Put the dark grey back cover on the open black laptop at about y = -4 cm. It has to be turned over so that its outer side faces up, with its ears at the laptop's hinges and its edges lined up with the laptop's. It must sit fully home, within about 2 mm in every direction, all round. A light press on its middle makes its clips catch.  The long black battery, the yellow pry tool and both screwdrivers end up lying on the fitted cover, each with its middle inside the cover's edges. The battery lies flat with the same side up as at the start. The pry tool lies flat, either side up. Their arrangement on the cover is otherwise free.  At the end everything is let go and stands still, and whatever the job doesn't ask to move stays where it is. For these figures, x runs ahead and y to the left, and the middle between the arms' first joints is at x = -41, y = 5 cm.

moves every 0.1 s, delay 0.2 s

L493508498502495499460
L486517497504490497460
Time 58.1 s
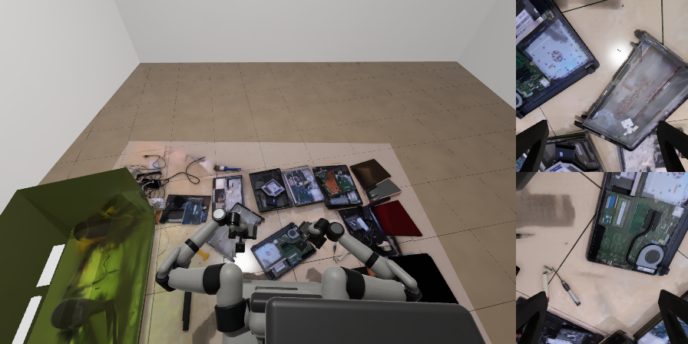C550 R561772364498600499426499568089e621711294 L479770366502600502400502505089e417714305

L478528493505486496460
L476532490505484495478e484484470
L475534489504484495494e486475474
L473532491504484495500
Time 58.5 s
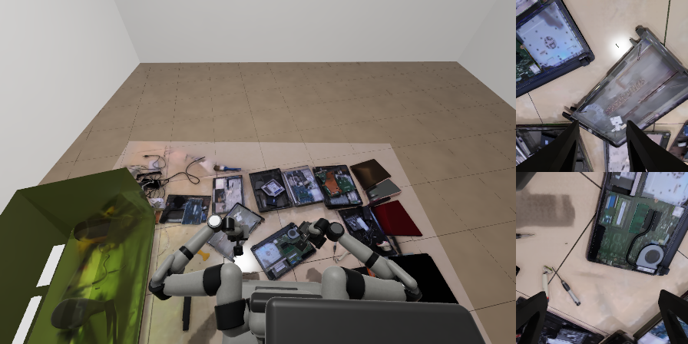C550 R561772364498600499426499568089e621711294 L473778366508599512401510487032e413712298

L483520494503491497500
L484520493503492497500
L484523496505488494500
L483520494502491498500
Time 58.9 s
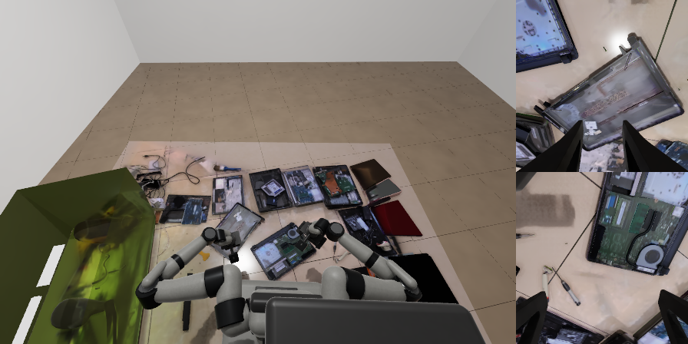C550 R561772364498600499426499568089e621711294 L466787365513597519406518471032e409704291

L484521494502491497500
L481525496504487493500
L484522492501491496500
L482523494502491496500
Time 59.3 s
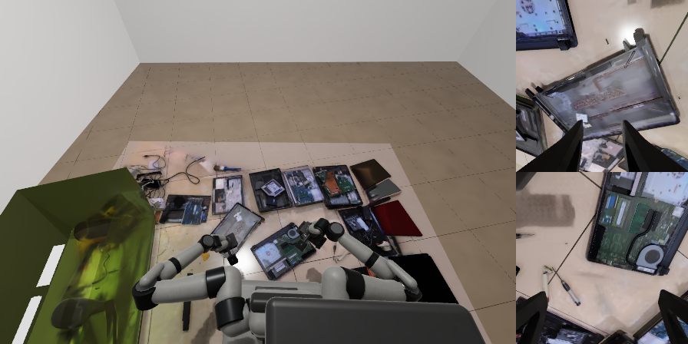C550 R561772364498600499426499568089e621711294 L460795364517595527414528457032e409700290

L481525499505488493500
L482524494502491496500
L485525493501491495500
L484525499504488492500
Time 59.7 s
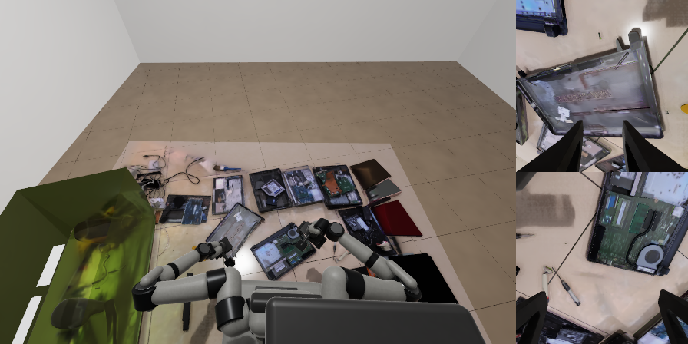C550 R561772364498600499426499568089e621711294 L452804363518593532422534447032e409701289

L484524497502490494500
L490526493501491493500
L489527500503490491500
L486526498502490493500
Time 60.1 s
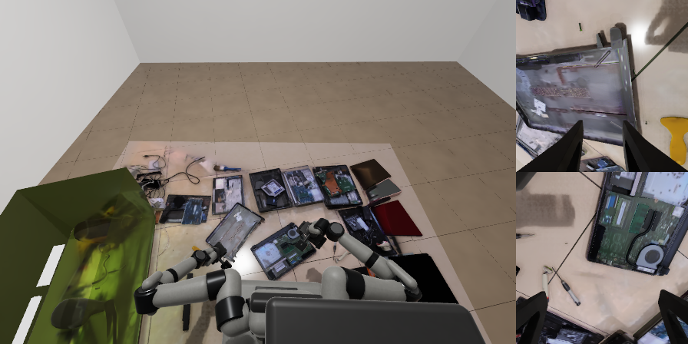C550 R561772364498600499426499568089e621711294 L447811363523589539433543440032e409707287

L493523498501493494500
L496518504502494494500
L494517504502494495500e505519498
L497516500502496496500e505515500
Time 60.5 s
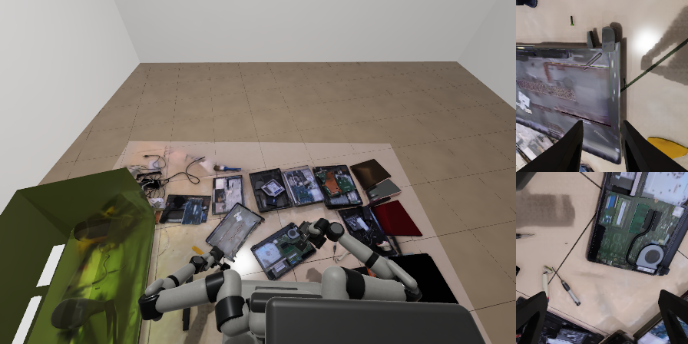C550 R561772364498600499426499568089e621711294 L442820364525587543445550433032e410716284

L498511502502497497500
L499506506502498498500
L500506505
L500506505
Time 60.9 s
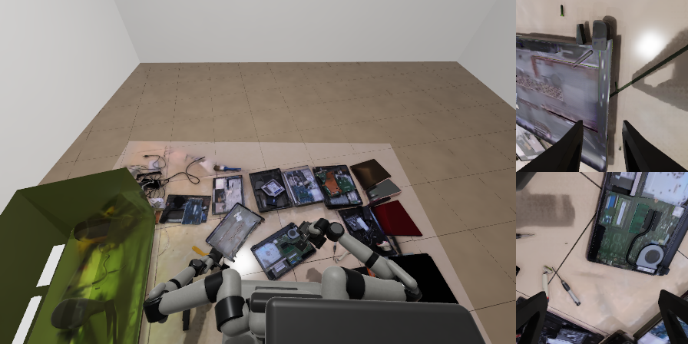C550 R561772364498600499426499568089e621711294 L441826363527585545451552431032e411722284

L499506504
L499506504501499500500
L499506504
L499504503
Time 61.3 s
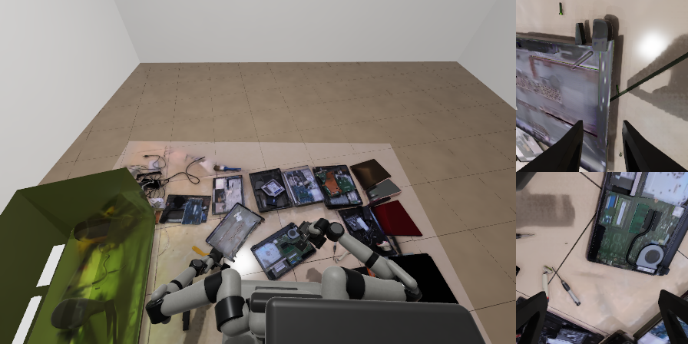C550 R561772364498600499426499568089e621711294 L442828365527584546451554431032e412725283

L499502501
L498501501
L498501501
L498501501
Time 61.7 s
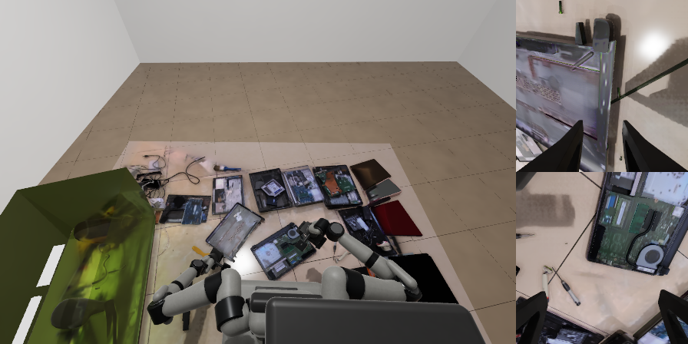C550 R561772364498600499426499568089e621711294 L442829365527584547452554431032e413727283

L498501501
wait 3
L502507504
L503513507499499500500
L506512507
L507510507
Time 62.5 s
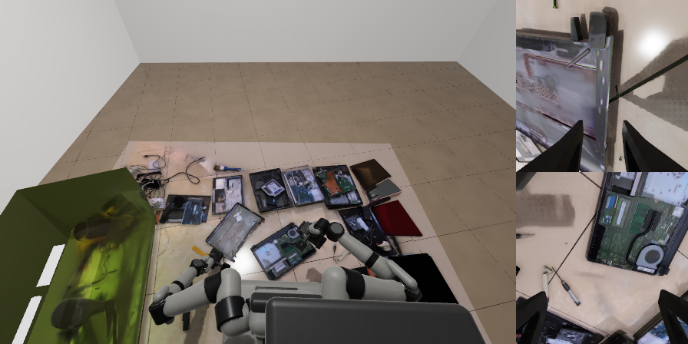C550 R561772364498600499426499568089e621711294 L441832367526585546451553430032e415729283

L504508507
L503507505
L503506504
L502503503
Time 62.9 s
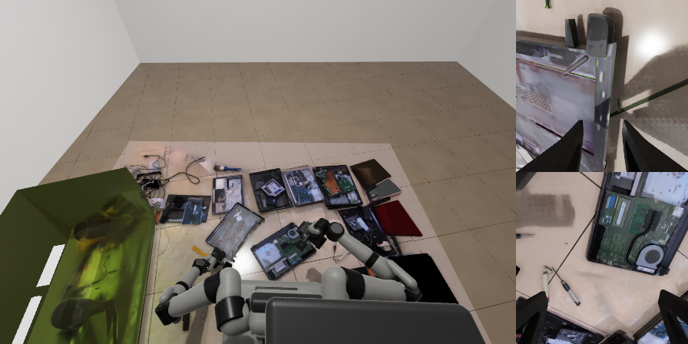C550 R561772364498600499426499568089e621711294 L443836369526585546452553430032e417735284

L501503503
L501504503
L502504503
L503503502500500499483
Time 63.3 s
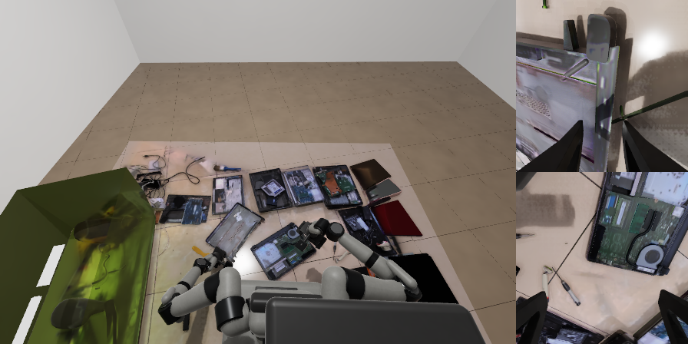C550 R561772364498600499426499568089e621711294 L444837370526585546452553430032e419737284

L503504502500500499483
L502503501500500500477
L501500501501500500486
L500499500500500500488
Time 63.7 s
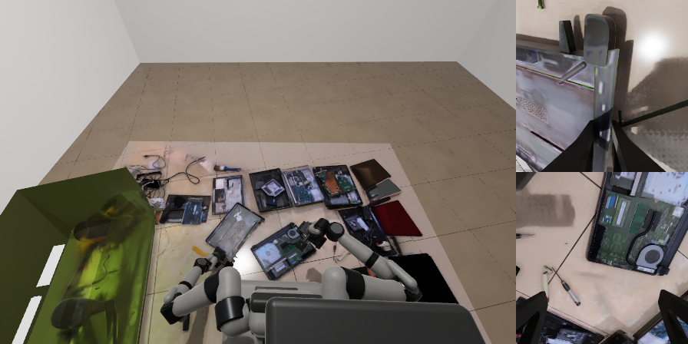C550 R561772364498600499426499568089e621711294 L444839370527585546452553430012e420738285

L500500500500500500489
L501500500500500500489
hold
hold
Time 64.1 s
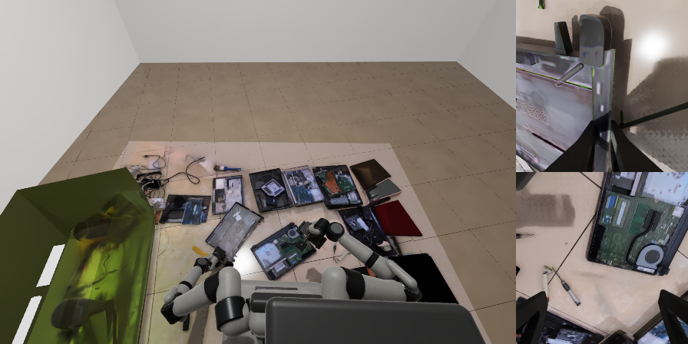C550 R561772364498600499426499568089e621711294 L444839371527585546452553430012e419737285

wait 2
L500492500
L500484500501499500490
L502473500502500499490
L503468500
L504459503501501499490
L504452506502501499490
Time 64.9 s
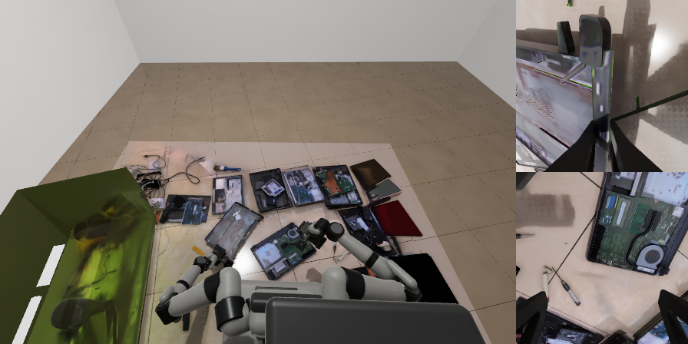C550 R561772364498600499426499568089e621711294 L445829371527584548453555431011e416730284

L507448510
L508446514503501500490
L511446519503501499491
L512448520503501499492
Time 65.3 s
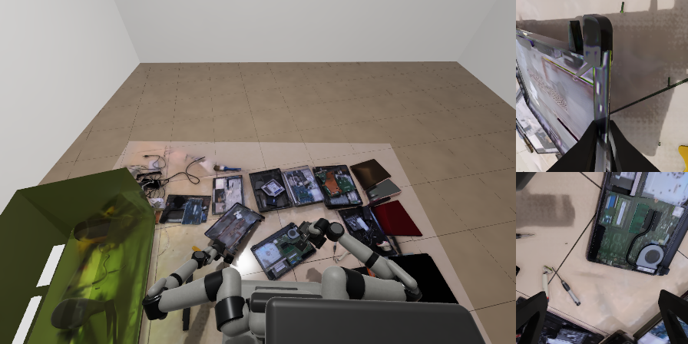C550 R561772364498600499426499568089e621711294 L448809375529582549454557432009e410715286

L515451523
L517453526502500499494
L517458527503500499494
L516461528504500499495
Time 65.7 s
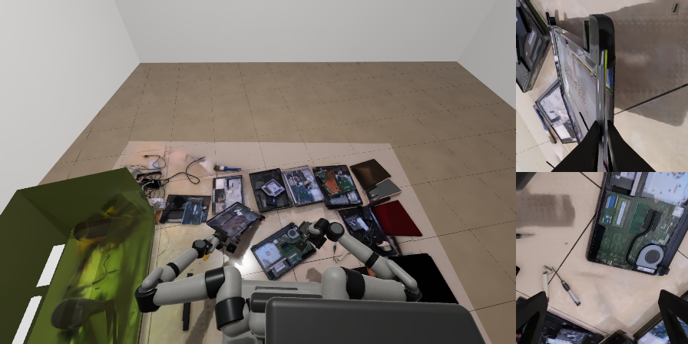C550 R561772364498600499426499568089e621711294 L455790383530581551455559433005e409705290

L512478516
L506492506
L502501499
L502501499
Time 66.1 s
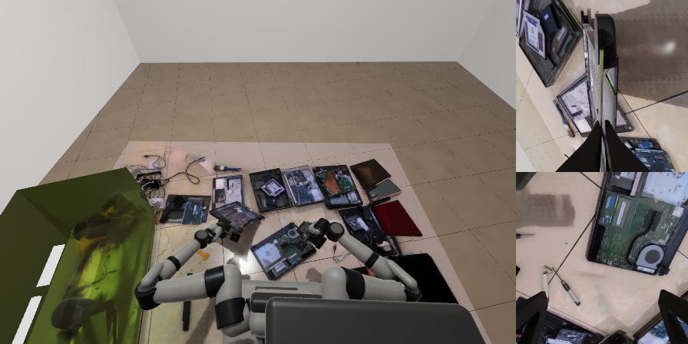C550 R561772364498600499426499568089e621711294 L458780390530579554455562436002e409703291

L502501499
L502501499
L502501499
L501501499
L501501499
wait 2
L507491508
L513481518501500499498
L512464520501499498498
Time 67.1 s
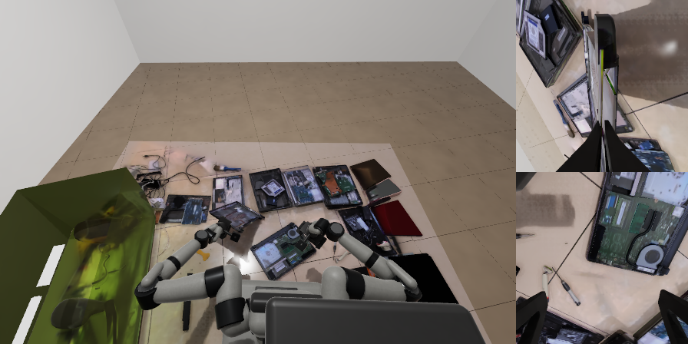C550 R561772364498600499426499568089e621711294 L459780390530579553455561435002e409704291

L507452519501498497498
L496443512499494496499
L487441505496490494500
L483447502495488494500
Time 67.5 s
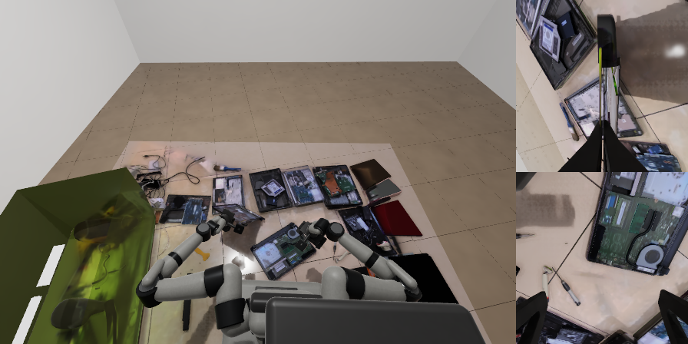C550 R561772364498600499426499568089e621711294 L464766395534579550463561430001e410699292

L483453503494487494500
L487461501493487492500
L488465500492487492500
L488470500492487493500
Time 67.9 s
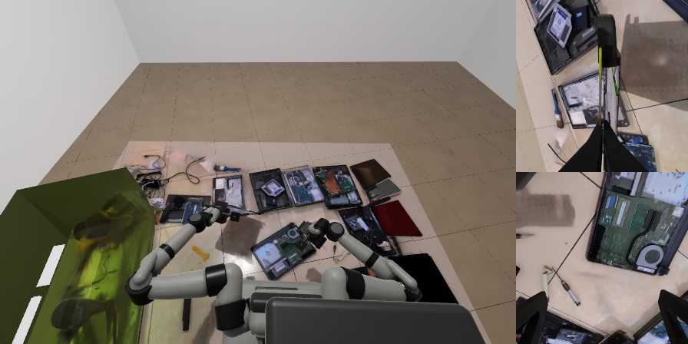C550 R561772364498600499426499568089e621711294 L460748394535581547483555418001e411684291

L488471500492486493500
L489473500491486493500
L490474500491487493500
L493476501491487493500
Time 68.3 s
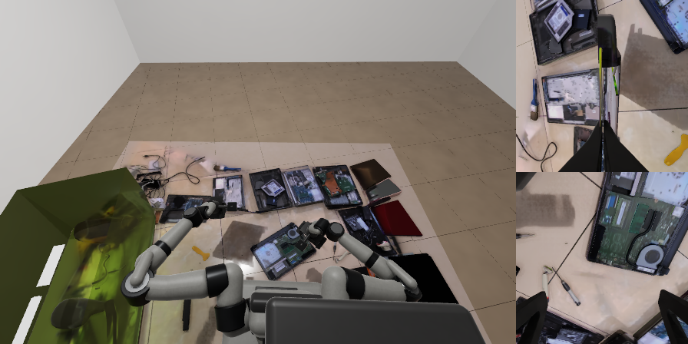C550 R561772364498600499426499568089e621711294 L458739392537584539505540409001e412677289

L496477500491486492500
L500478501492487492500
L500478501492488493500
L501481501491487492500
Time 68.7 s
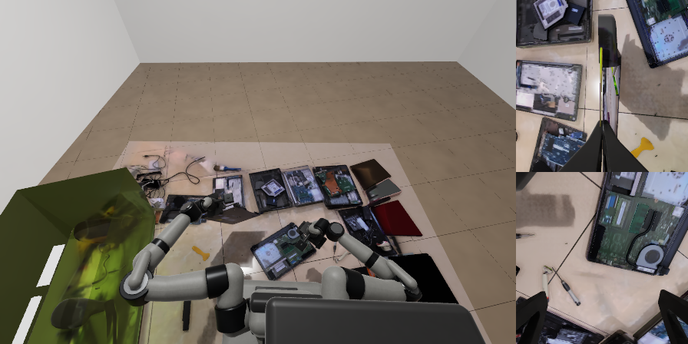C550 R561772364498600499426499568089e621711294 L456734390540586531527522406001e412675289

L504484501491487492500
L506486501491488492500
L508487500491488491500
L510490500491488491500e503503510
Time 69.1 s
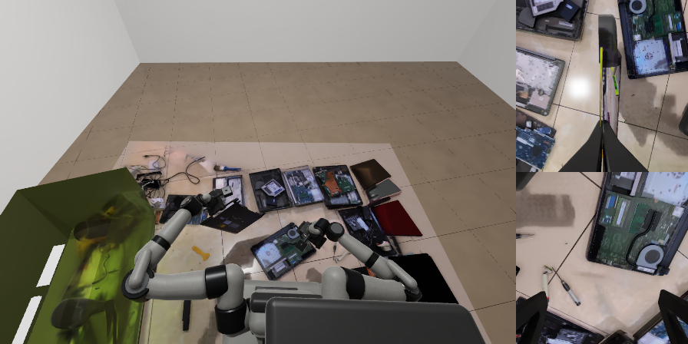C550 R561772364498600499426499568089e621711294 L458730388545586523545501410001e412678292

L511493500492488491500e503503510
L513496501492487491500
L512499502492487491500
L513505501492487491500
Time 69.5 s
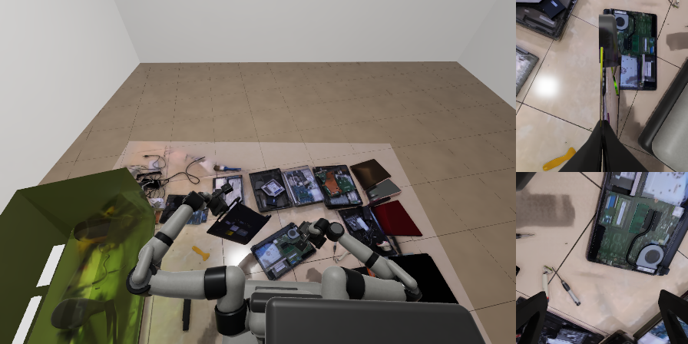C550 R561772364498600499426499568089e621711294 L464730385554583517557479421001e413681296

L515508500492487491500
L515514498492487490500
L515519497492486490500
L514523498492486490500
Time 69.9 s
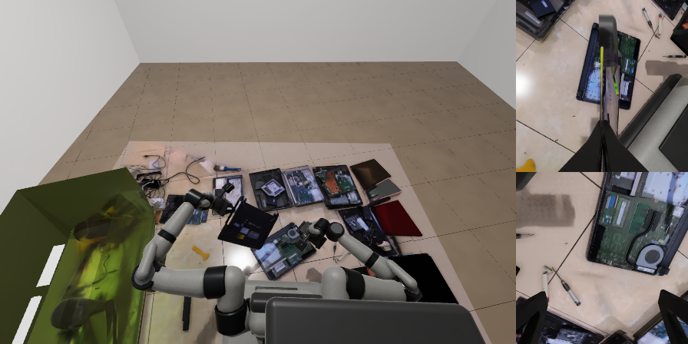C550 R561772364498600499426499568089e621711294 L471733383562576516566460436001e413686299

L513523499493486490500
L513525499493485490500
L513528497493485490500
L513530495493486490500
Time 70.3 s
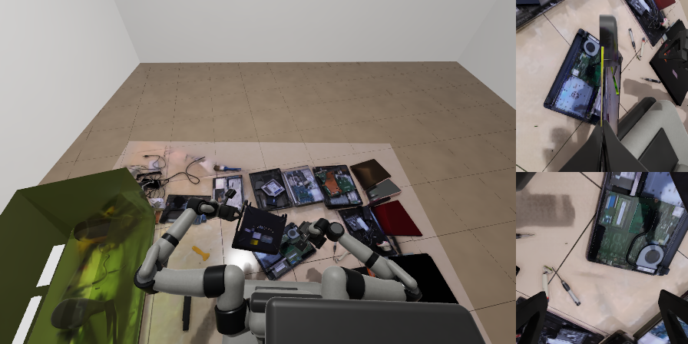C550 R561772364498600499426499568089e621711294 L479742382571567520568442455001e413690299

L514530494493486490500
L506518497495492495500
L506518497495492495500
L510522499495488492500
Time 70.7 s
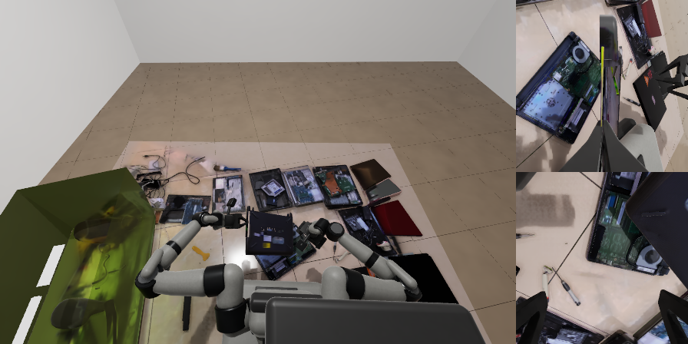C550 R561772364498600499426499568089e621711294 L485755378576560525565429473001e412695297

L508521497496491495500
L510524491494492495500
L513523497494489493500
L511518497495492494500
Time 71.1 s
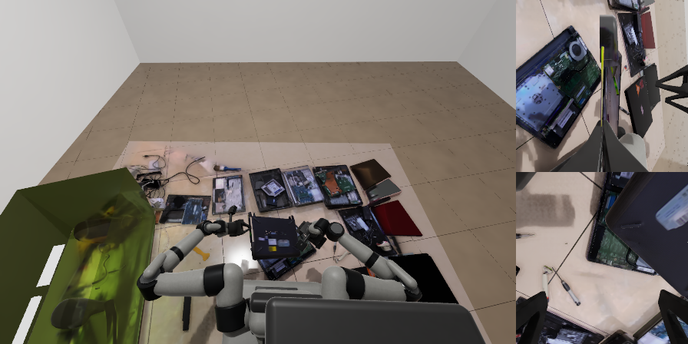C550 R561772364498600499426499568089e621711294 L488763377577555532561422487001e412699297

L513523492493492495500e503510502
L514524495493489494500e503512502
L511516499495492495500
L509516499495492496500
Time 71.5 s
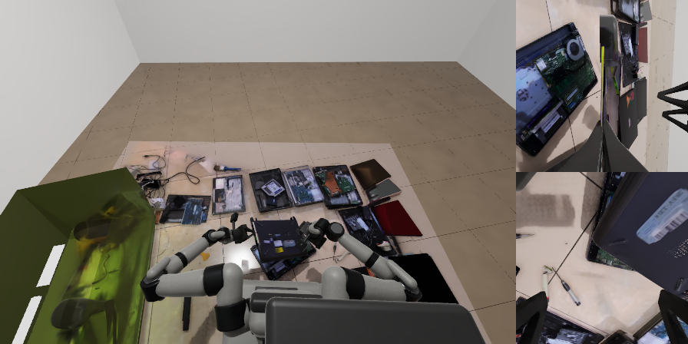C550 R561772364498600499426499568089e621711294 L495772373578550536553415503001e413704296

L508518499495491497500
L510519495494492497500
L509516494494495498500
L507509498496496499500
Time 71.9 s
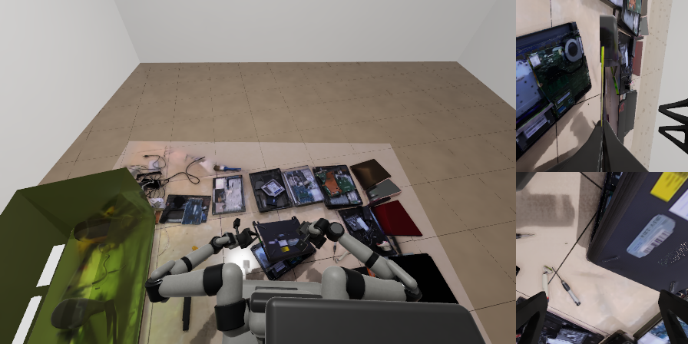C550 R561772364498600499426499568089e621711294 L498779372577549542547413515001e414710297

L506507499497496499500
L505506499498496499500
L505506497498497500500
L505505497498498500500
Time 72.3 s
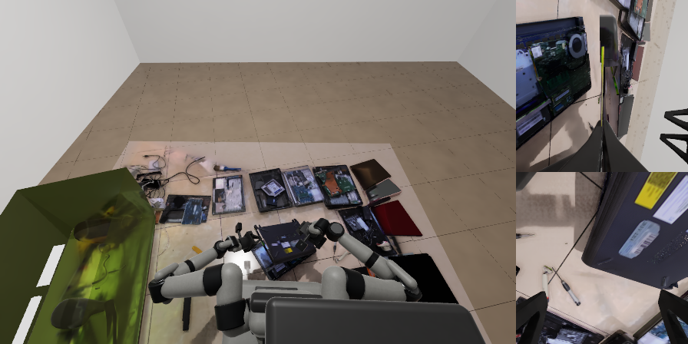C550 R561772364498600499426499568089e621711294 L500783371575549544544413522001e414714297

L505503499498498499500
L505503499498498499500e502500504
L504504499498498500500e502499504
L502501502
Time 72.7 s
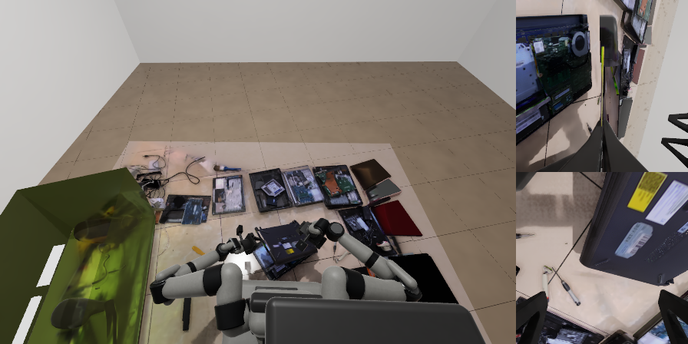C550 R561772364498600499426499568089e621711294 L503785369575550544542413527001e415715296

L497498507
L497498505
L497498505
L497499504
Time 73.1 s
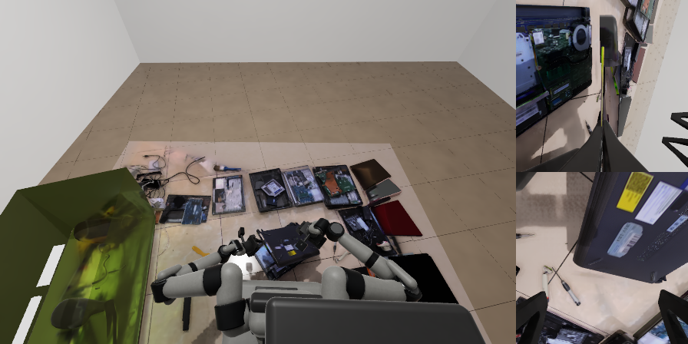C550 R561772364498600499426499568089e621711294 L504786368575550544541413528001e415716297

L497499504
L498499503
L498499503
L499500502
hold
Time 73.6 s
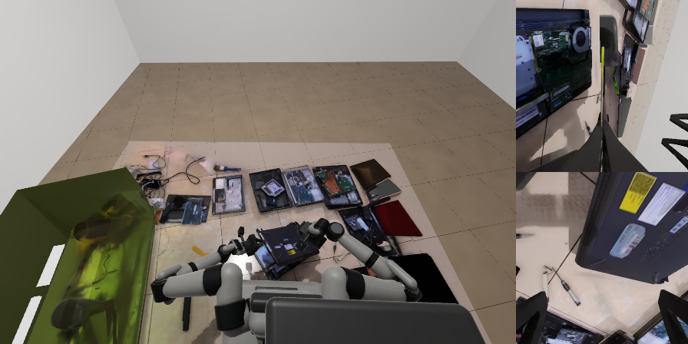C550 R561772364498600499426499568089e621711294 L504785369575550544542413527001e415715297

hold
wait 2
L497510497503499498500
L494520495505497495500
L493528492505496495500
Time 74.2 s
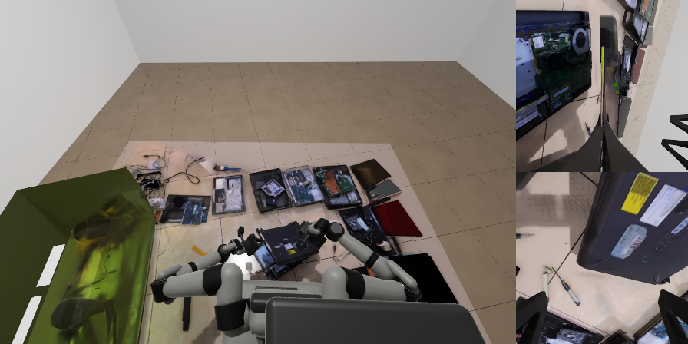C550 R561772364498600499426499568089e621711294 L503786370575548546541412525001e416716297

L494528491504497496500
L498521493504498496500
L500515495503498496500
L500511496502499497500
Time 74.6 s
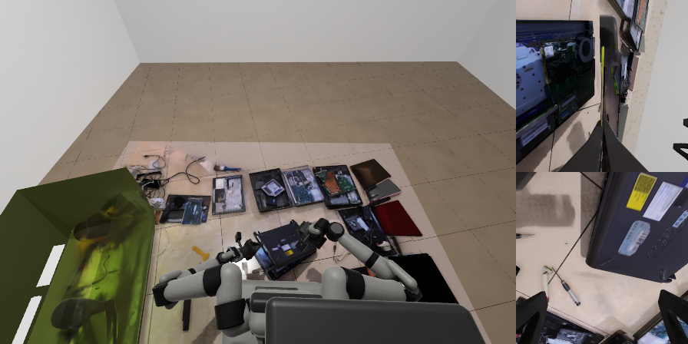C550 R561772364498600499426499568089e621711294 L500796367574541552535409522001e416721294

L500509497502500497500
L501507498502500498500
L500507498
L501506496501501498500
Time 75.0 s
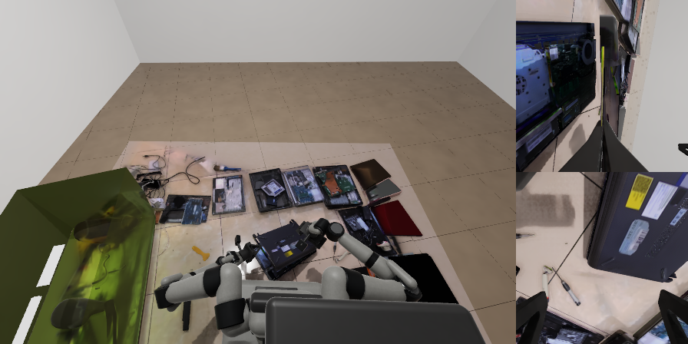C550 R561772364498600499426499568089e621711294 L499800367575538554532408520001e417724293

L501505497501501497500
L501506497e502509495
L502505497501501498500e502509494
L502505495
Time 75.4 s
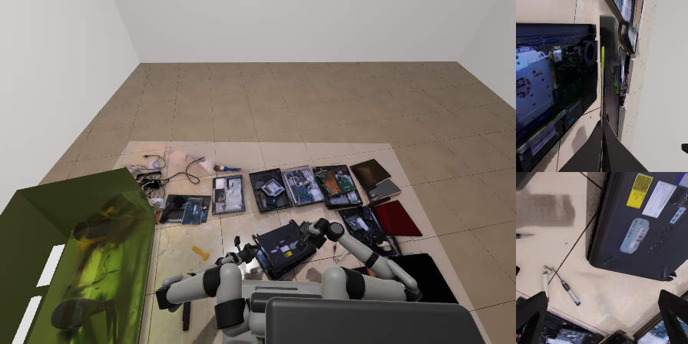C550 R561772364498600499426499568089e621711294 L498802368575536555531407519001e417726293

L504502494
L503500497
L502500498
L502499498
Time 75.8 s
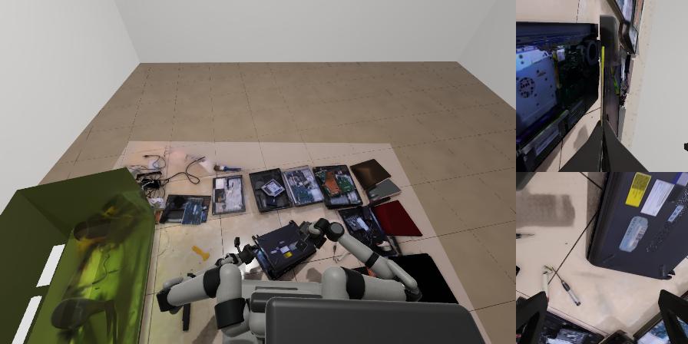C550 R561772364498600499426499568089e621711294 L498804367576536555531407519001e418727292

L502499498
hold
hold
hold
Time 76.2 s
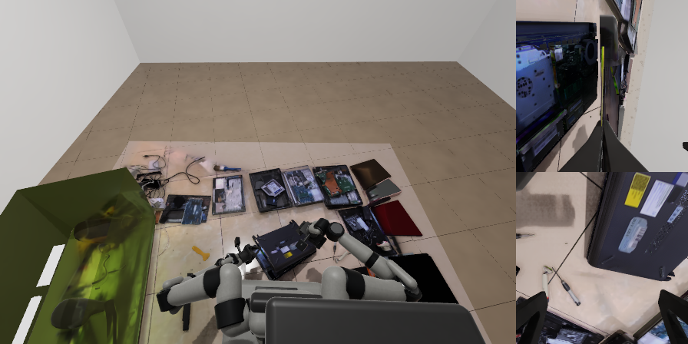C550 R561772364498600499426499568089e621711294 L499803367576535555530406518001e418728292

L501503498
L502506497499500499500
L503507497
L502508498
L501507500
L501507501
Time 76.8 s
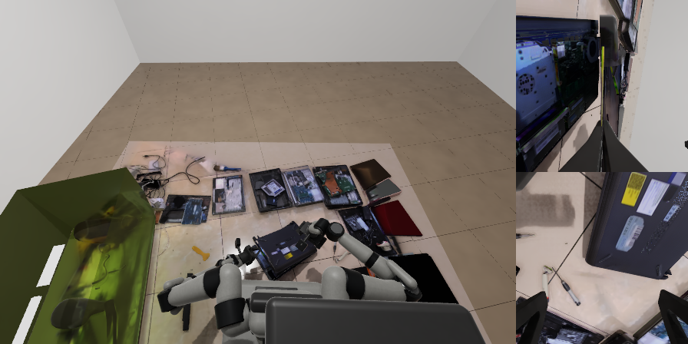C550 R561772364498600499426499568089e621711294 L499806365577535554529406519001e418729291

L499510499
L497513498500499501500
L494520497498499503500
L493526496497500504500
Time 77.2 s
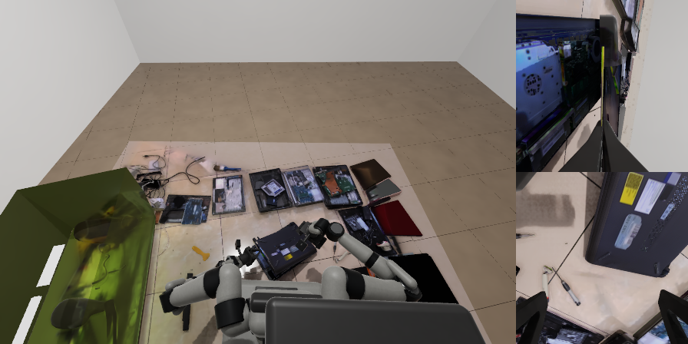C550 R561772364498600499426499568089e621711294 L499809365577534554529406519001e420732291

L491534494496500506500
L492537493496500506499
L494529493496500505498
L496525494497500504498
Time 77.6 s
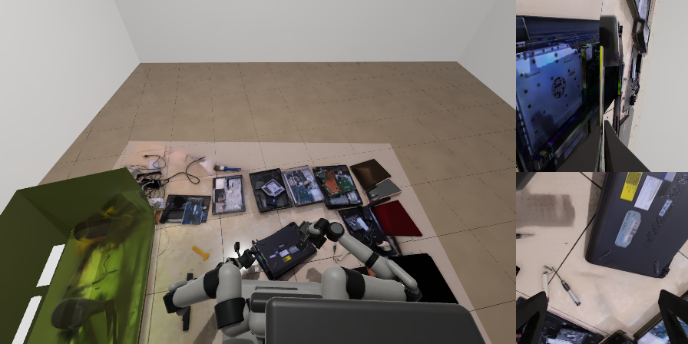C550 R561772364498600499426499568089e621711294 L496820364575539554533408521003e422736292

L496524496497500504497
L496524495496500504497
L497519496497500503496
L498512497498500503496
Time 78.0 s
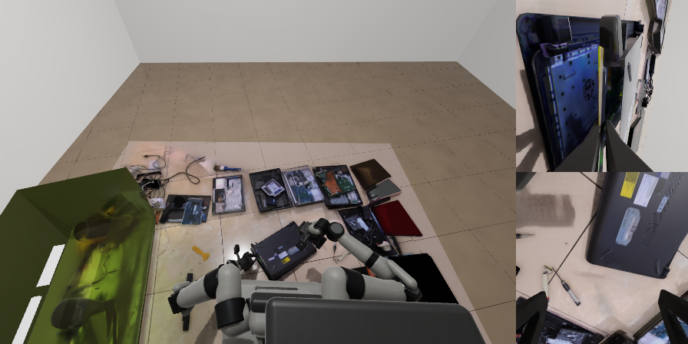C550 R561772364498600499426499568089e621711294 L495827363574543552536410523005e425739292

L497512497498499503496
L497513497498499503496
L497513497498500503496
L497512497498500503495
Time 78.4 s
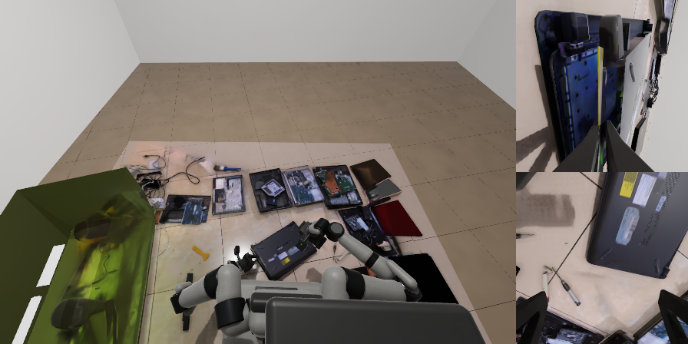C550 R561772364498600499426499568089e621711294 L495830363573544552537410524005e426741292

L497512497498500503495
L497512497497500503495
L497511497497500502495
L498508497498500502495
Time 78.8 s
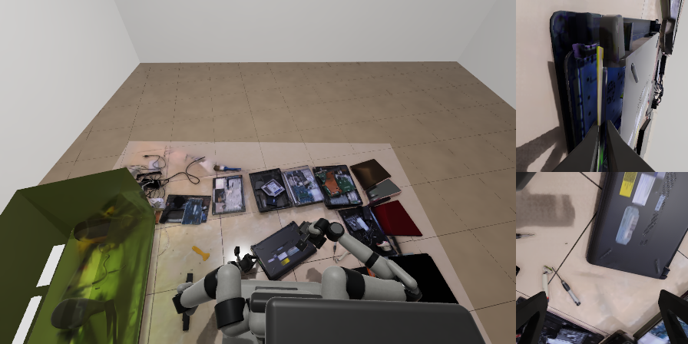C550 R561772364498600499426499568089e621711294 L495833363572546552539411524006e428743292

L498506497
L498505497
L498505497
L498505497
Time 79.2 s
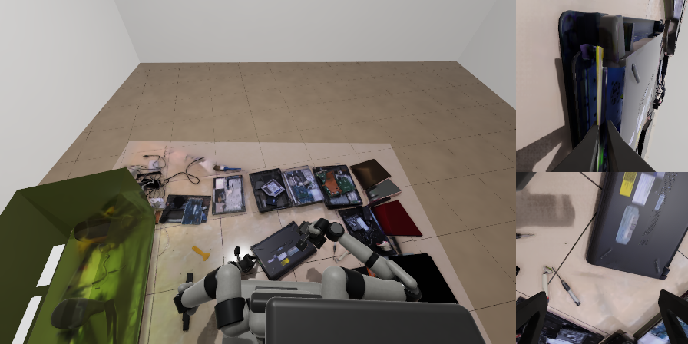C550 R561772364498600499426499568089e621711294 L495834363572546551539411525006e428743293

L498505498
L499503499
L499502498
L499502499
L498501499
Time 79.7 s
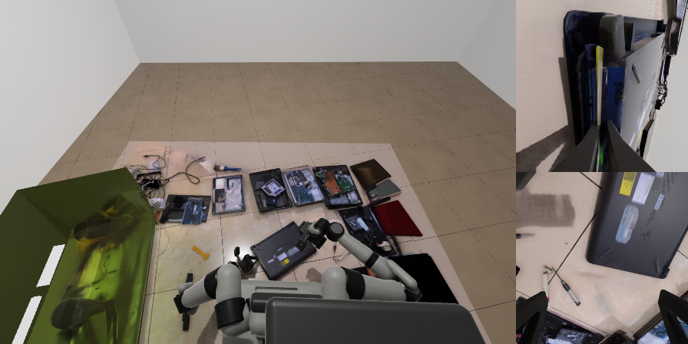C550 R561772364498600499426499568089e621711294 L495835363572547551540412525006e428743293

L499501499
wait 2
L499500499500500500514
L499500499500499500505
L498499499
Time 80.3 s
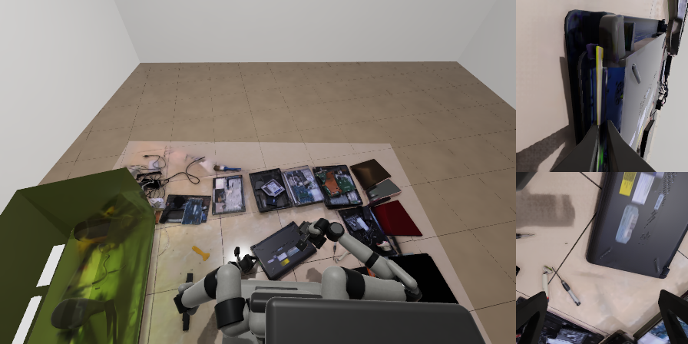C550 R561772364498600499426499568089e621711294 L495835363572548551540412526008e428743293

Re500482504 L496497499
Re500478505 L494496497
R503496504 L494495496
R502497504 L493491496
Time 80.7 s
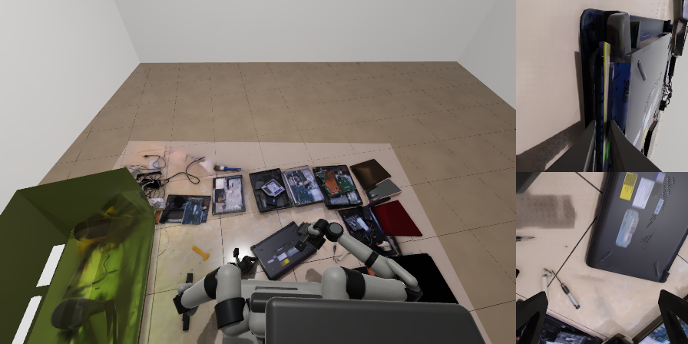C550 R560773362498600498425500567089e621709295 L492836361570550551542413527011e427742292

R499503497 L493487495
R499503497e498482503 L489477496501501500500
Re498480504 L486468498
R503495505 L488476502500501501500
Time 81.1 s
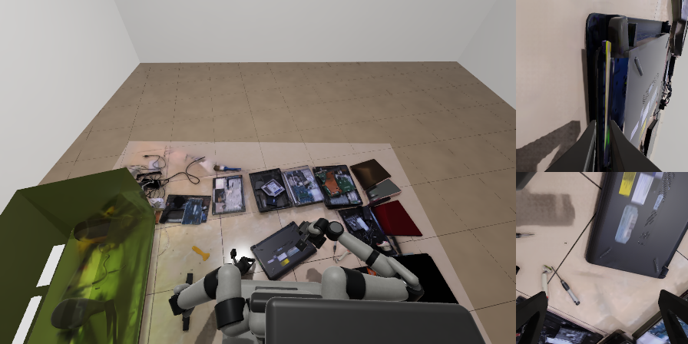C550 R560773362497600498426499567089e621706295 L489832358571549551542413527011e424738291

R501498503 L480482507500501505540
R499504496 L475481506499502507540
R499503496e498487502 L470477507499503507537
Re498485503 L466479507498503508518
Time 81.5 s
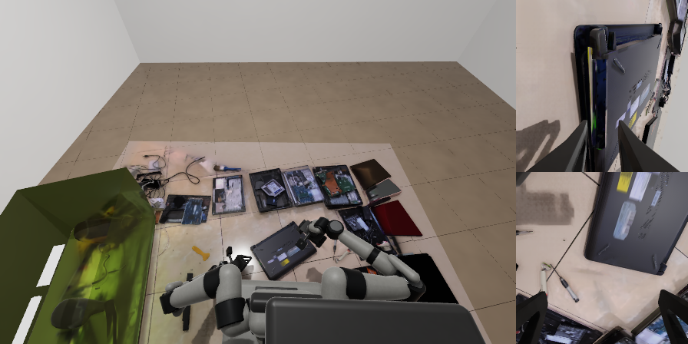C550 R560772364498600499426499567089e620702296 L482824359568555548548416527044e418729291

R502496503 L467481504497504509507
R500498502 L467482503497504509500
R499503498 L480487504499502505500
R499502498 L480489501499502505500
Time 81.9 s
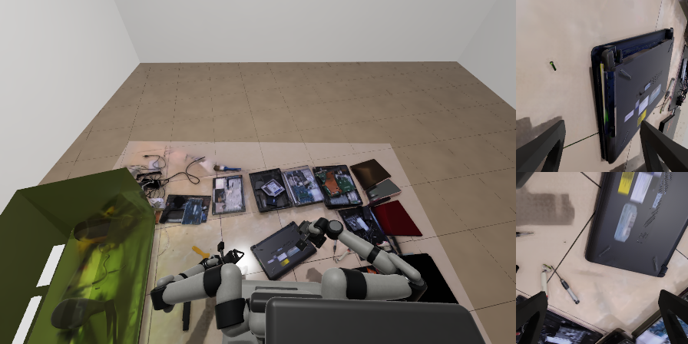C550 R561771364498600500426498567089e620699296 L467818360562566542560425528061e414718292

Re498489502 L475488497497504507500
Re497488503 L466486498497505510500
R500498502 L477489502499503506500
R499498502 L479492498498503505500
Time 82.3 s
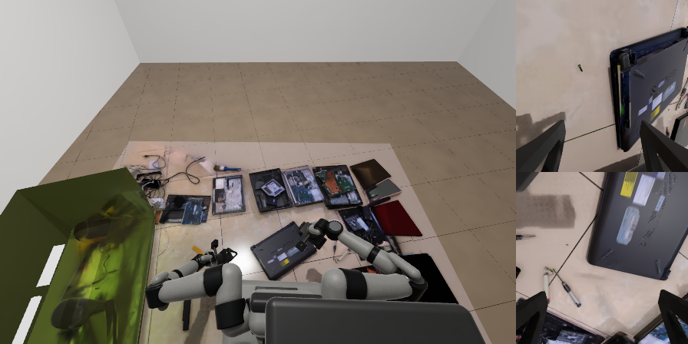C550 R561773363498600498426500568089e620697297 L457815359557574537569433528061e412711292

R499501498 L474493493496504507500
R499502498 L463492493496505511500
R494510501500498500460 L460492492496505511500
R490518504500497500460 L464493489496505510500
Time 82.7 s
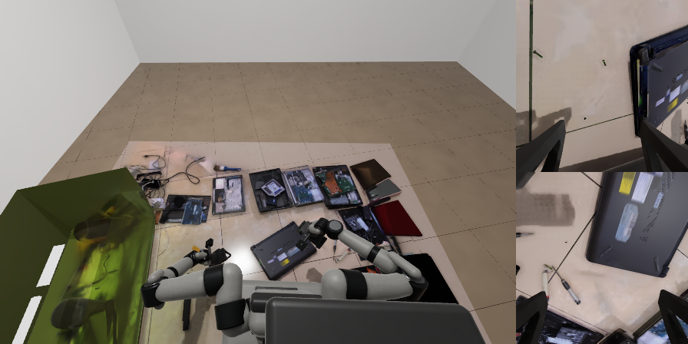C550 R561772364498600499426499567089e619698298 L447813355551581529577442527061e411705292

R487521505500496500460e492514513 L465494487495505510500
R485527503499495500460e490518514 L466496485495505510500
R483528506500495500466 L467497484495504510500
R481528509501495500482 L468498482494504509500
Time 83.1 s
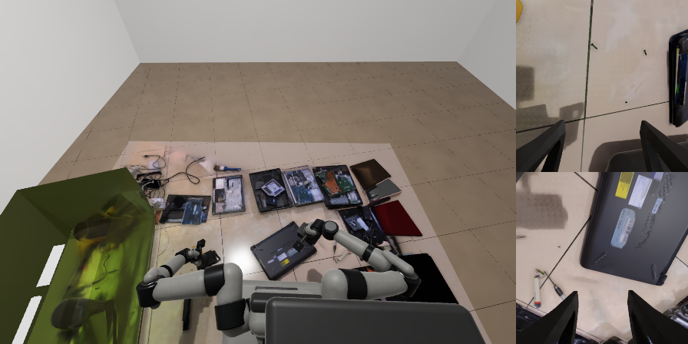C550 R557781365498600498423500564024e617703301 L433812349540590519587456525061e411700291

R481531505500495500500 L470499479494505509500
R482533503500494500505 L471501478494505509500
R481532504500494500505 L473502476494504508500
R488520502500497500505 L484501485497502504500
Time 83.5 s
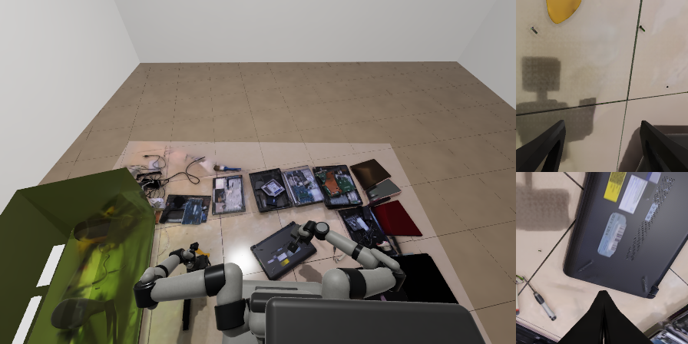C550 R550792370499600500419499559000e612712307 L421813342528596510593471521061e411697290

R488519501500497500505 L485504480496502504500
R487526504500495499505 L483507475494504506500
R483532505500495500505 L478509468493504507500
R487521499499496501505 L487505480495502504500
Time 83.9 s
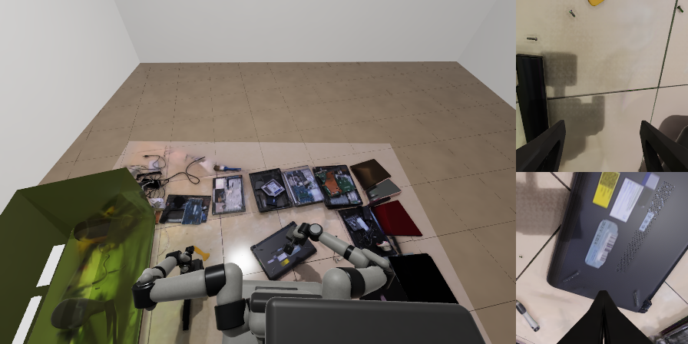C550 R546801372500600501417500556000e607720310 L413814335519598503596481518061e410695290

R489520500500496500505 L488506480496501504500
R488527504500496499505 L487509476495502505500
R485531504500496500505 L484512469494503505500
R488520500500497501505 L490508480496502503500
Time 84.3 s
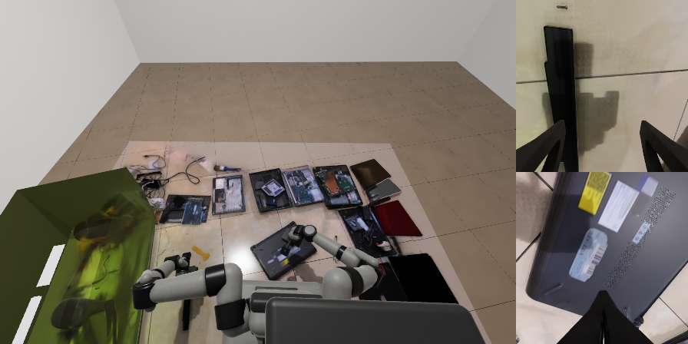C550 R542811374500600500414500552000e601726313 L406817326511599496598490516061e410696289

R492516501500497500505 L494507486498501502500
R494518502500497499505 L495508487498501502500
R493518502500498500505 L495509484497501502500
R493515500500498500505 L496508486
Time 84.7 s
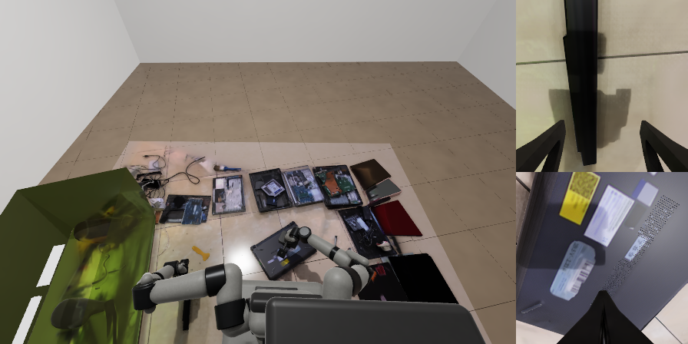C550 R538819375500600500413500549000e596732315 L402821318506599491599495513061e410697288

R496512501500498500505 L498506491499500501500
R497506501500498500505 L500504495
R499505501501499500505 L502505497
R500506500501499500505 L502506498
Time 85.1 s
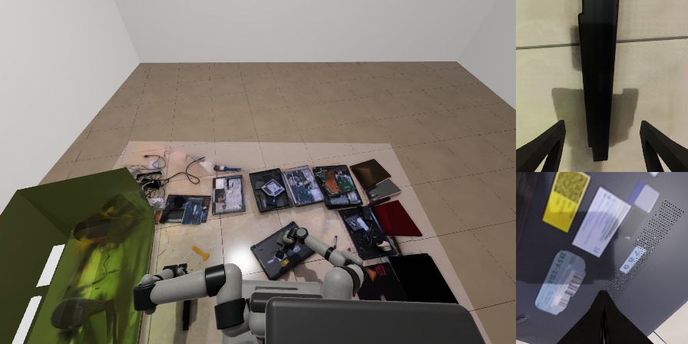C550 R536824375500600499412500547000e592734316 L400823314503599488599499513061e410698288

R500508499500500499505 L502506497499500499500
R500508499500499499505 L502506497
R499507500500499500505 L502506497
R500507500500499500505 L502506497500500499500
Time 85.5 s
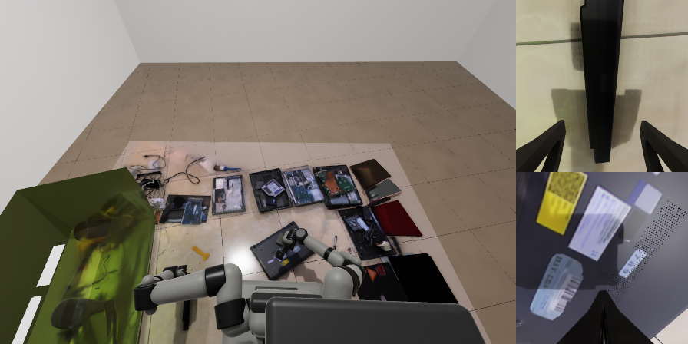C550 R536826375500600500412500547000e591735316 L399825312502599487599499513061e410700288

R501505500500499499505 L503504499
R500502500500499500505 L503502501
R500501500500499500505 L503501502
R501501500500500500505 L503501502
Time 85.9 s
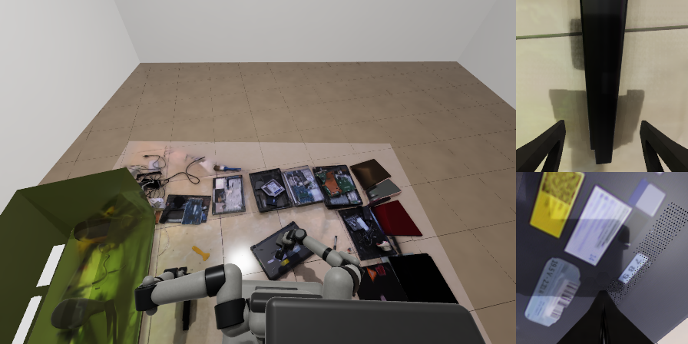C550 R535828376500600500411500546000e590736316 L399826311502599487599500513061e410701288

R501501499500500499505 L502501502
R501501499500499500505 L502501502
R500501499500499500505 L502501502
R501501500500500499505 L502500501
R501501500500500499505
R500500500500500500505
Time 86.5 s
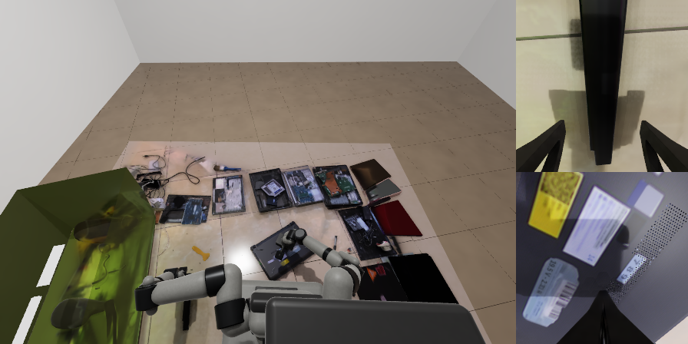C550 R535828376499600500411499546000e590736316 L400827311502599487599499513061e410701288

R501500500500500500505
R501500500500500500505
R500502500500500500505
R500505499500500500505
R500505499500500500505
R498505499500500500505
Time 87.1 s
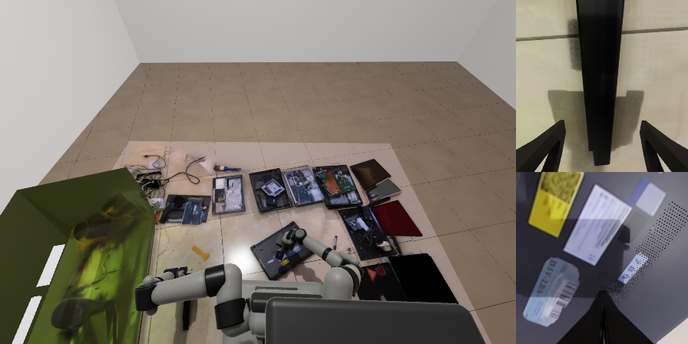C550 R536829376500600500411500546000e590736316 L400827311503599487599499513061e410701288

R498505500500500500505
R498504499500500501505
R498505499500500501505
R498506499500500500505
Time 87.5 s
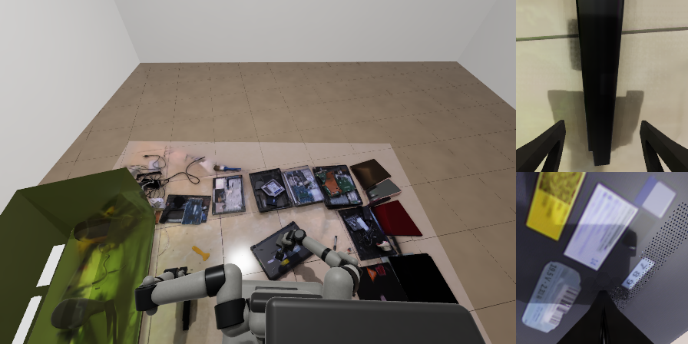C550 R536831375501600500411501546000e589737316 L400827311503599487599499513061e410701288

R498505499500500500505
R497502500500499501505
R498502500500499501505
R499502501500500501505
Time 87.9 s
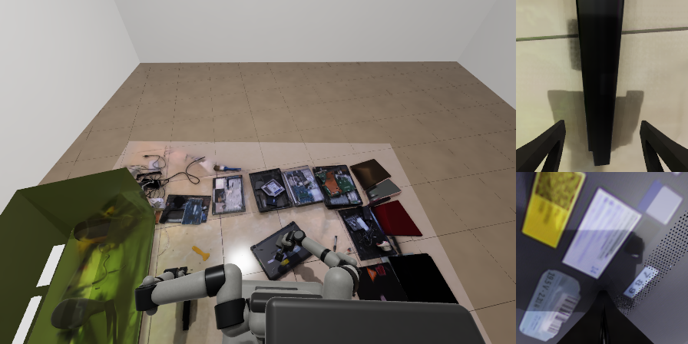C550 R536832375501600500411501546000e588738316 L400827311503599487599499513061e410701288

R498502501501500501505
R498503501501500501505
R498503500500500501505
R498503500500500501505
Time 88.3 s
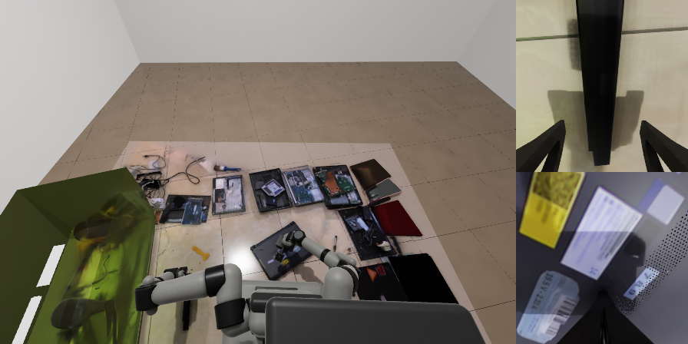C550 R536833375501600500411501546000e587738316 L400827311503599487599499513061e410701288

R498504500500500501505
R500500500500500500505
R500500500500500500505
R501499500500500500505
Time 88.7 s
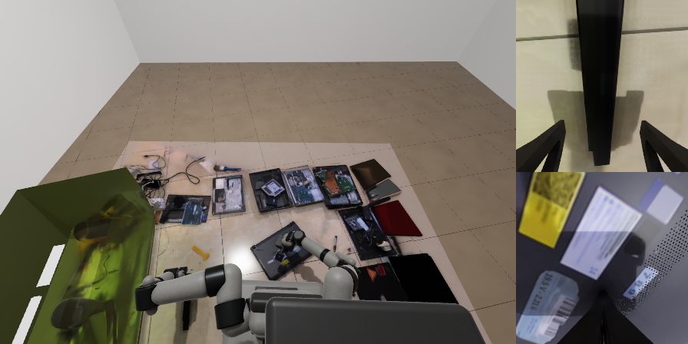C550 R536834375501600499411501546000e587738317 L400827311503599487599499513061e410701288

R501498500500500500505
R500498499500500500505
R500498499500500500505
R500491499500500500505
R501484499500501500505
R502468500500500500505
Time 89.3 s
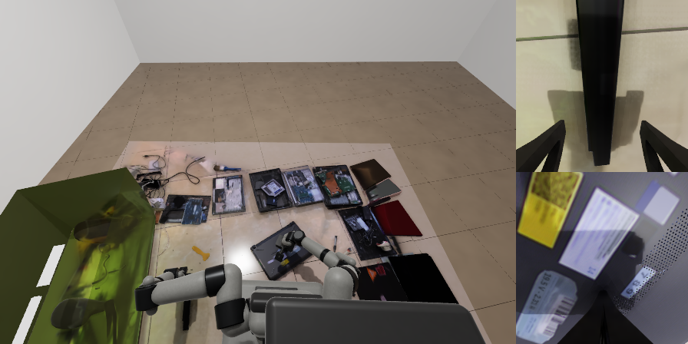C550 R535832375500600500411500546000e588737316 L400827311503599487599499513061e410701288

R503457501500500499505
R505471503501500499505
R505491502500500499505
R504502497499501499505
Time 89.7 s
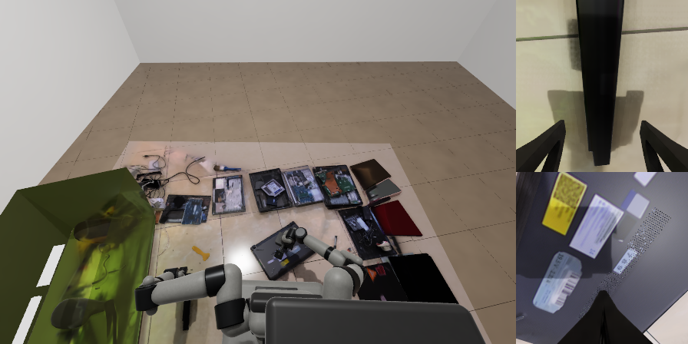C550 R534818376500600501411499545000e593734316 L400827311503599487599499513061e410701288

R502502497499501500505
R502501497499500500505
R502501498499500500505
R501501498499500500505
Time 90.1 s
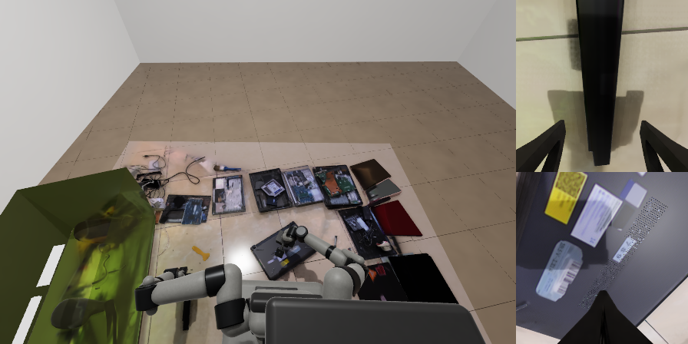C550 R535819376500600501411500546000e594732316 L400827311503599487599499513061e410701288

R500500499500500500505
R500500499500500500505
R501500499500500500505
R500500500500500500505
R500500500500500500505
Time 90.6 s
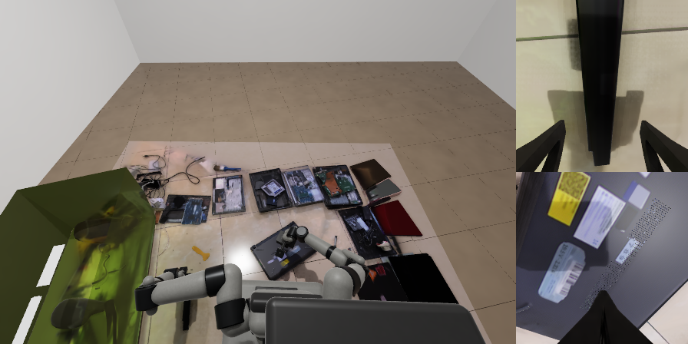C550 R536819375500600500411500546000e595732316 L400827311503599487599499513061e410702288

R499500500500500500505
R513493500501500499505 L499511499500501501500
R526485500502501499505 L499522498
R524489501502501499505 L501519497
R527496505503501499540 L503514497
R530500505504500500540 L499513499
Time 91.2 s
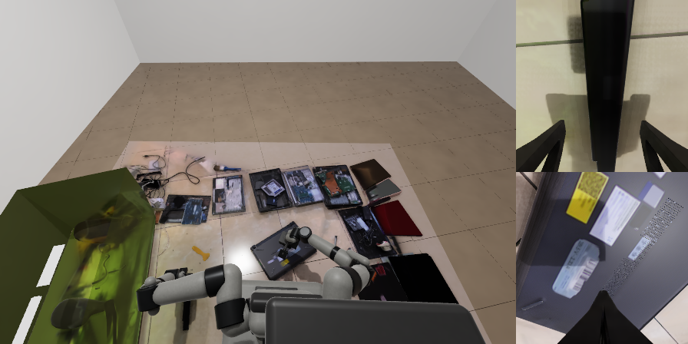C550 R543816374502600501411502546000e599729314 L400832310502599487599499512061e411705288

R538501504504500499526 L497514500
R529501504503500499507 L501511498
R525500505503499500500 L501508498
R528501505504499501500 L499506500
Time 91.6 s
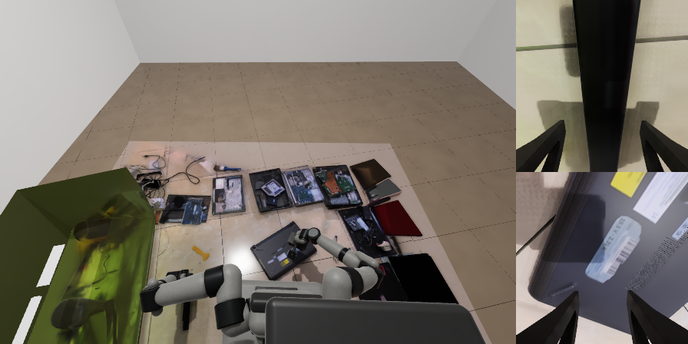C550 R555818373504600503412502547039e604725310 L399836310502599487599500512061e411710289

R538502505505499499500 L499507500
R529501505503500499500 L500505499
R526502504503499500500 L500503499500501500485
R530502505504498500500 L499501501500501501485
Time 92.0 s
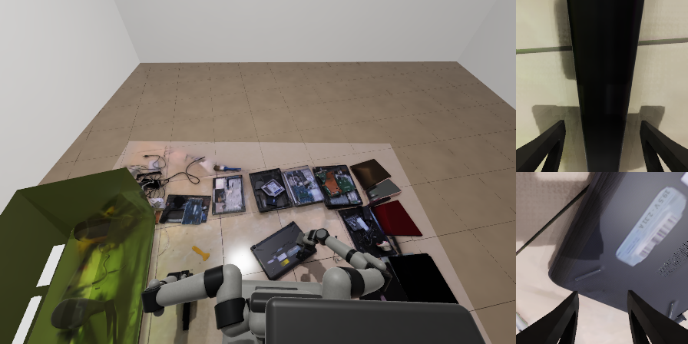C550 R567818374505600508411501545039e608722307 L399838310502599487599500512061e411712289

R540503503503498499500 L499501501500500501493
R531503503
R527502504503499499500 L499501500500500500488
R529502505504497500500 L498500500500500500488
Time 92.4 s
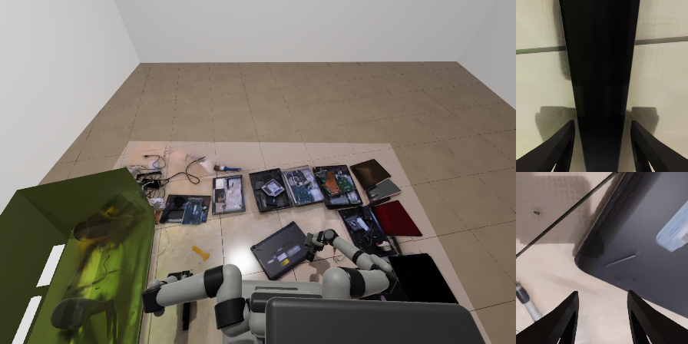C550 R579819375505599511410500543039e611719305 L400839310502599487599499511046e411712288

R538503504503497499500 L499500500500500501493
R531502503
R526502504502498499500 L500500499500500500485
R528503505503496500500 L500500500500500500485
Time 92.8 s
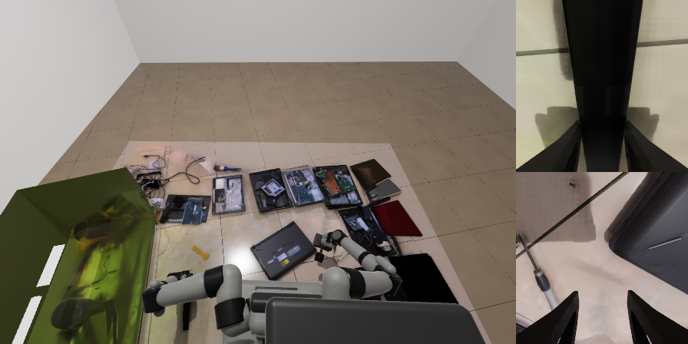C550 R591820375507599514409501541039e613717304 L399839310502599487599500511035e411712289

R537504506504497499500 L501500500500500500486
R526502503
R525505503501498500500
R528507506502496500500
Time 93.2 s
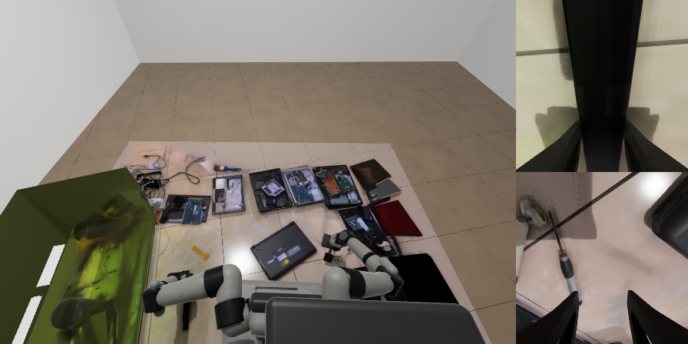C550 R603822376508598518407501537039e613717303 L399839310502599487599500511034e411712289

R525507506502498499500
R513510503501498500500e496512501 L499491499
R504514506501497501500e493516503 L499482499
R500511503 L498485500
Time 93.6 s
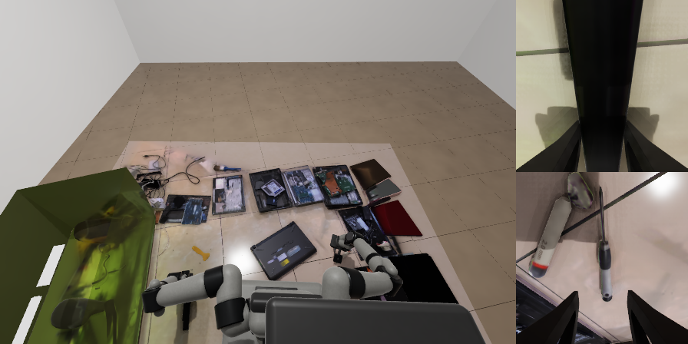C550 R613824378509597520406502533039e613719304 L400838310502599487599500511034e411711288

R497505499 L494484503
R496500501 L498483503
R496499502 L499483502
R496499502 L497485502
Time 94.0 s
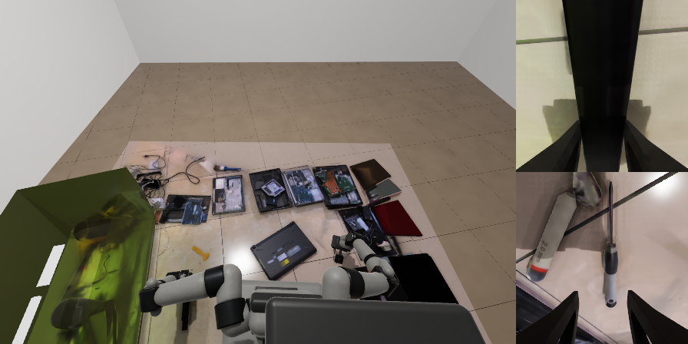C550 R615827378510597521406503533039e611722304 L400833310502599487599499511034e411706288

R496499502 L498488501
R496499502 L499490502
R498500502 L499491502
L499491501
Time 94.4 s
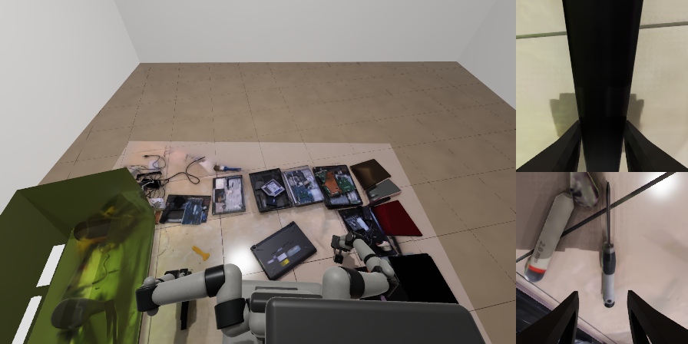C550 R614827378509597521405502533039e611722304 L400829310502599487599500511034e410702288

L498490501
L498491500
L499494501
L500497501
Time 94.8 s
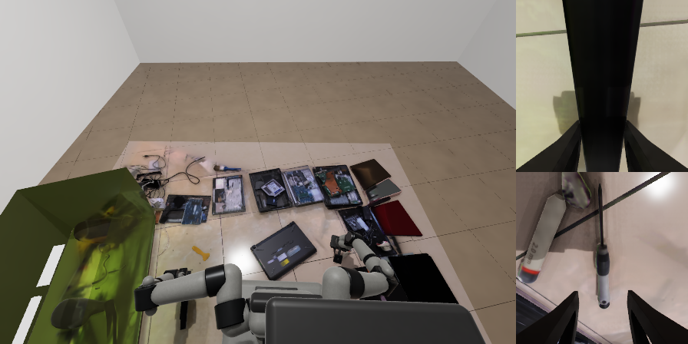C550 R613827379508597521405501532039e611722304 L399826310501599487599500511034e410700288

L501497501
L501498501
hold
hold
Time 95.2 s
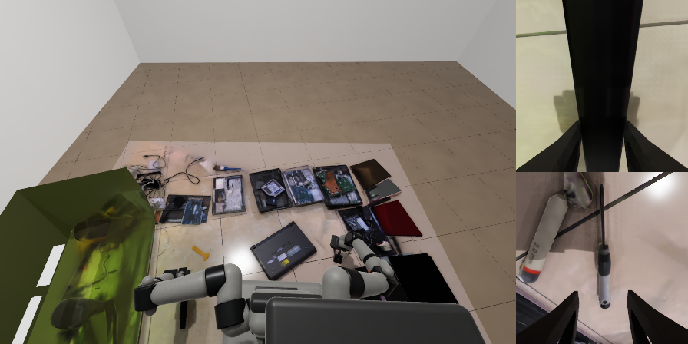C550 R613827378508597521405501532039e611723305 L399826311502599488599500511034e410699288

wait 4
R501511502501501501500 L506495510500504500490
R501522505 L513491521500508499490
R498526504 L521492529502512499490
R492524503 L526495530503514500490
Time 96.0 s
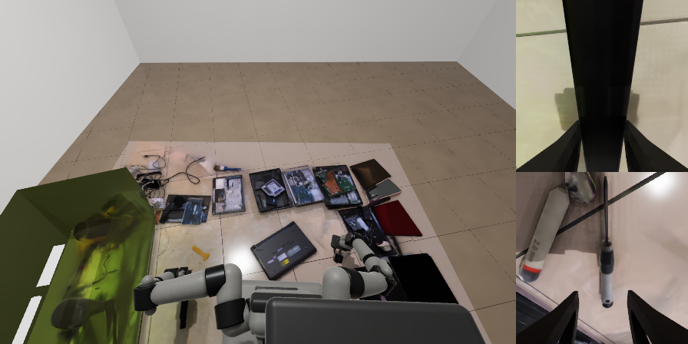C550 R616830380509597522406501533039e609725306 L402823312502599485600499507034e410699288

R493516504 L526498523502511499490
R496509503 L526500521501511499490
R497507502 L527499523501512500490
R497507502 L531498527502513499490
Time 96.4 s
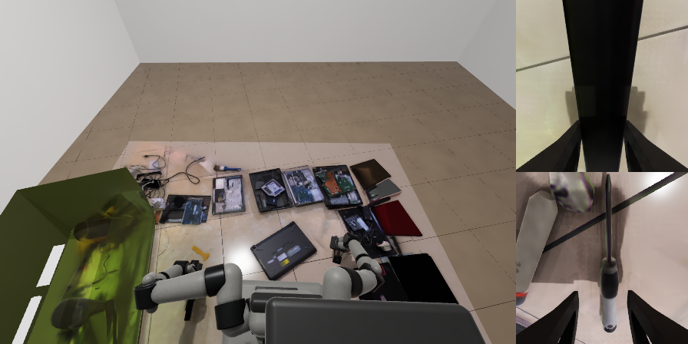C550 R615837381508597522406500533039e603730310 L411822320500599486599499490034e411700290

R497505501500500501481 L535499527503513498490
R496502501500500501481 L533499525503513499490
R498500500500500500490 L533499524502513500490
L522499518502508500490
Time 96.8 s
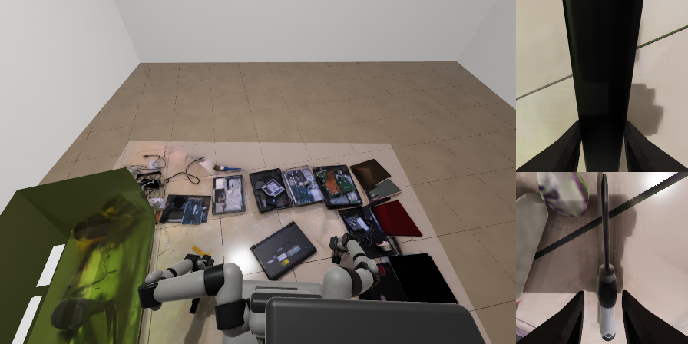C550 R614839382507597522406500533019e601732311 L424821327498599487596498472034e411705292

R500500500500501500487 L523499519502508499490
R500500500500501500487 L525499520501510500490
R500501499500500500492 L535499525502512499490
R500501499500500500492 L528499520503508498490
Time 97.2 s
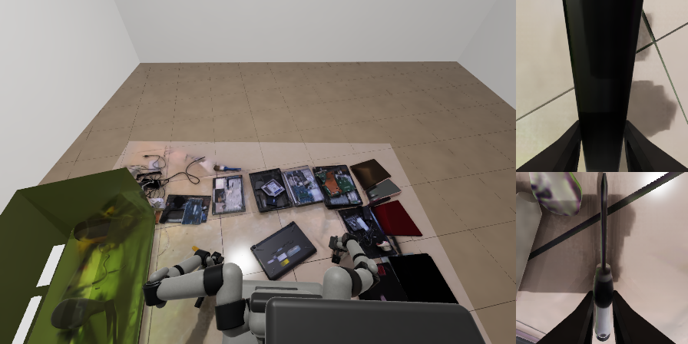C550 R614839382507597522406499533014e601732311 L432821332496599487591499460034e413709294

R500501499500500500492 L524499518502507499490e507509512
L525499518501509501490e510511515
L535499523502512500490
L525500517502508499490
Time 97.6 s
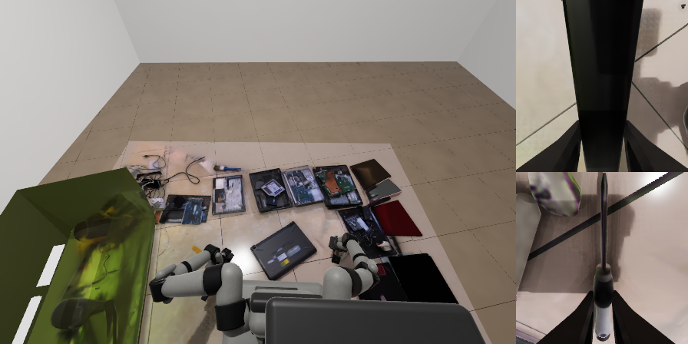C550 R614839382507597522406499533014e601732311 L443821338495599489586498448034e416714298

R500495500 L524501513501507499490
R500488500 L527501514500509500490
R502483501 L538501519501511499490
R505488501 L528500515501507498490
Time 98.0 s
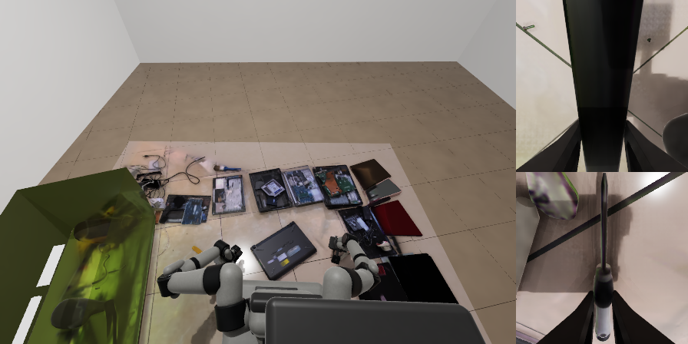C550 R613838381506597522406498533014e603731310 L453820344493599491578500438034e420719303

R505482502 L524500513500506499490
R502472503 L525501514500508501490
R503465506 L537501518500511499490
R507475505 L531500512500507497490
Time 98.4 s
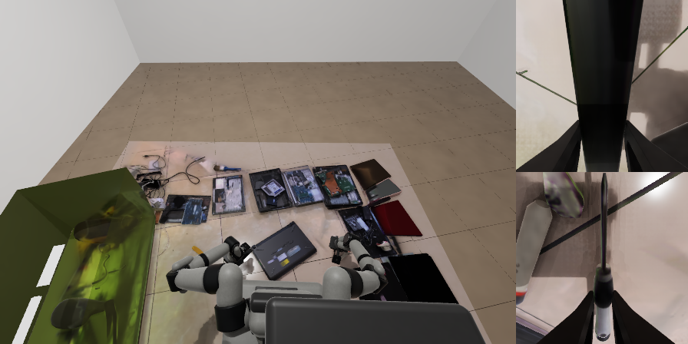C550 R612832380505598521406498533014e607727307 L463821349491599492571501430034e425724309

R507489503 L527499514500506499490
R501498501 L526501514500508501490
L538501519501510499490
L531499513500507497490
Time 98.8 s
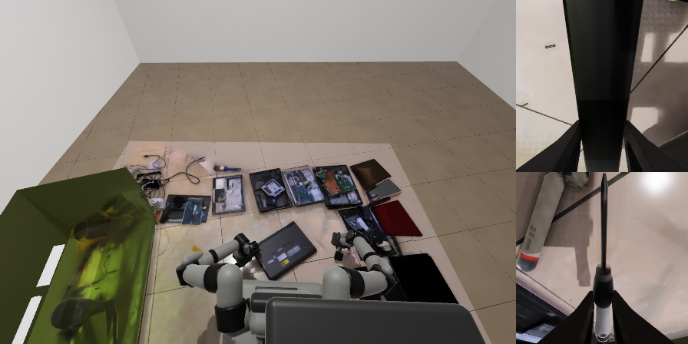C550 R614825381507597522406499533014e610722306 L473821354490599493563501422034e432727315

L526499513500506499490
L526501515500507501490
L537501517500509500490
L532499512500507498490
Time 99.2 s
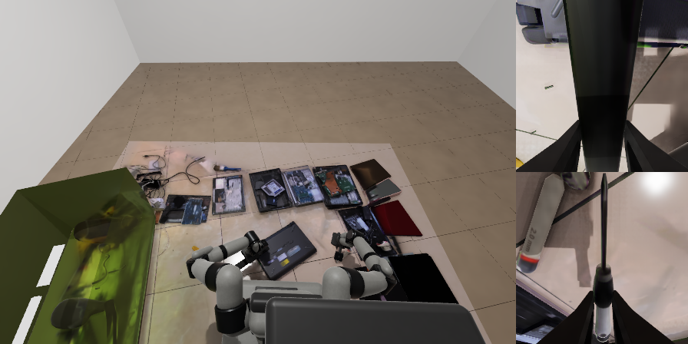C550 R614825381507597522406499533014e610722306 L484822358489599493554500416034e441728321

L529499513501506499490e524492518
L527503514500507500490e530491520
L537501518500509500490
L534497515501506498490
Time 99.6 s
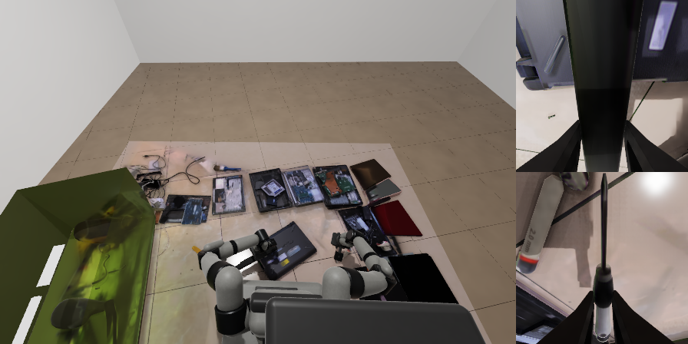C550 R614825381506597522406499533014e610722306 L494823361487599493545499411034e451727328

L533498514501506498490
L530505512500507500490
L532505514500508500490
L539503513500507497490
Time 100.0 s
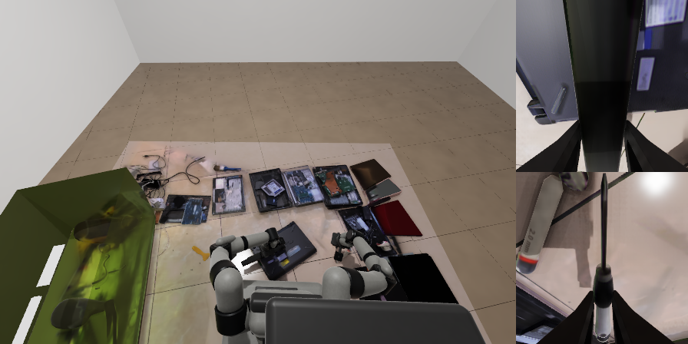C550 R614825381506597522406499533014e610722306 L505824367486599494537500407034e463725332

L533505511500506498490
L524507509500505500490
L516504504500503500490
L516504503
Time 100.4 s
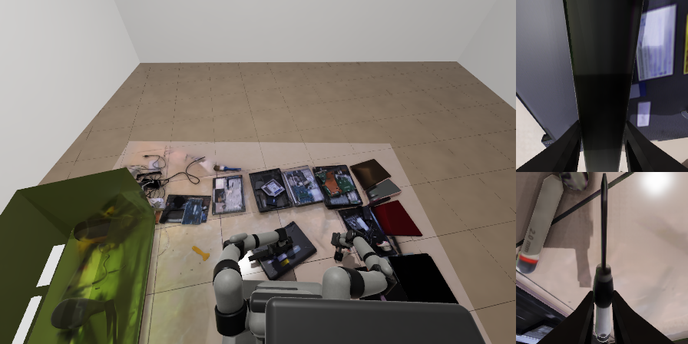C550 R614825381507597522406499533014e610722306 L516826371487599495529500404034e474725334

L513508502500502499490
L512509501
L511507499499502499490
L511505499
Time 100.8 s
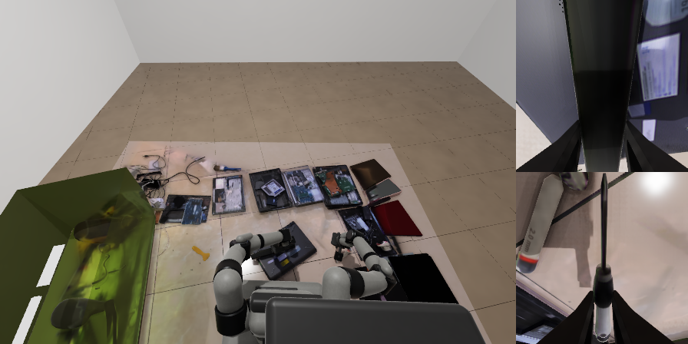C550 R614825381507597522406499533014e610722306 L519828372486599497527501404034e480725334

L508503499
L507504499
L506506500
L506507499
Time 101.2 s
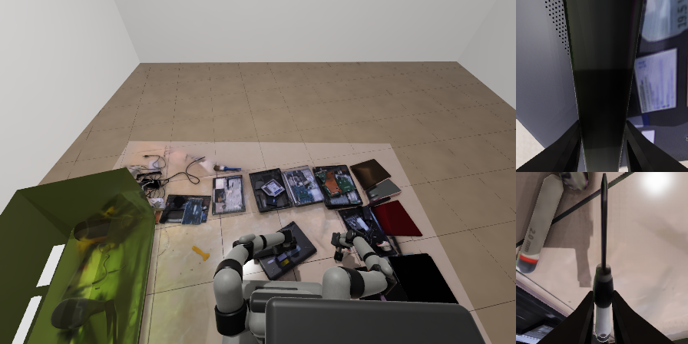C550 R614825381507597522406499533014e610722306 L521830373487599497526501404034e482726334

L507505498
L506502498
L505501498
L505501498
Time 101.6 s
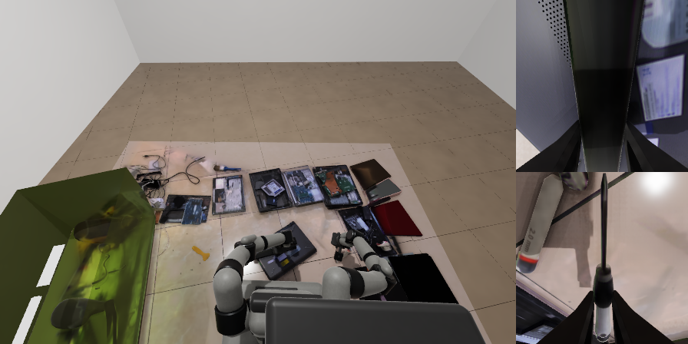C550 R614825381507597522406499533014e610722306 L521832373486599497526501403034e484727333

L505501498
L505501498
L504501498
L503501498
L502501499
L501501499
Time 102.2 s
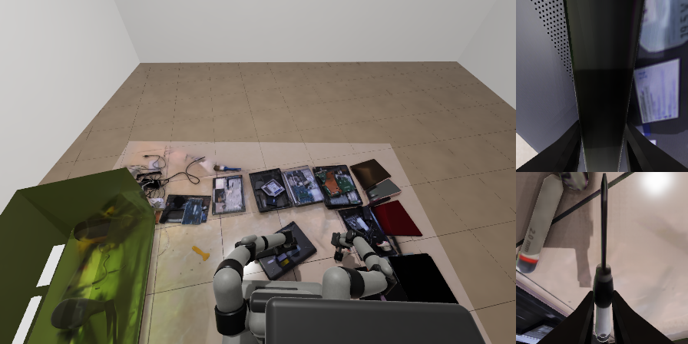C550 R614825381507597522406499533014e610722306 L522832372487599497526500403034e484727333

hold
hold
L501501499499501499515
L501501499499501500515
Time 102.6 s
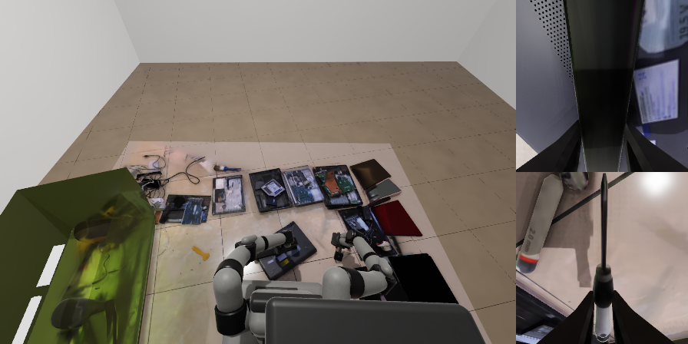C550 R614825381507597522406499533014e610722306 L522832372487599497526500403034e484727333

L500500500500500500512
L497499502
L497500501
L498499502
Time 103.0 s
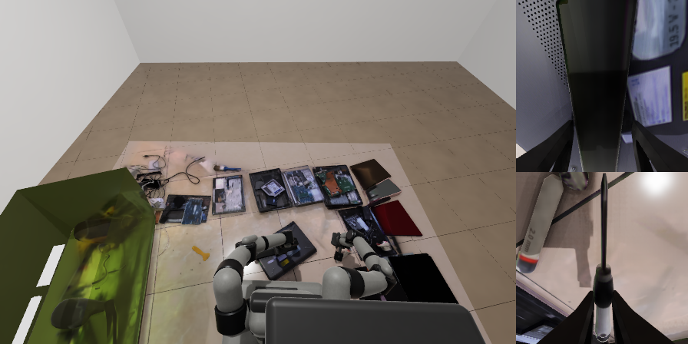C550 R614825381507597522406499533014e610722306 L523832372488599495525498403048e485727333

L498499501
L499498501
L500497501
L501491501
L501486501
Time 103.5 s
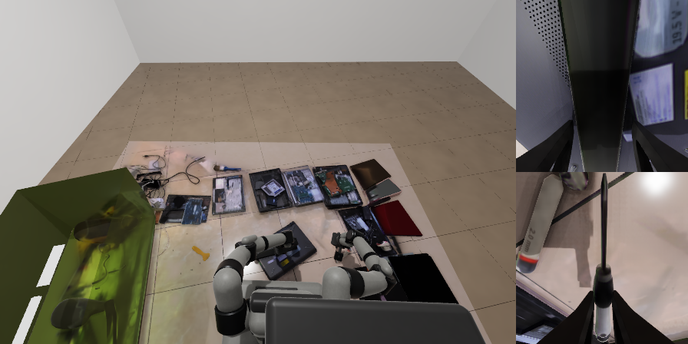C550 R614825381507597522406499533014e610722306 L523832372488599496525499403048e484726334

L495476503
L487470503501501501500
L471478506502503503506
L461490505502503503506
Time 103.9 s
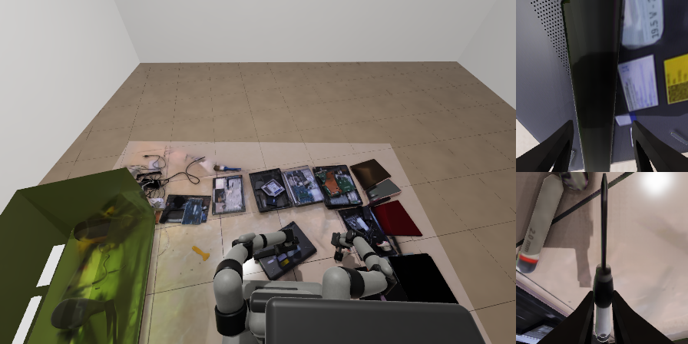C550 R614825381507597522406499533014e610722306 L523823371489599496524498403048e478723335

L457496502501503503500
L459497501502504502500
L463496503502504501500
L461498502502504502500
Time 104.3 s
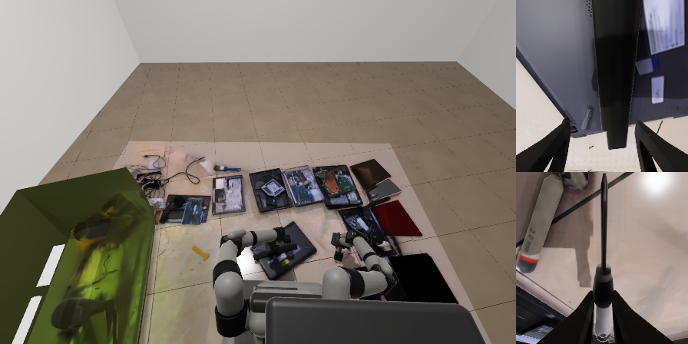C550 R614825381507597522406499533014e610722306 L508820373485599499519502402053e468718336

L475499501
L476499501500503501500
L473499502501506501500
L462499501501506502500
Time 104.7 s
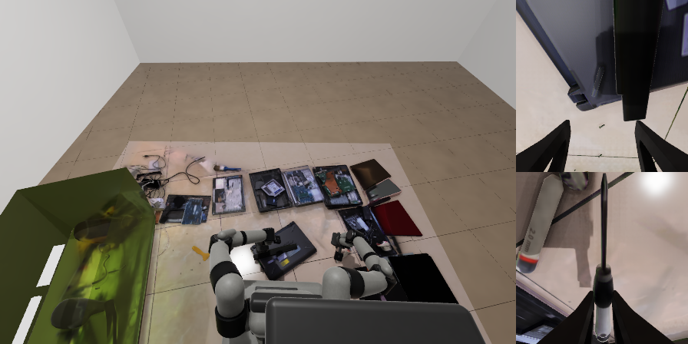C550 R614825381507597522406499533014e610722306 L496820374483599502515504401053e459713334

L472500500500502502500
R492496497 L475499499500503502500
R484493495500499499490 L474499499500506501500
R479491496 L463500498500506502500
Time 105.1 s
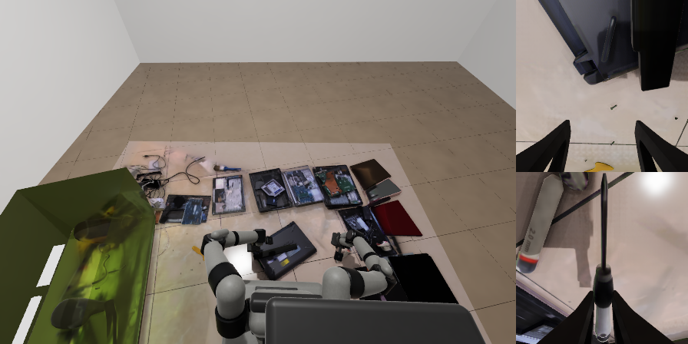C550 R613825381507597521406500533014e611722305 L485820375481598505508507401053e452709333

R491493498 L471499500500503502500e485495493
R488495496500499499490 L476499499500504502500e486496493
R480496492 L474501498500506501500
R469496489 L467502497500507502500
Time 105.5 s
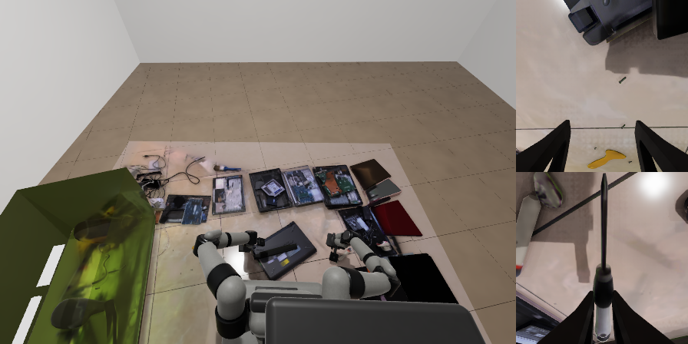C550 R606823379508597521405501532014e612720303 L472820375478597508501508400053e447706330

R481497494 L471500496499503503500
R484499493500501499490 L475499499499504502500
R478499490500502498490 L472500500500507502500
R462500486499501500490 L461501497500507503500
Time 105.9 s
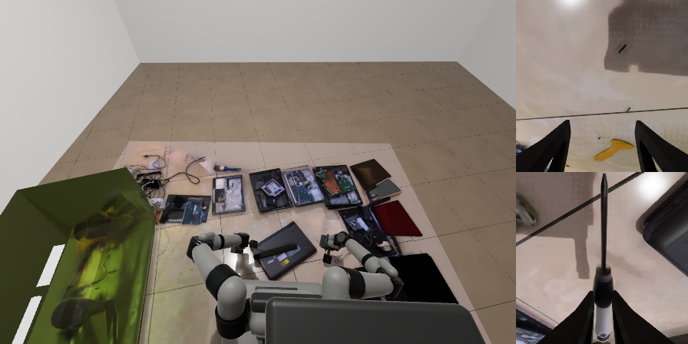C550 R597822377509597522405502532014e613719302 L463820374477597510492508401053e442704327

R475501491 L468500498500503503500
R478500494500503501490 L471499500500504503500
R471499493501505501490 L472500501500508503500
R461500489500504501490 L462501498500508504500
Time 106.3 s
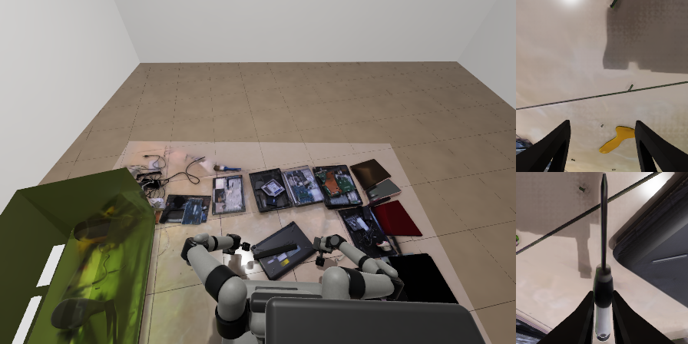C550 R587822374511597521406503534014e613720301 L452821374475596512484508402053e439701325

R474503491 L469499499500504503500
R476503494500503502490 L472499500500505503500
R472502495501505501490 L470500501500509503500
R464503493500505501490 L462501498500510504500e489499490
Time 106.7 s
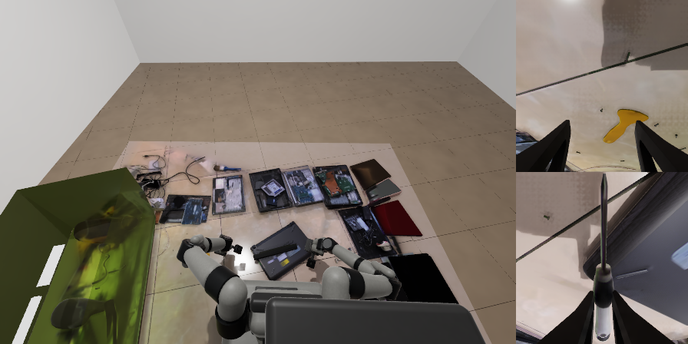C550 R576822371511597521408502538014e612722301 L440822373473595514475507403053e436700323

R472503492499502502490 L470499498500505504500e491500492
R479505495500503502490 L472502495499505503500
R482508497500505501490 L472505497499509503500
R477509497500504502490 L465505496499510505500
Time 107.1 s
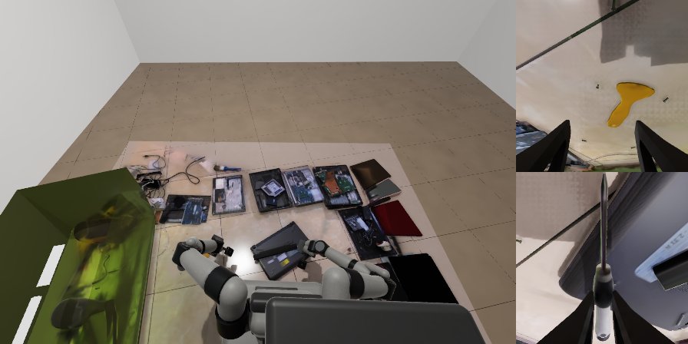C550 R566823369512597520410502543014e610727301 L429822373470594517464506407053e433699320

R483507498 L474503494499505504500
R492509498500502500490 L481504496499504502500
R496510499 L483505499499506502500
R494510498500502500490 L482506498499506502500
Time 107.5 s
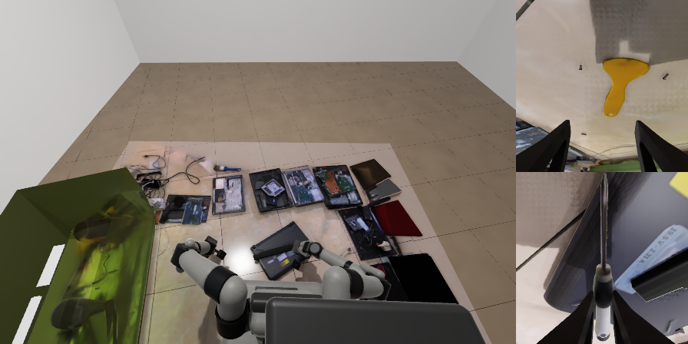C550 R559826369511597520412500547014e607731302 L418823372467592520455503411053e433700319

R494508499 L488506497499505501500
R495507499 L491505497499504501500
R497504499 L495503498
R498503499 L497504499
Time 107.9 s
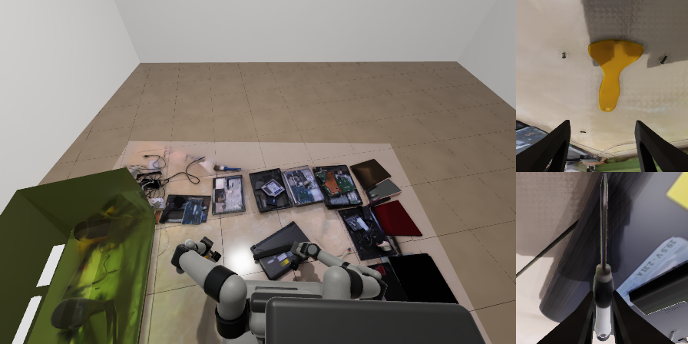C550 R558829368511597519412501548014e606733302 L412824372466592522449501414053e432702319

R499504500 L497506500499502501500
R499505500 L496507501
R499504500 L498506501
R498503500 L498506501500502500500
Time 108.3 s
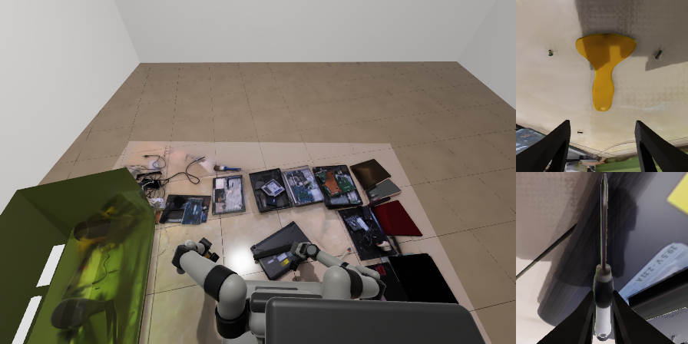C550 R558831368512597519412501548014e605734302 L409826371465591521448499415053e433703319

R498504500 L499505503
R498503500 L500503502
R498501500 L503501502
R498501500 L502500503
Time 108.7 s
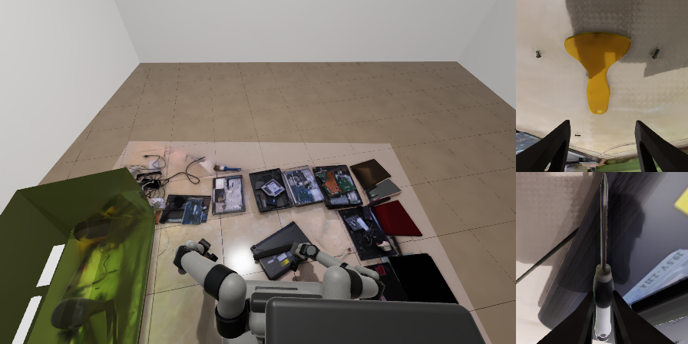C550 R558832368512597519413502548014e604735302 L408828371465591521447499415053e433705320

R498501500 L502500503
L502500503
L502500501
hold
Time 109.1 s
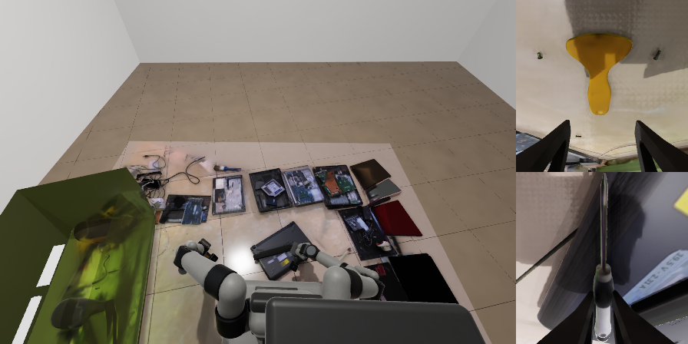C550 R558832368512597519412501548014e604735302 L408828371465591521446499416053e434706320

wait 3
R500500500500501500516 L497511503
R500500500500501500516 L494523506500501500500
R499499499500500500513 L494528503
R500495501 L497528499
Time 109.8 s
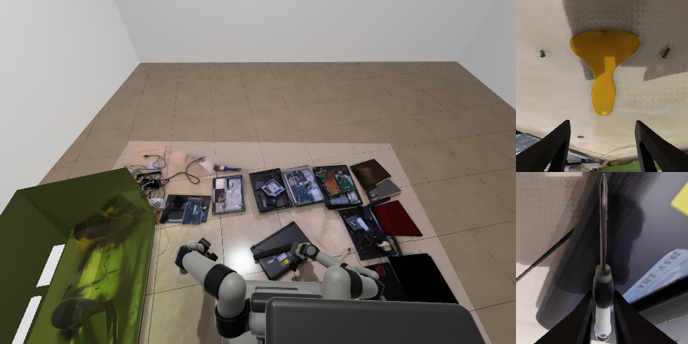C550 R557832368512597519413501549027e604735302 L406831374465591523446500416053e435710321

R501490500 L498521499
R499486498 L498514500
R506476496500503500500 L500508499500501500483
R511467495500506501500 L500503499500501500483
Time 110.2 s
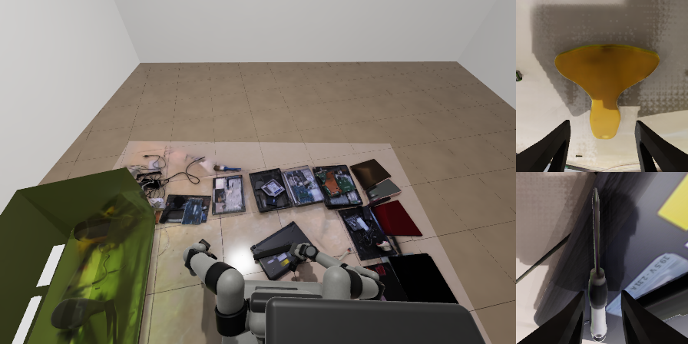C550 R555830367510598520412499548029e606733301 L405839375466591522445500416053e440719322

R520474491500512502511 L500501498499500500475
R528486487500518503511 L499501498499500500484
R530496481499520504507 L499500499500500500492
R529500480498519504500 L499500499500500500494
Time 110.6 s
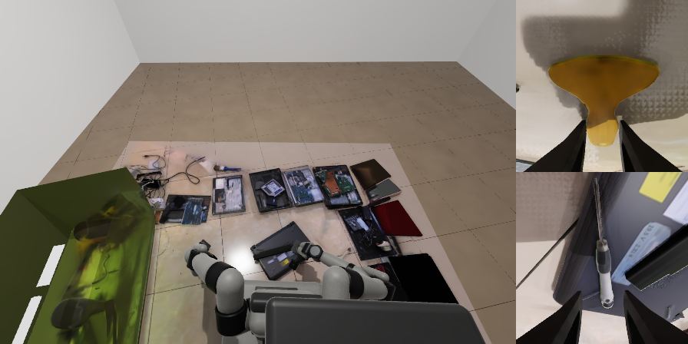C550 R560819364508598520421494562038e612727297 L405840375466591523444500417025e440720322

R526499482499518505500 L499493499500500500494
R526498484500519505500 L499485499500500500494
R527499483499519504500 L497471501500499501504
R526500482498519504500 L492461501
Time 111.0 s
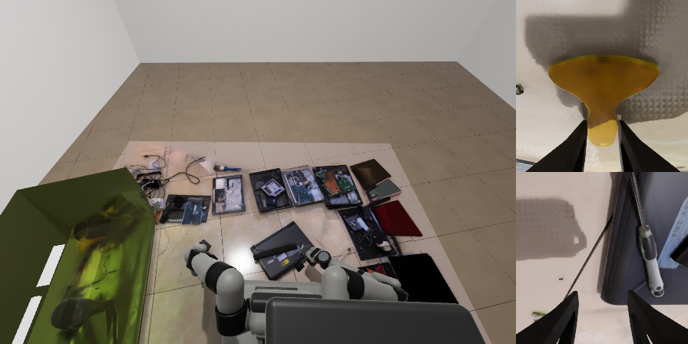C550 R570819357506598517442490581039e617722291 L407838375468592523443501418025e439717322

R517499490499511502500 L491472502
R514499491499509501500 L492472502
R514499491500512503500 L497469497
R517499489500513503500 L496463499
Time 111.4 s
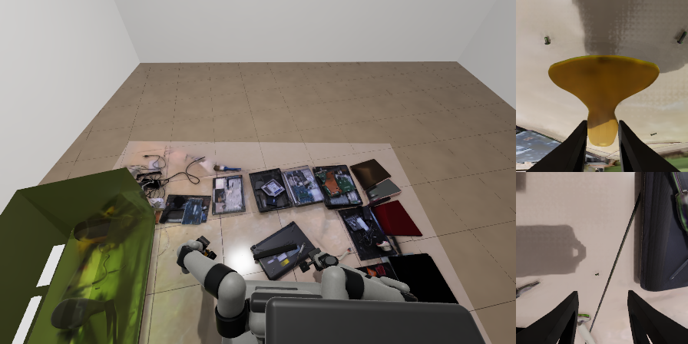C550 R577819351504599514459489591039e620717287 L406827375467591523444500417025e434706320

R523500486499515503500 L492474503
R524499484498517504500 L493490500e494493494
R528500483498519503500 L498501495e495501496
R527500482498519503500 L500502495
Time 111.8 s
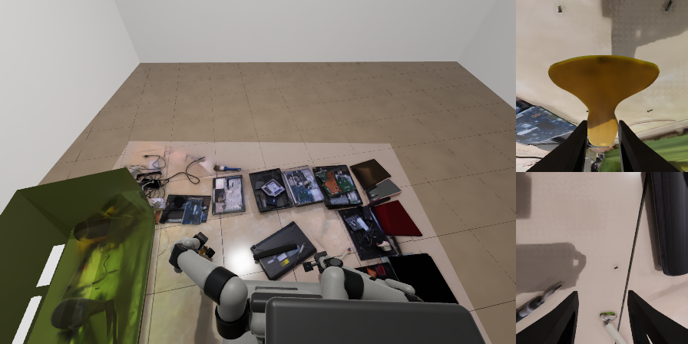C550 R584820346501599513481488597039e622713284 L405817376466591524444501417025e432698318

R525500482498519503500 L498501496
R527499483498519503500 L498500498
R527500483498519503500 L499500498
R529500483498519502500 L499500498
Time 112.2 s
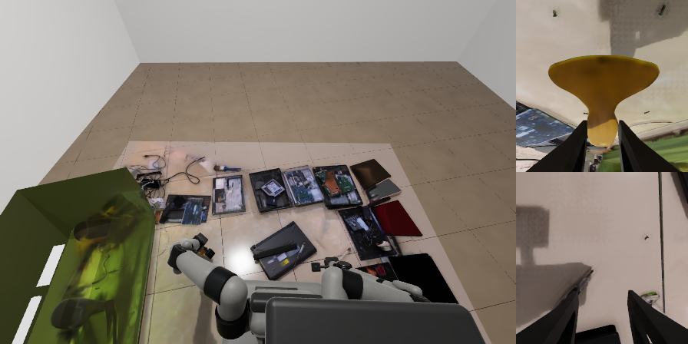C550 R593820338498599510510490599039e623707282 L405818375466591523444500417025e431698318

R528501482498519503500
R528501483498519503500
R528503483497519502500
R524503485497516502500
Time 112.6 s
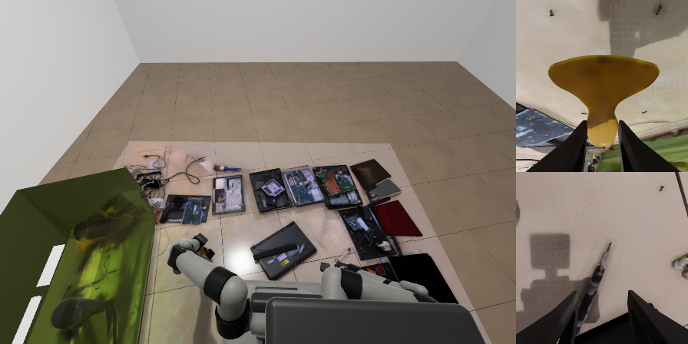C550 R603821331495600509537494593039e624701281 L405818375466591523445500417025e431698318

R516502489499511501500
R513503490499509501500
R510505491498509502500
R512504492498508501500
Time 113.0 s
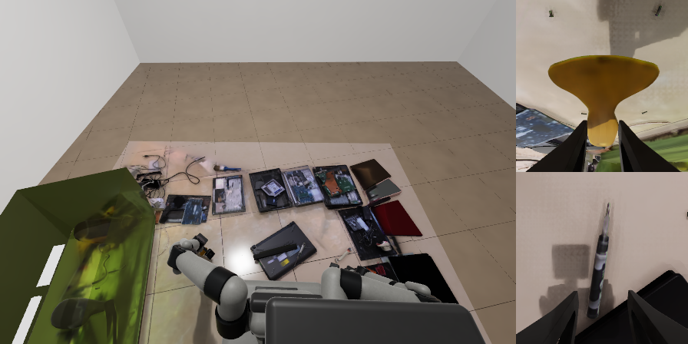C550 R610822326494600508554497584039e624698281 L405818375466591522445500417025e431698318

R509503494499506500500
R505503496500503500500
R504505497500502500500
R502506497499503501500
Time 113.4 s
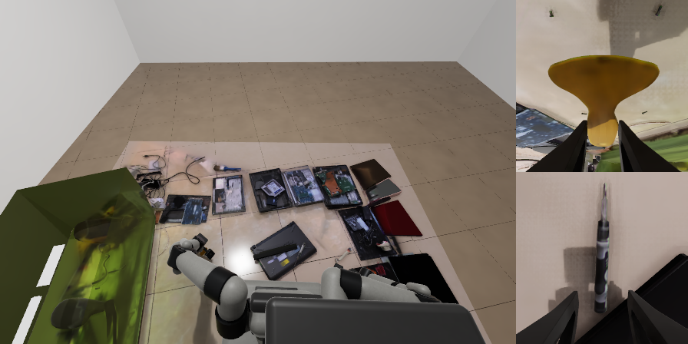C550 R614824324494600507561498580039e624699281 L405818375466591523445500417025e431698318

R502506498499503501500
R500506499
R500504500
hold
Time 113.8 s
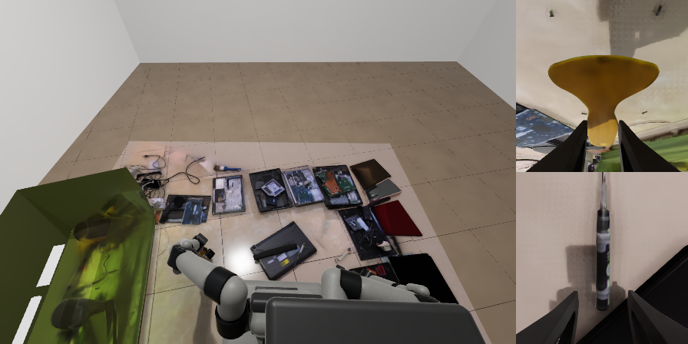C550 R615826322494600505563499578039e624700281 L405818375466591523445500417025e431698318

hold
hold
hold
hold
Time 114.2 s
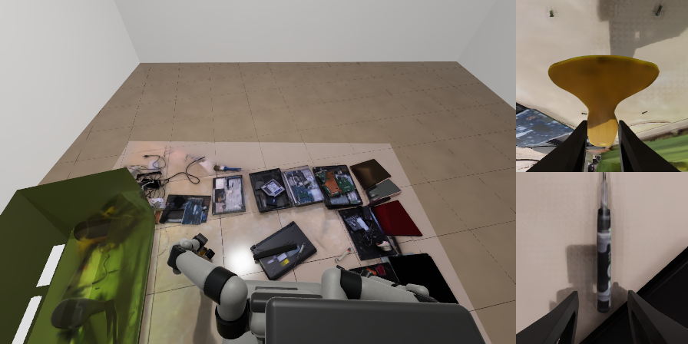C550 R615827322494600506563499578039e624701281 L405818375466591523445500417025e431698318

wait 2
L512495500
L525489499500499499500
L534487500500498499500
L534489500501497500500
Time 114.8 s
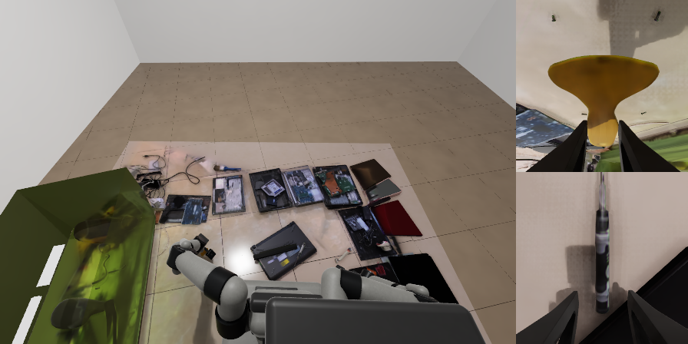C550 R615827322494600506563499578039e624701281 L410817374466592522445500416025e430696317

L528493498
L530496497499498500500
L533496498500497500500
L541496498500498499500
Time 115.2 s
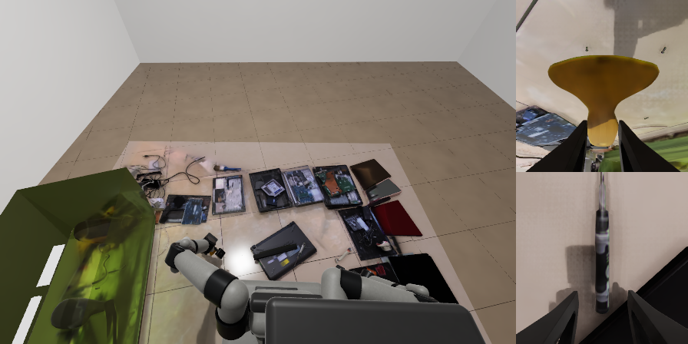C550 R615827322494600506563499578039e624701281 L422813373465591521449500414025e431692318

L526498498
L523499498499499500500
L528498497500497501500
L538498495500497499500e504505505
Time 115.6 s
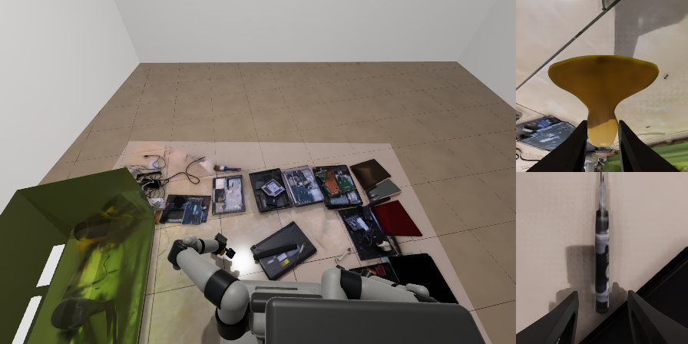C550 R615827323494600506563499578039e624701281 L433812372464591520452500412025e433692319

L529500497e502505503
L523500498500499500500
L526500496500497501500
L541502494499498499500
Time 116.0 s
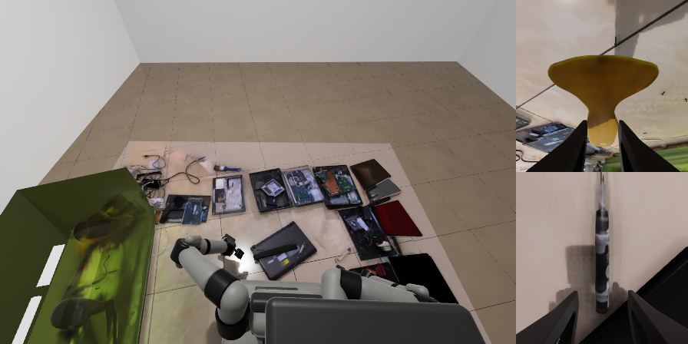C550 R615827323494600506563499578039e624701281 L444811370463591519456501410025e435693321

L532503495
L527502497499499499500
L528501495500496500500
L541503493499497499500
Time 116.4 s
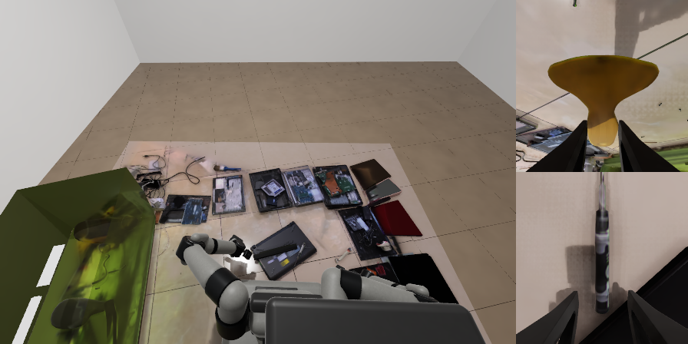C550 R615827323494600506563499578039e624701281 L455811368463591517458500409025e439696325

L533504495
R501493502500504500500 L527503496499499499500
R502487504500507500500 L528503494500497501500
R505483506501507499500 L540505492500497500500
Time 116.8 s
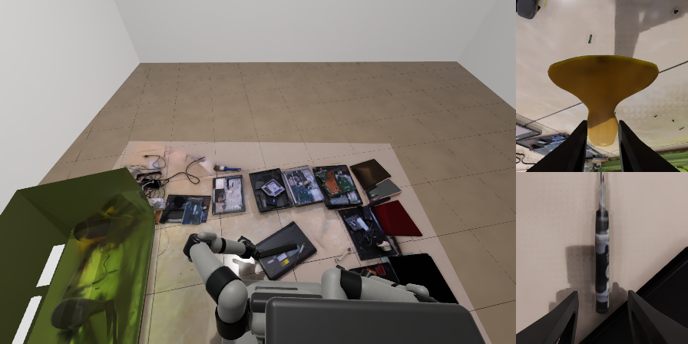C550 R615827322493600505565501576039e624700281 L466812366462591516462500408025e444700328

R507489504501504498500 L532504494e510514506
R507493502500506498500 L527504494499499499500e510514504
R507493502499509499500 L527505493499497500500
R508491506500511499500 L538507492499497499500
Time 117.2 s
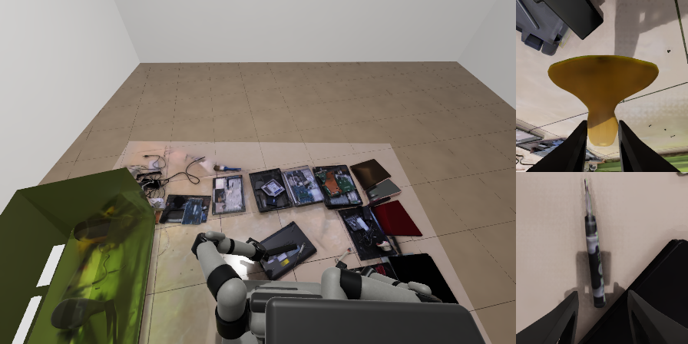C550 R616822324493600507572500570039e624697281 L478813364462591514465500406025e450705331

R508493504500507498500 L528505496
R510496503500506498500 L524506495500499500500
R510497503500509498500 L525508494500497501500
R512497505501511498500 L538510491499497500500
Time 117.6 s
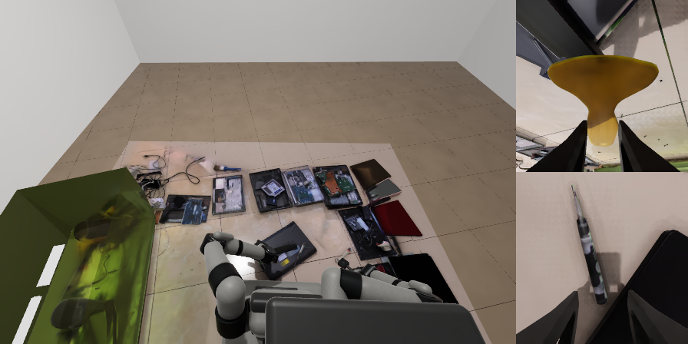C550 R617820326493600507579501561039e624696281 L489815361462591513468500405025e456711333

R507498505501507499500 L529507493
R507500504500507499500 L525509494500498500500
R508502504500511499500 L524512494500496501500
R510502504501511498500 L531513491
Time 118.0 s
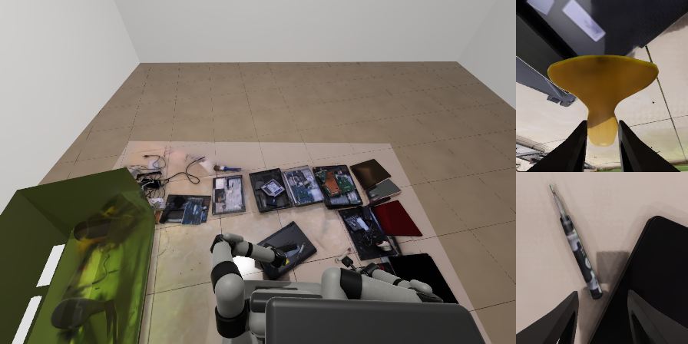C550 R620820327495600507587501550039e624696282 L500818359461591512472500404025e465717334

R509504504501511499500 L533514492499499499500
R508506503500511499500 L523515495500498500500
R509506503500509499500 L518514496500498500500
R505504501500505500500 L513508497
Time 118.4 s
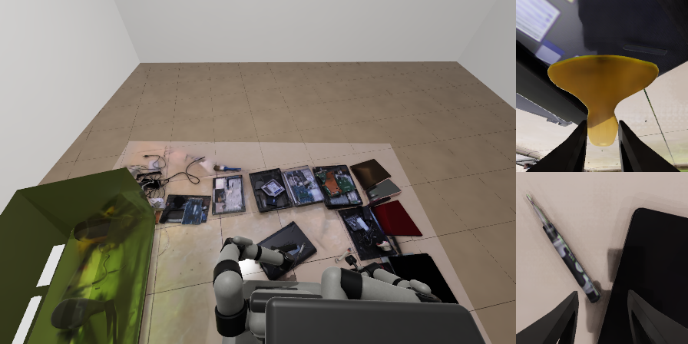C550 R624821328497600509594500535039e624698282 L510824355460591509475499403025e473724333

R505504500500505499500 L509507499
R505505500500506499500 L506509500
R504506500500505499500 L505510499501499500500
R504506499500504500500 L506508500
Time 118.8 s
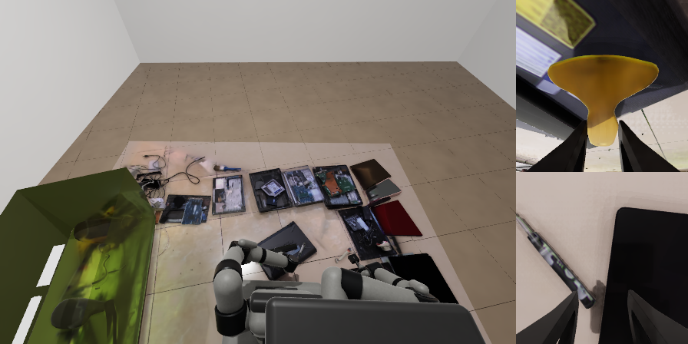C550 R626823330498599510596499526039e624701283 L513828354460591508477499403025e477728332

R503505499500503500500 L506506502
R503505498499503499500 L505505503
R502506499500503499500 L504505503
R502506499500503499500 L503506503
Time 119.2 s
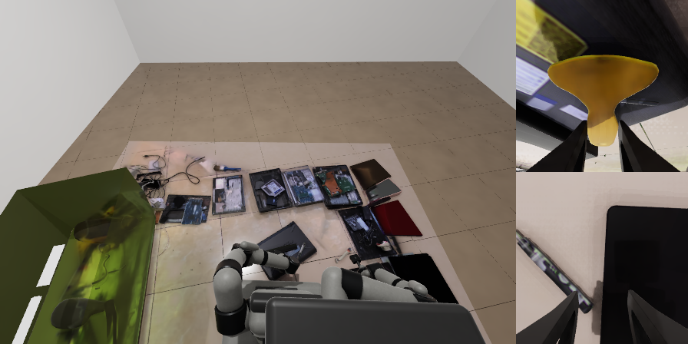C550 R627824330498599510598500522039e624703283 L514831353459591507478498402025e479730330

R503506498 L503505504
R502504499 L503503503e506498501
R501502499 L504500503
R500501498 L503499504
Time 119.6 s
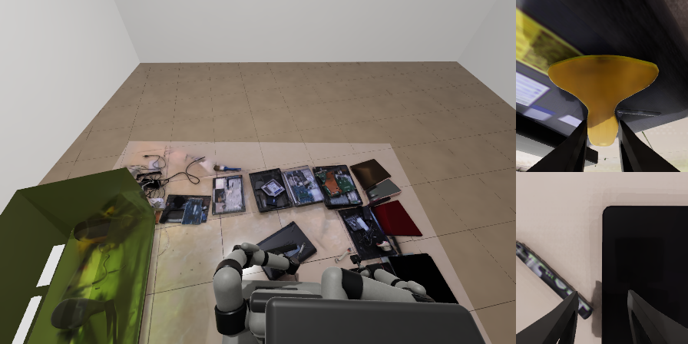C550 R627826330499599510598499519039e624704283 L515833353460591507479499402025e480731330

R501501498 L501500504
R502500498 L500500504
R502500498 L500500503
R502500498 L501499502
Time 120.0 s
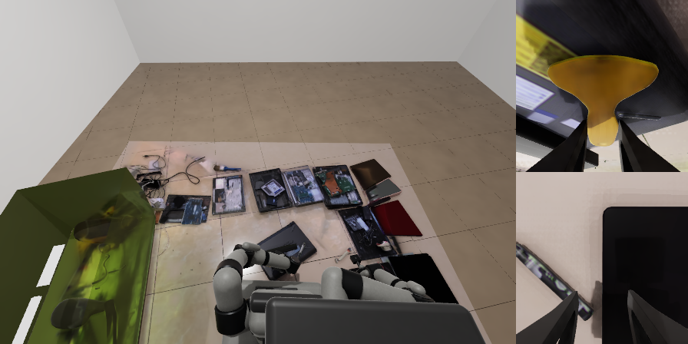C550 R627826330499599510598500519039e624705283 L515833353460591507478499402025e481731330

hold
hold
hold
hold
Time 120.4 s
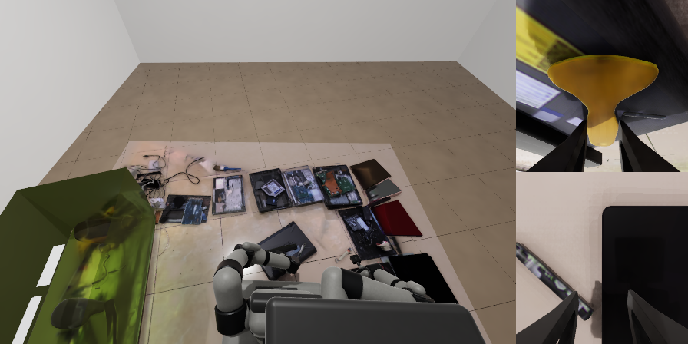C550 R627826330499599510598499519039e624705283 L516832353460591509478500403025e481731330

R497500498500496500500 L499500500500500500519
R494499497500492500500 L500500500500500500519
R491499495499489501500 L500499500500500500513
R489500493499487502500 L501498499
R488500493499485502500 L503492499
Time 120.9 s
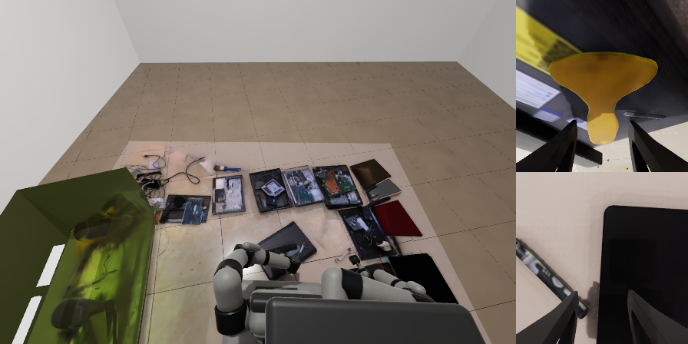C550 R627826329500599510596497528039e624704283 L516832354460591509477500403043e481730330

R486501491499483501500 L505488498
R485504491499482501500 L496479500
R484506491499482502500 L484473500
R487507492499485502500 L469475503
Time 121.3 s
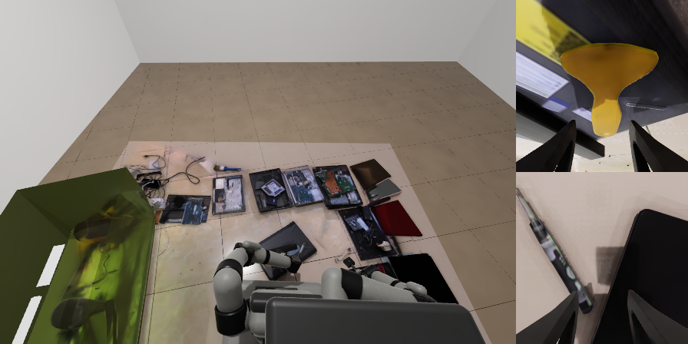C550 R622827327498600509586497550039e624703282 L518827354462592510476501403043e479727332

R488507493499488502500 L459482506499497502500
R490507494499490502500 L463486504
R489509495499491502500 L466487505
R488511496499492502500 L467488504
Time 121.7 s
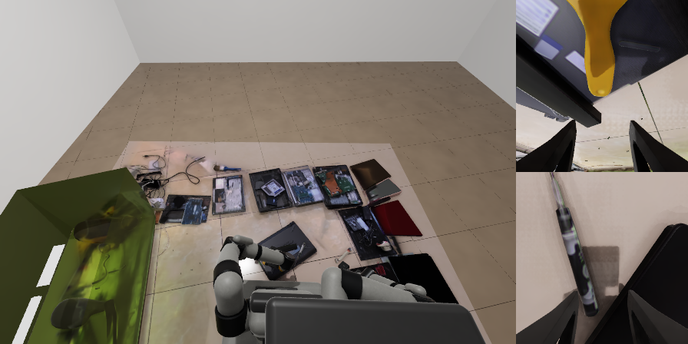C550 R620829325497600508575497566039e624704282 L505819355460591509477500403043e469719334

R488512495499493502500 L466489506
R491513495499494502500 L464490506
R493515496499496502500 L464491505e476478496
R493515497499497501500 L465492505e479479495
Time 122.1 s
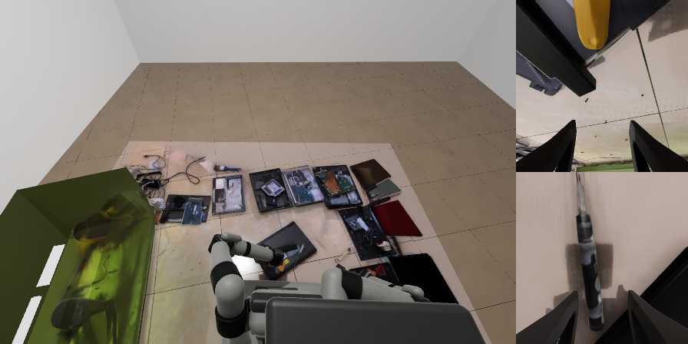C550 R616833324495600508568497574039e623708282 L492815357460591508477499403043e459713333

R494512498 L465491506
R496508500 L464492504
R498507501 L464493504
R498504500499499501480 L464493505
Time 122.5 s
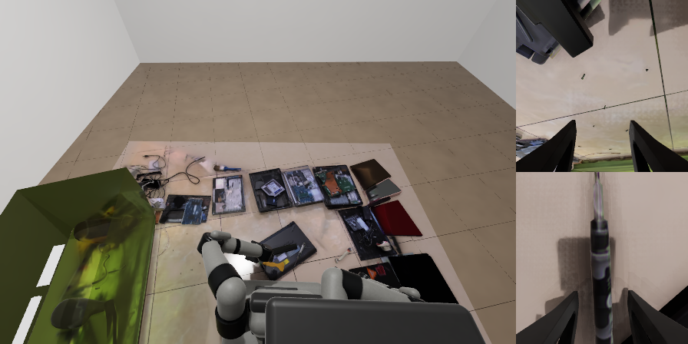C550 R615838323495600508566498575039e623712282 L479813359461592508478499402043e450705331

R497502499499499502480 L465493505
R499501499499500501490 L473495504
R499500499499500501488 L486497502
R499500499499500501487 L498499501
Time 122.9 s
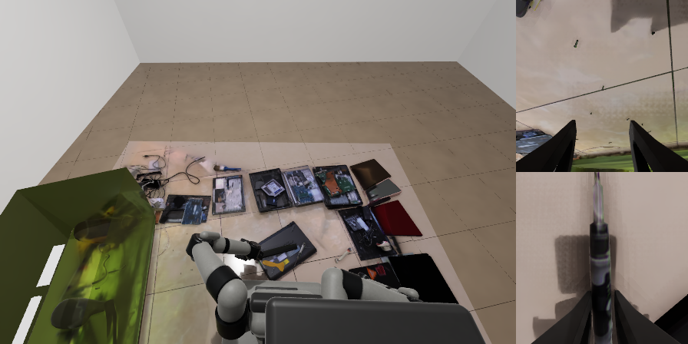C550 R615839323494600508565498576019e623713282 L465810361460591508479499402043e444700328

R499500499499500501492
R500500499499500500493
R500500500500500500493
hold
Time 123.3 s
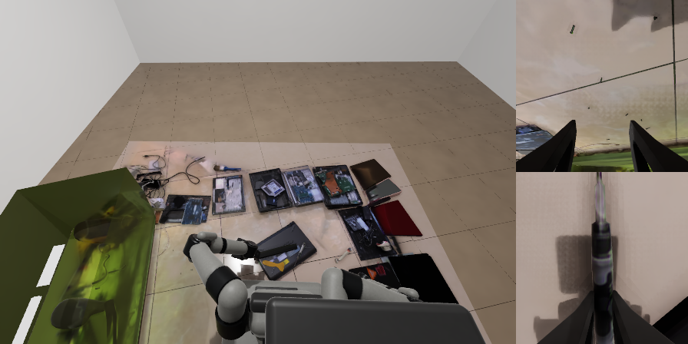C550 R614839323494600507565499576014e623713282 L464810361460591507479499402043e442699327

hold
R500491499
R500482500
R501485501
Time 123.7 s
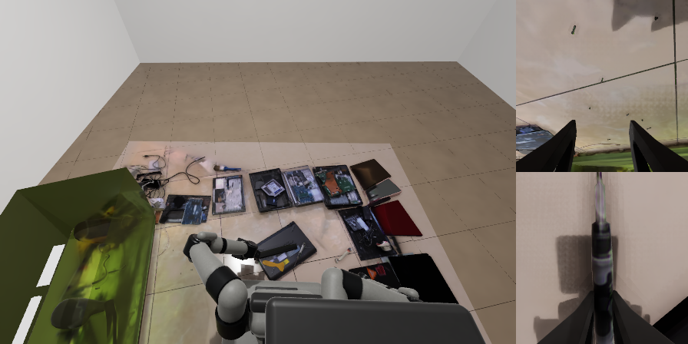C550 R614839323493600507565499576014e623712282 L464810362460591508479499402043e442699327

R504486503
R502485501
R501484501
R502486502
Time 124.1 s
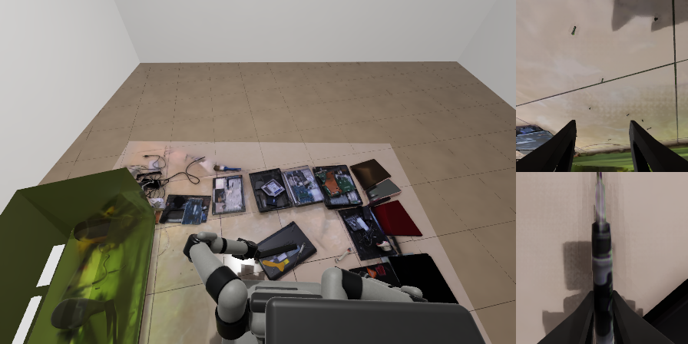C550 R614833323492600506565500576014e623707282 L465810362460591508478499402043e442699327

R502489501
R501491501
R501492502
R501492502
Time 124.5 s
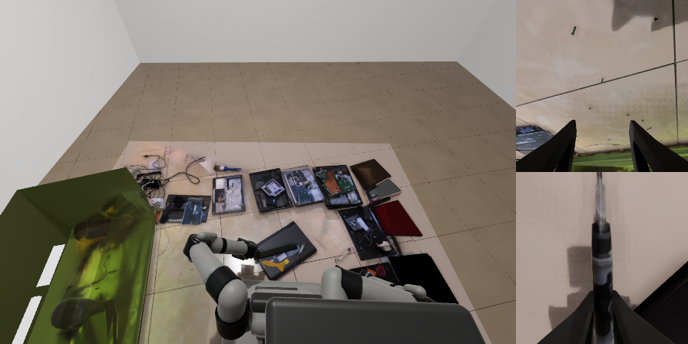C550 R614829323492600506565500576014e624703281 L465810362460591508478499402043e442699327

R501492502
R501493501
R501495501
R501497501
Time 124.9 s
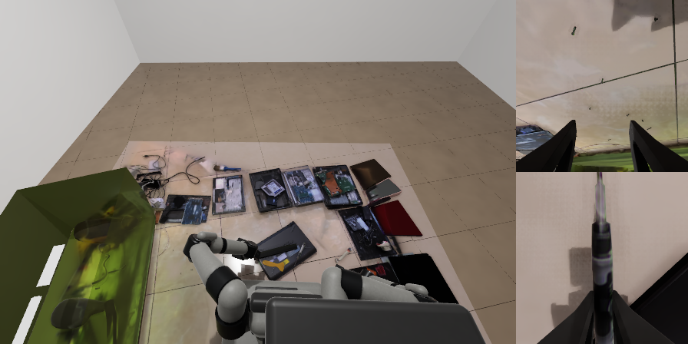C550 R614827323492600506565500576014e624701281 L465810362460591508478499402043e442699327

R501498501
R500498501
hold
hold
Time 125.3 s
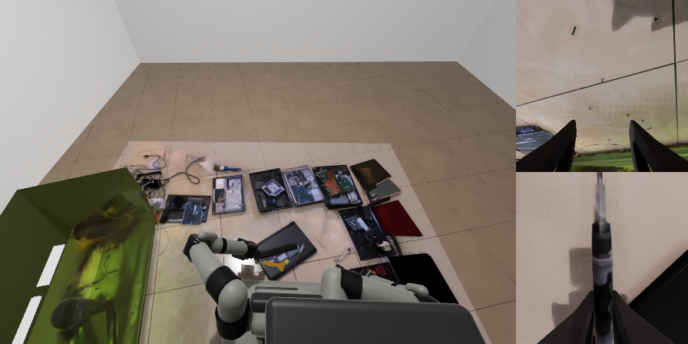C550 R614826323493600506565500576014e624700281 L465810362460591508478499402043e442699327

hold
hold
hold
R490496509
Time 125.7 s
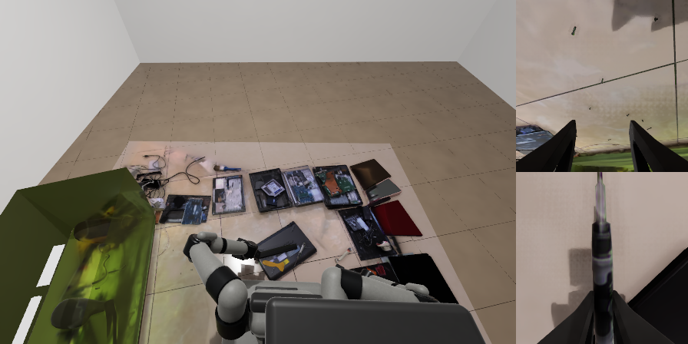C550 R614826323493600507565499576014e624700282 L465810362460591508478499402043e442699327

R481492517499499500490
R472493527501497501490
R470497531501497502490
R474499527500497502490
R474499527500496502490
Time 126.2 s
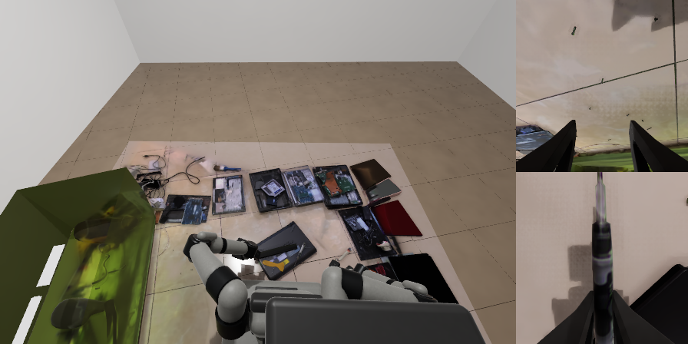C550 R607824331495600506564499577014e623703283 L465810362460591508478499402043e442699327

R473500528500496501490
R470500530500496501490
R479500520
R482500520500498502490
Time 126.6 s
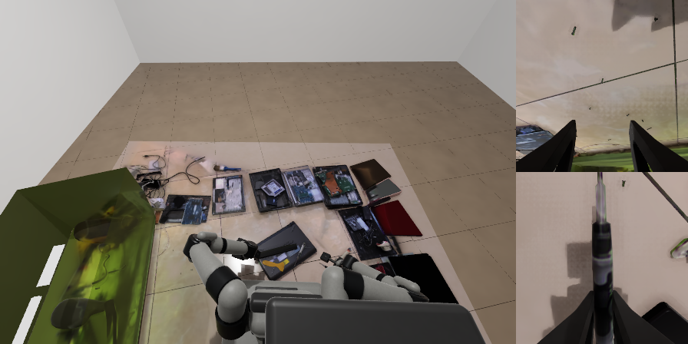C550 R597823341494600505560500580014e622710287 L465810362460591508478499402043e442699327

R481501523500497500490
R473499531501496501490
R477499522501497502490
R480500520500497501490
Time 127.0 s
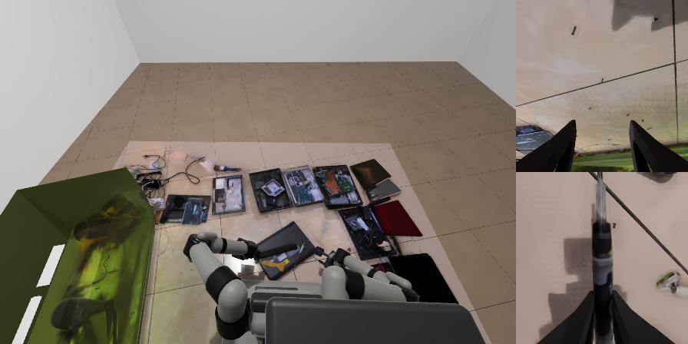C550 R590823350493600505557500582014e619716291 L465810362460591508478499402043e442699327

R480501522499496500490
R471499529500495501490
R477499520500497502490
R479500518500497501490
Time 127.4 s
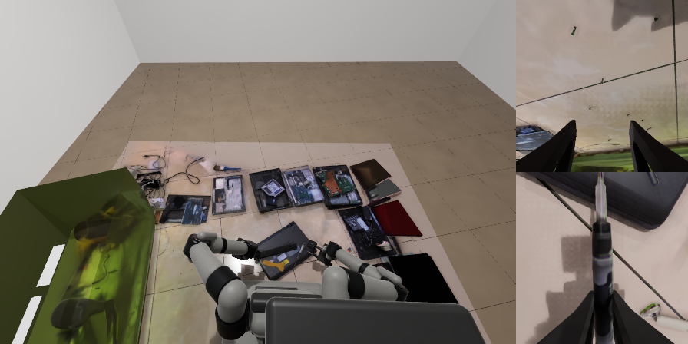C550 R583823359493600505553499585014e615722297 L465810362460591508478499402043e442699327

R479501521499496500490
R470499527500494501490
R476497520500496502490
R479499518500496501490
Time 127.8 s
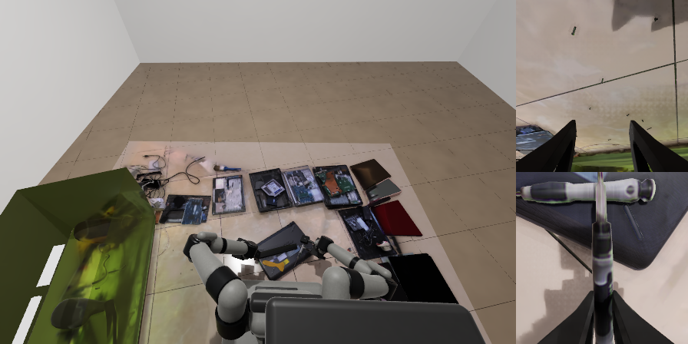C550 R575823368493600505548499587014e609726303 L465810362460591508478499402043e442699327

R478502520499495500490
R470500525500494501490
R474498518500495502490
R476499518500494501490
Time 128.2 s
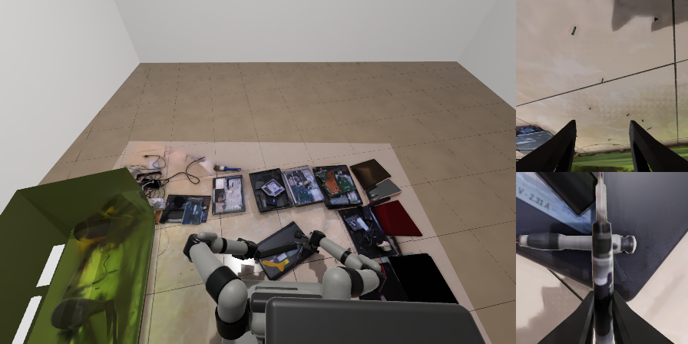C550 R567823376492600504544499590014e603728310 L465810362460591508478499402043e442699327

R476504519499494500490
R470502522500493501490
R467502521500492502490
R473505517500493501490
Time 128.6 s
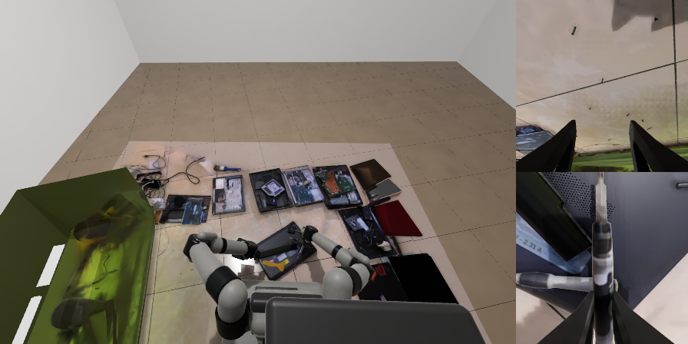C550 R559824384492600504537499593014e595730317 L465810362460591508478499402043e442699327

R480507512499495500490
R485505507499496501490
R488505505500497501490
R492508503
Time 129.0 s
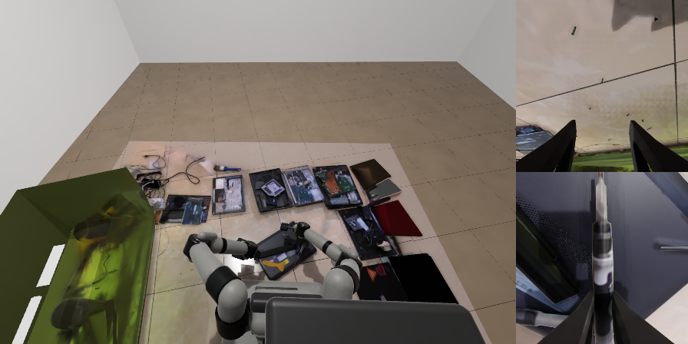C550 R551826390491600504530499595014e587731322 L465810362460591508478499402043e442699327

R493509503499498501490
R492508503
R493508500
R494505498
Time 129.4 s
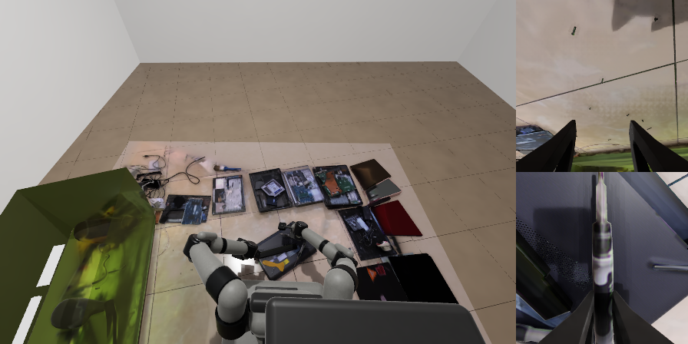C550 R550829392492600504528498596014e584732323 L465810362460591508478499402043e442699327

R495505498
R497506499
R497508499
R497507498
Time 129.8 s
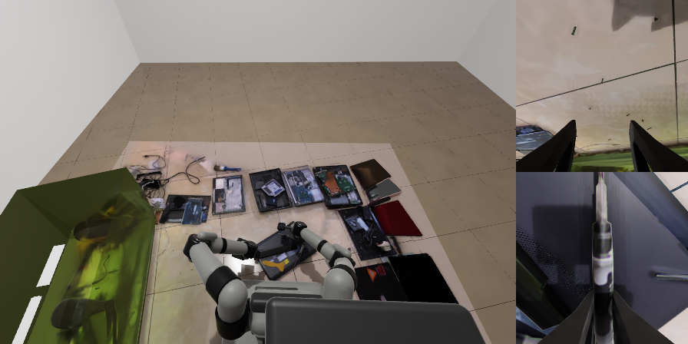C550 R549830392491600504528498596014e582733323 L465810362460591508478499402043e442699327

R497504498
R497502499
R498501500
R498501500
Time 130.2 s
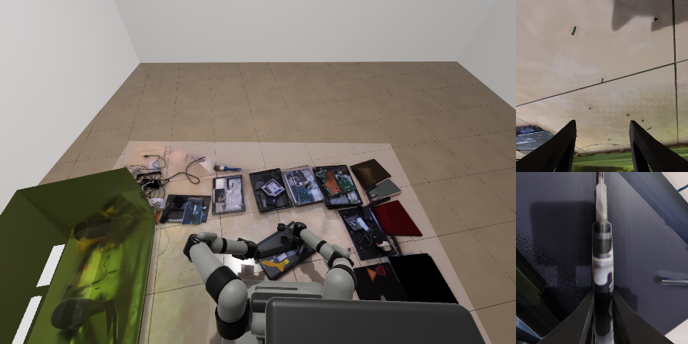C550 R549832392491600504528499596014e581734323 L465810362460591508478499402043e442699327

R498501499
R499501498
hold
hold
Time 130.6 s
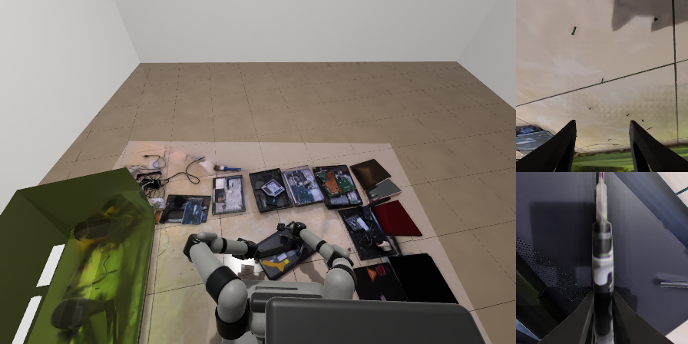C550 R548832392491600503527499596014e581734323 L465810362460591508478499402043e442699327

hold
hold
R500500500500499500517
R500500500500499500517
R501500500500500500514
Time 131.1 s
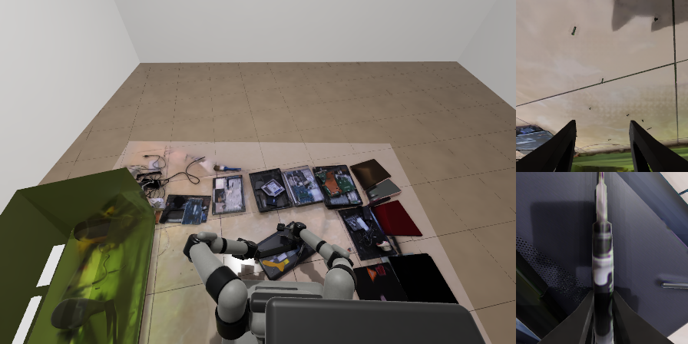C550 R548832392491599503527499596016e581734323 L465810362460591508478499402043e442699327

hold
hold
hold
hold
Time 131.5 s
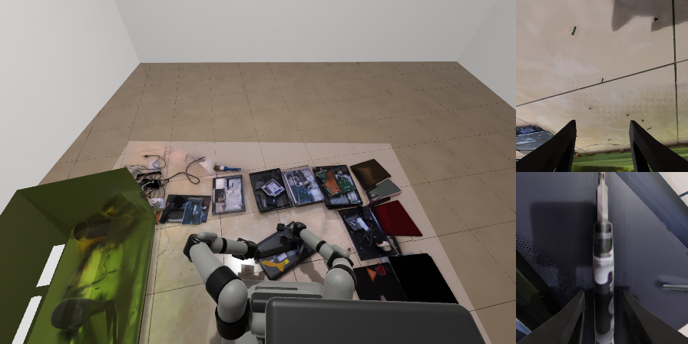C550 R548832392490599503527499596029e581734323 L465810362460591508478499402043e442699327

R500498500
R500497500
R501492500
R502487499
R503473500
R503460501
R503452503
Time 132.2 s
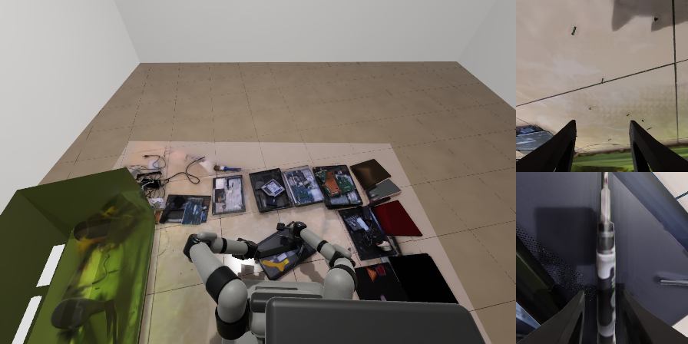C550 R547827391490599503527500596029e584731323 L465810362460591508478499402043e442699327

R504451503
R505471501
R505491501
R504503497
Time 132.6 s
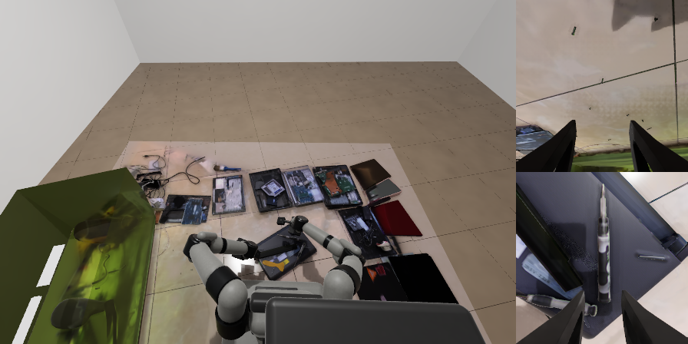C550 R547808393490599505526498597029e590725323 L465810362460591508478499402043e442699327

R502503497
R502503497
R502502497
R502502498
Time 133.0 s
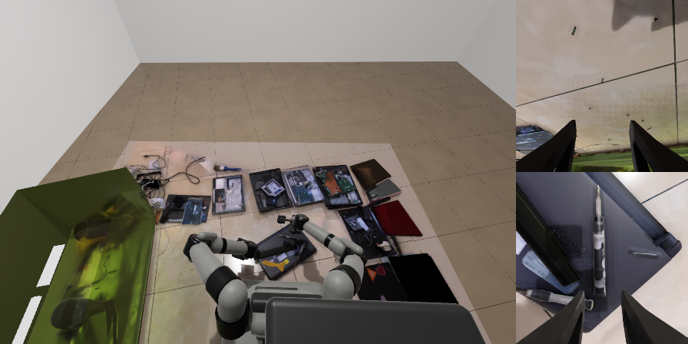C550 R548809393490599504526498596029e591723323 L465810362460591508478499402043e442699327

R501501499
hold
hold
hold
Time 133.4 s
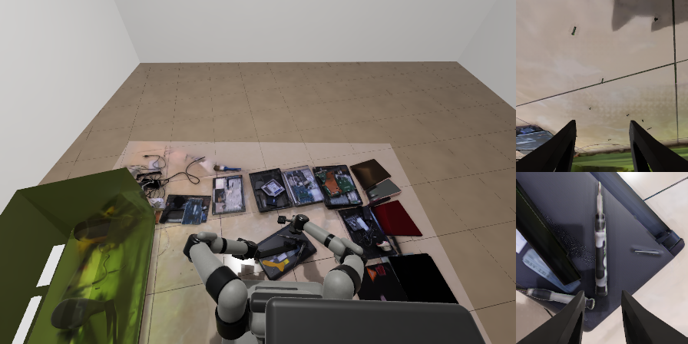C550 R548809393490599504527499596029e591723323 L465810362460591508478499402043e442699327

hold
hold
hold
hold
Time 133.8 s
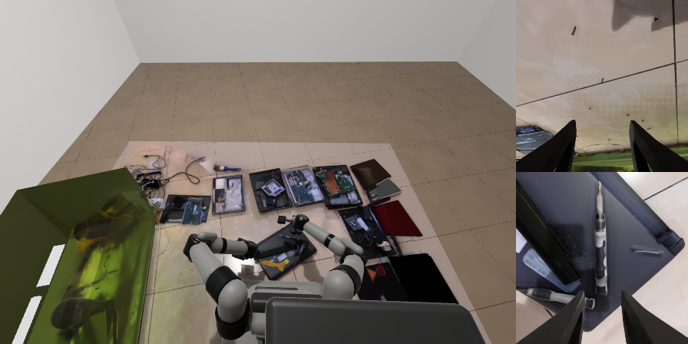C550 R548809392490599504527499596029e591723323 L465810362460591508478499402043e442699327

hold
hold
hold
hold
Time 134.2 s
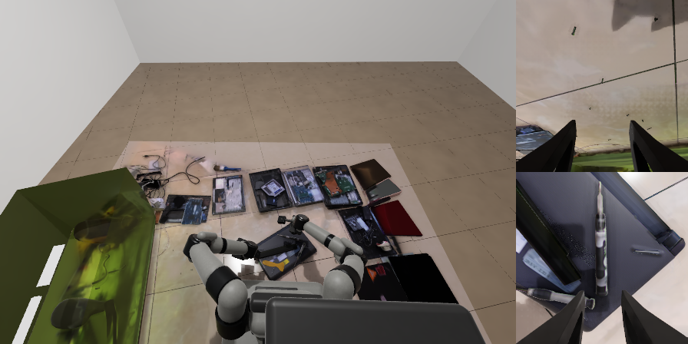C550 R548809392490599504527499596029e591723323 L465810362460591508478499402043e442699327

hold
hold
hold
hold
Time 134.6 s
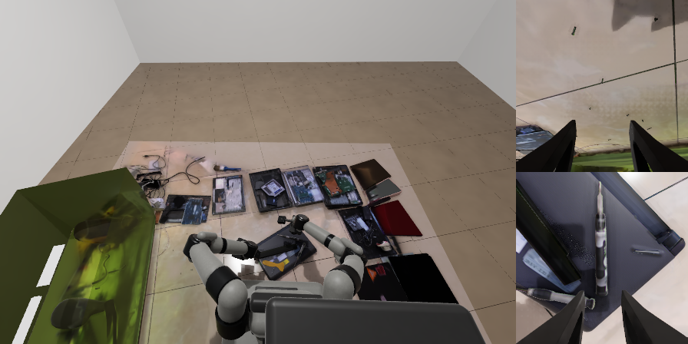C550 R548809392490599504527499596029e591723323 L465810362460591508478499402043e442699327

done
